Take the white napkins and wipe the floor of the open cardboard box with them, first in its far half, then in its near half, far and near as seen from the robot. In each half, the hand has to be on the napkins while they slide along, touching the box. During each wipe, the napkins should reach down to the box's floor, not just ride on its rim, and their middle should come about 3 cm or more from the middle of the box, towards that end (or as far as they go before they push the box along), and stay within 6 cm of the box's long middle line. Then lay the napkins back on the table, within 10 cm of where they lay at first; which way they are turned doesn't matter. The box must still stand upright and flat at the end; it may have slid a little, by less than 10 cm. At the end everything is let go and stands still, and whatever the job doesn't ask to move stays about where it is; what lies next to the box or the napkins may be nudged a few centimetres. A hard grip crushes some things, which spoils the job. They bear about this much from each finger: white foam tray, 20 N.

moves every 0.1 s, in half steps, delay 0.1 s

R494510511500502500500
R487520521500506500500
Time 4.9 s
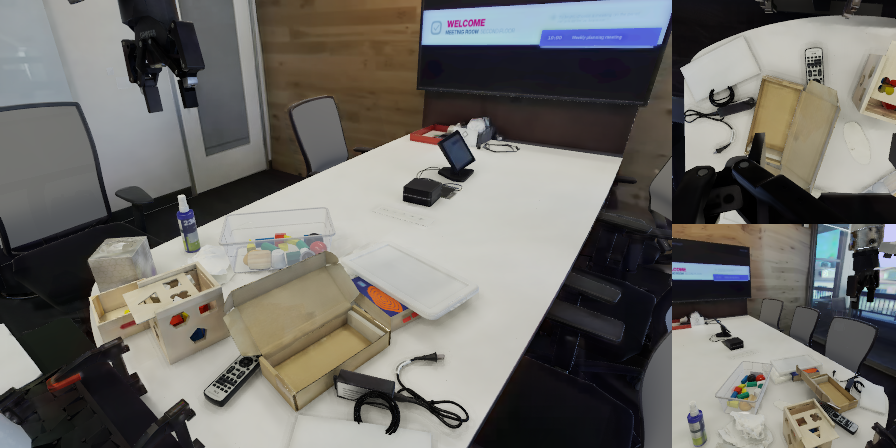C527 R441528391509598485419516557088e375450296

R472542548503516499500
R458560571504524499500
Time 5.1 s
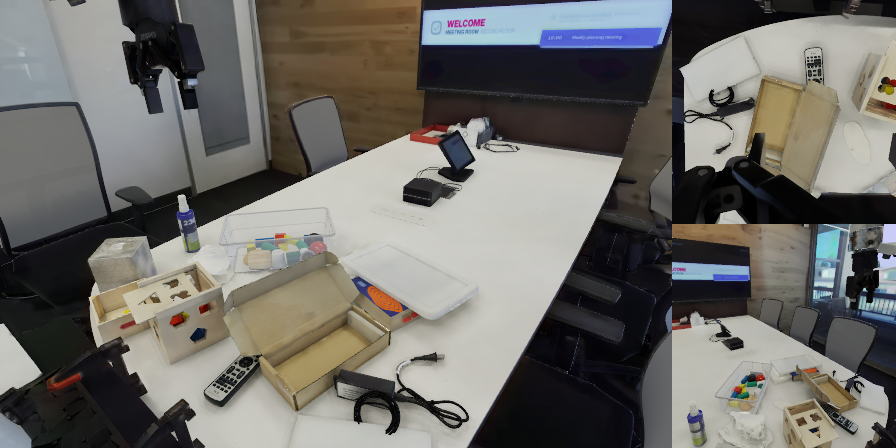C527 R440529392509598485420516558088e376450297

R442584595506538500500
R434602609506548502500
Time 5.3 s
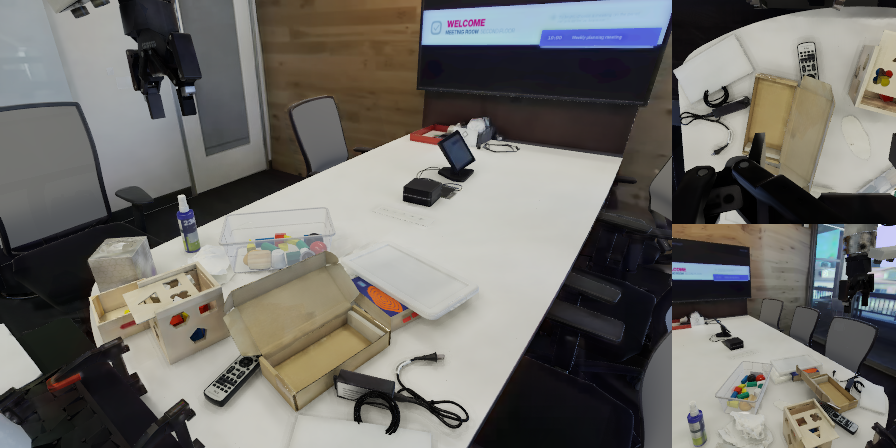C527 R437532397509599486424516563088e377449300

R429614618508558502500
R427616622510566503500
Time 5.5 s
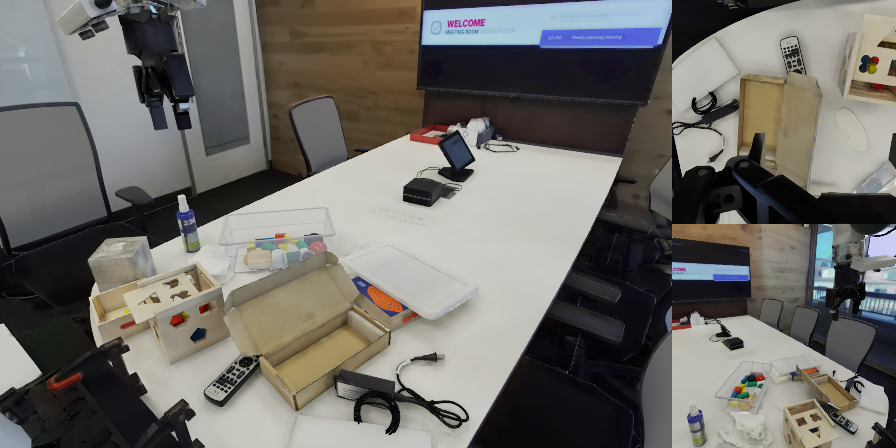C527 R432540405508599487432515571088e379448306

R429614624510572501500
R431608625510574501500
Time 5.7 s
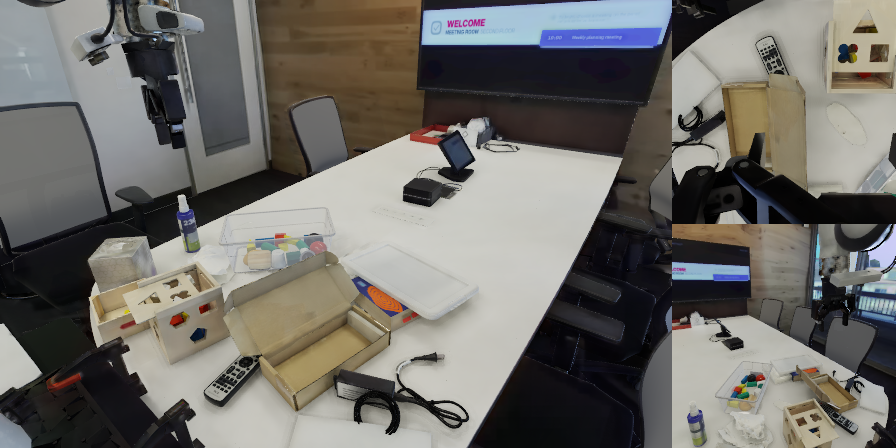C527 R427549414506599488444513582088e383447313

R432604627510576503500
R436602627510576503500
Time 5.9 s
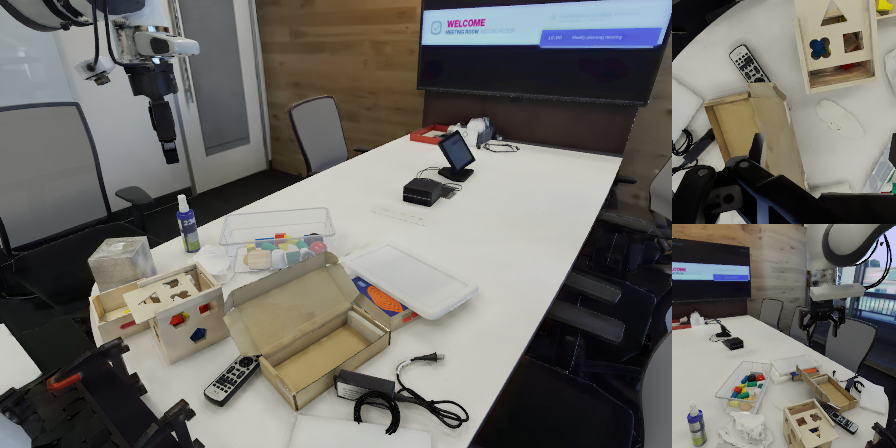C527 R421557422504599490460510591088e387448320

R440606628510574501500
R440612628508574501500
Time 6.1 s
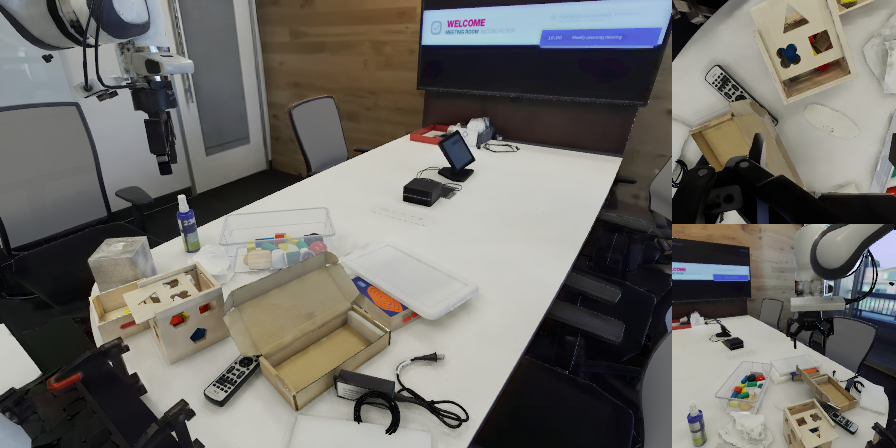C527 R416564431502600493478507597088e392449328

R438620627508570501500
R437628625508568501500
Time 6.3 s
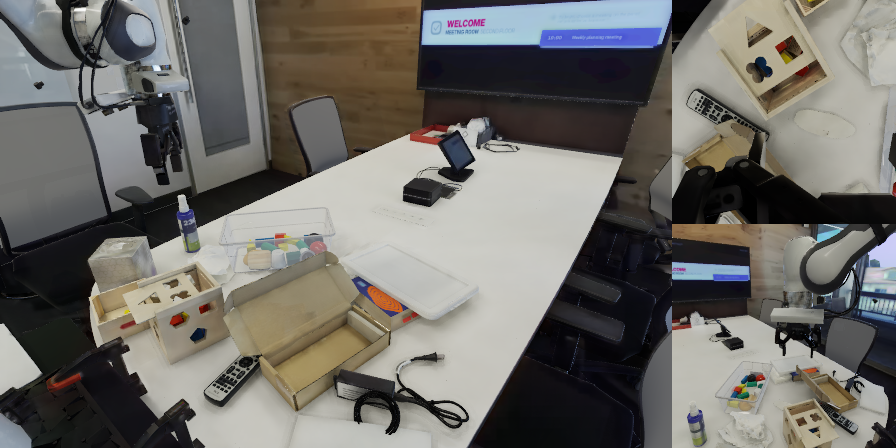C527 R411572440501600496496504600088e397451337

R440636621506560502500
R444640614506554502500
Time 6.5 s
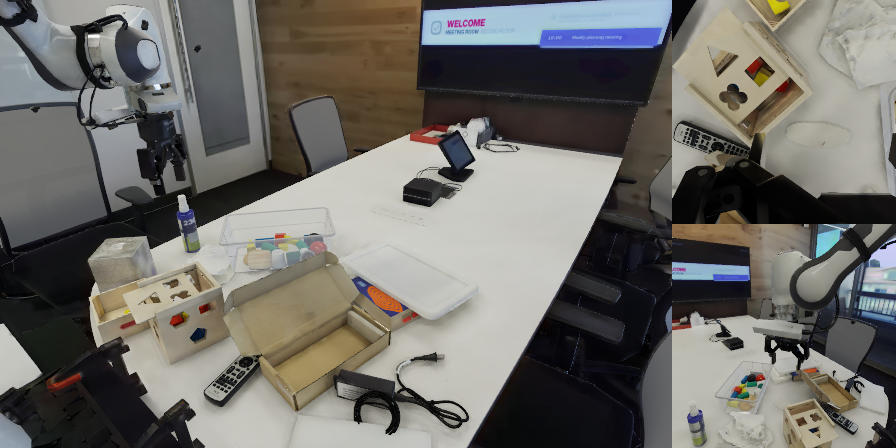C527 R406581448501600498512502599088e402455346

R455634601504538501500
R465626590503524499500
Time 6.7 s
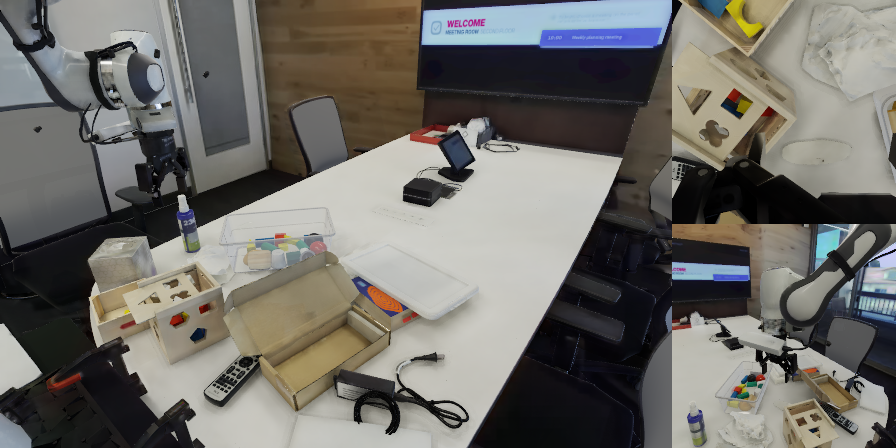C527 R401590455500600499525501597088e405461355

R477600570501512498500
R486576556499508497500
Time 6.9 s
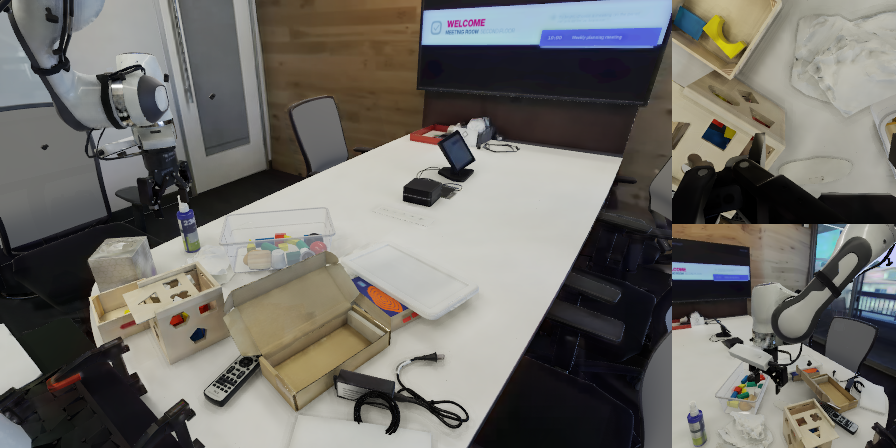C527 R398600461499600500530500595088e407467363

R497544537
R503520524
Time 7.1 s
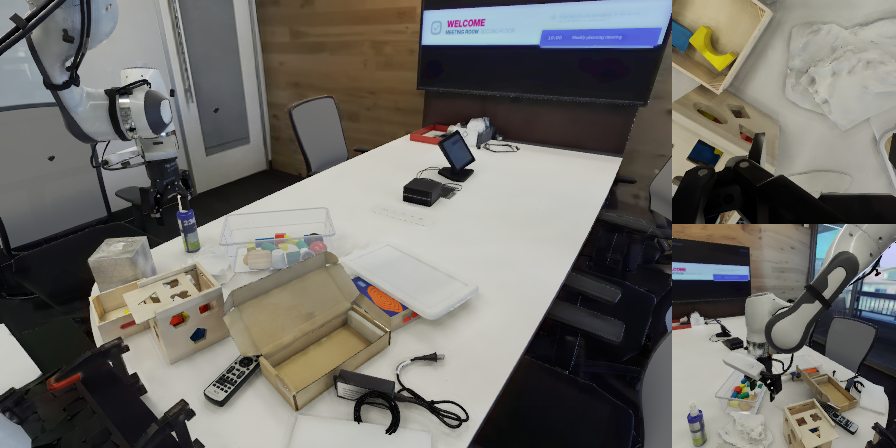C527 R396606464498600499531501595088e407471368

R506506513
R508500507
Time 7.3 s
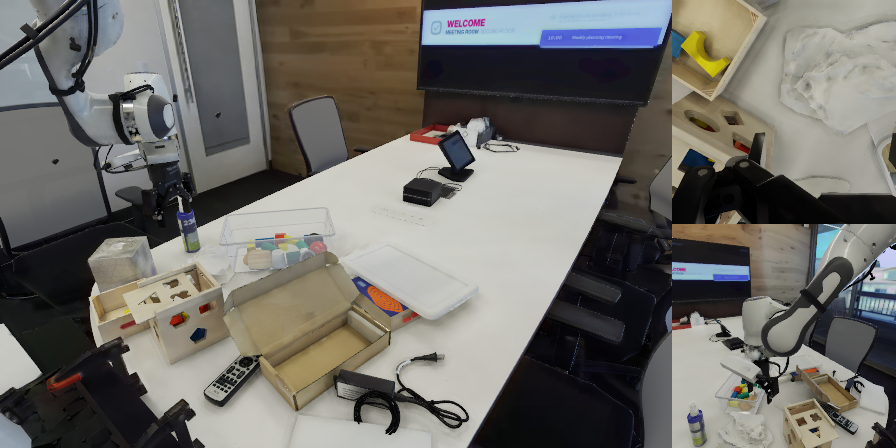C527 R396607466498600500532501595088e407473370

R508500501
R507502498
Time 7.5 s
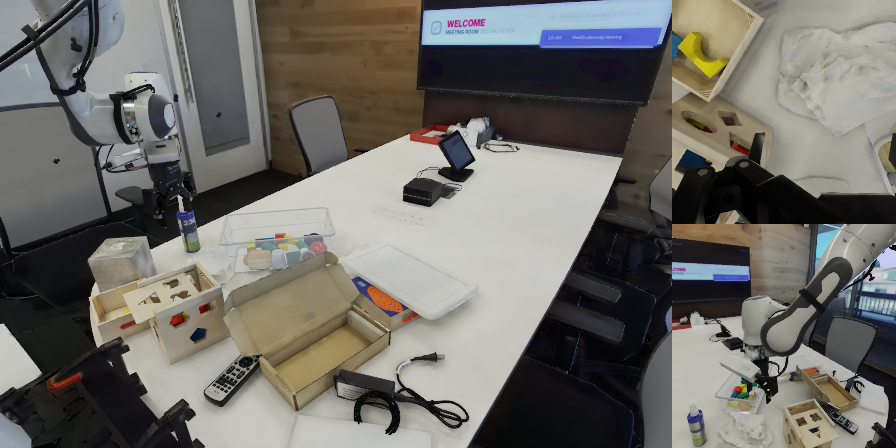C527 R396607467498600500532501595088e407474370

R505502497
hold
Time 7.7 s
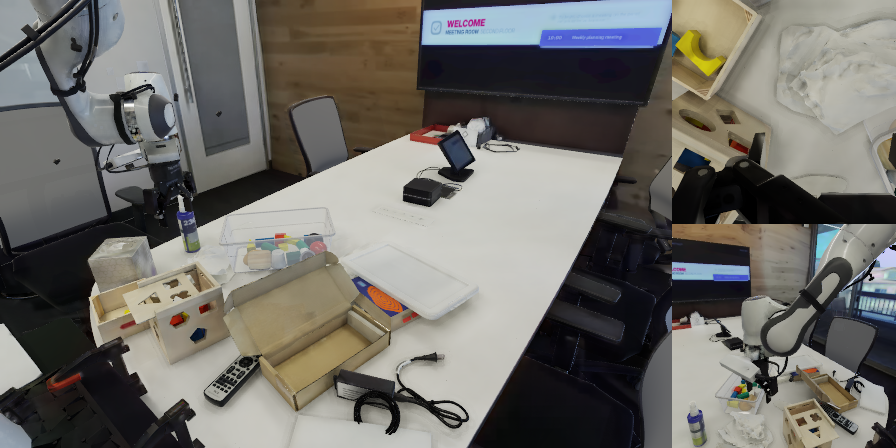C527 R396607467499600500532500595088e407474371

hold
hold
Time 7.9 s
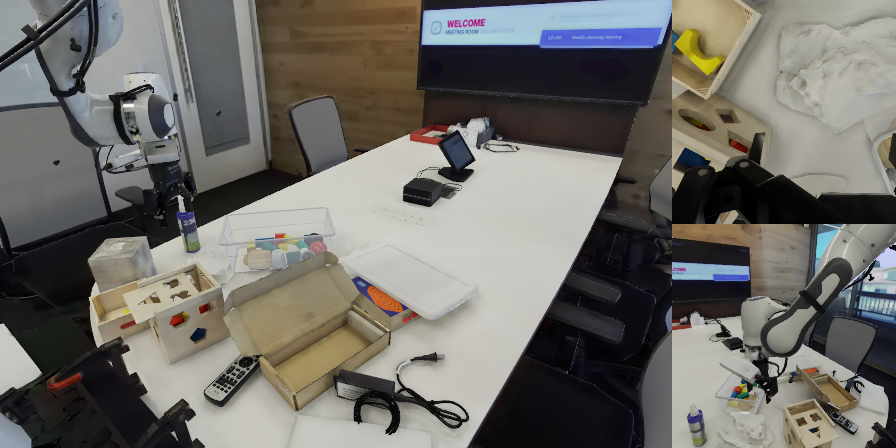C527 R397607467500600500533500595088e407474371

hold
hold
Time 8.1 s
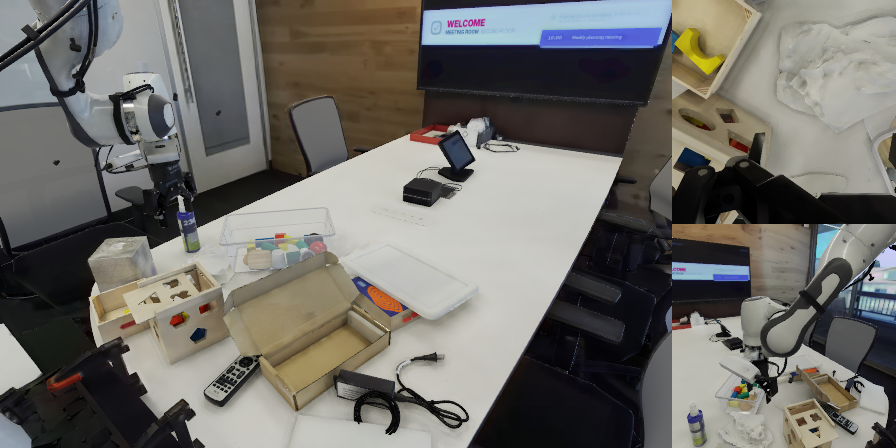C527 R397607467500600500533500594088e407474371

hold
hold
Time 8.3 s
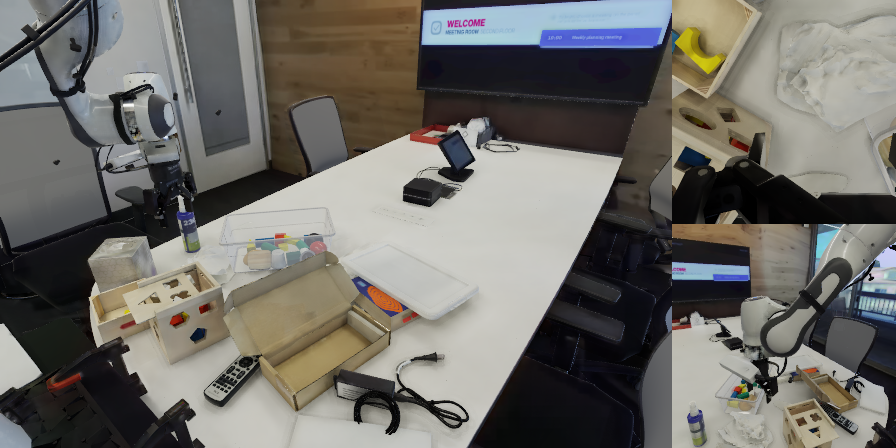C527 R397607467500600499533500594088e407474371

hold
R496512494500498500460
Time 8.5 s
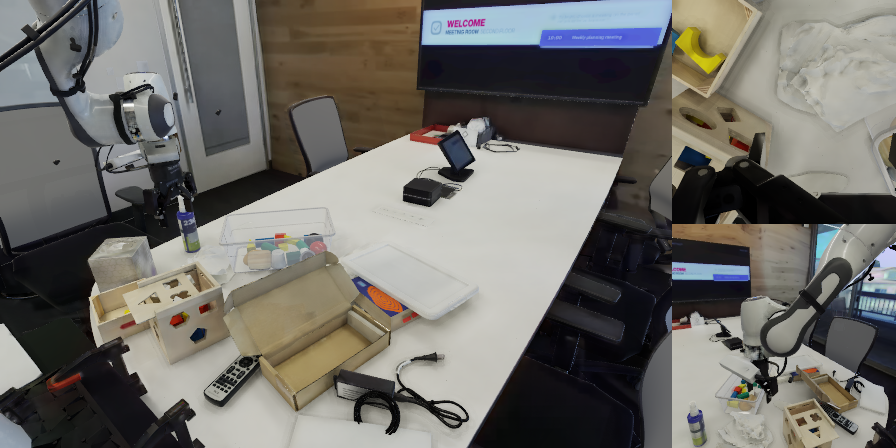C527 R397607467500600499533501594088e407474371

R492526491500498500460
R487558481502498501460
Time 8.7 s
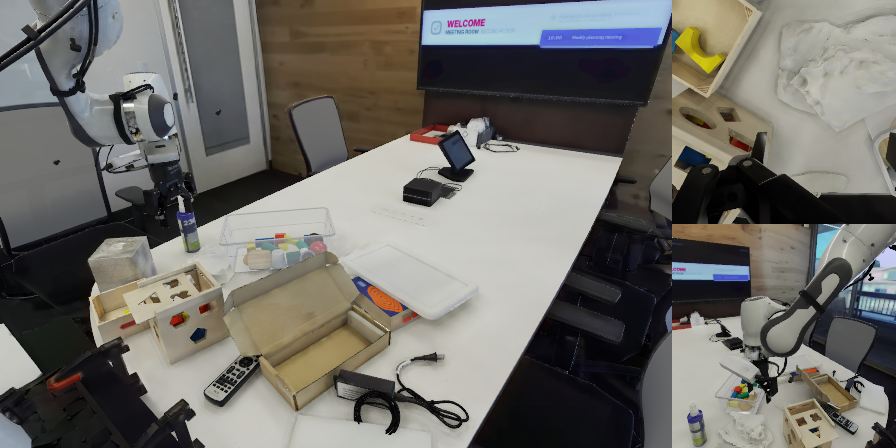C527 R397607467500600499533501594085e407474371

R481584473502498501461
R478620472504498501471
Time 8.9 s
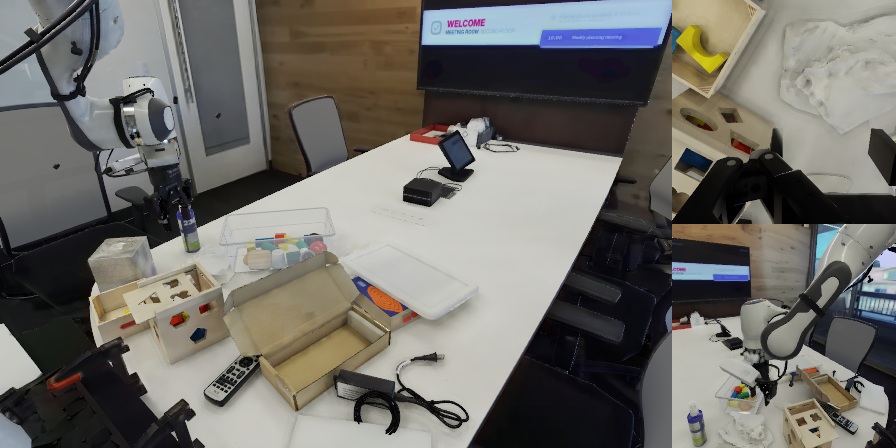C527 R396611465501600498532501595059e406475372

R478646472503498503481
R483662482503500503491
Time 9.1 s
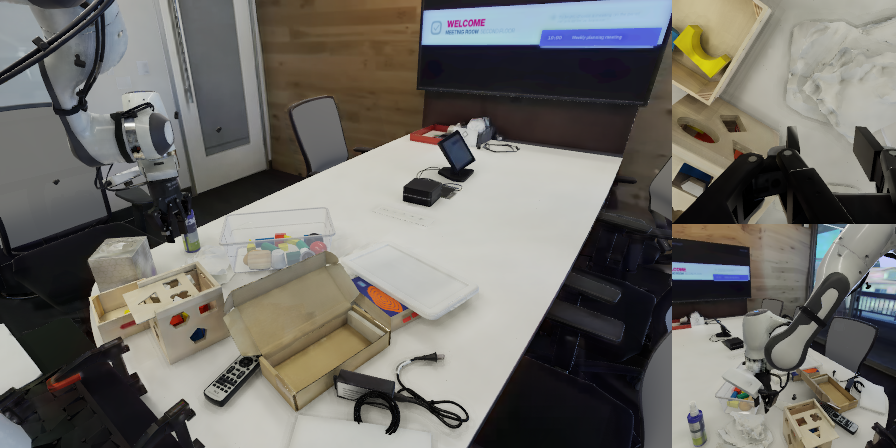C527 R395619463501600498531501595040e406478375

R488670492
R492654504
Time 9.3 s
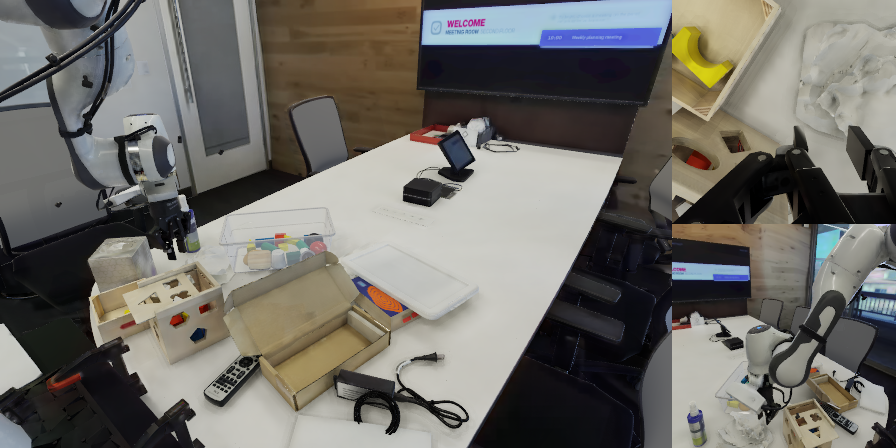C527 R394631460501600498531502595035e406484379

R494638513
R494604519
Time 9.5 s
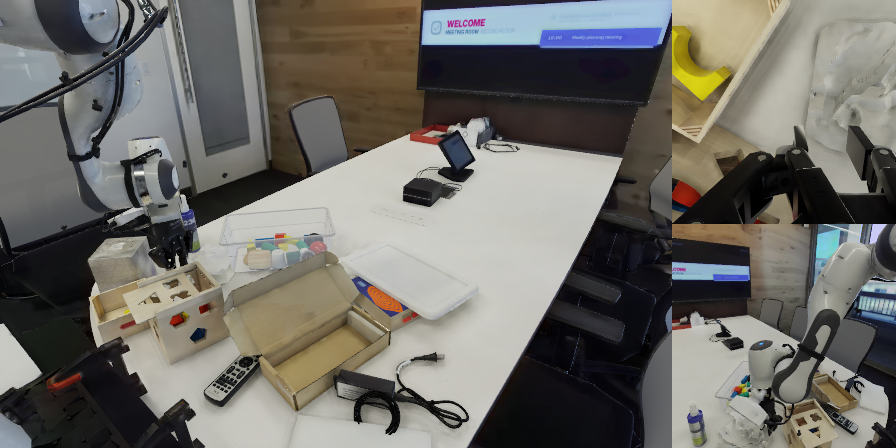C527 R394642459501600497531502595035e405491384

R496578520
R496554520506500502500
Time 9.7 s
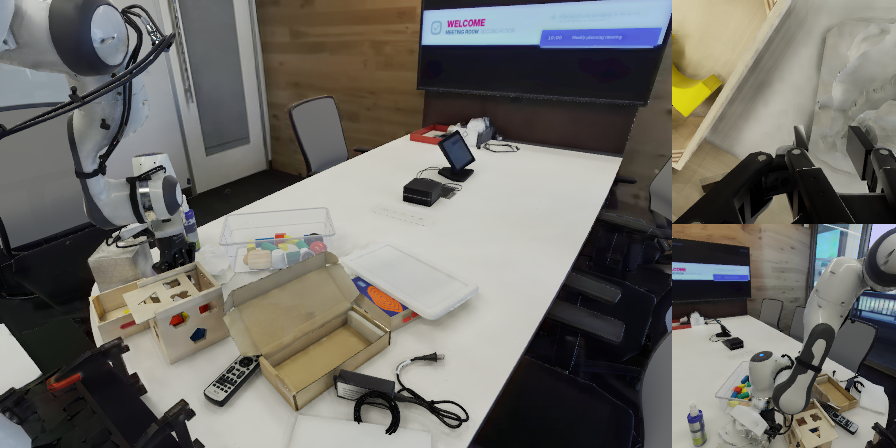C527 R394649459501600497531503595035e405496386

R497540516
R498530514
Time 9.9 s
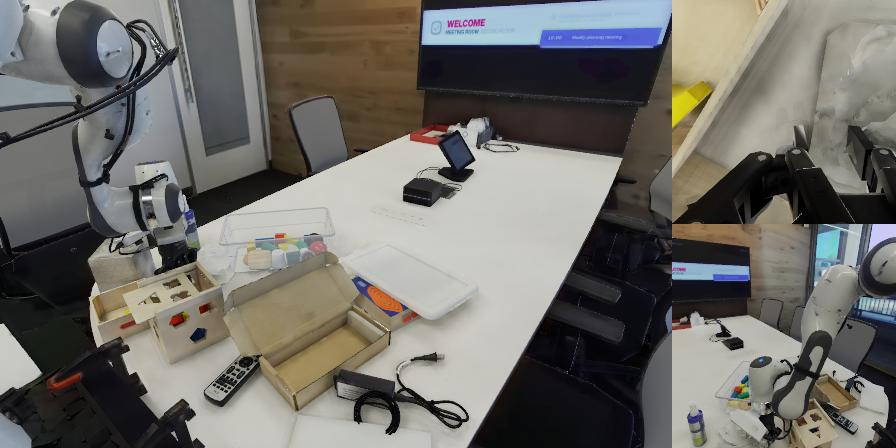C527 R394655460501600497531502595035e404501388

R496526511
R495522509
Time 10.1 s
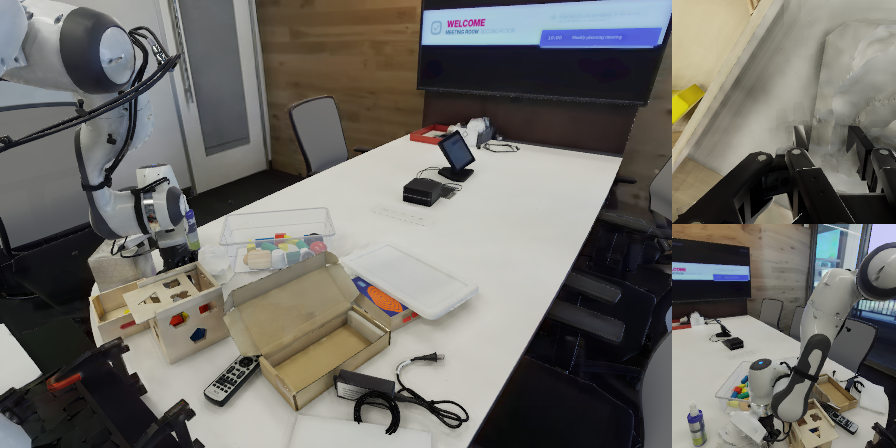C527 R394656460501600497531502595035e404502389

R496520507
R496514507506500502464
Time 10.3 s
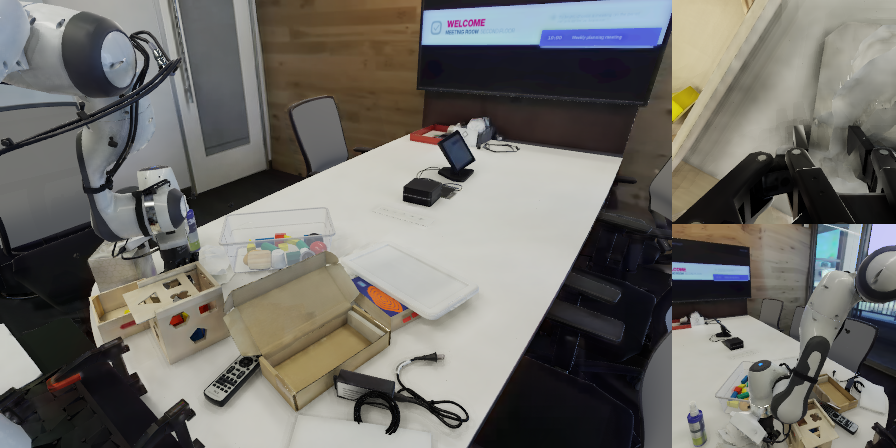C527 R394658461501600498531502595035e404504389

R496510507506500502464
R496508505504500501467
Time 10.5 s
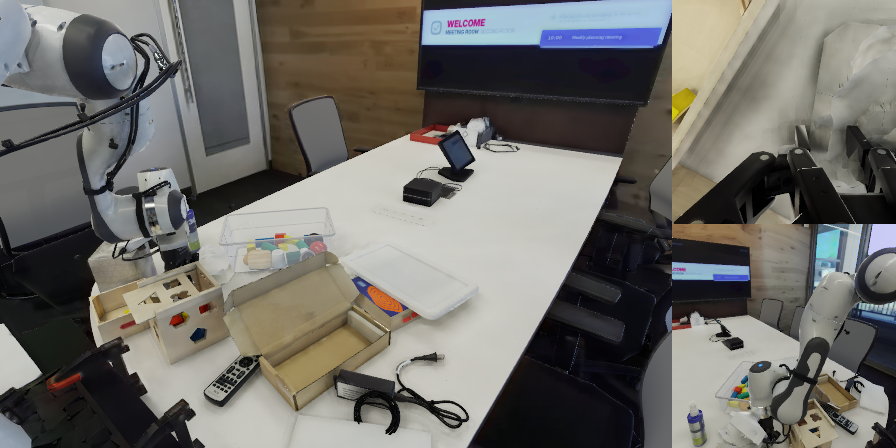C527 R394658461501600498531502595027e404504389

R494510500504500501478
R494510498504500501488
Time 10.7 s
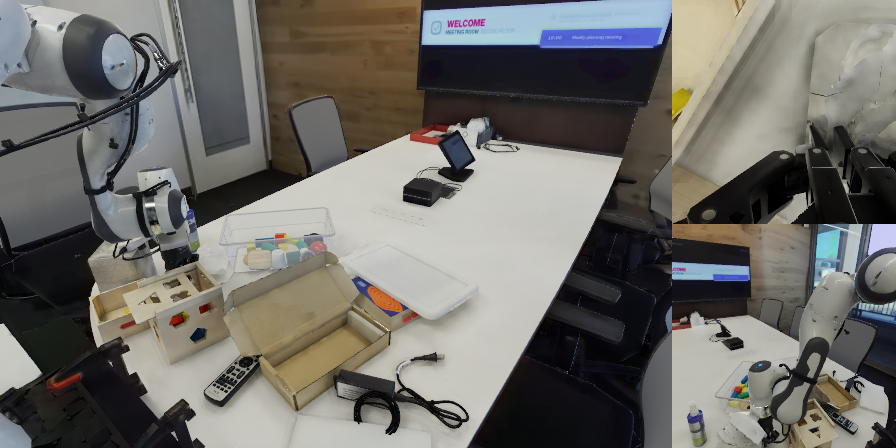C527 R394658462501600499531501595010e404505389

R494510498502500501491
R494508498501500503491
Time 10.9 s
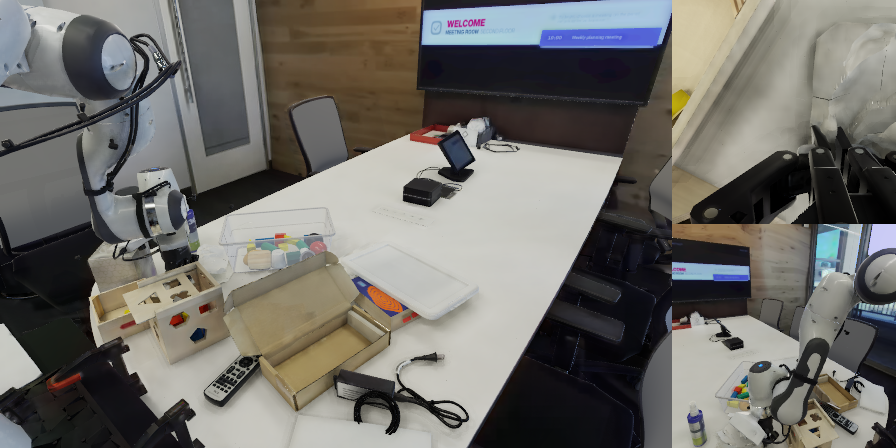C527 R394658462501600499531500595009e404505389

R495508496501500503491
R495508496
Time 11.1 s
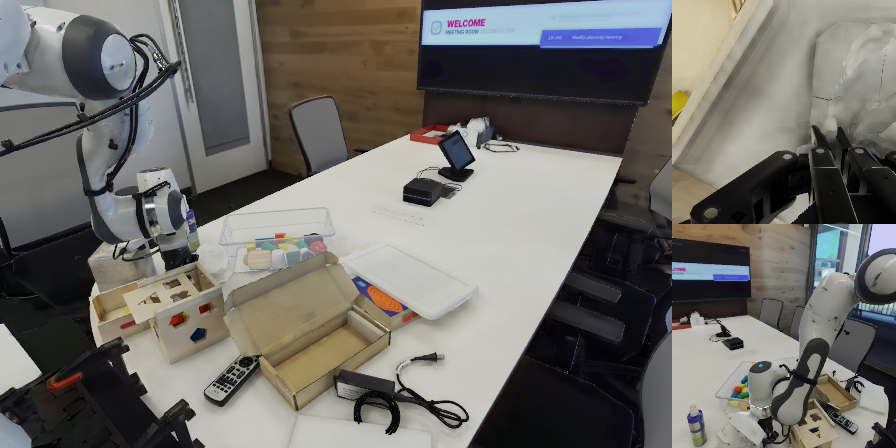C527 R394658462501600499531500595009e404505390

R497508495
R497508495
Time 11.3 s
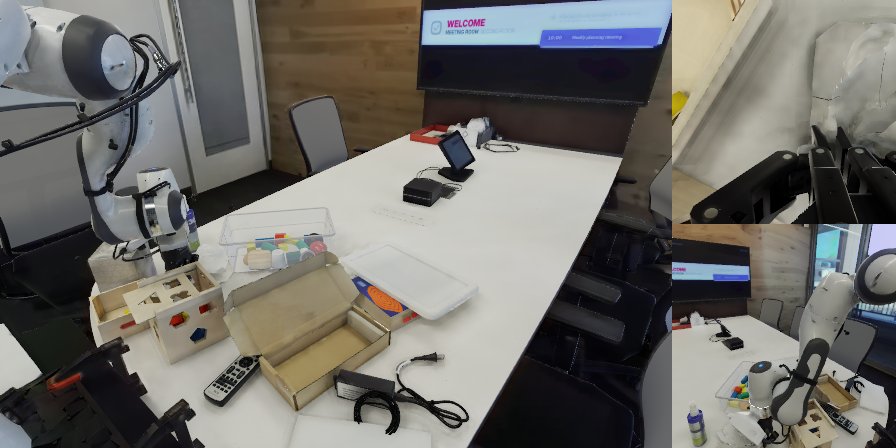C527 R394658462501600500531500595009e404505390

R497506495
R497506495
R497506495
R497506495
R497506495
R497506495
R497506495
R497506495
R498506493
R498506493
R498506493
R498506493
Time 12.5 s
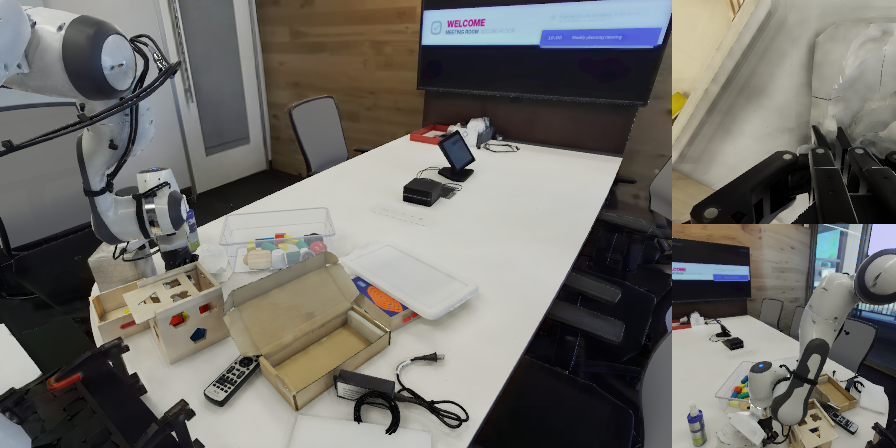C527 R394658462501600500531500595009e404505390

R498506493
R498506493
R496494492
R496480492
R497452491
R495426490
R496384494
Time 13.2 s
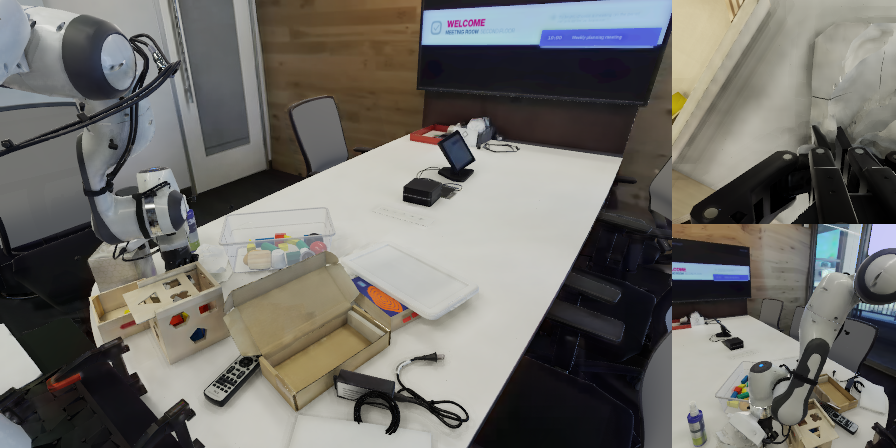C527 R393658462501600501531499595009e404504389

R497348497
R500318513
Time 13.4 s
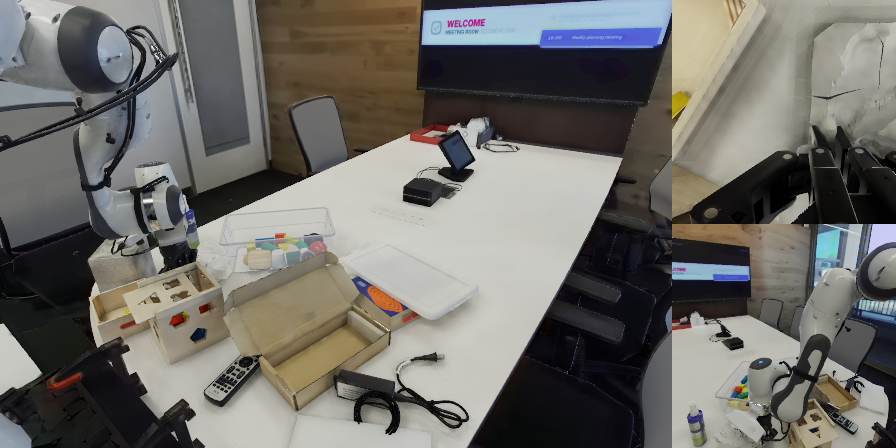C527 R393653464501600502531498595009e404501388

R503302522493502502491
R504306547493500502491
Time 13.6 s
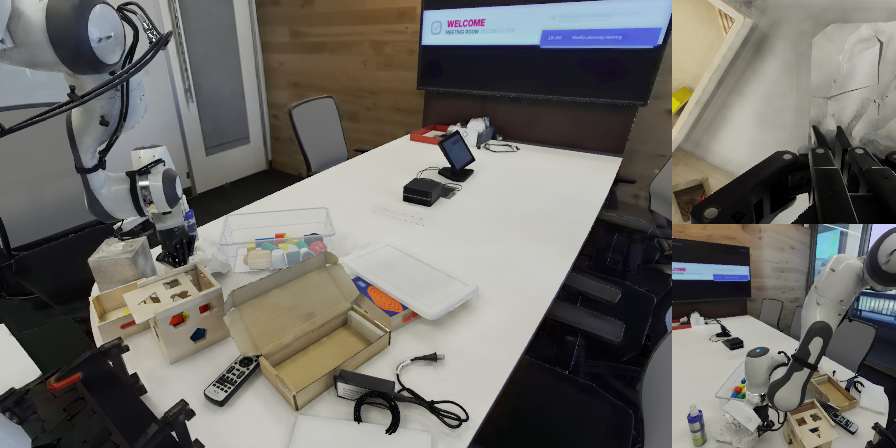C527 R393642467501600503532497595009e404494385

R504318566493498502491
R500338590493496502491
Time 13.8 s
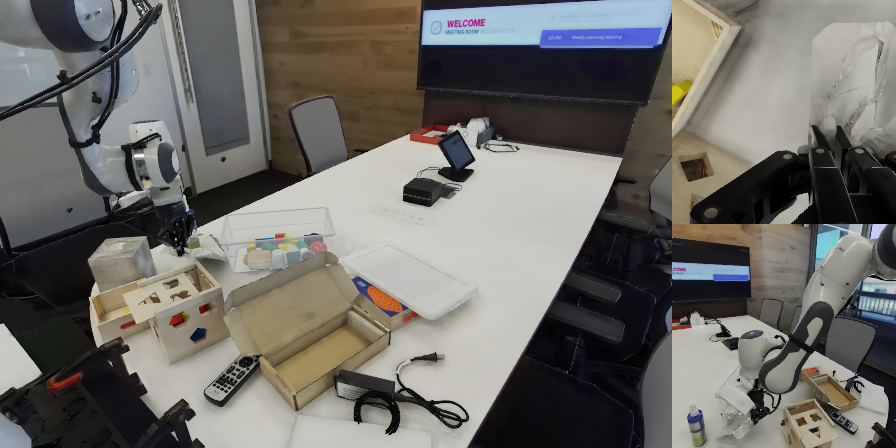C527 R394629472502600503533497594009e403488382

R499356609494496504491
R496356604494496506491
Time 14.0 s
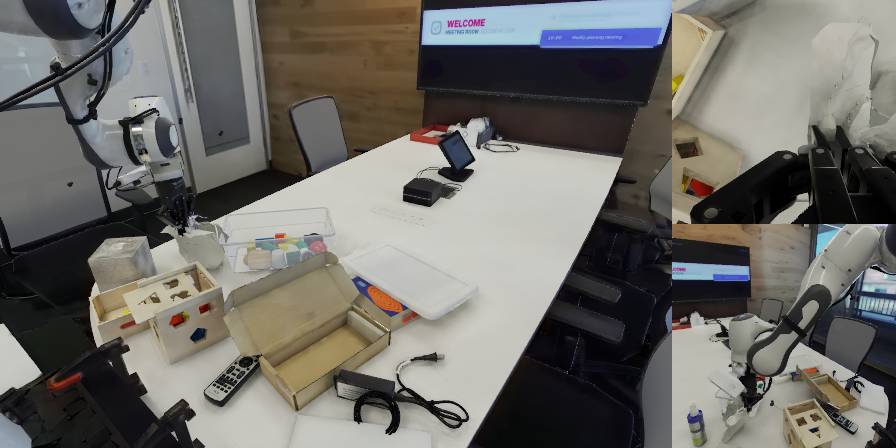C527 R394617479503600502533497594009e403485381

R493350594494496506491
R490338564494496506491
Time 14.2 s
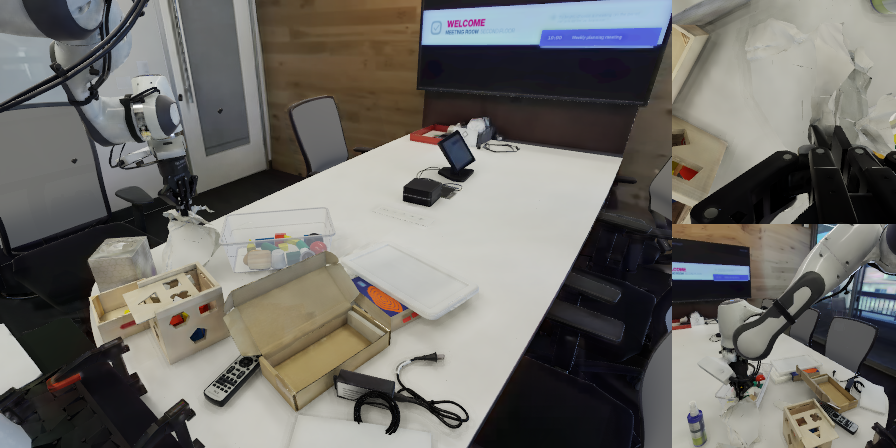C527 R395607487503600502533497594009e402485381

R489326541496496507491
R501322503496490507491
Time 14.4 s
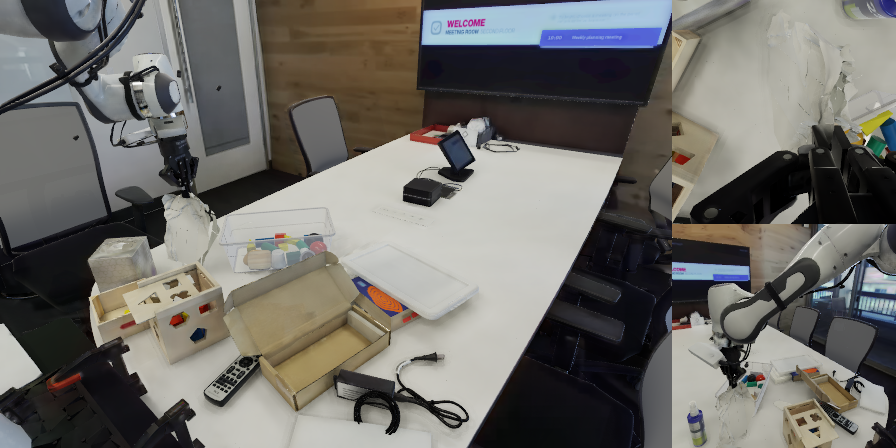C527 R395596493503600502533497594009e401485381

R517316474494484506491
R544332436494474506491
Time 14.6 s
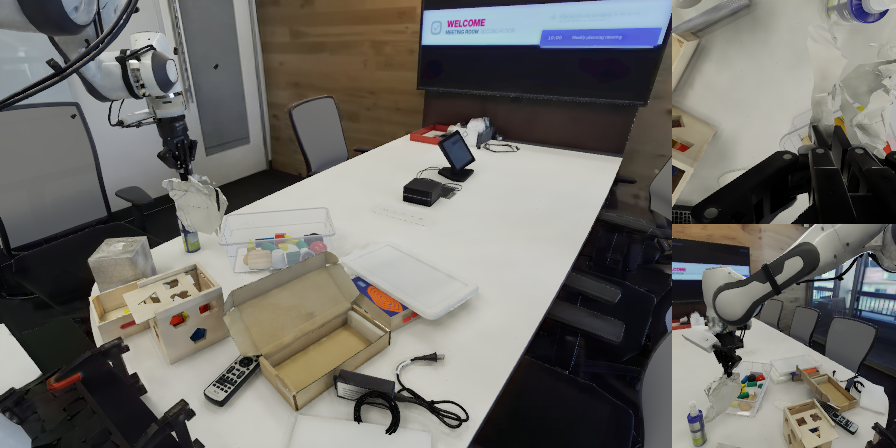C527 R396585496503600503532497595009e401483379

R565350409494468506491
R591386380494462506491
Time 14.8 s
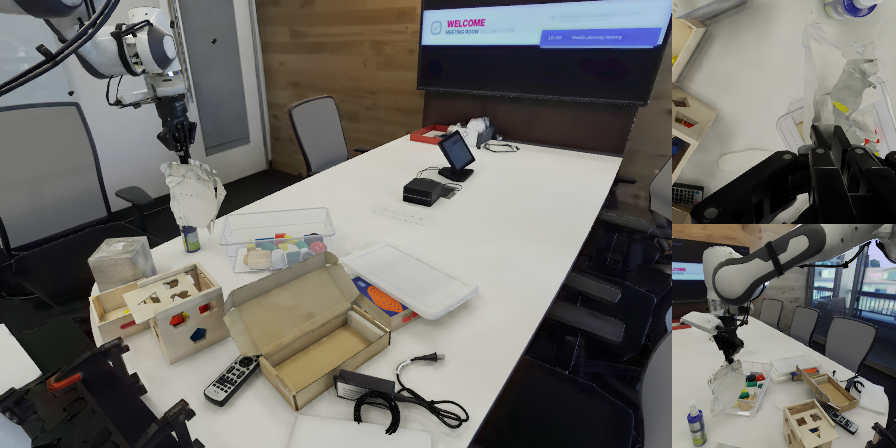C527 R399574494503600503527496596009e401478376

R605416355492458506491
R613446337492452506491
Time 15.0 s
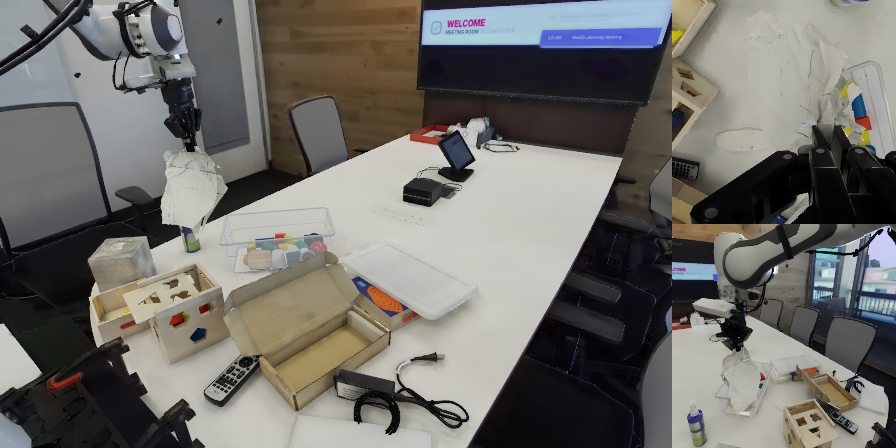C527 R407566489503600503519497598009e404472370

R613464332494448506491
R610472334496446505491
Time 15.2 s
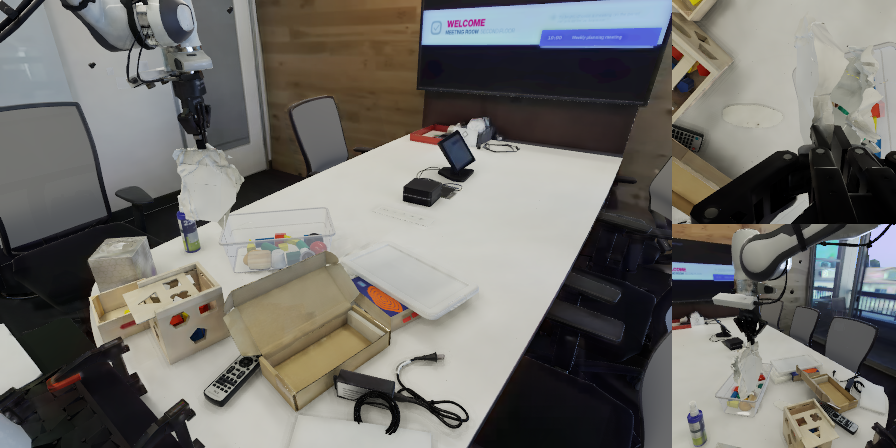C527 R415563483502600501511499599009e406468365

R608476335499444504491
R604476338499444504491
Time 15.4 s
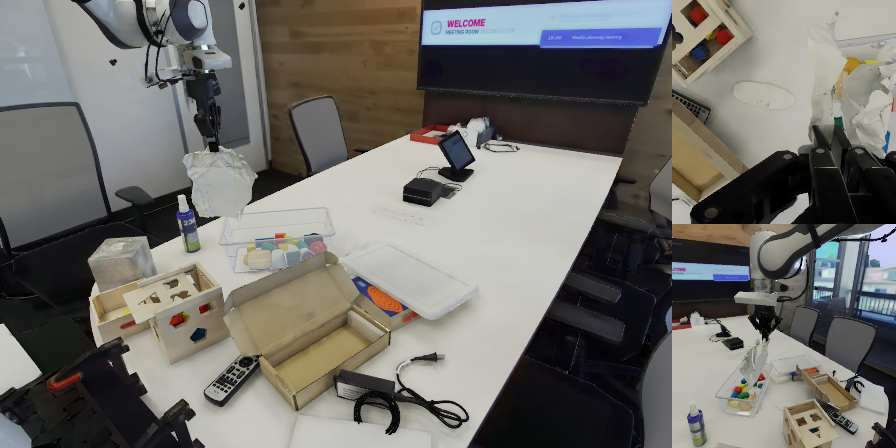C527 R428562470502600500496500600009e408462357

R604476340501444504491
R605474343501444503491
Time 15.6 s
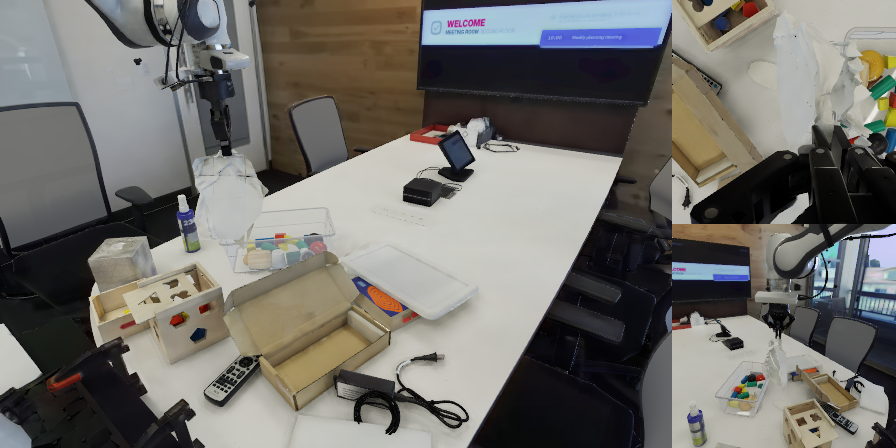C527 R438562461501600499483501598009e409459350

R608474346501444503491
R607474350501446503491
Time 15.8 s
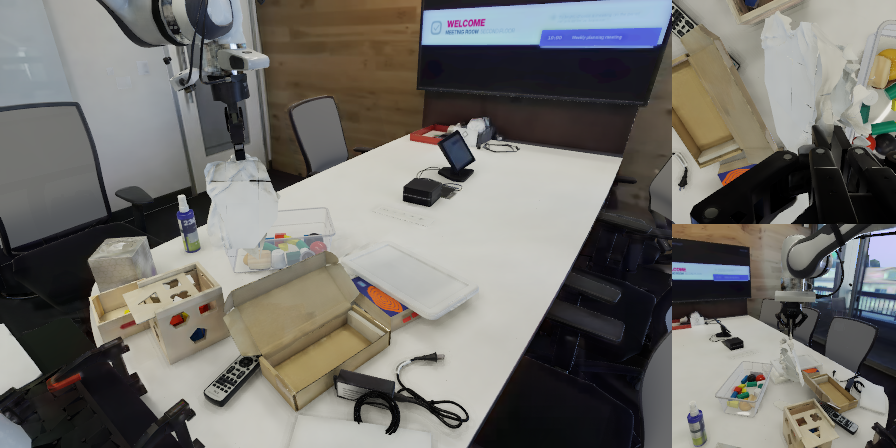C527 R448562451501600499470502595009e409456344

R606474353503448503491
R605478357503452503491
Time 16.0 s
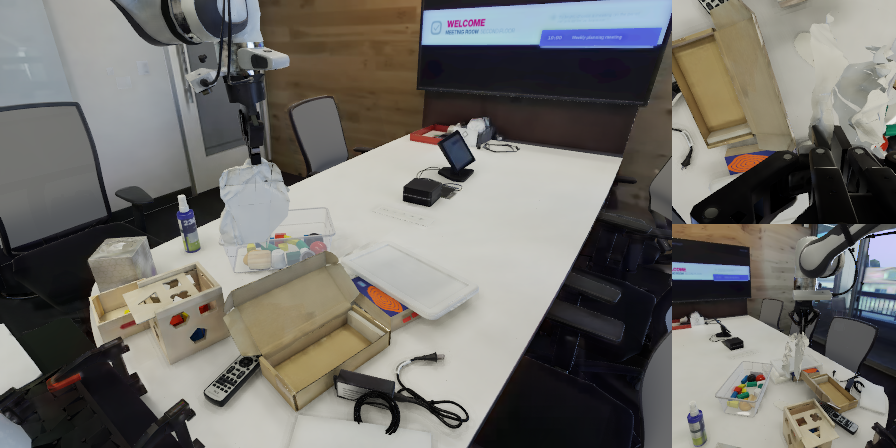C527 R456561443501600498461502592009e409454341

R603480361503456503491
R600494364503462503491
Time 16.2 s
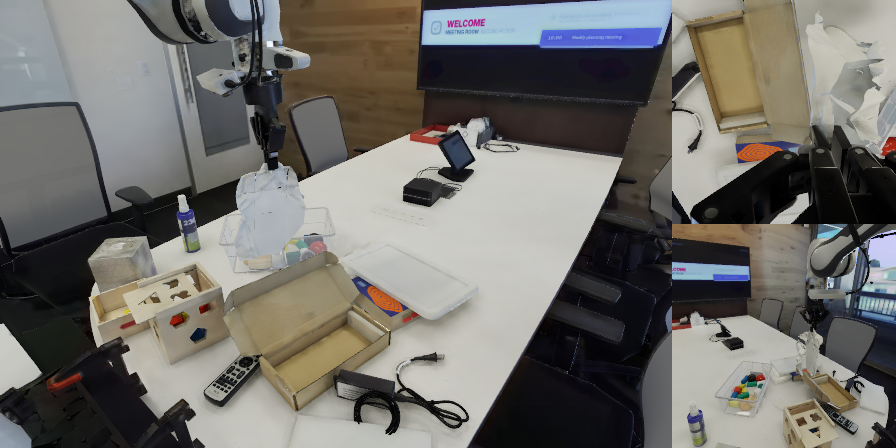C527 R468561431501600498449502586009e409453336

R598510370505468504491
R587542385505478504491
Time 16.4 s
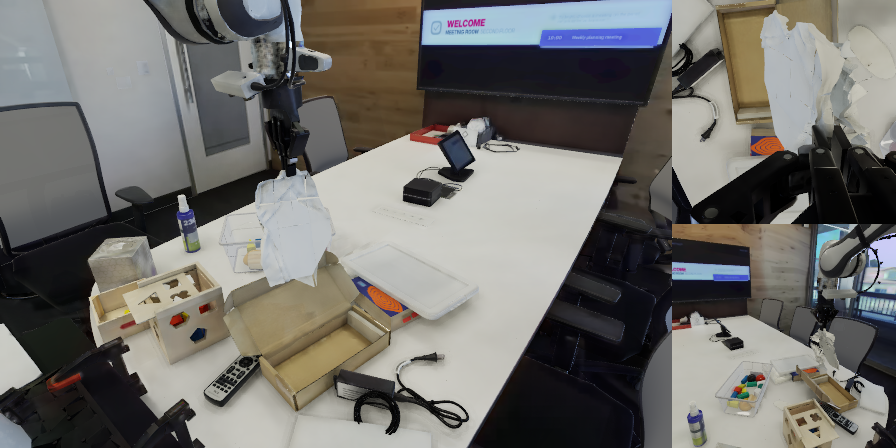C527 R478561421501600498442503581009e409452333

R577568399505484504491
R551598426505490504491
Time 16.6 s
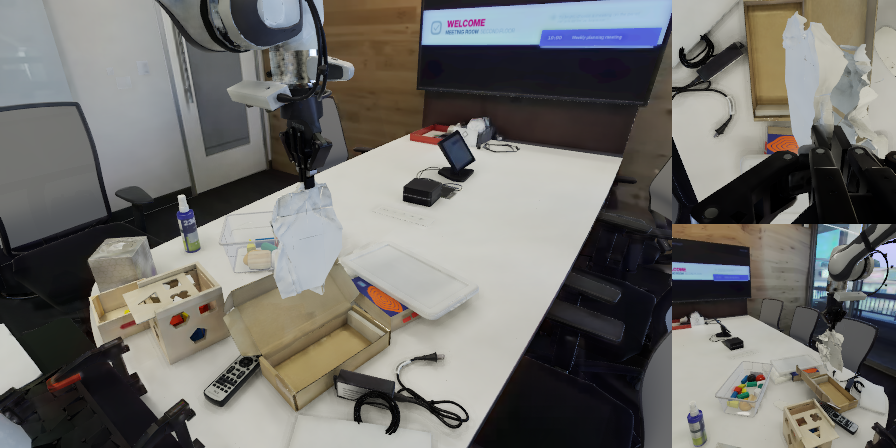C527 R487565411501600498439502579009e411452332

R535620448505492504491
R515620473503492503491
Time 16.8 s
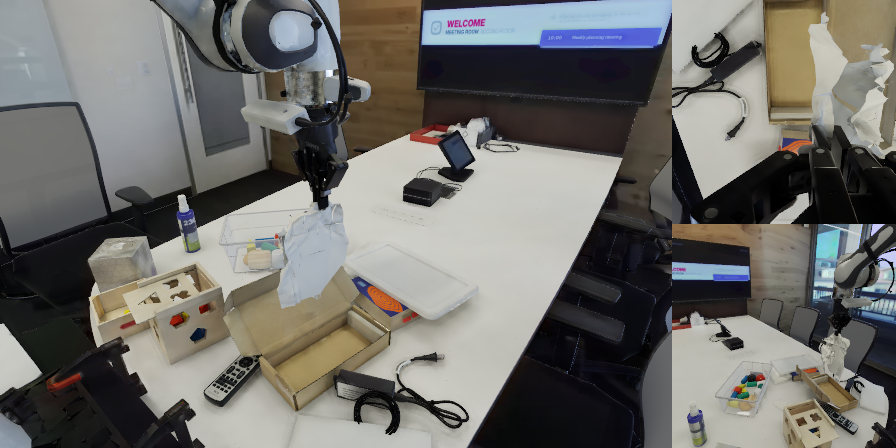C527 R492573405501600498438502578009e414453332

R506610487503494503491
R499580496503494503491
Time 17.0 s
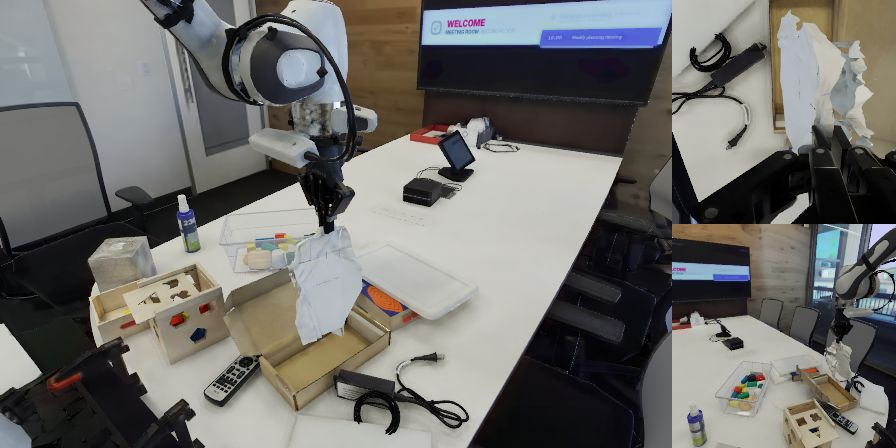C527 R494583403501600499437501578009e419455334

R499554497502494501491
R501522498502494501491
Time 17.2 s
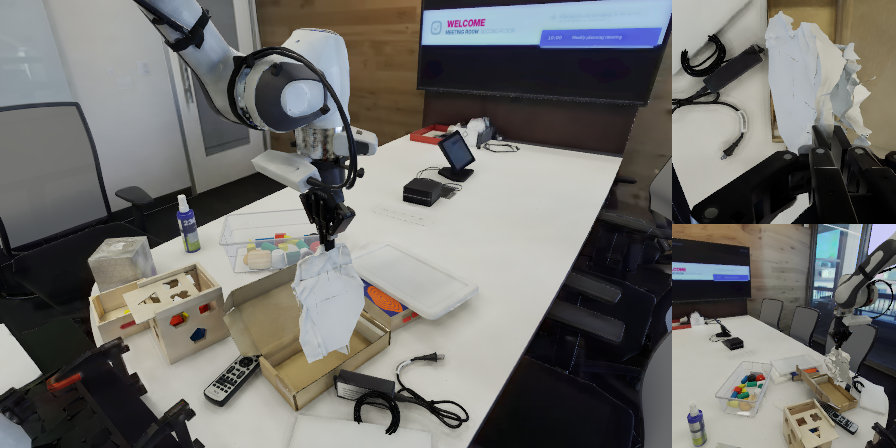C527 R494591403500600499437501578009e422457337

R499500496502494501491
R499488496503494499491
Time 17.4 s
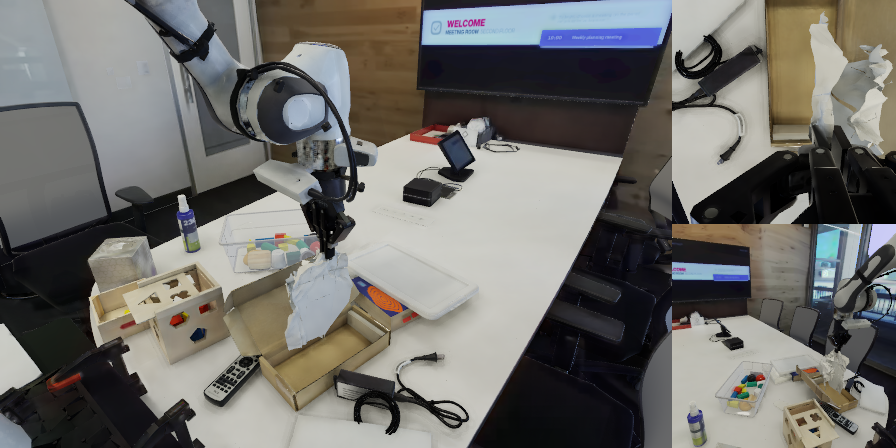C527 R493594403500600499437500578009e424459338

R501482496503494499491
R499482496502494501491
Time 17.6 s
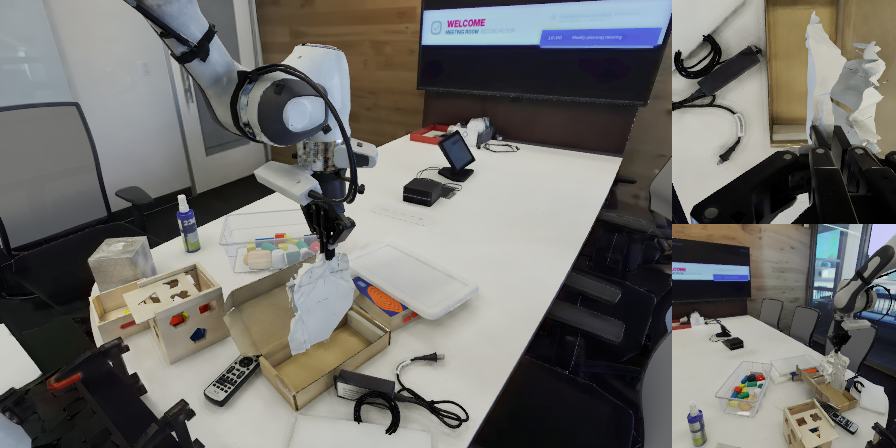C527 R494594403500600499437500578009e424459338

R498484493500494500491
R498484493
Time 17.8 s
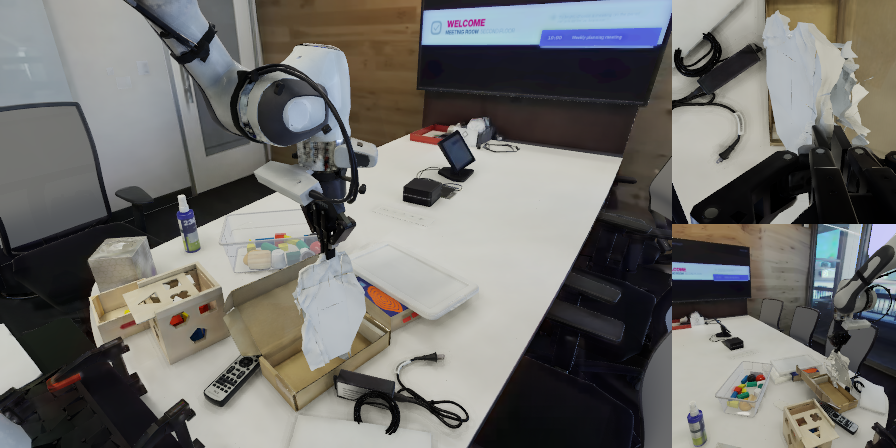C527 R494594403500600500437500577009e424459338

R497484495
R496488494
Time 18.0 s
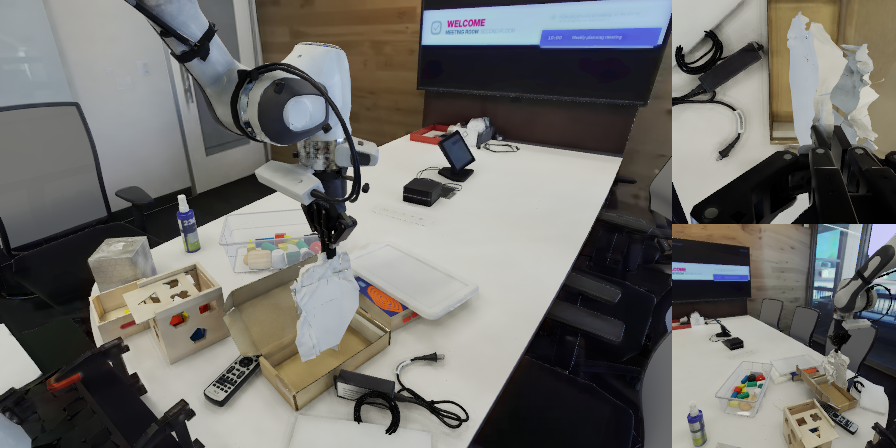C527 R494594403500600500436500577009e424459338

R491492495
R489496494
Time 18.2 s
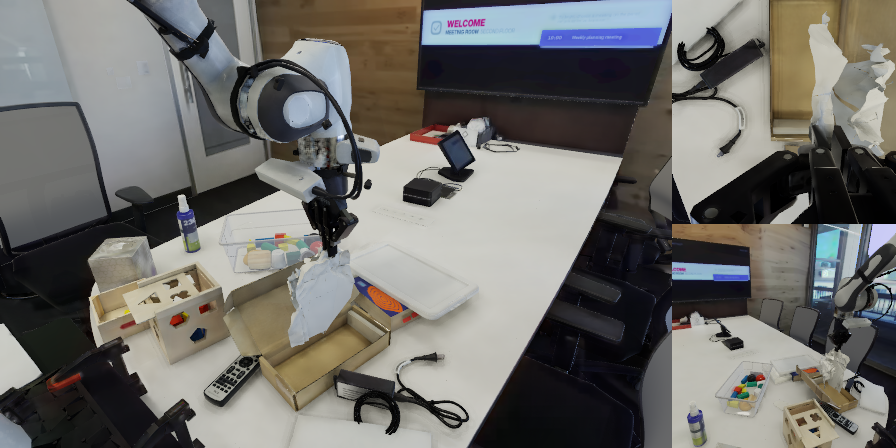C527 R495592403501600500435501576009e423458338

R490500497
R494502500
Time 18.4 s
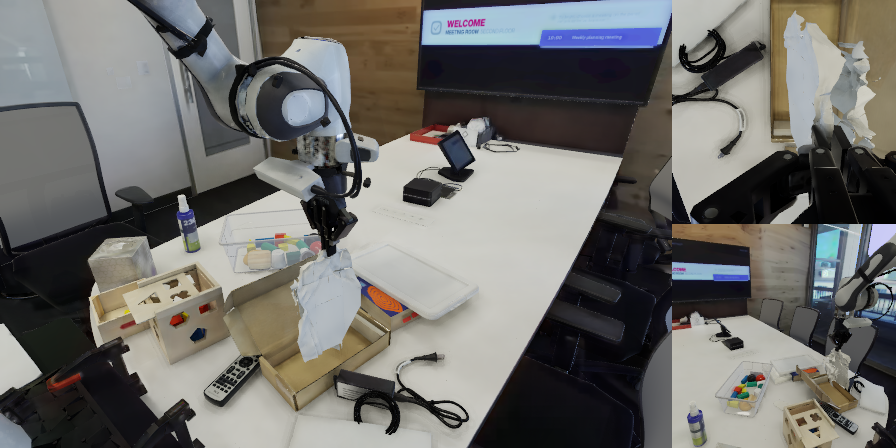C527 R494592402501600500435501576009e423458337

R497502501
hold
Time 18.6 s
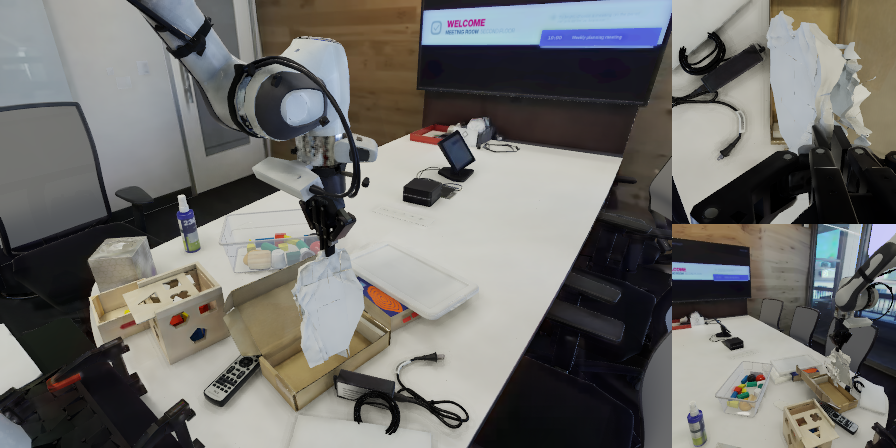C527 R494592402500600499435501576009e423458337

hold
hold
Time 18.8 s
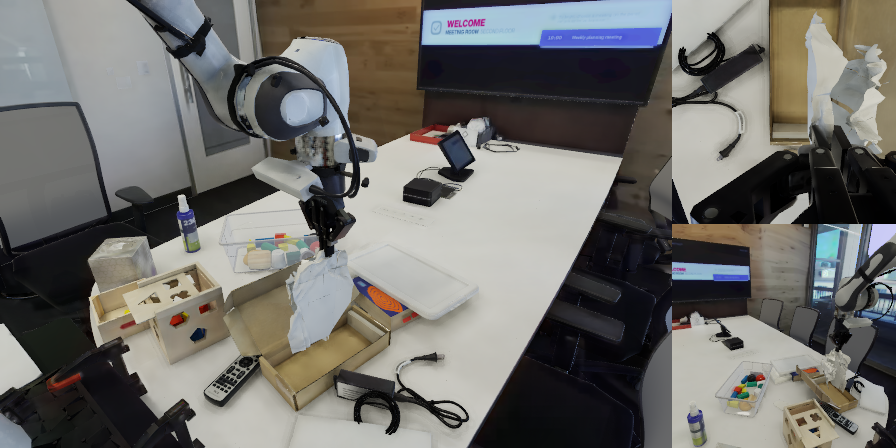C527 R493592402500600499435501576009e423458337

hold
hold
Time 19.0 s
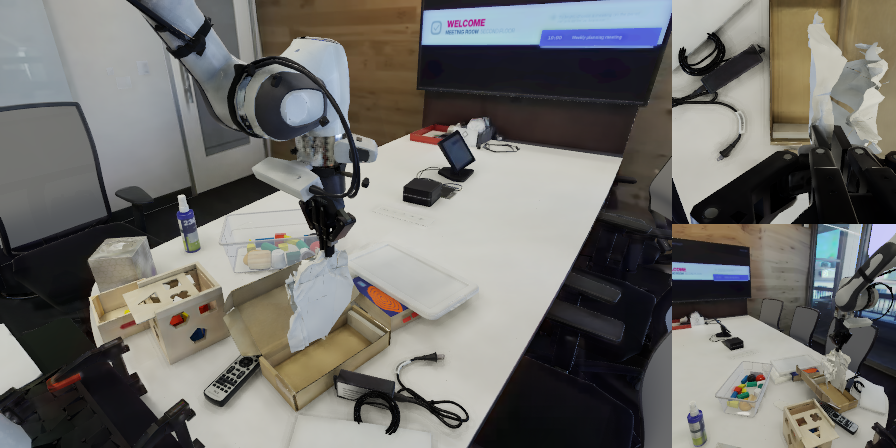C527 R493592402500600499435501576009e423458337

hold
hold
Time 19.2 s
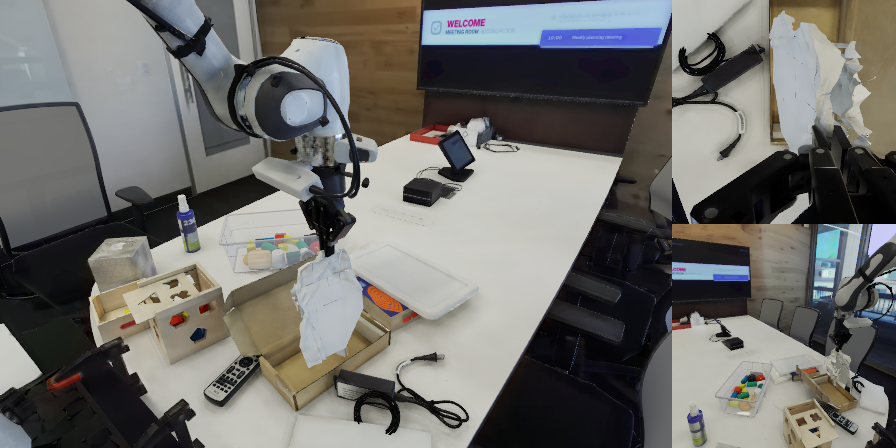C527 R493592402500600499435501576009e423458337

hold
hold
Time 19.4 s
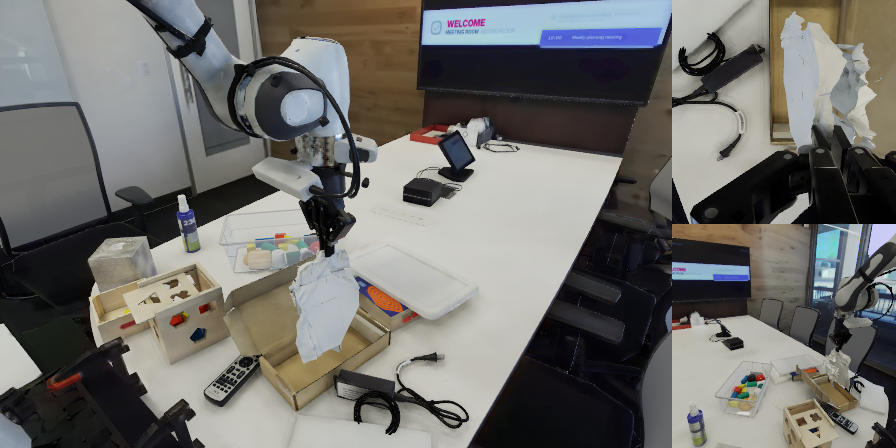C527 R493592402500600499435501576009e423458337

hold
hold
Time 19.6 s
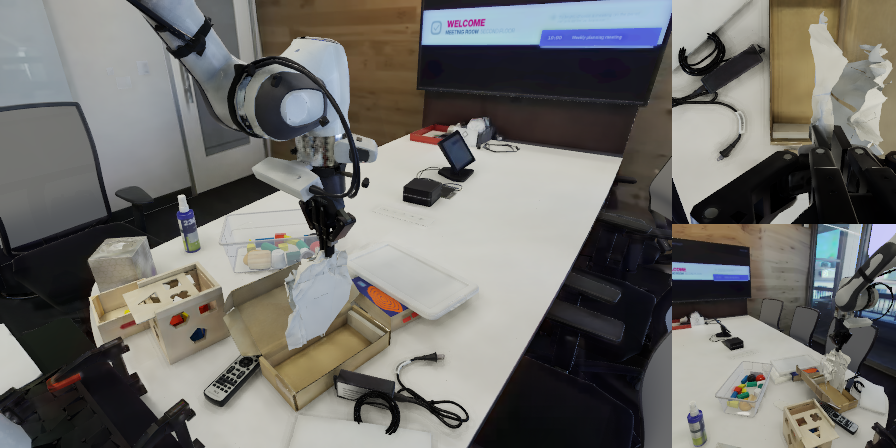C527 R493592402500600499435501576009e423458337

hold
hold
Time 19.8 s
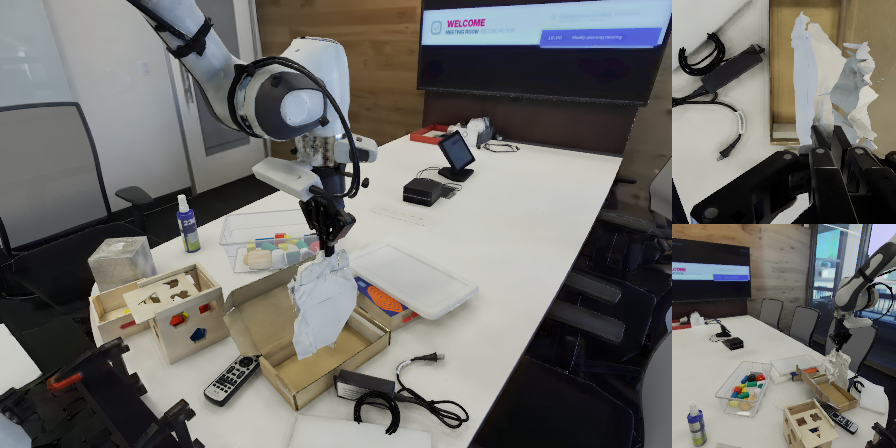C527 R493592402500600499435501576009e423458337

hold
hold
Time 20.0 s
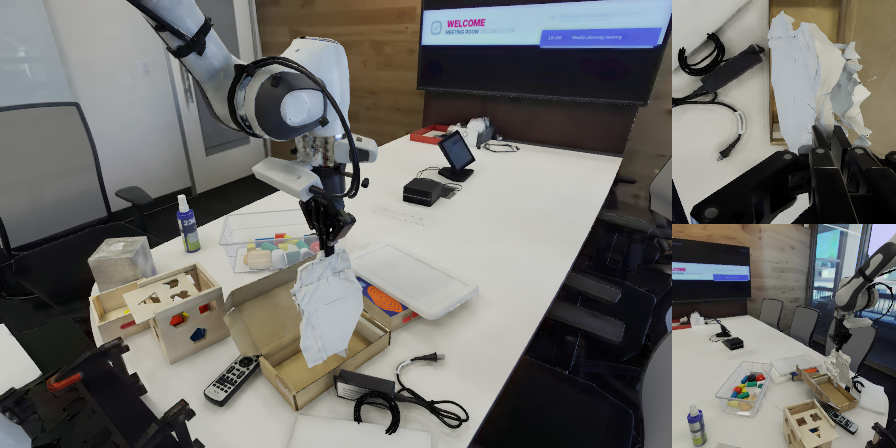C527 R493592402500600499435500576009e423458337

hold
hold
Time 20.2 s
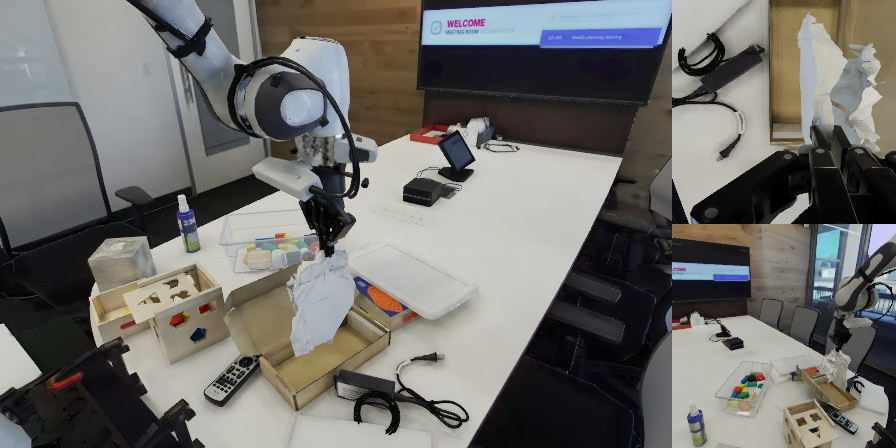C527 R493592402500600499435500576009e423458337

hold
hold
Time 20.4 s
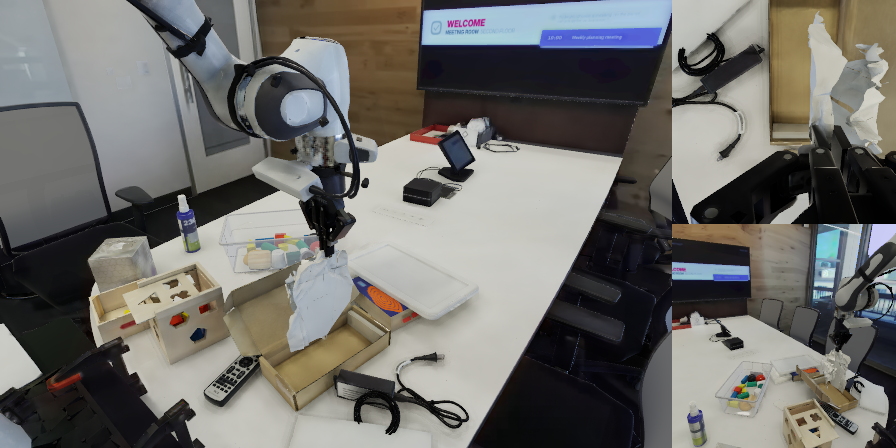C527 R493592402500600499435500576009e423458337

hold
hold
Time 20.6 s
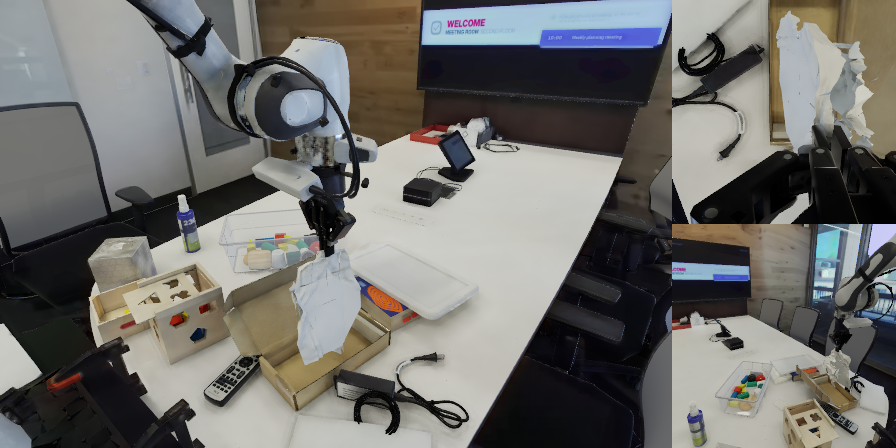C527 R493592402500600499435500576009e423458337

hold
hold
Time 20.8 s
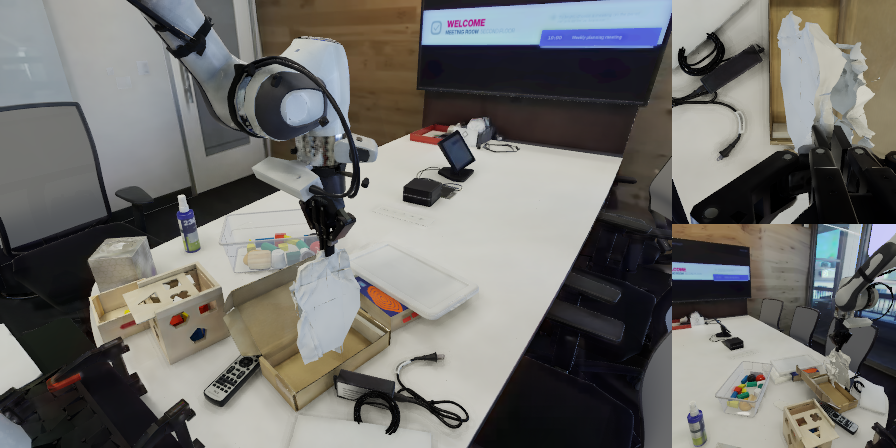C527 R493592402500600500435500576008e423458337

hold
hold
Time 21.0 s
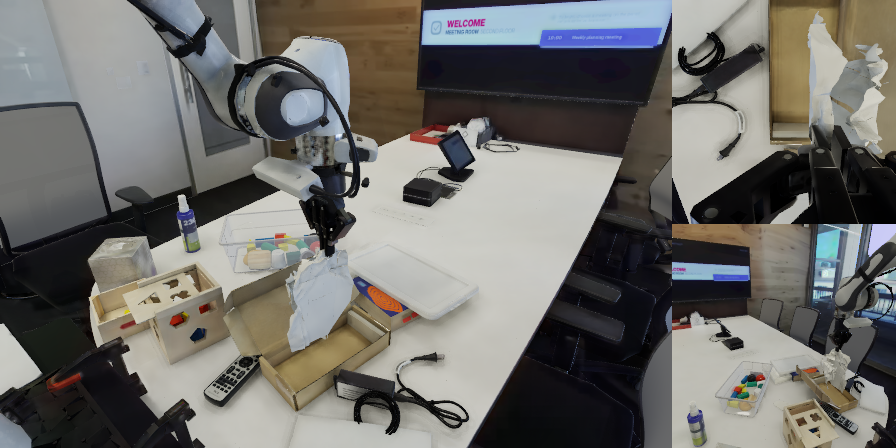C527 R494592402500600500435500576008e423458337

hold
hold
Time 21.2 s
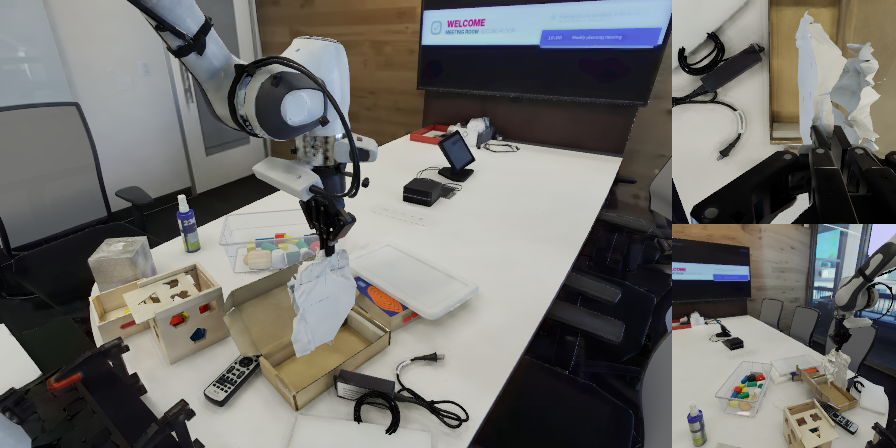C527 R494592402500600500435500576008e423458337

hold
hold
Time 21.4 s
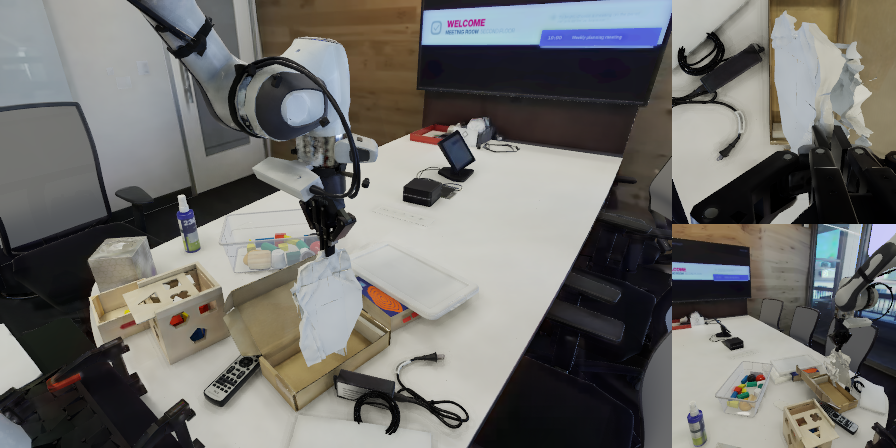C527 R494592402500600500435500576008e423458337

hold
hold
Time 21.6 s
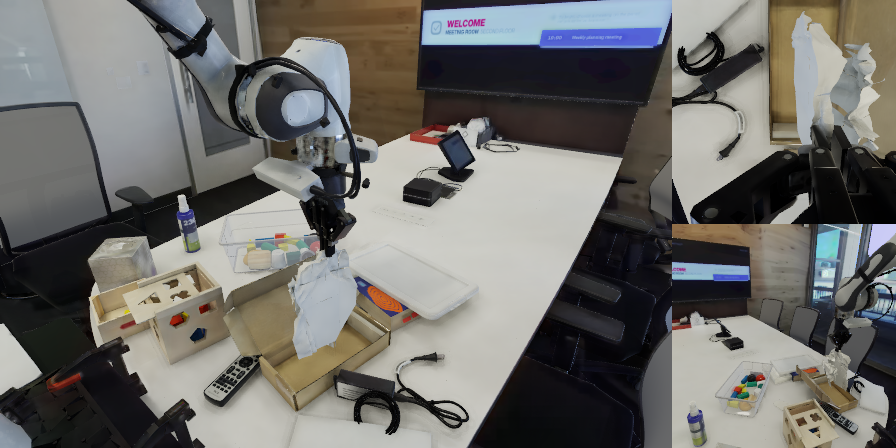C527 R494592402500600500435500576008e423458337

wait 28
R501518503
R504536506
R506574508
R510606509
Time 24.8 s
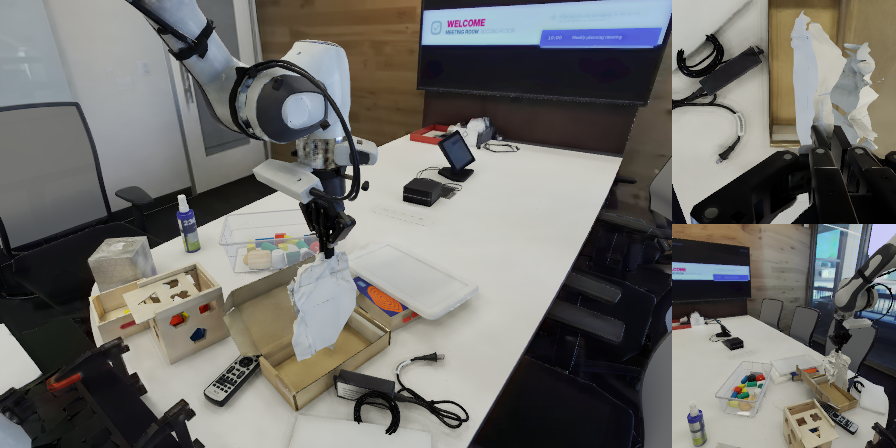C527 R493594402499600499435500576008e424459338

R511632510
R514646509
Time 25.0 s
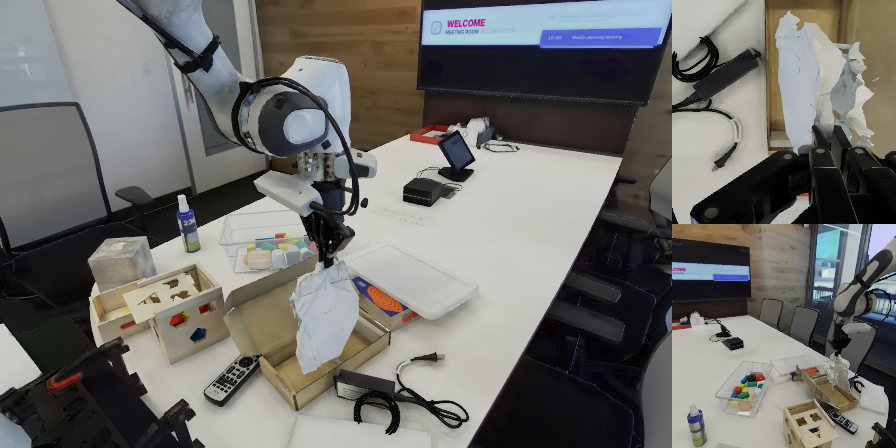C527 R493601402498600499436500577008e427461340

R525638514
R537626522
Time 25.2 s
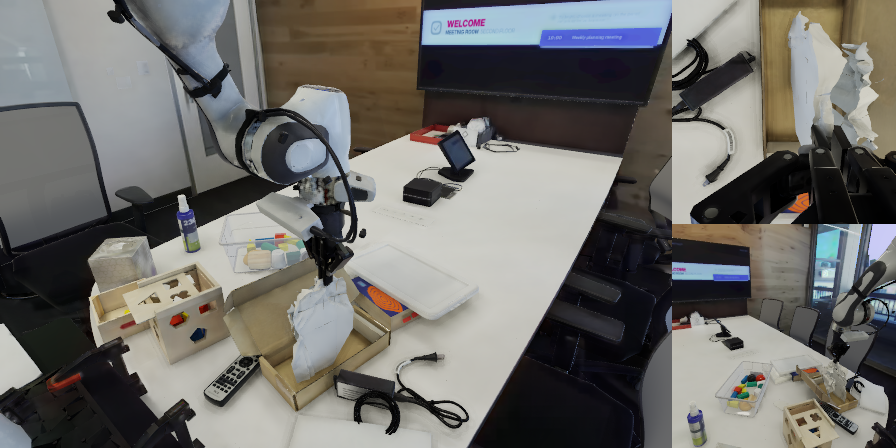C527 R492608403498600500436499577008e431464343

R565588546502496494491
R588556566500496494491
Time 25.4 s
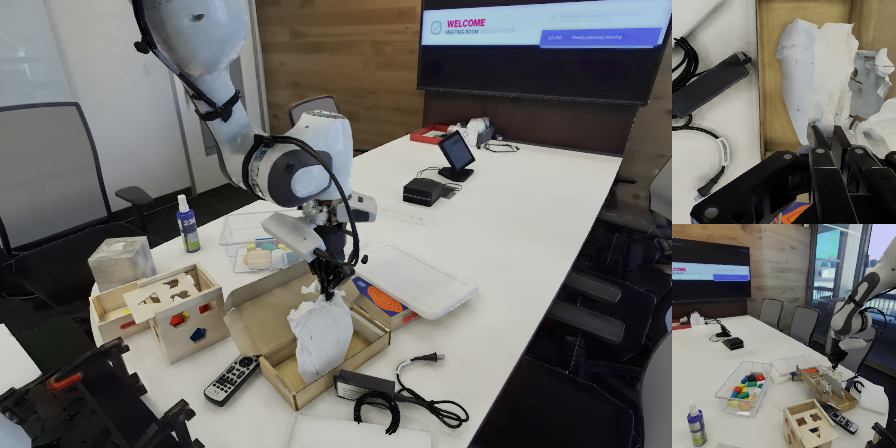C527 R493618403497600500436499577008e436470347

R592528567500496494491
R582514560499496496491
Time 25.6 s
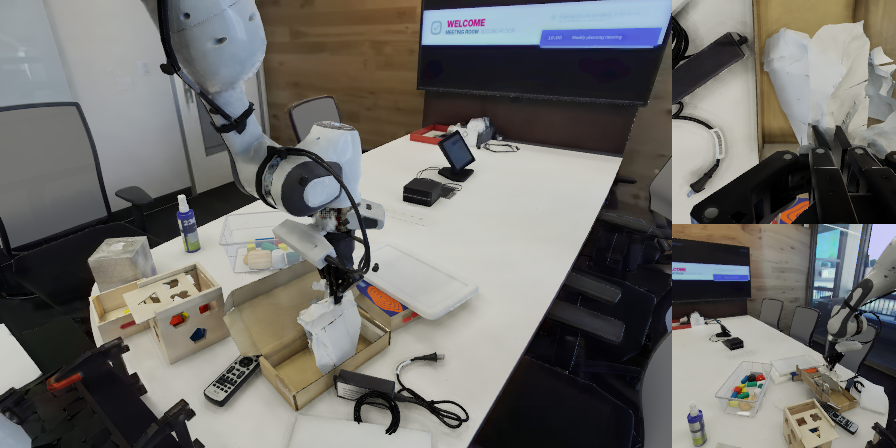C527 R498623408498600501436498577008e440476350

R543512524
R510512495
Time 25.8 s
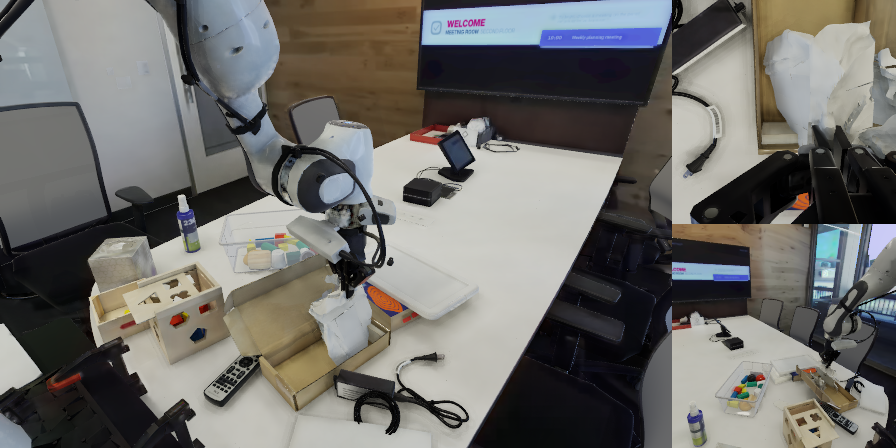C527 R504623413499600501436498577008e442479352

R468512462
R442508439497496497491
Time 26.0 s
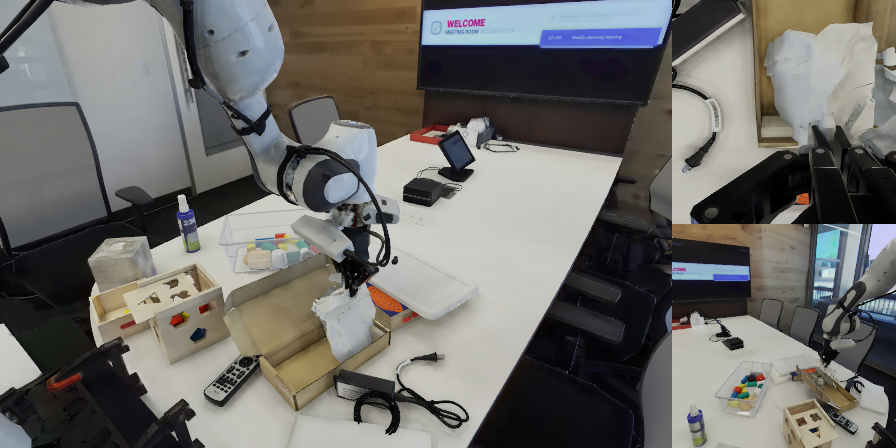C527 R504624413499600501436498577008e443480352

R435504433497496497491
R438494432497496495491
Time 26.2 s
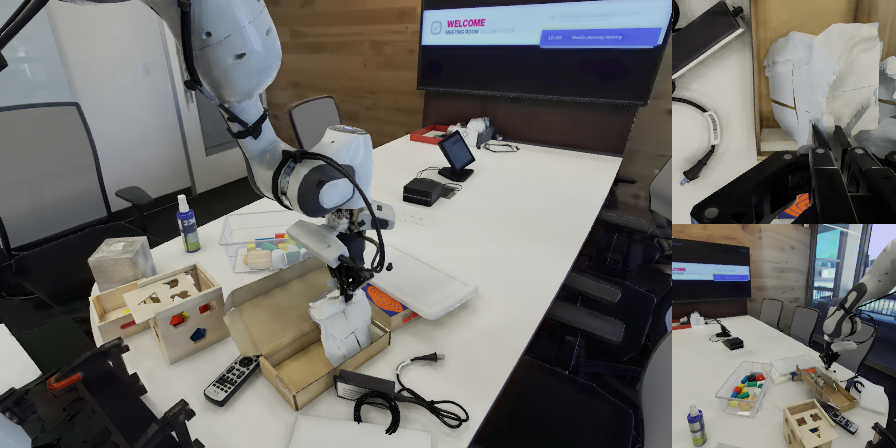C527 R501626411498600501436498577008e442479352

R471486459500496494491
R500482485500496494491
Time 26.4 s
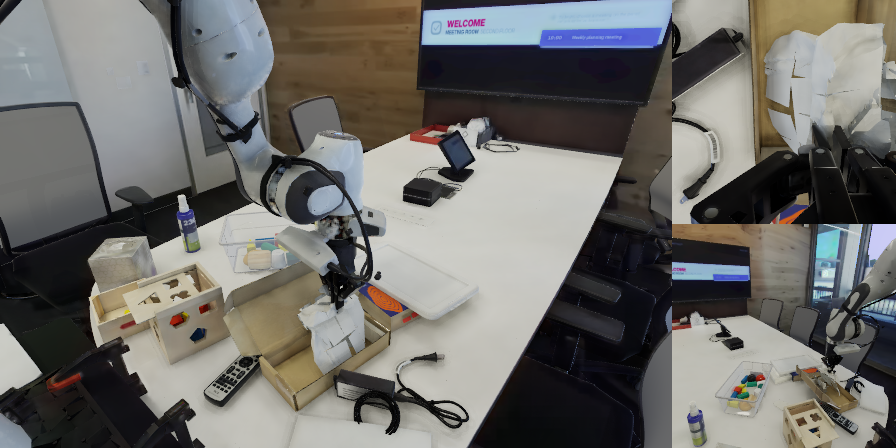C527 R497627407497600500436498577008e441478351

R539482517500496494491
R563488539500498494491
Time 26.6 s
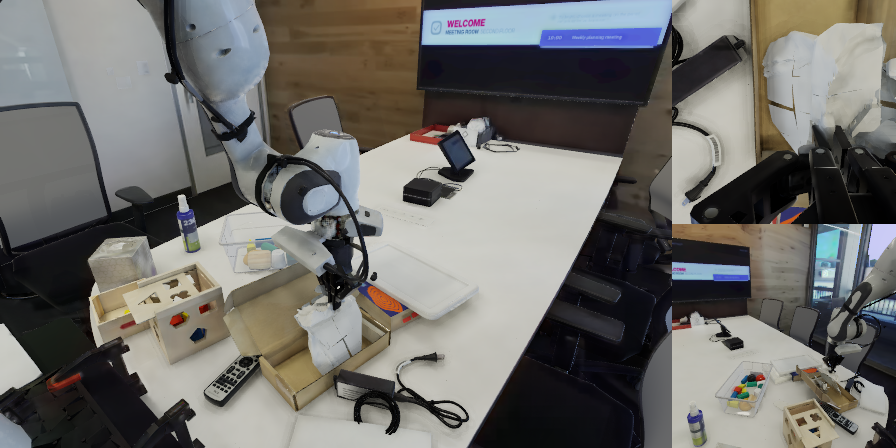C527 R496626407498600500436498577008e441477351

R568494545
R566504544
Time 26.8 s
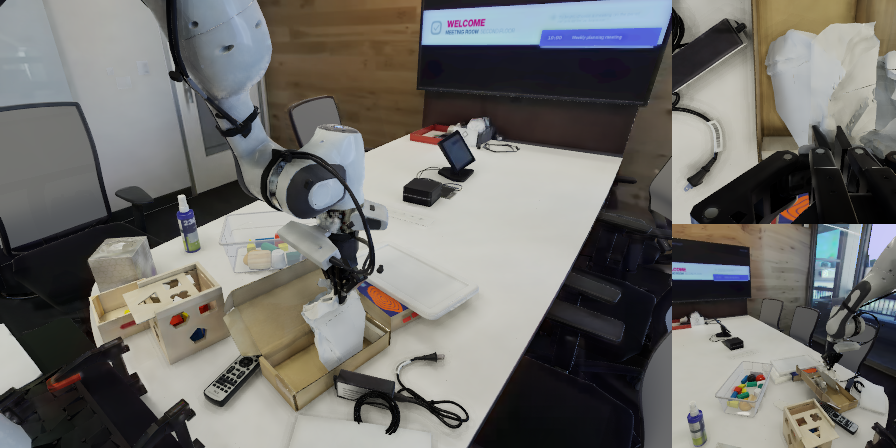C527 R500624410499600501436498577008e441477351

R536514520
R511518499
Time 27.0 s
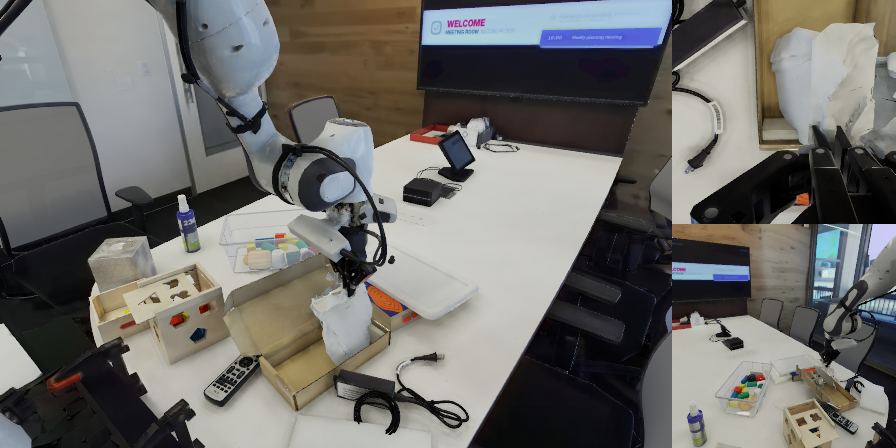C527 R504623413499600502436498577008e442479352

R476516469
R453510449
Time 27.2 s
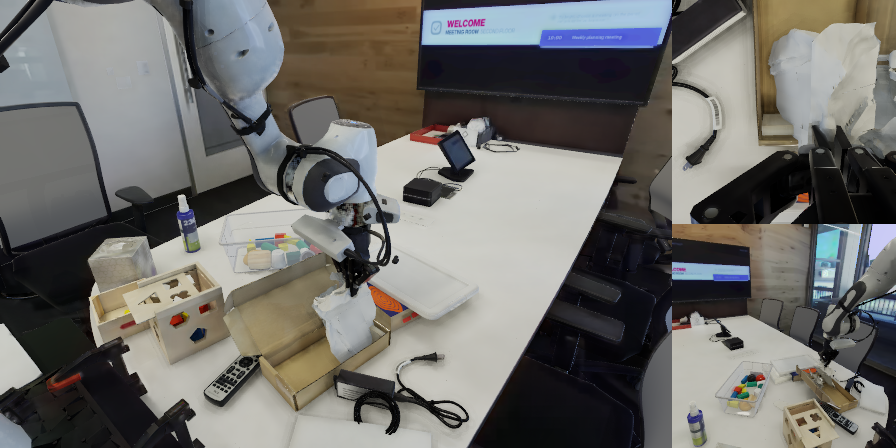C527 R505624414499600502436498577008e443480353

R425506426
R406496407
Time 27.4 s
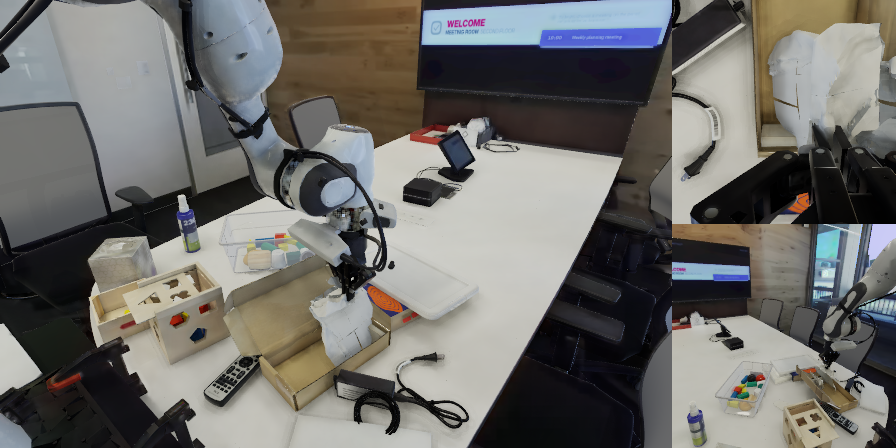C527 R502626411498600501436498577008e442480352

R391488394
R385480386
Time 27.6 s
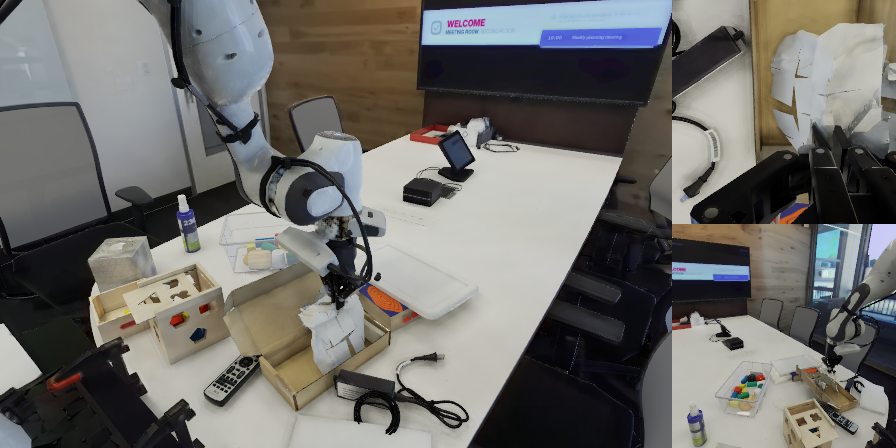C527 R496628406498600501436498577008e441477351

R392478392
R400476399
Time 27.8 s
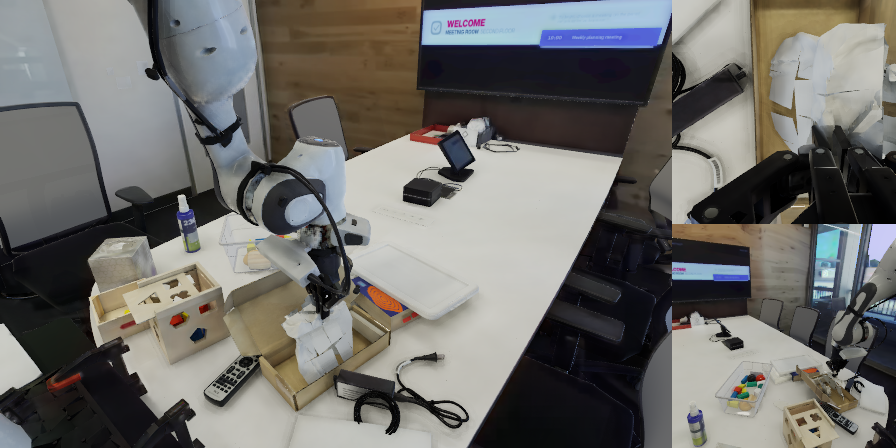C527 R488628400498600500436498577008e438473349

R423476421499498496491
R442476439500498494491
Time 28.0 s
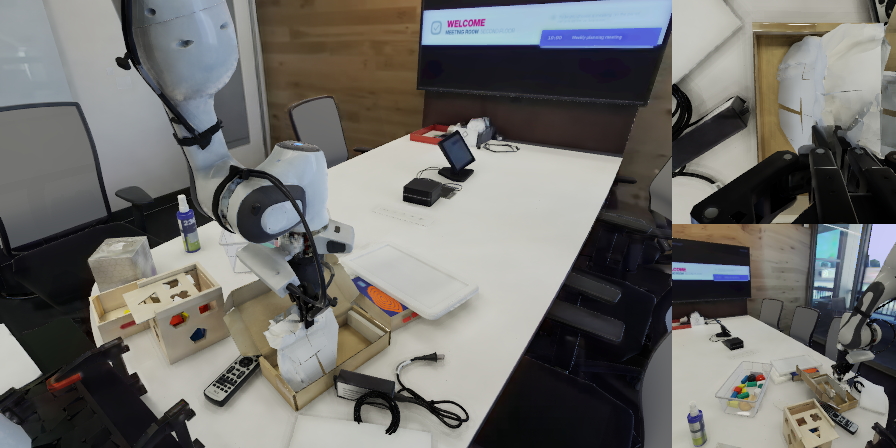C527 R481628393498600500436499577008e436470347

R479478472500498494491
R508480496500498494491
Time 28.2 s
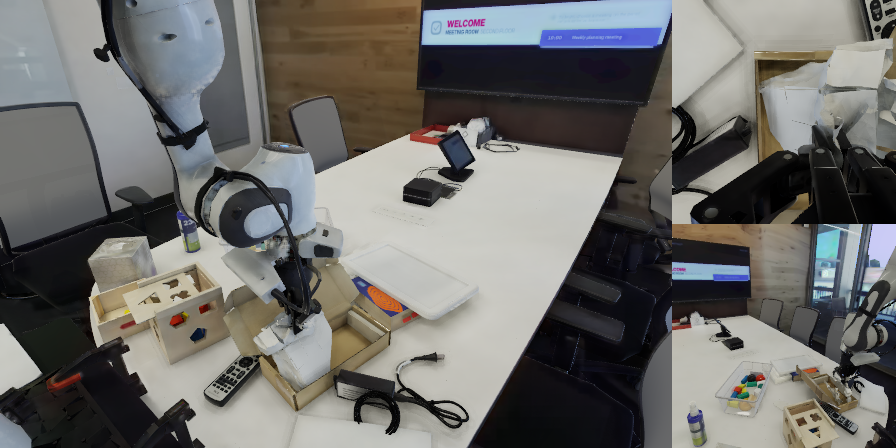C527 R477627390497600500436499577008e434468346

R544484527502498494491
R568486549
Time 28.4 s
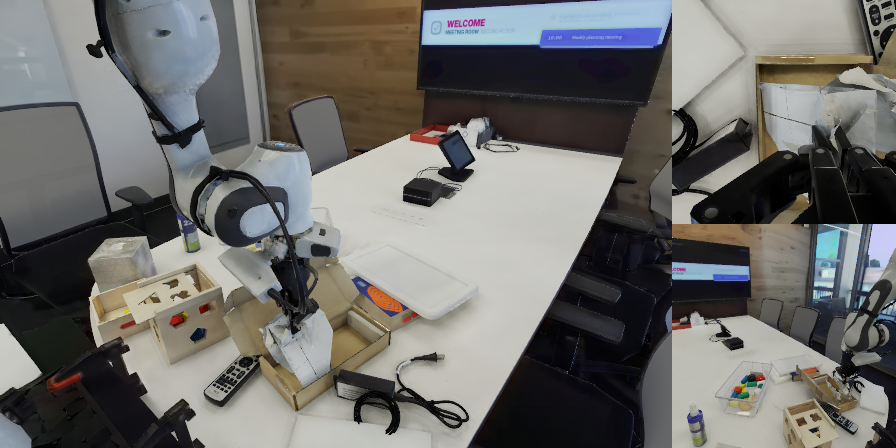C527 R477626390498600500436499577008e433467345

R571492552
R566500549
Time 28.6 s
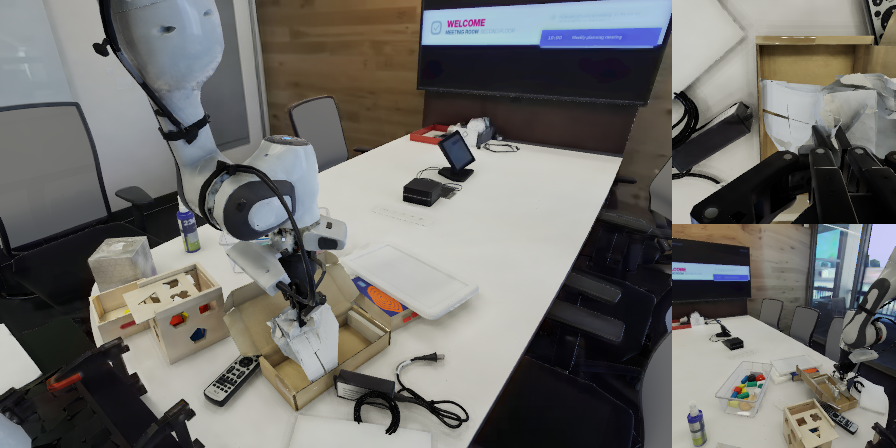C527 R482624393499600501436499577008e434468346

R531510521
R497514495
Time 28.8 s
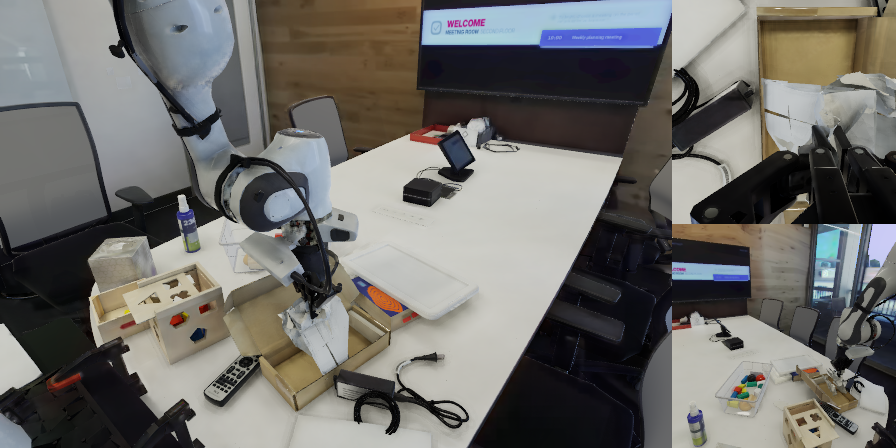C527 R486623397500600501436499577008e435469346

R460512462
R435508439
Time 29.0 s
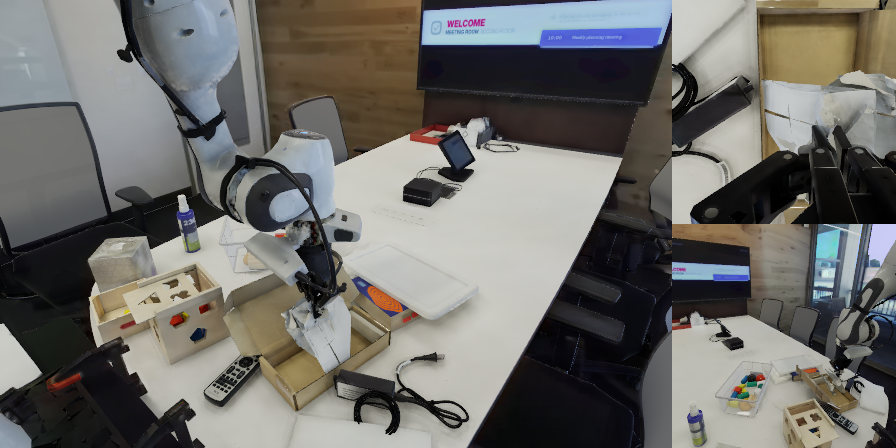C527 R486624397499600500436499577008e435470347

R430502436
R436492437
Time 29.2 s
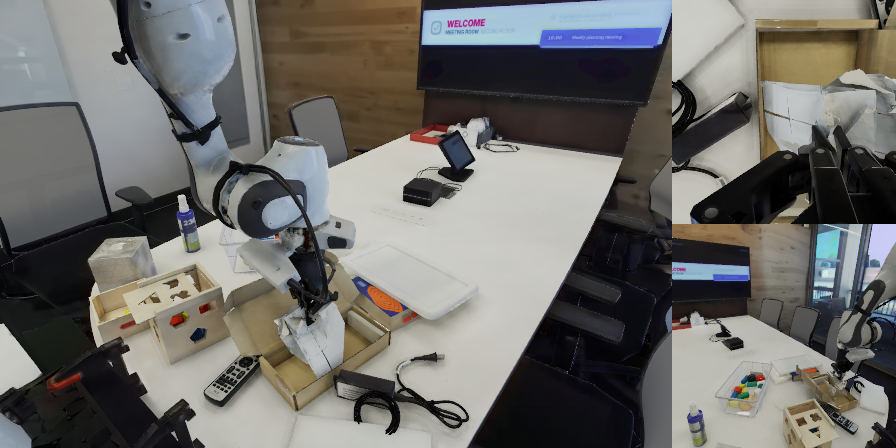C527 R482626394498600500436499577008e435469347

R458482455
R476478469502498494491
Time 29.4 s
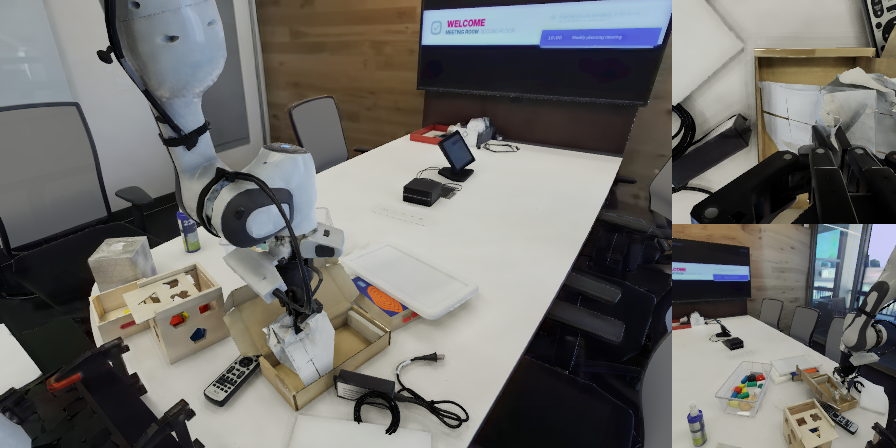C527 R477627390498600499436499577008e434468346

R492478480502498494491
R498482487502498494491
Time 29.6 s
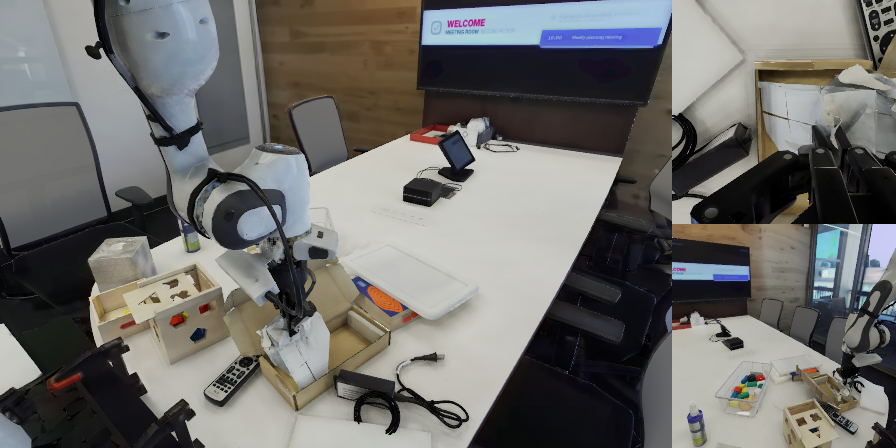C527 R476627389498600500436499577008e433467345

R500484487502498494491
R500486487
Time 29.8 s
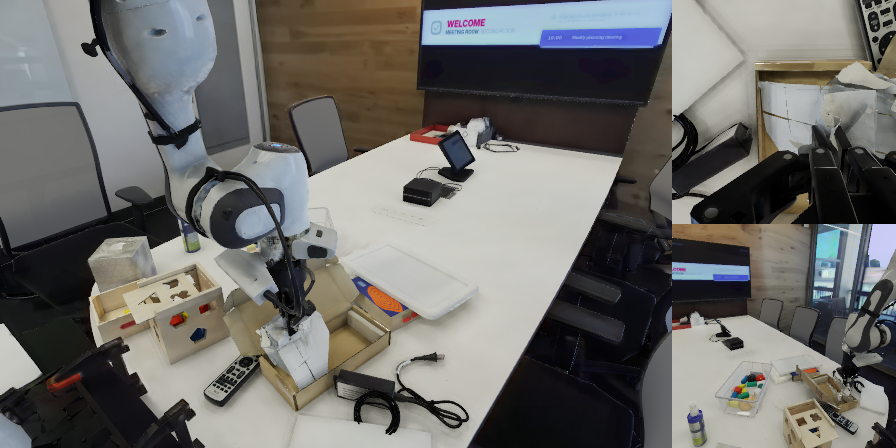C527 R476626389498600500436499577008e433467345

R497488489
R498490493
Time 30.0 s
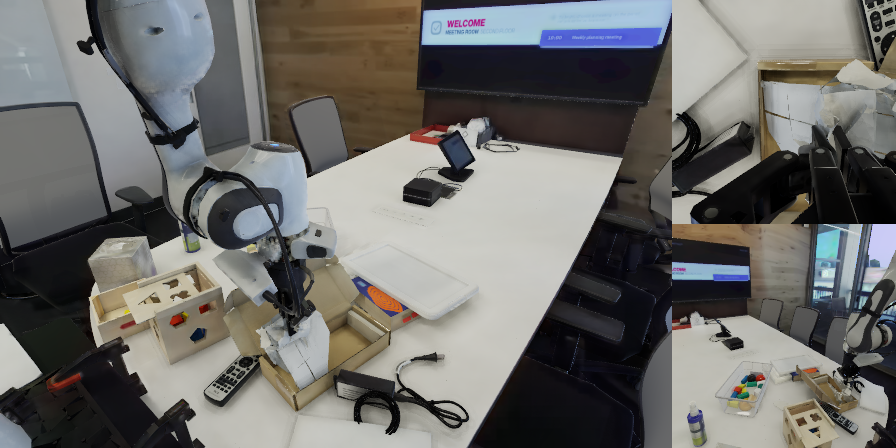C527 R476626388499600500435499576008e432466344

R499494497
hold
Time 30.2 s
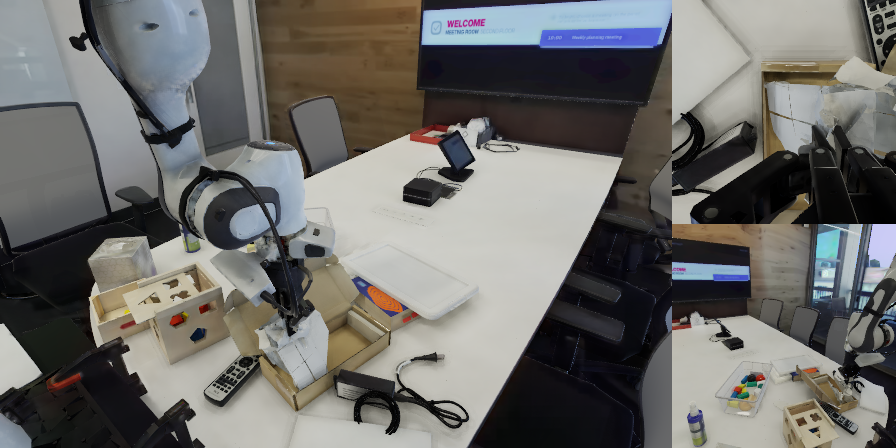C527 R476625387500600500435500576008e432465344

hold
hold
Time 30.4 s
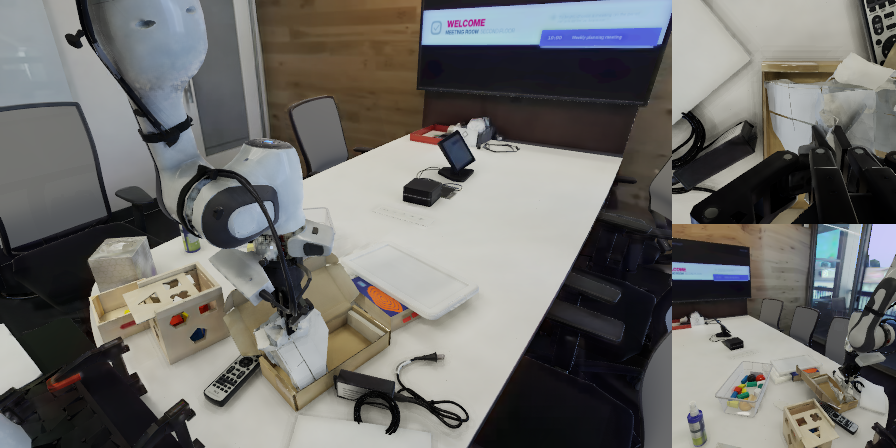C527 R475624387500600500435500576008e431465344

R502504501
R502504501
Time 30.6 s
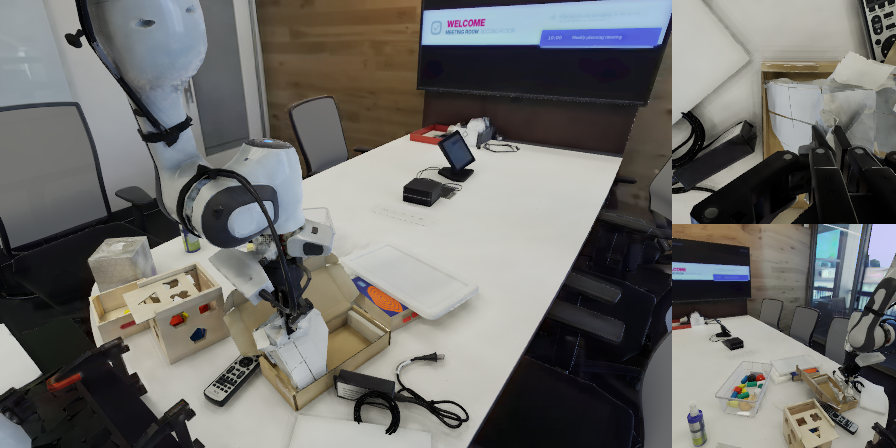C527 R475624387500600500435500576008e431465344

R502504501
R501504503
R501504503
R501504503
R501504503
R506488506
R511472510
R524436522
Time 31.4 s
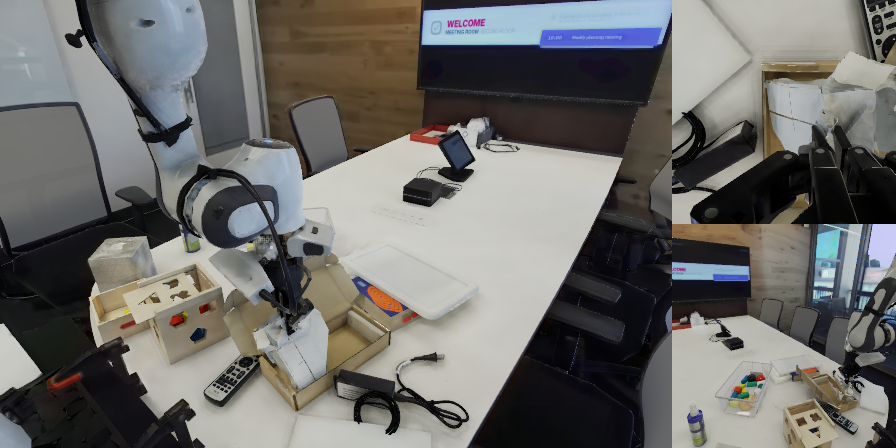C527 R476624387500600501435500576008e431465343

R533402529
R540356538
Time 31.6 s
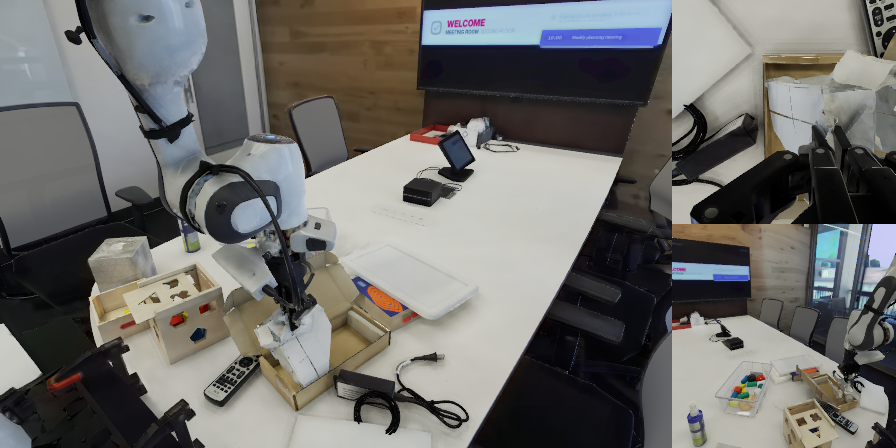C527 R478621389501600501435500576008e430464343

R543324541
R533300536
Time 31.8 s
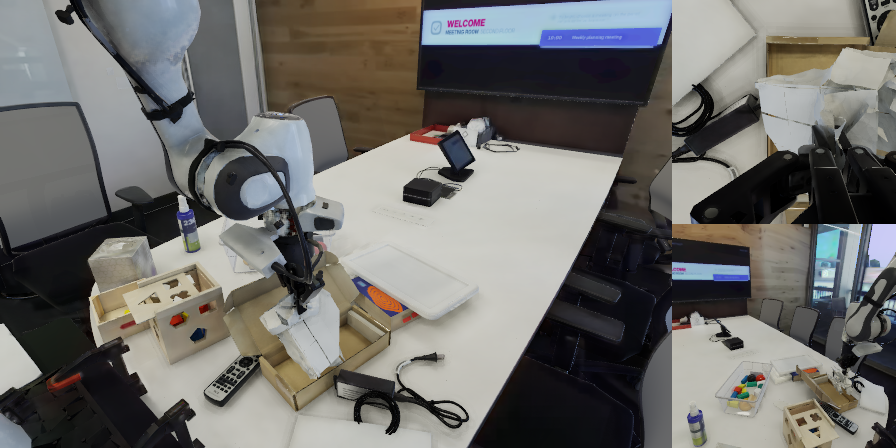C527 R482613392502600500435501576008e426460340

R521290528
R495292534
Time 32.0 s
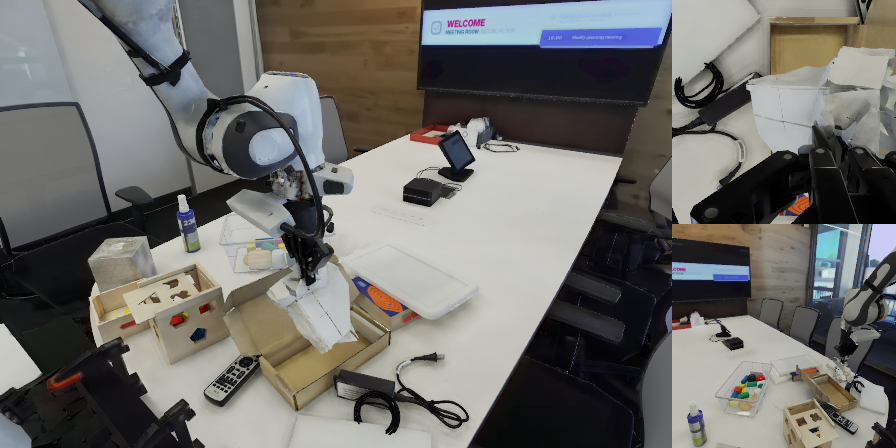C527 R485599395503600500436502577008e420456335

R476298543500496506491
R442324570500502506491
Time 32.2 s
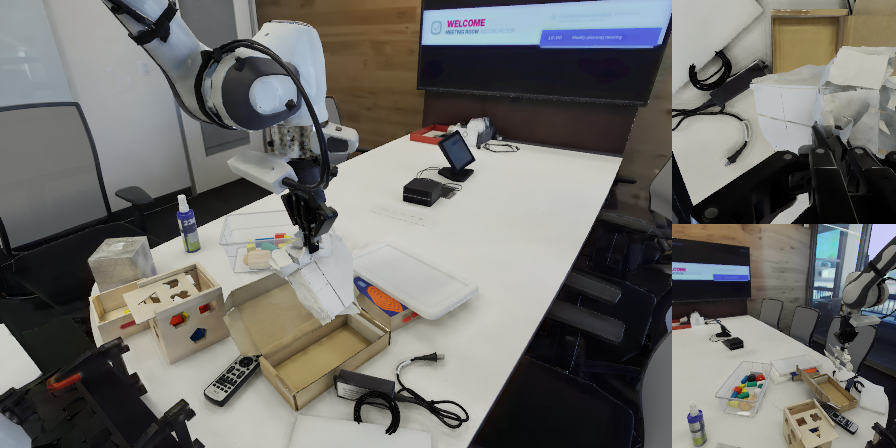C527 R487583397503600499436502577008e413452330

R416348597502508507491
R387394623502516507491
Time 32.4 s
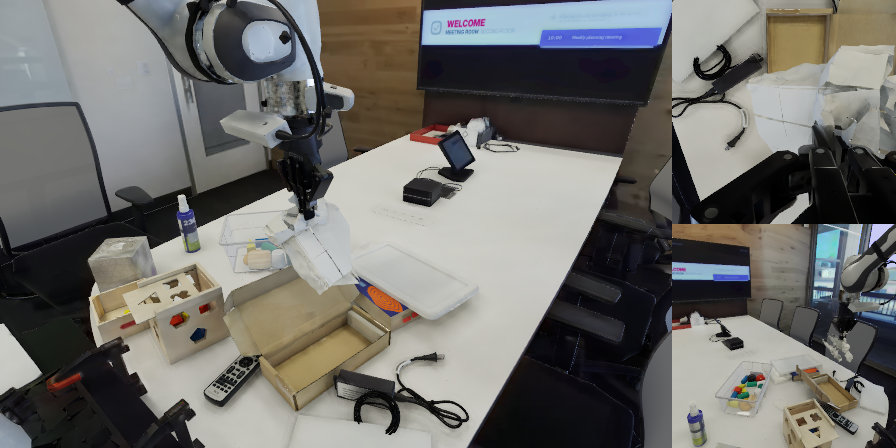C527 R484570402503600499436502577008e407450327

R369432639502522507491
R361468645500526506491
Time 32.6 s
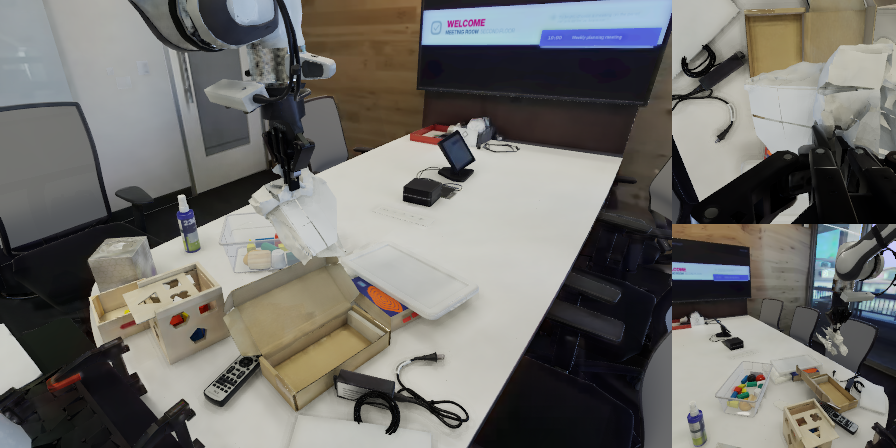C527 R479562408503600500438502579008e403449326

R361490646499530508491
R364502648499534508491
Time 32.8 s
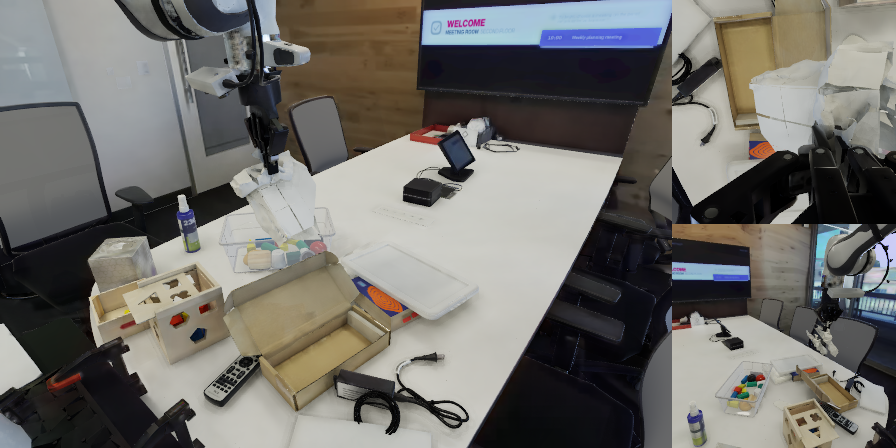C527 R465558422503600501445501584008e401449328

R370510649498536508491
R374512651498538508491
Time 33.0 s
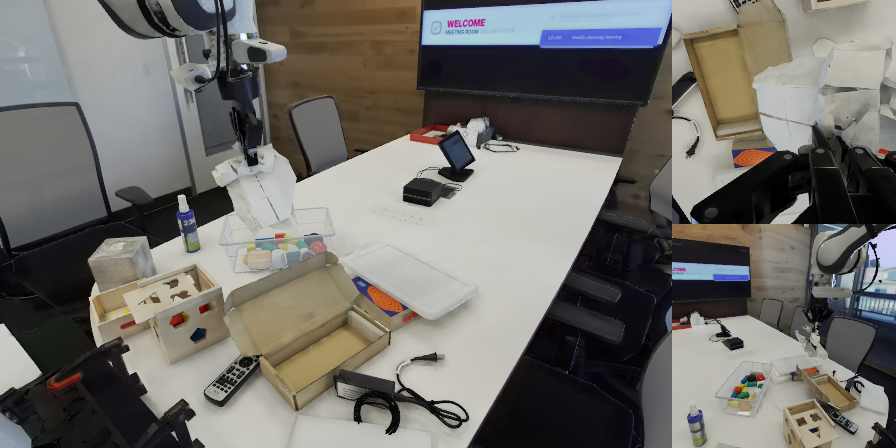C527 R454558432503600501453500588008e401450331

R375512653496538505491
R375512653496538505491
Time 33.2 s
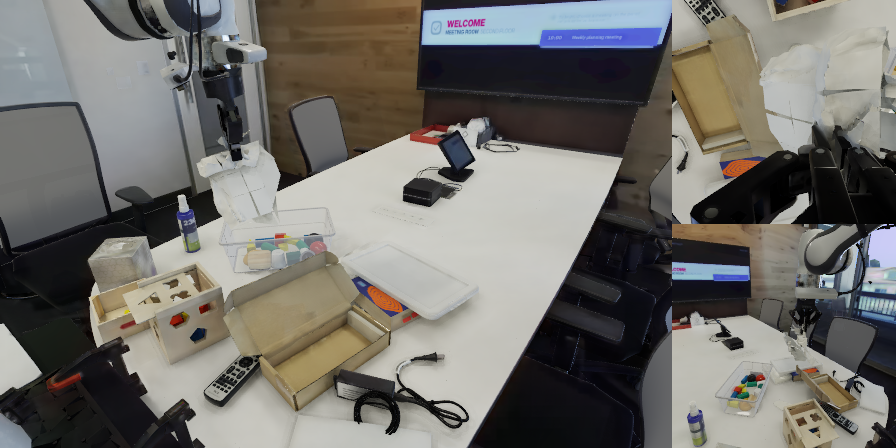C527 R444558443503600502462499592008e403451336

R375510655496538507491
R374510657496536507491
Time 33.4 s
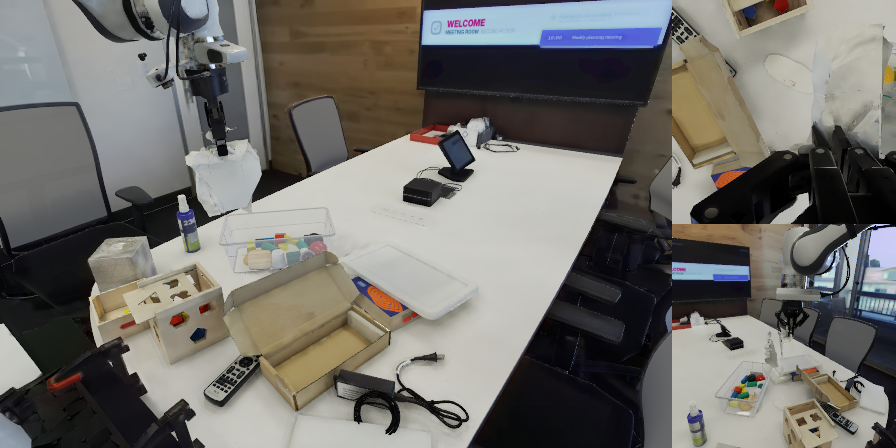C527 R434559454503600502471499596008e404454342

R373512659496536507491
R373516659496534507491
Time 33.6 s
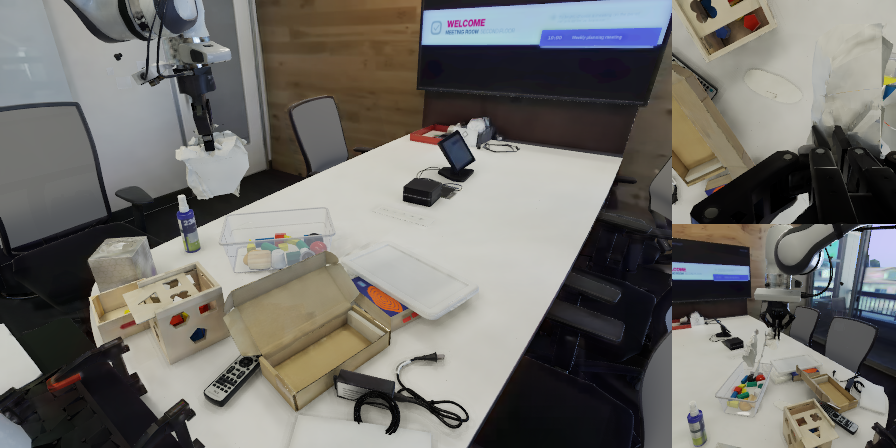C527 R424559464503600502480499598008e405457349

R373522661496532507491
R378546656496528505491
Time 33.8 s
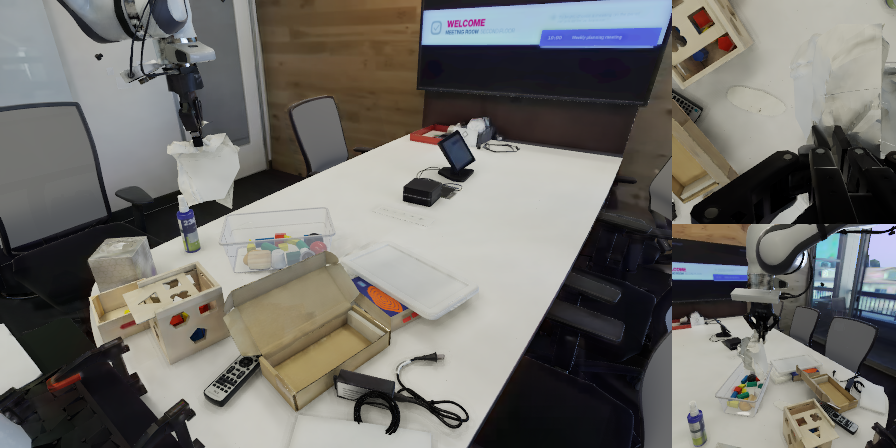C527 R414559475503600502488498599008e404462357

R383568654498526506491
R407610632500518506491
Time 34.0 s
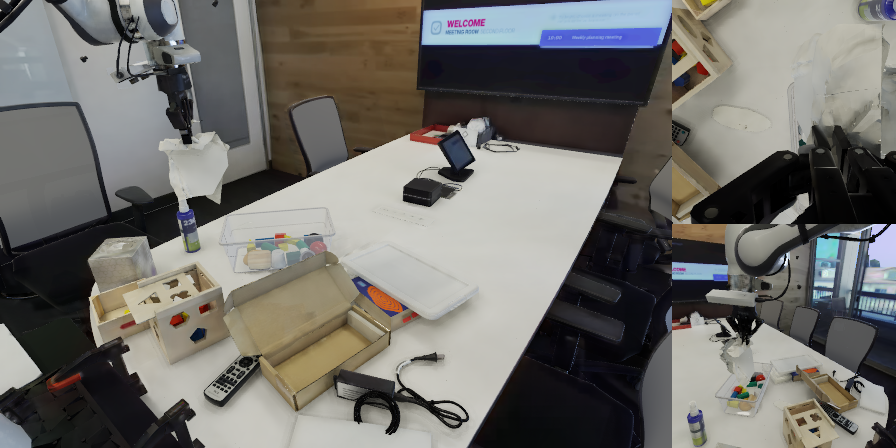C527 R404561485502600502495498600008e403468366

R431644610501512504491
R465676577501506504491
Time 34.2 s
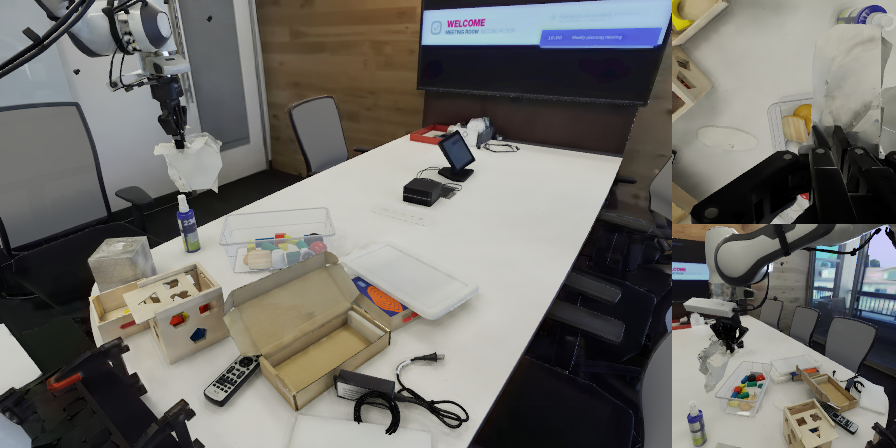C527 R396568494502600503500497600008e401476374

R486694556
R498692525
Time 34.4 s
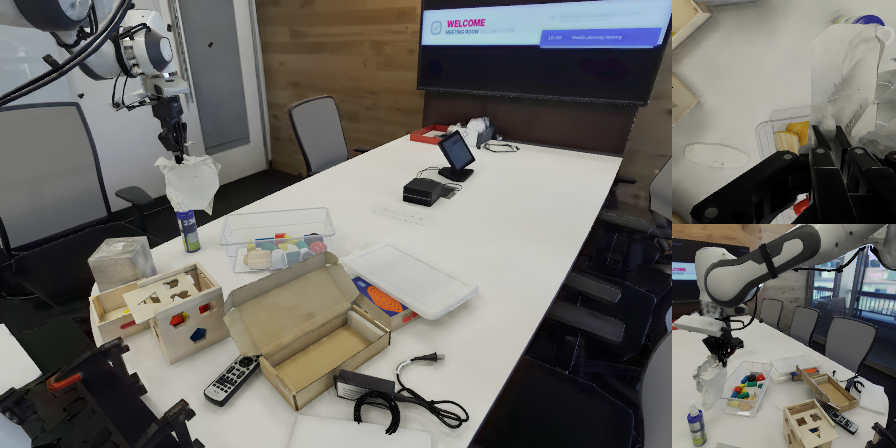C527 R393581499502600503501497600008e400484380

R504684501496502505491
R503652453494500504491
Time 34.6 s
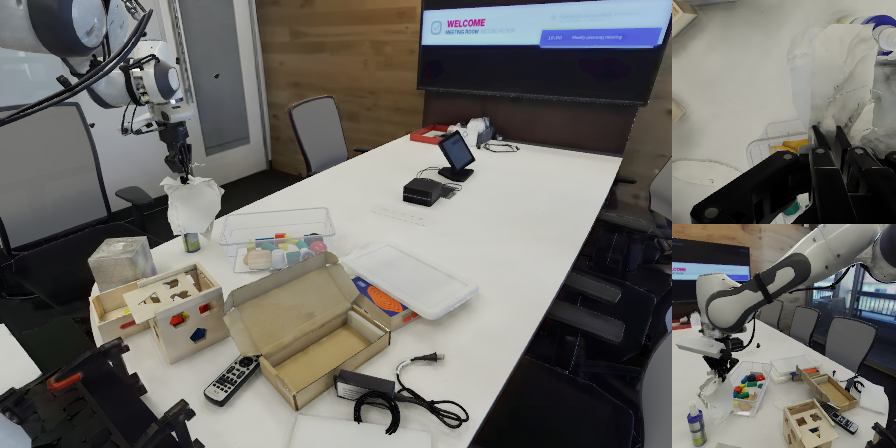C527 R393592500502600503501497600008e400490384

R499626411492500504491
R497612371
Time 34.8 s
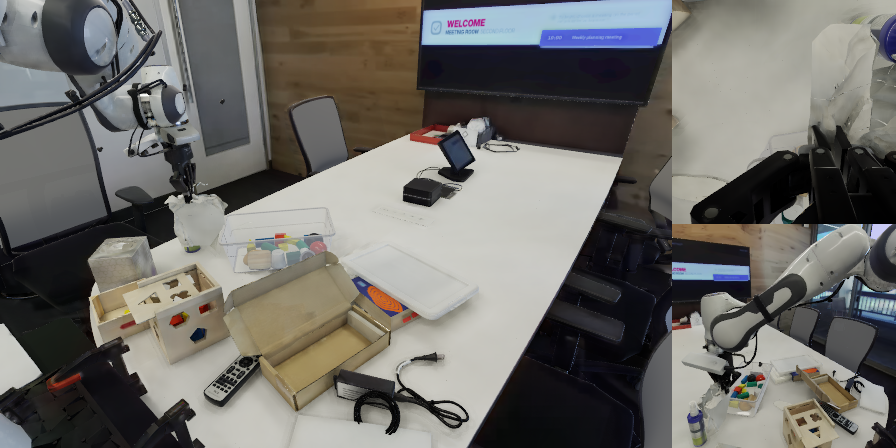C527 R393608498501600502501498600008e401495386

R496604341
R501614334
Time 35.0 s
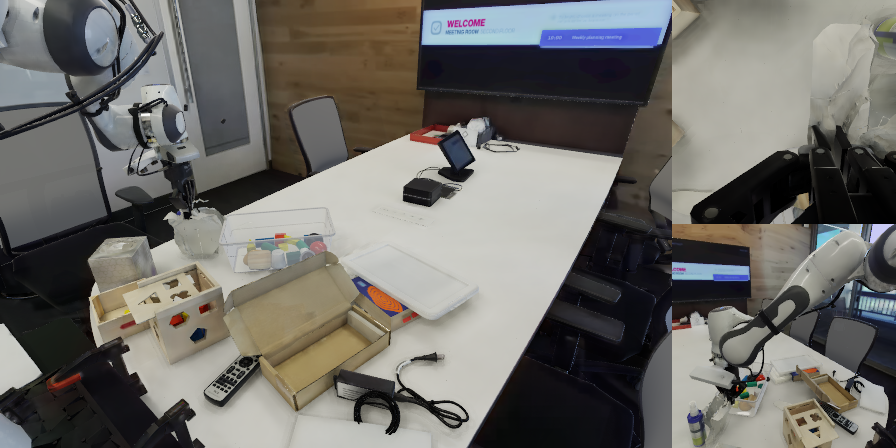C527 R392618491501600501501499600008e401495386

R502624337
R502626362
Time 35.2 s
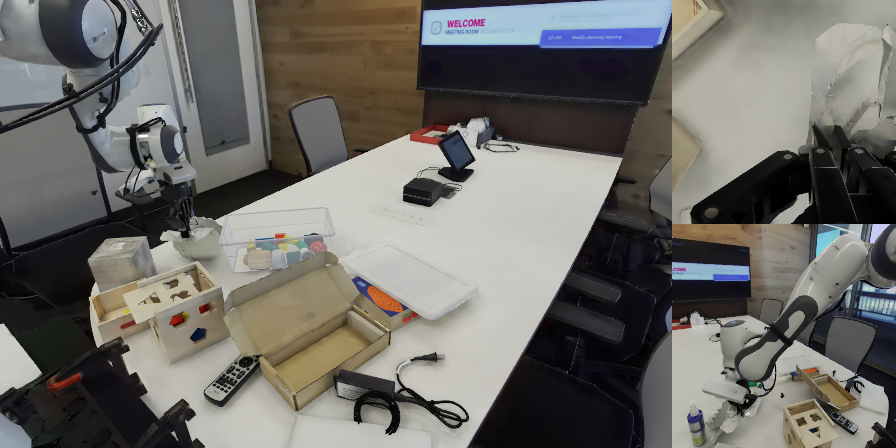C527 R392628481501600501501499600008e402494385

R500624389
R499604426
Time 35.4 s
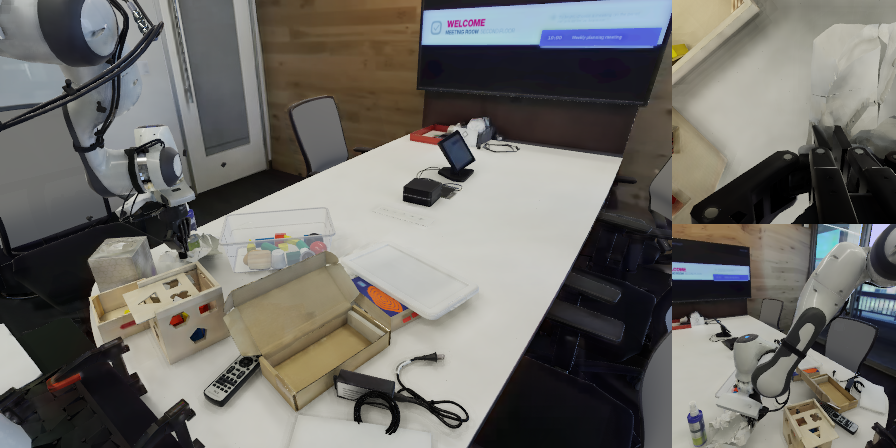C527 R393638471501600500501500600008e402494386

R496592453
R496574473
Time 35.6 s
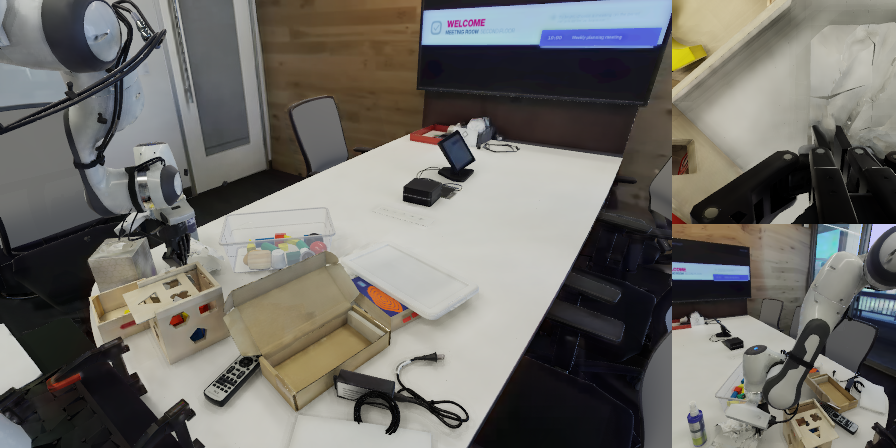C527 R393644466500600500501500600008e402496386

R495562482
R497540491
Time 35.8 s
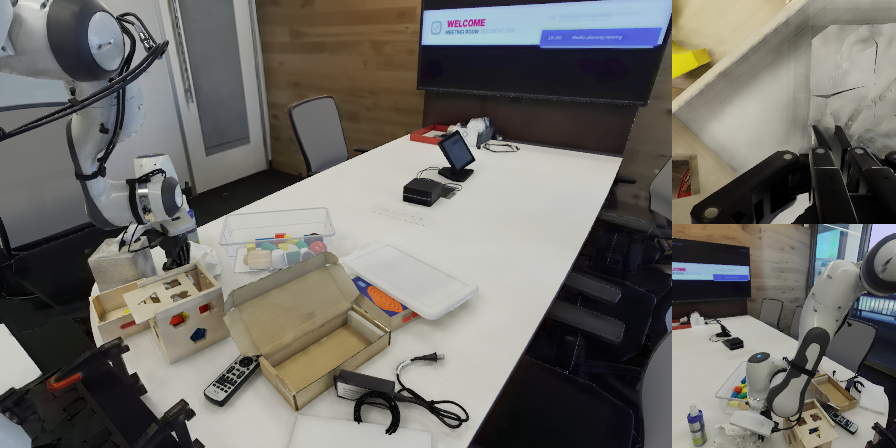C527 R393651463500600500501500600008e402499388

R499524497
R499512504
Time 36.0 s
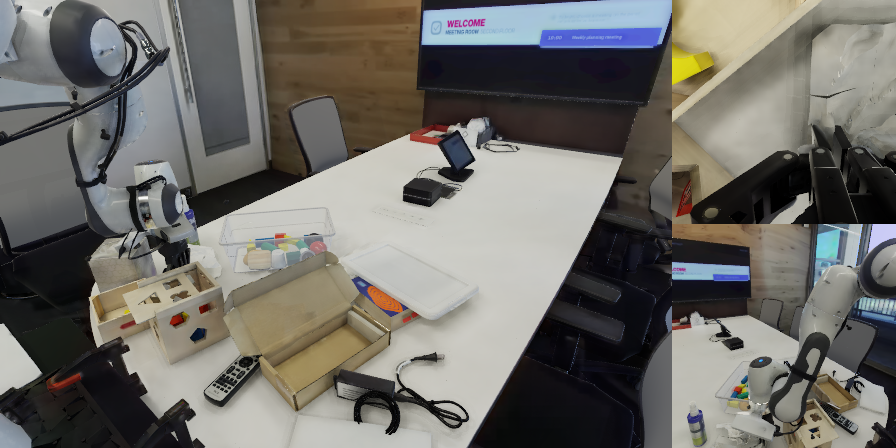C527 R392654462500600500501500600008e402501389

R500508506
R499506504
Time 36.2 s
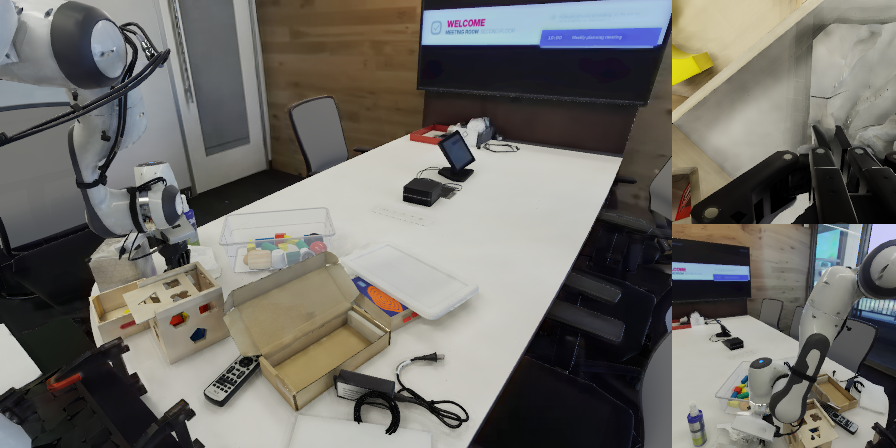C527 R392655462500600500501500600008e402501389

R499508502
R498506499
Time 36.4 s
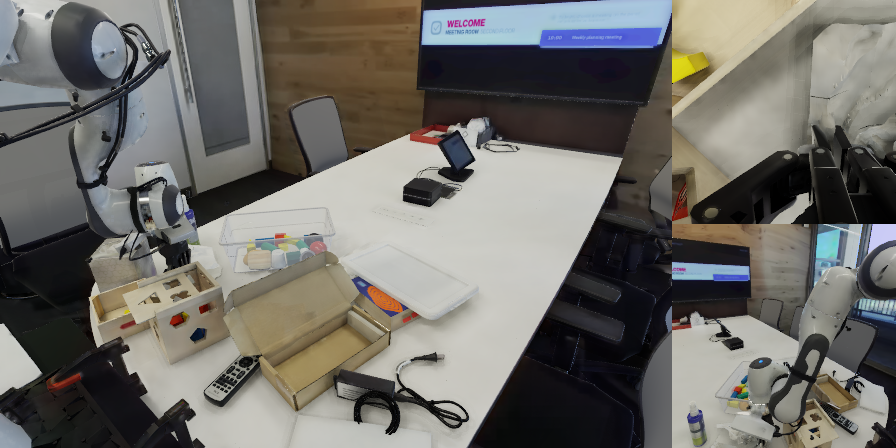C527 R392655462500600500501500600008e402502389

R498504499
hold
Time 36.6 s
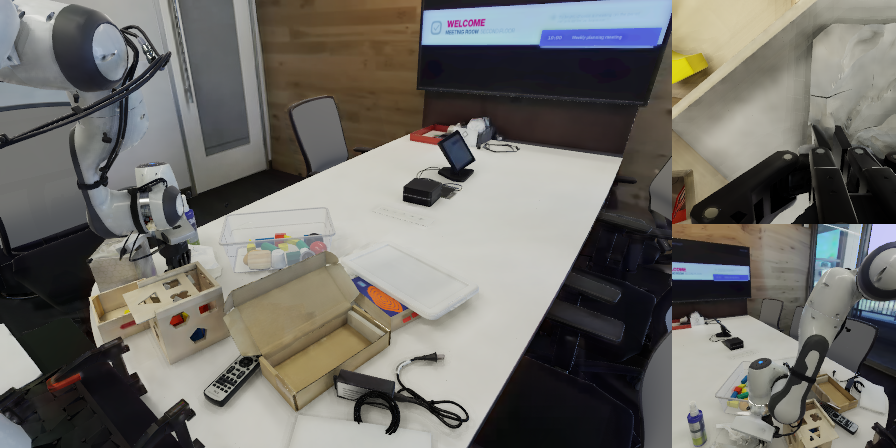C527 R392655462500600500501500600008e402502389

hold
hold
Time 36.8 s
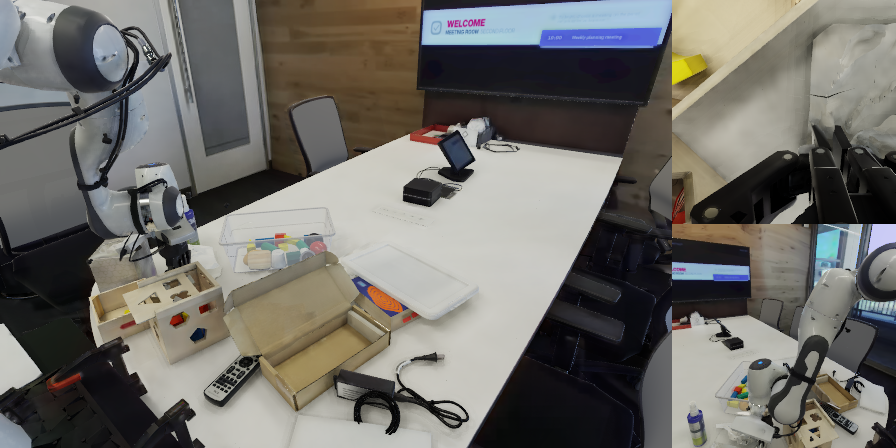C527 R392656463500600500501500600008e402502389

R501496498500500500523
R501496498500500500523
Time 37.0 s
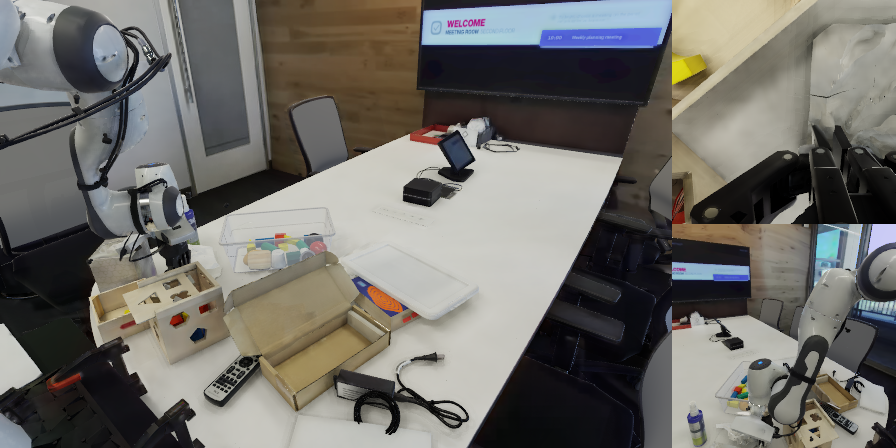C527 R392656463500600500501500600009e402503389

R501482498500500500523
R501468498500500500513
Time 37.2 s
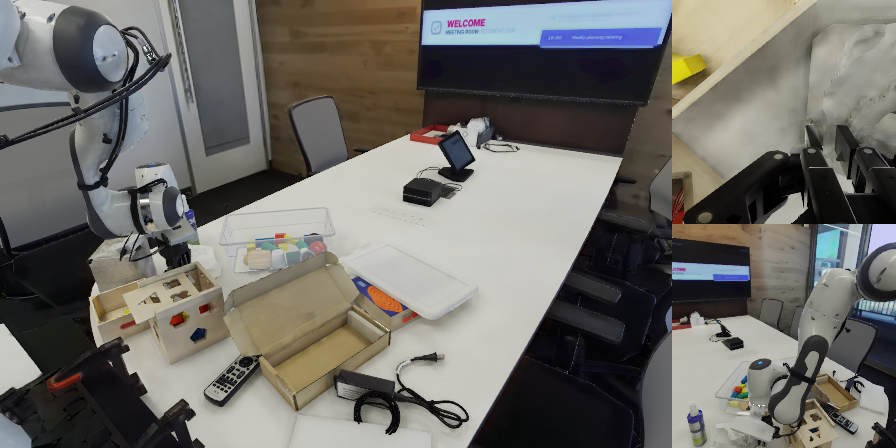C527 R392656463500600500501500600023e402502389

R501442498
R499418496
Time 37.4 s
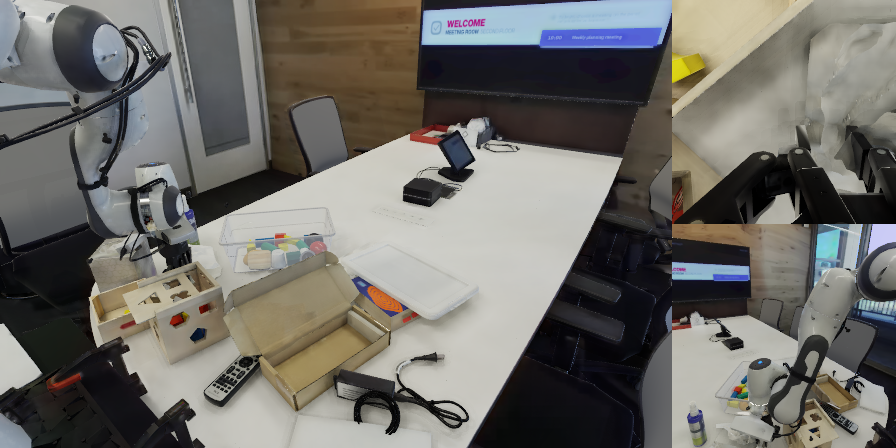C527 R392655463500600500501500600032e401502389

R498380487
R497352478
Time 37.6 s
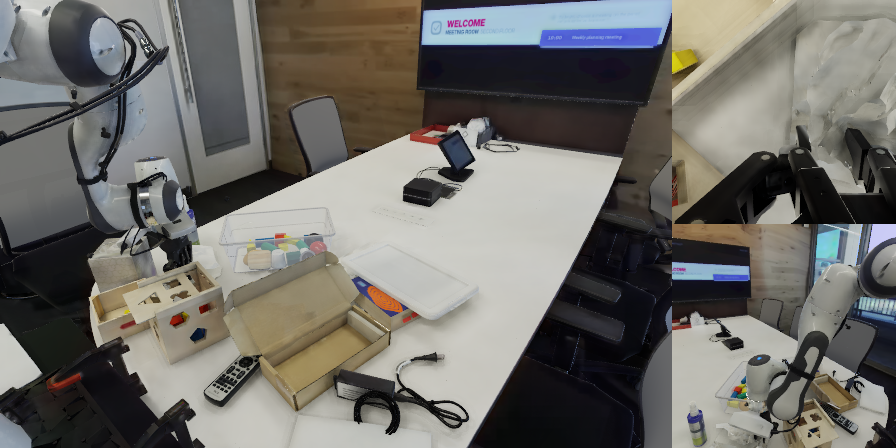C527 R393651465501600502501498600031e401499388

R495326471
R496312465495500503500
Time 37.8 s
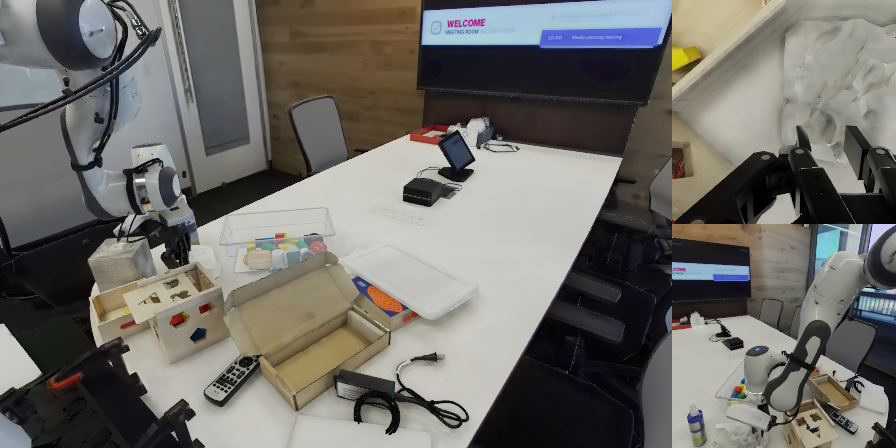C527 R393642467501600502502498600031e401493385

R498322461495498503500
R499338458495496503500
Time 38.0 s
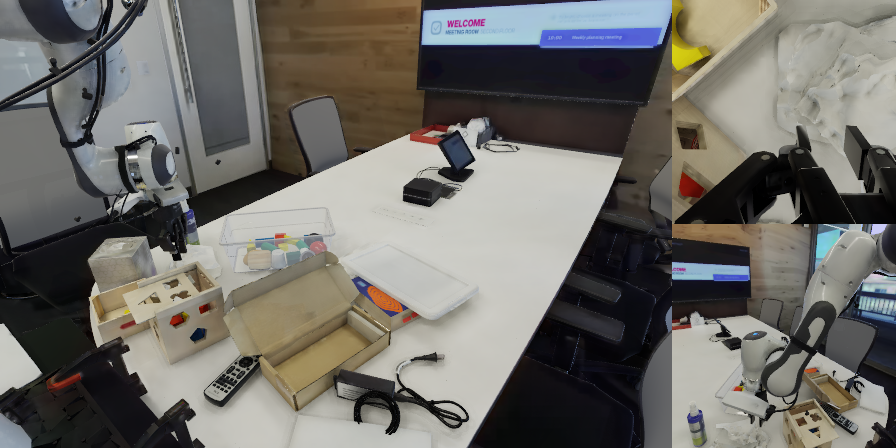C527 R392632468501600502503498600031e401487382

R500376456495496503500
R499408458494496504500
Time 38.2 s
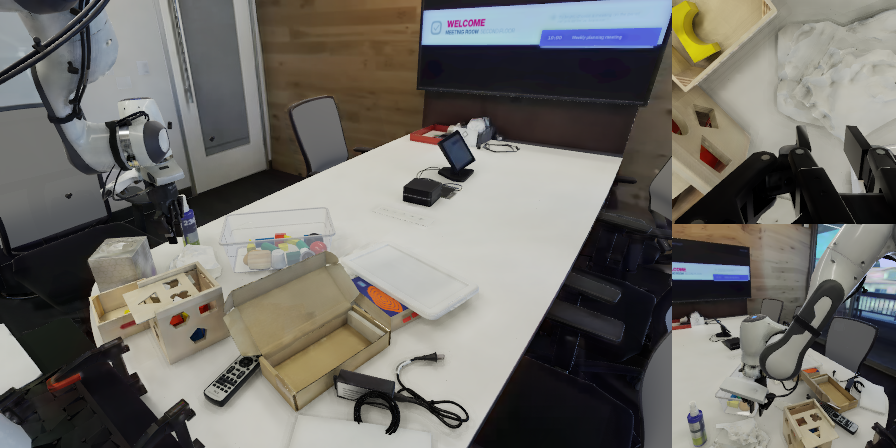C527 R392617467502600502504498600031e400478376

R500446462494496504500
R498472466494494504500
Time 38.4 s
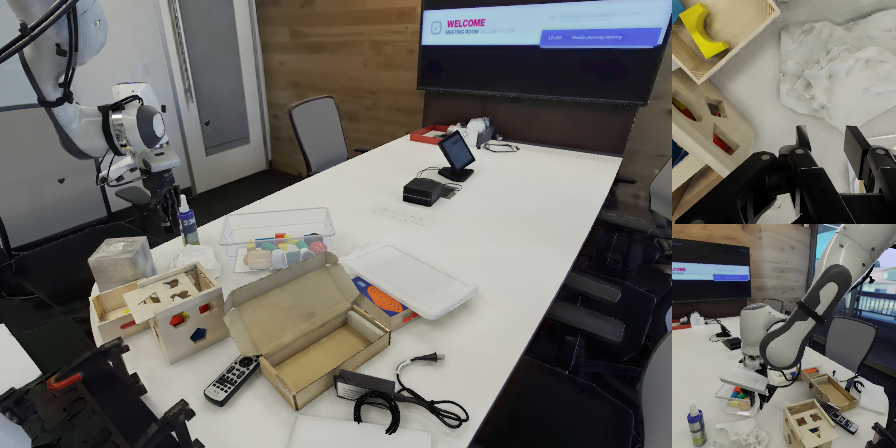C527 R392612467502600502504498600031e400474373

R499488470494494504500
R498492474494494504500
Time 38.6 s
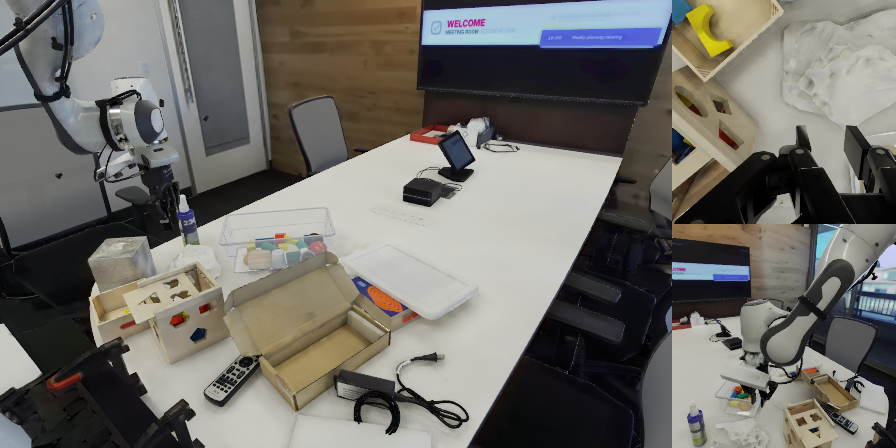C527 R393609466502600502504498600031e400472371

R497492476497496503500
R498490479497496503500
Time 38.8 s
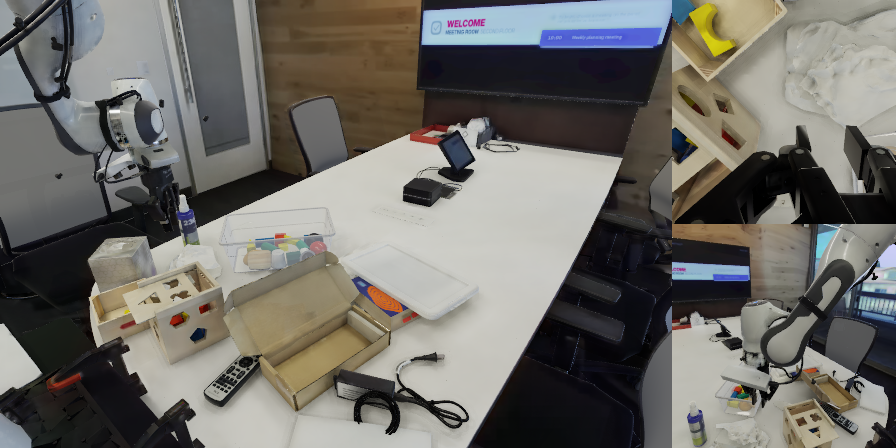C527 R393609465502600501504499600031e400472371

R500488481
R500488485
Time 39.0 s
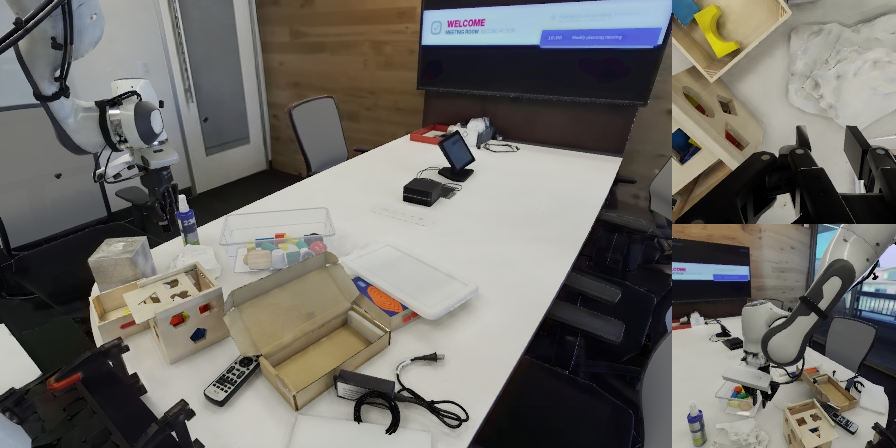C527 R392609464501600500503500600031e400472371

R501490492
R499496496
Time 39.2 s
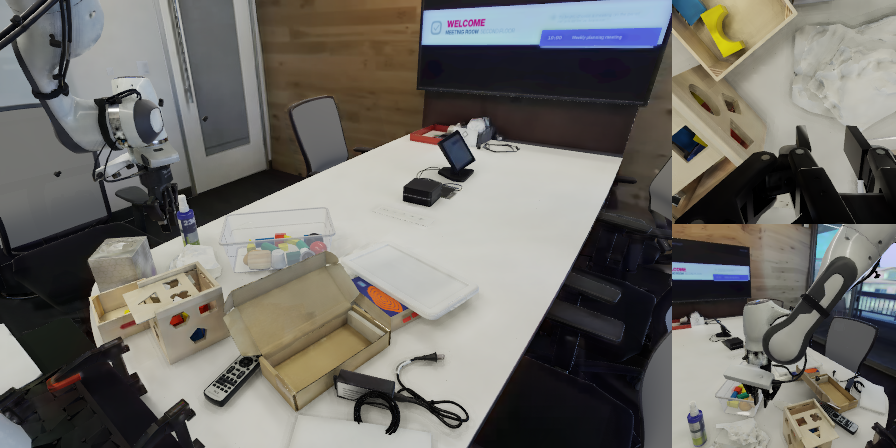C527 R392608463500600500502500600031e401471370

hold
hold
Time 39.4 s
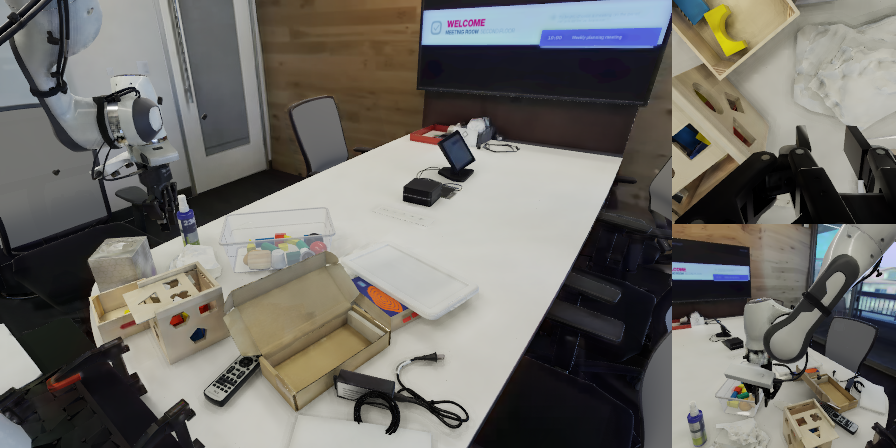C527 R392608462500600500502500600031e401471369

R499504504
R501502504
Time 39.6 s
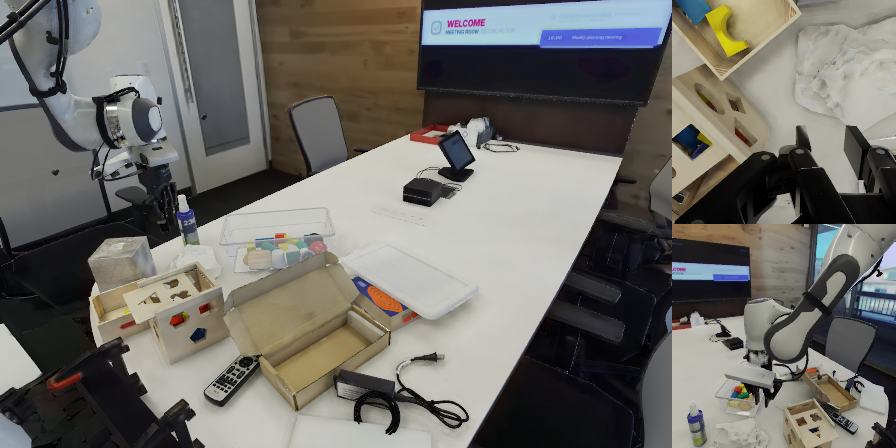C527 R392608462500600500502500600031e401470369

R501502504
R501502504
R501502504
R501502504
R501502504
R501502504
R501502504
R501502504
R501502504
R501502504
R501502504
R501502504
R501502504
R499504504
R499504502
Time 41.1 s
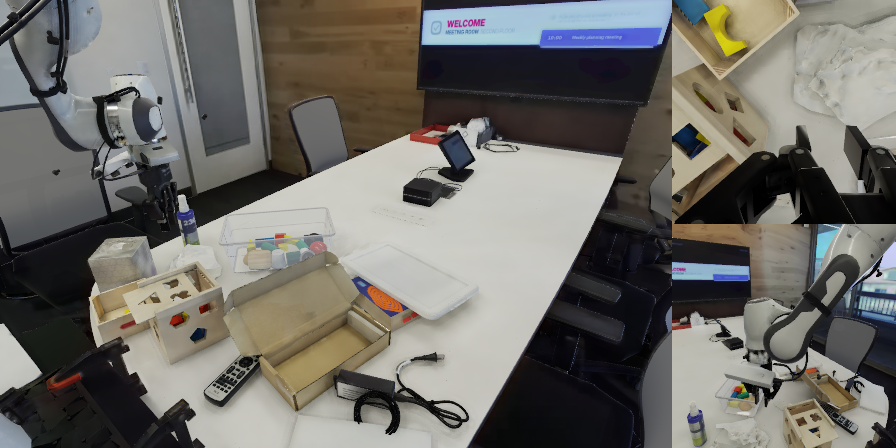C527 R392608462500600500502500600031e401471369

done
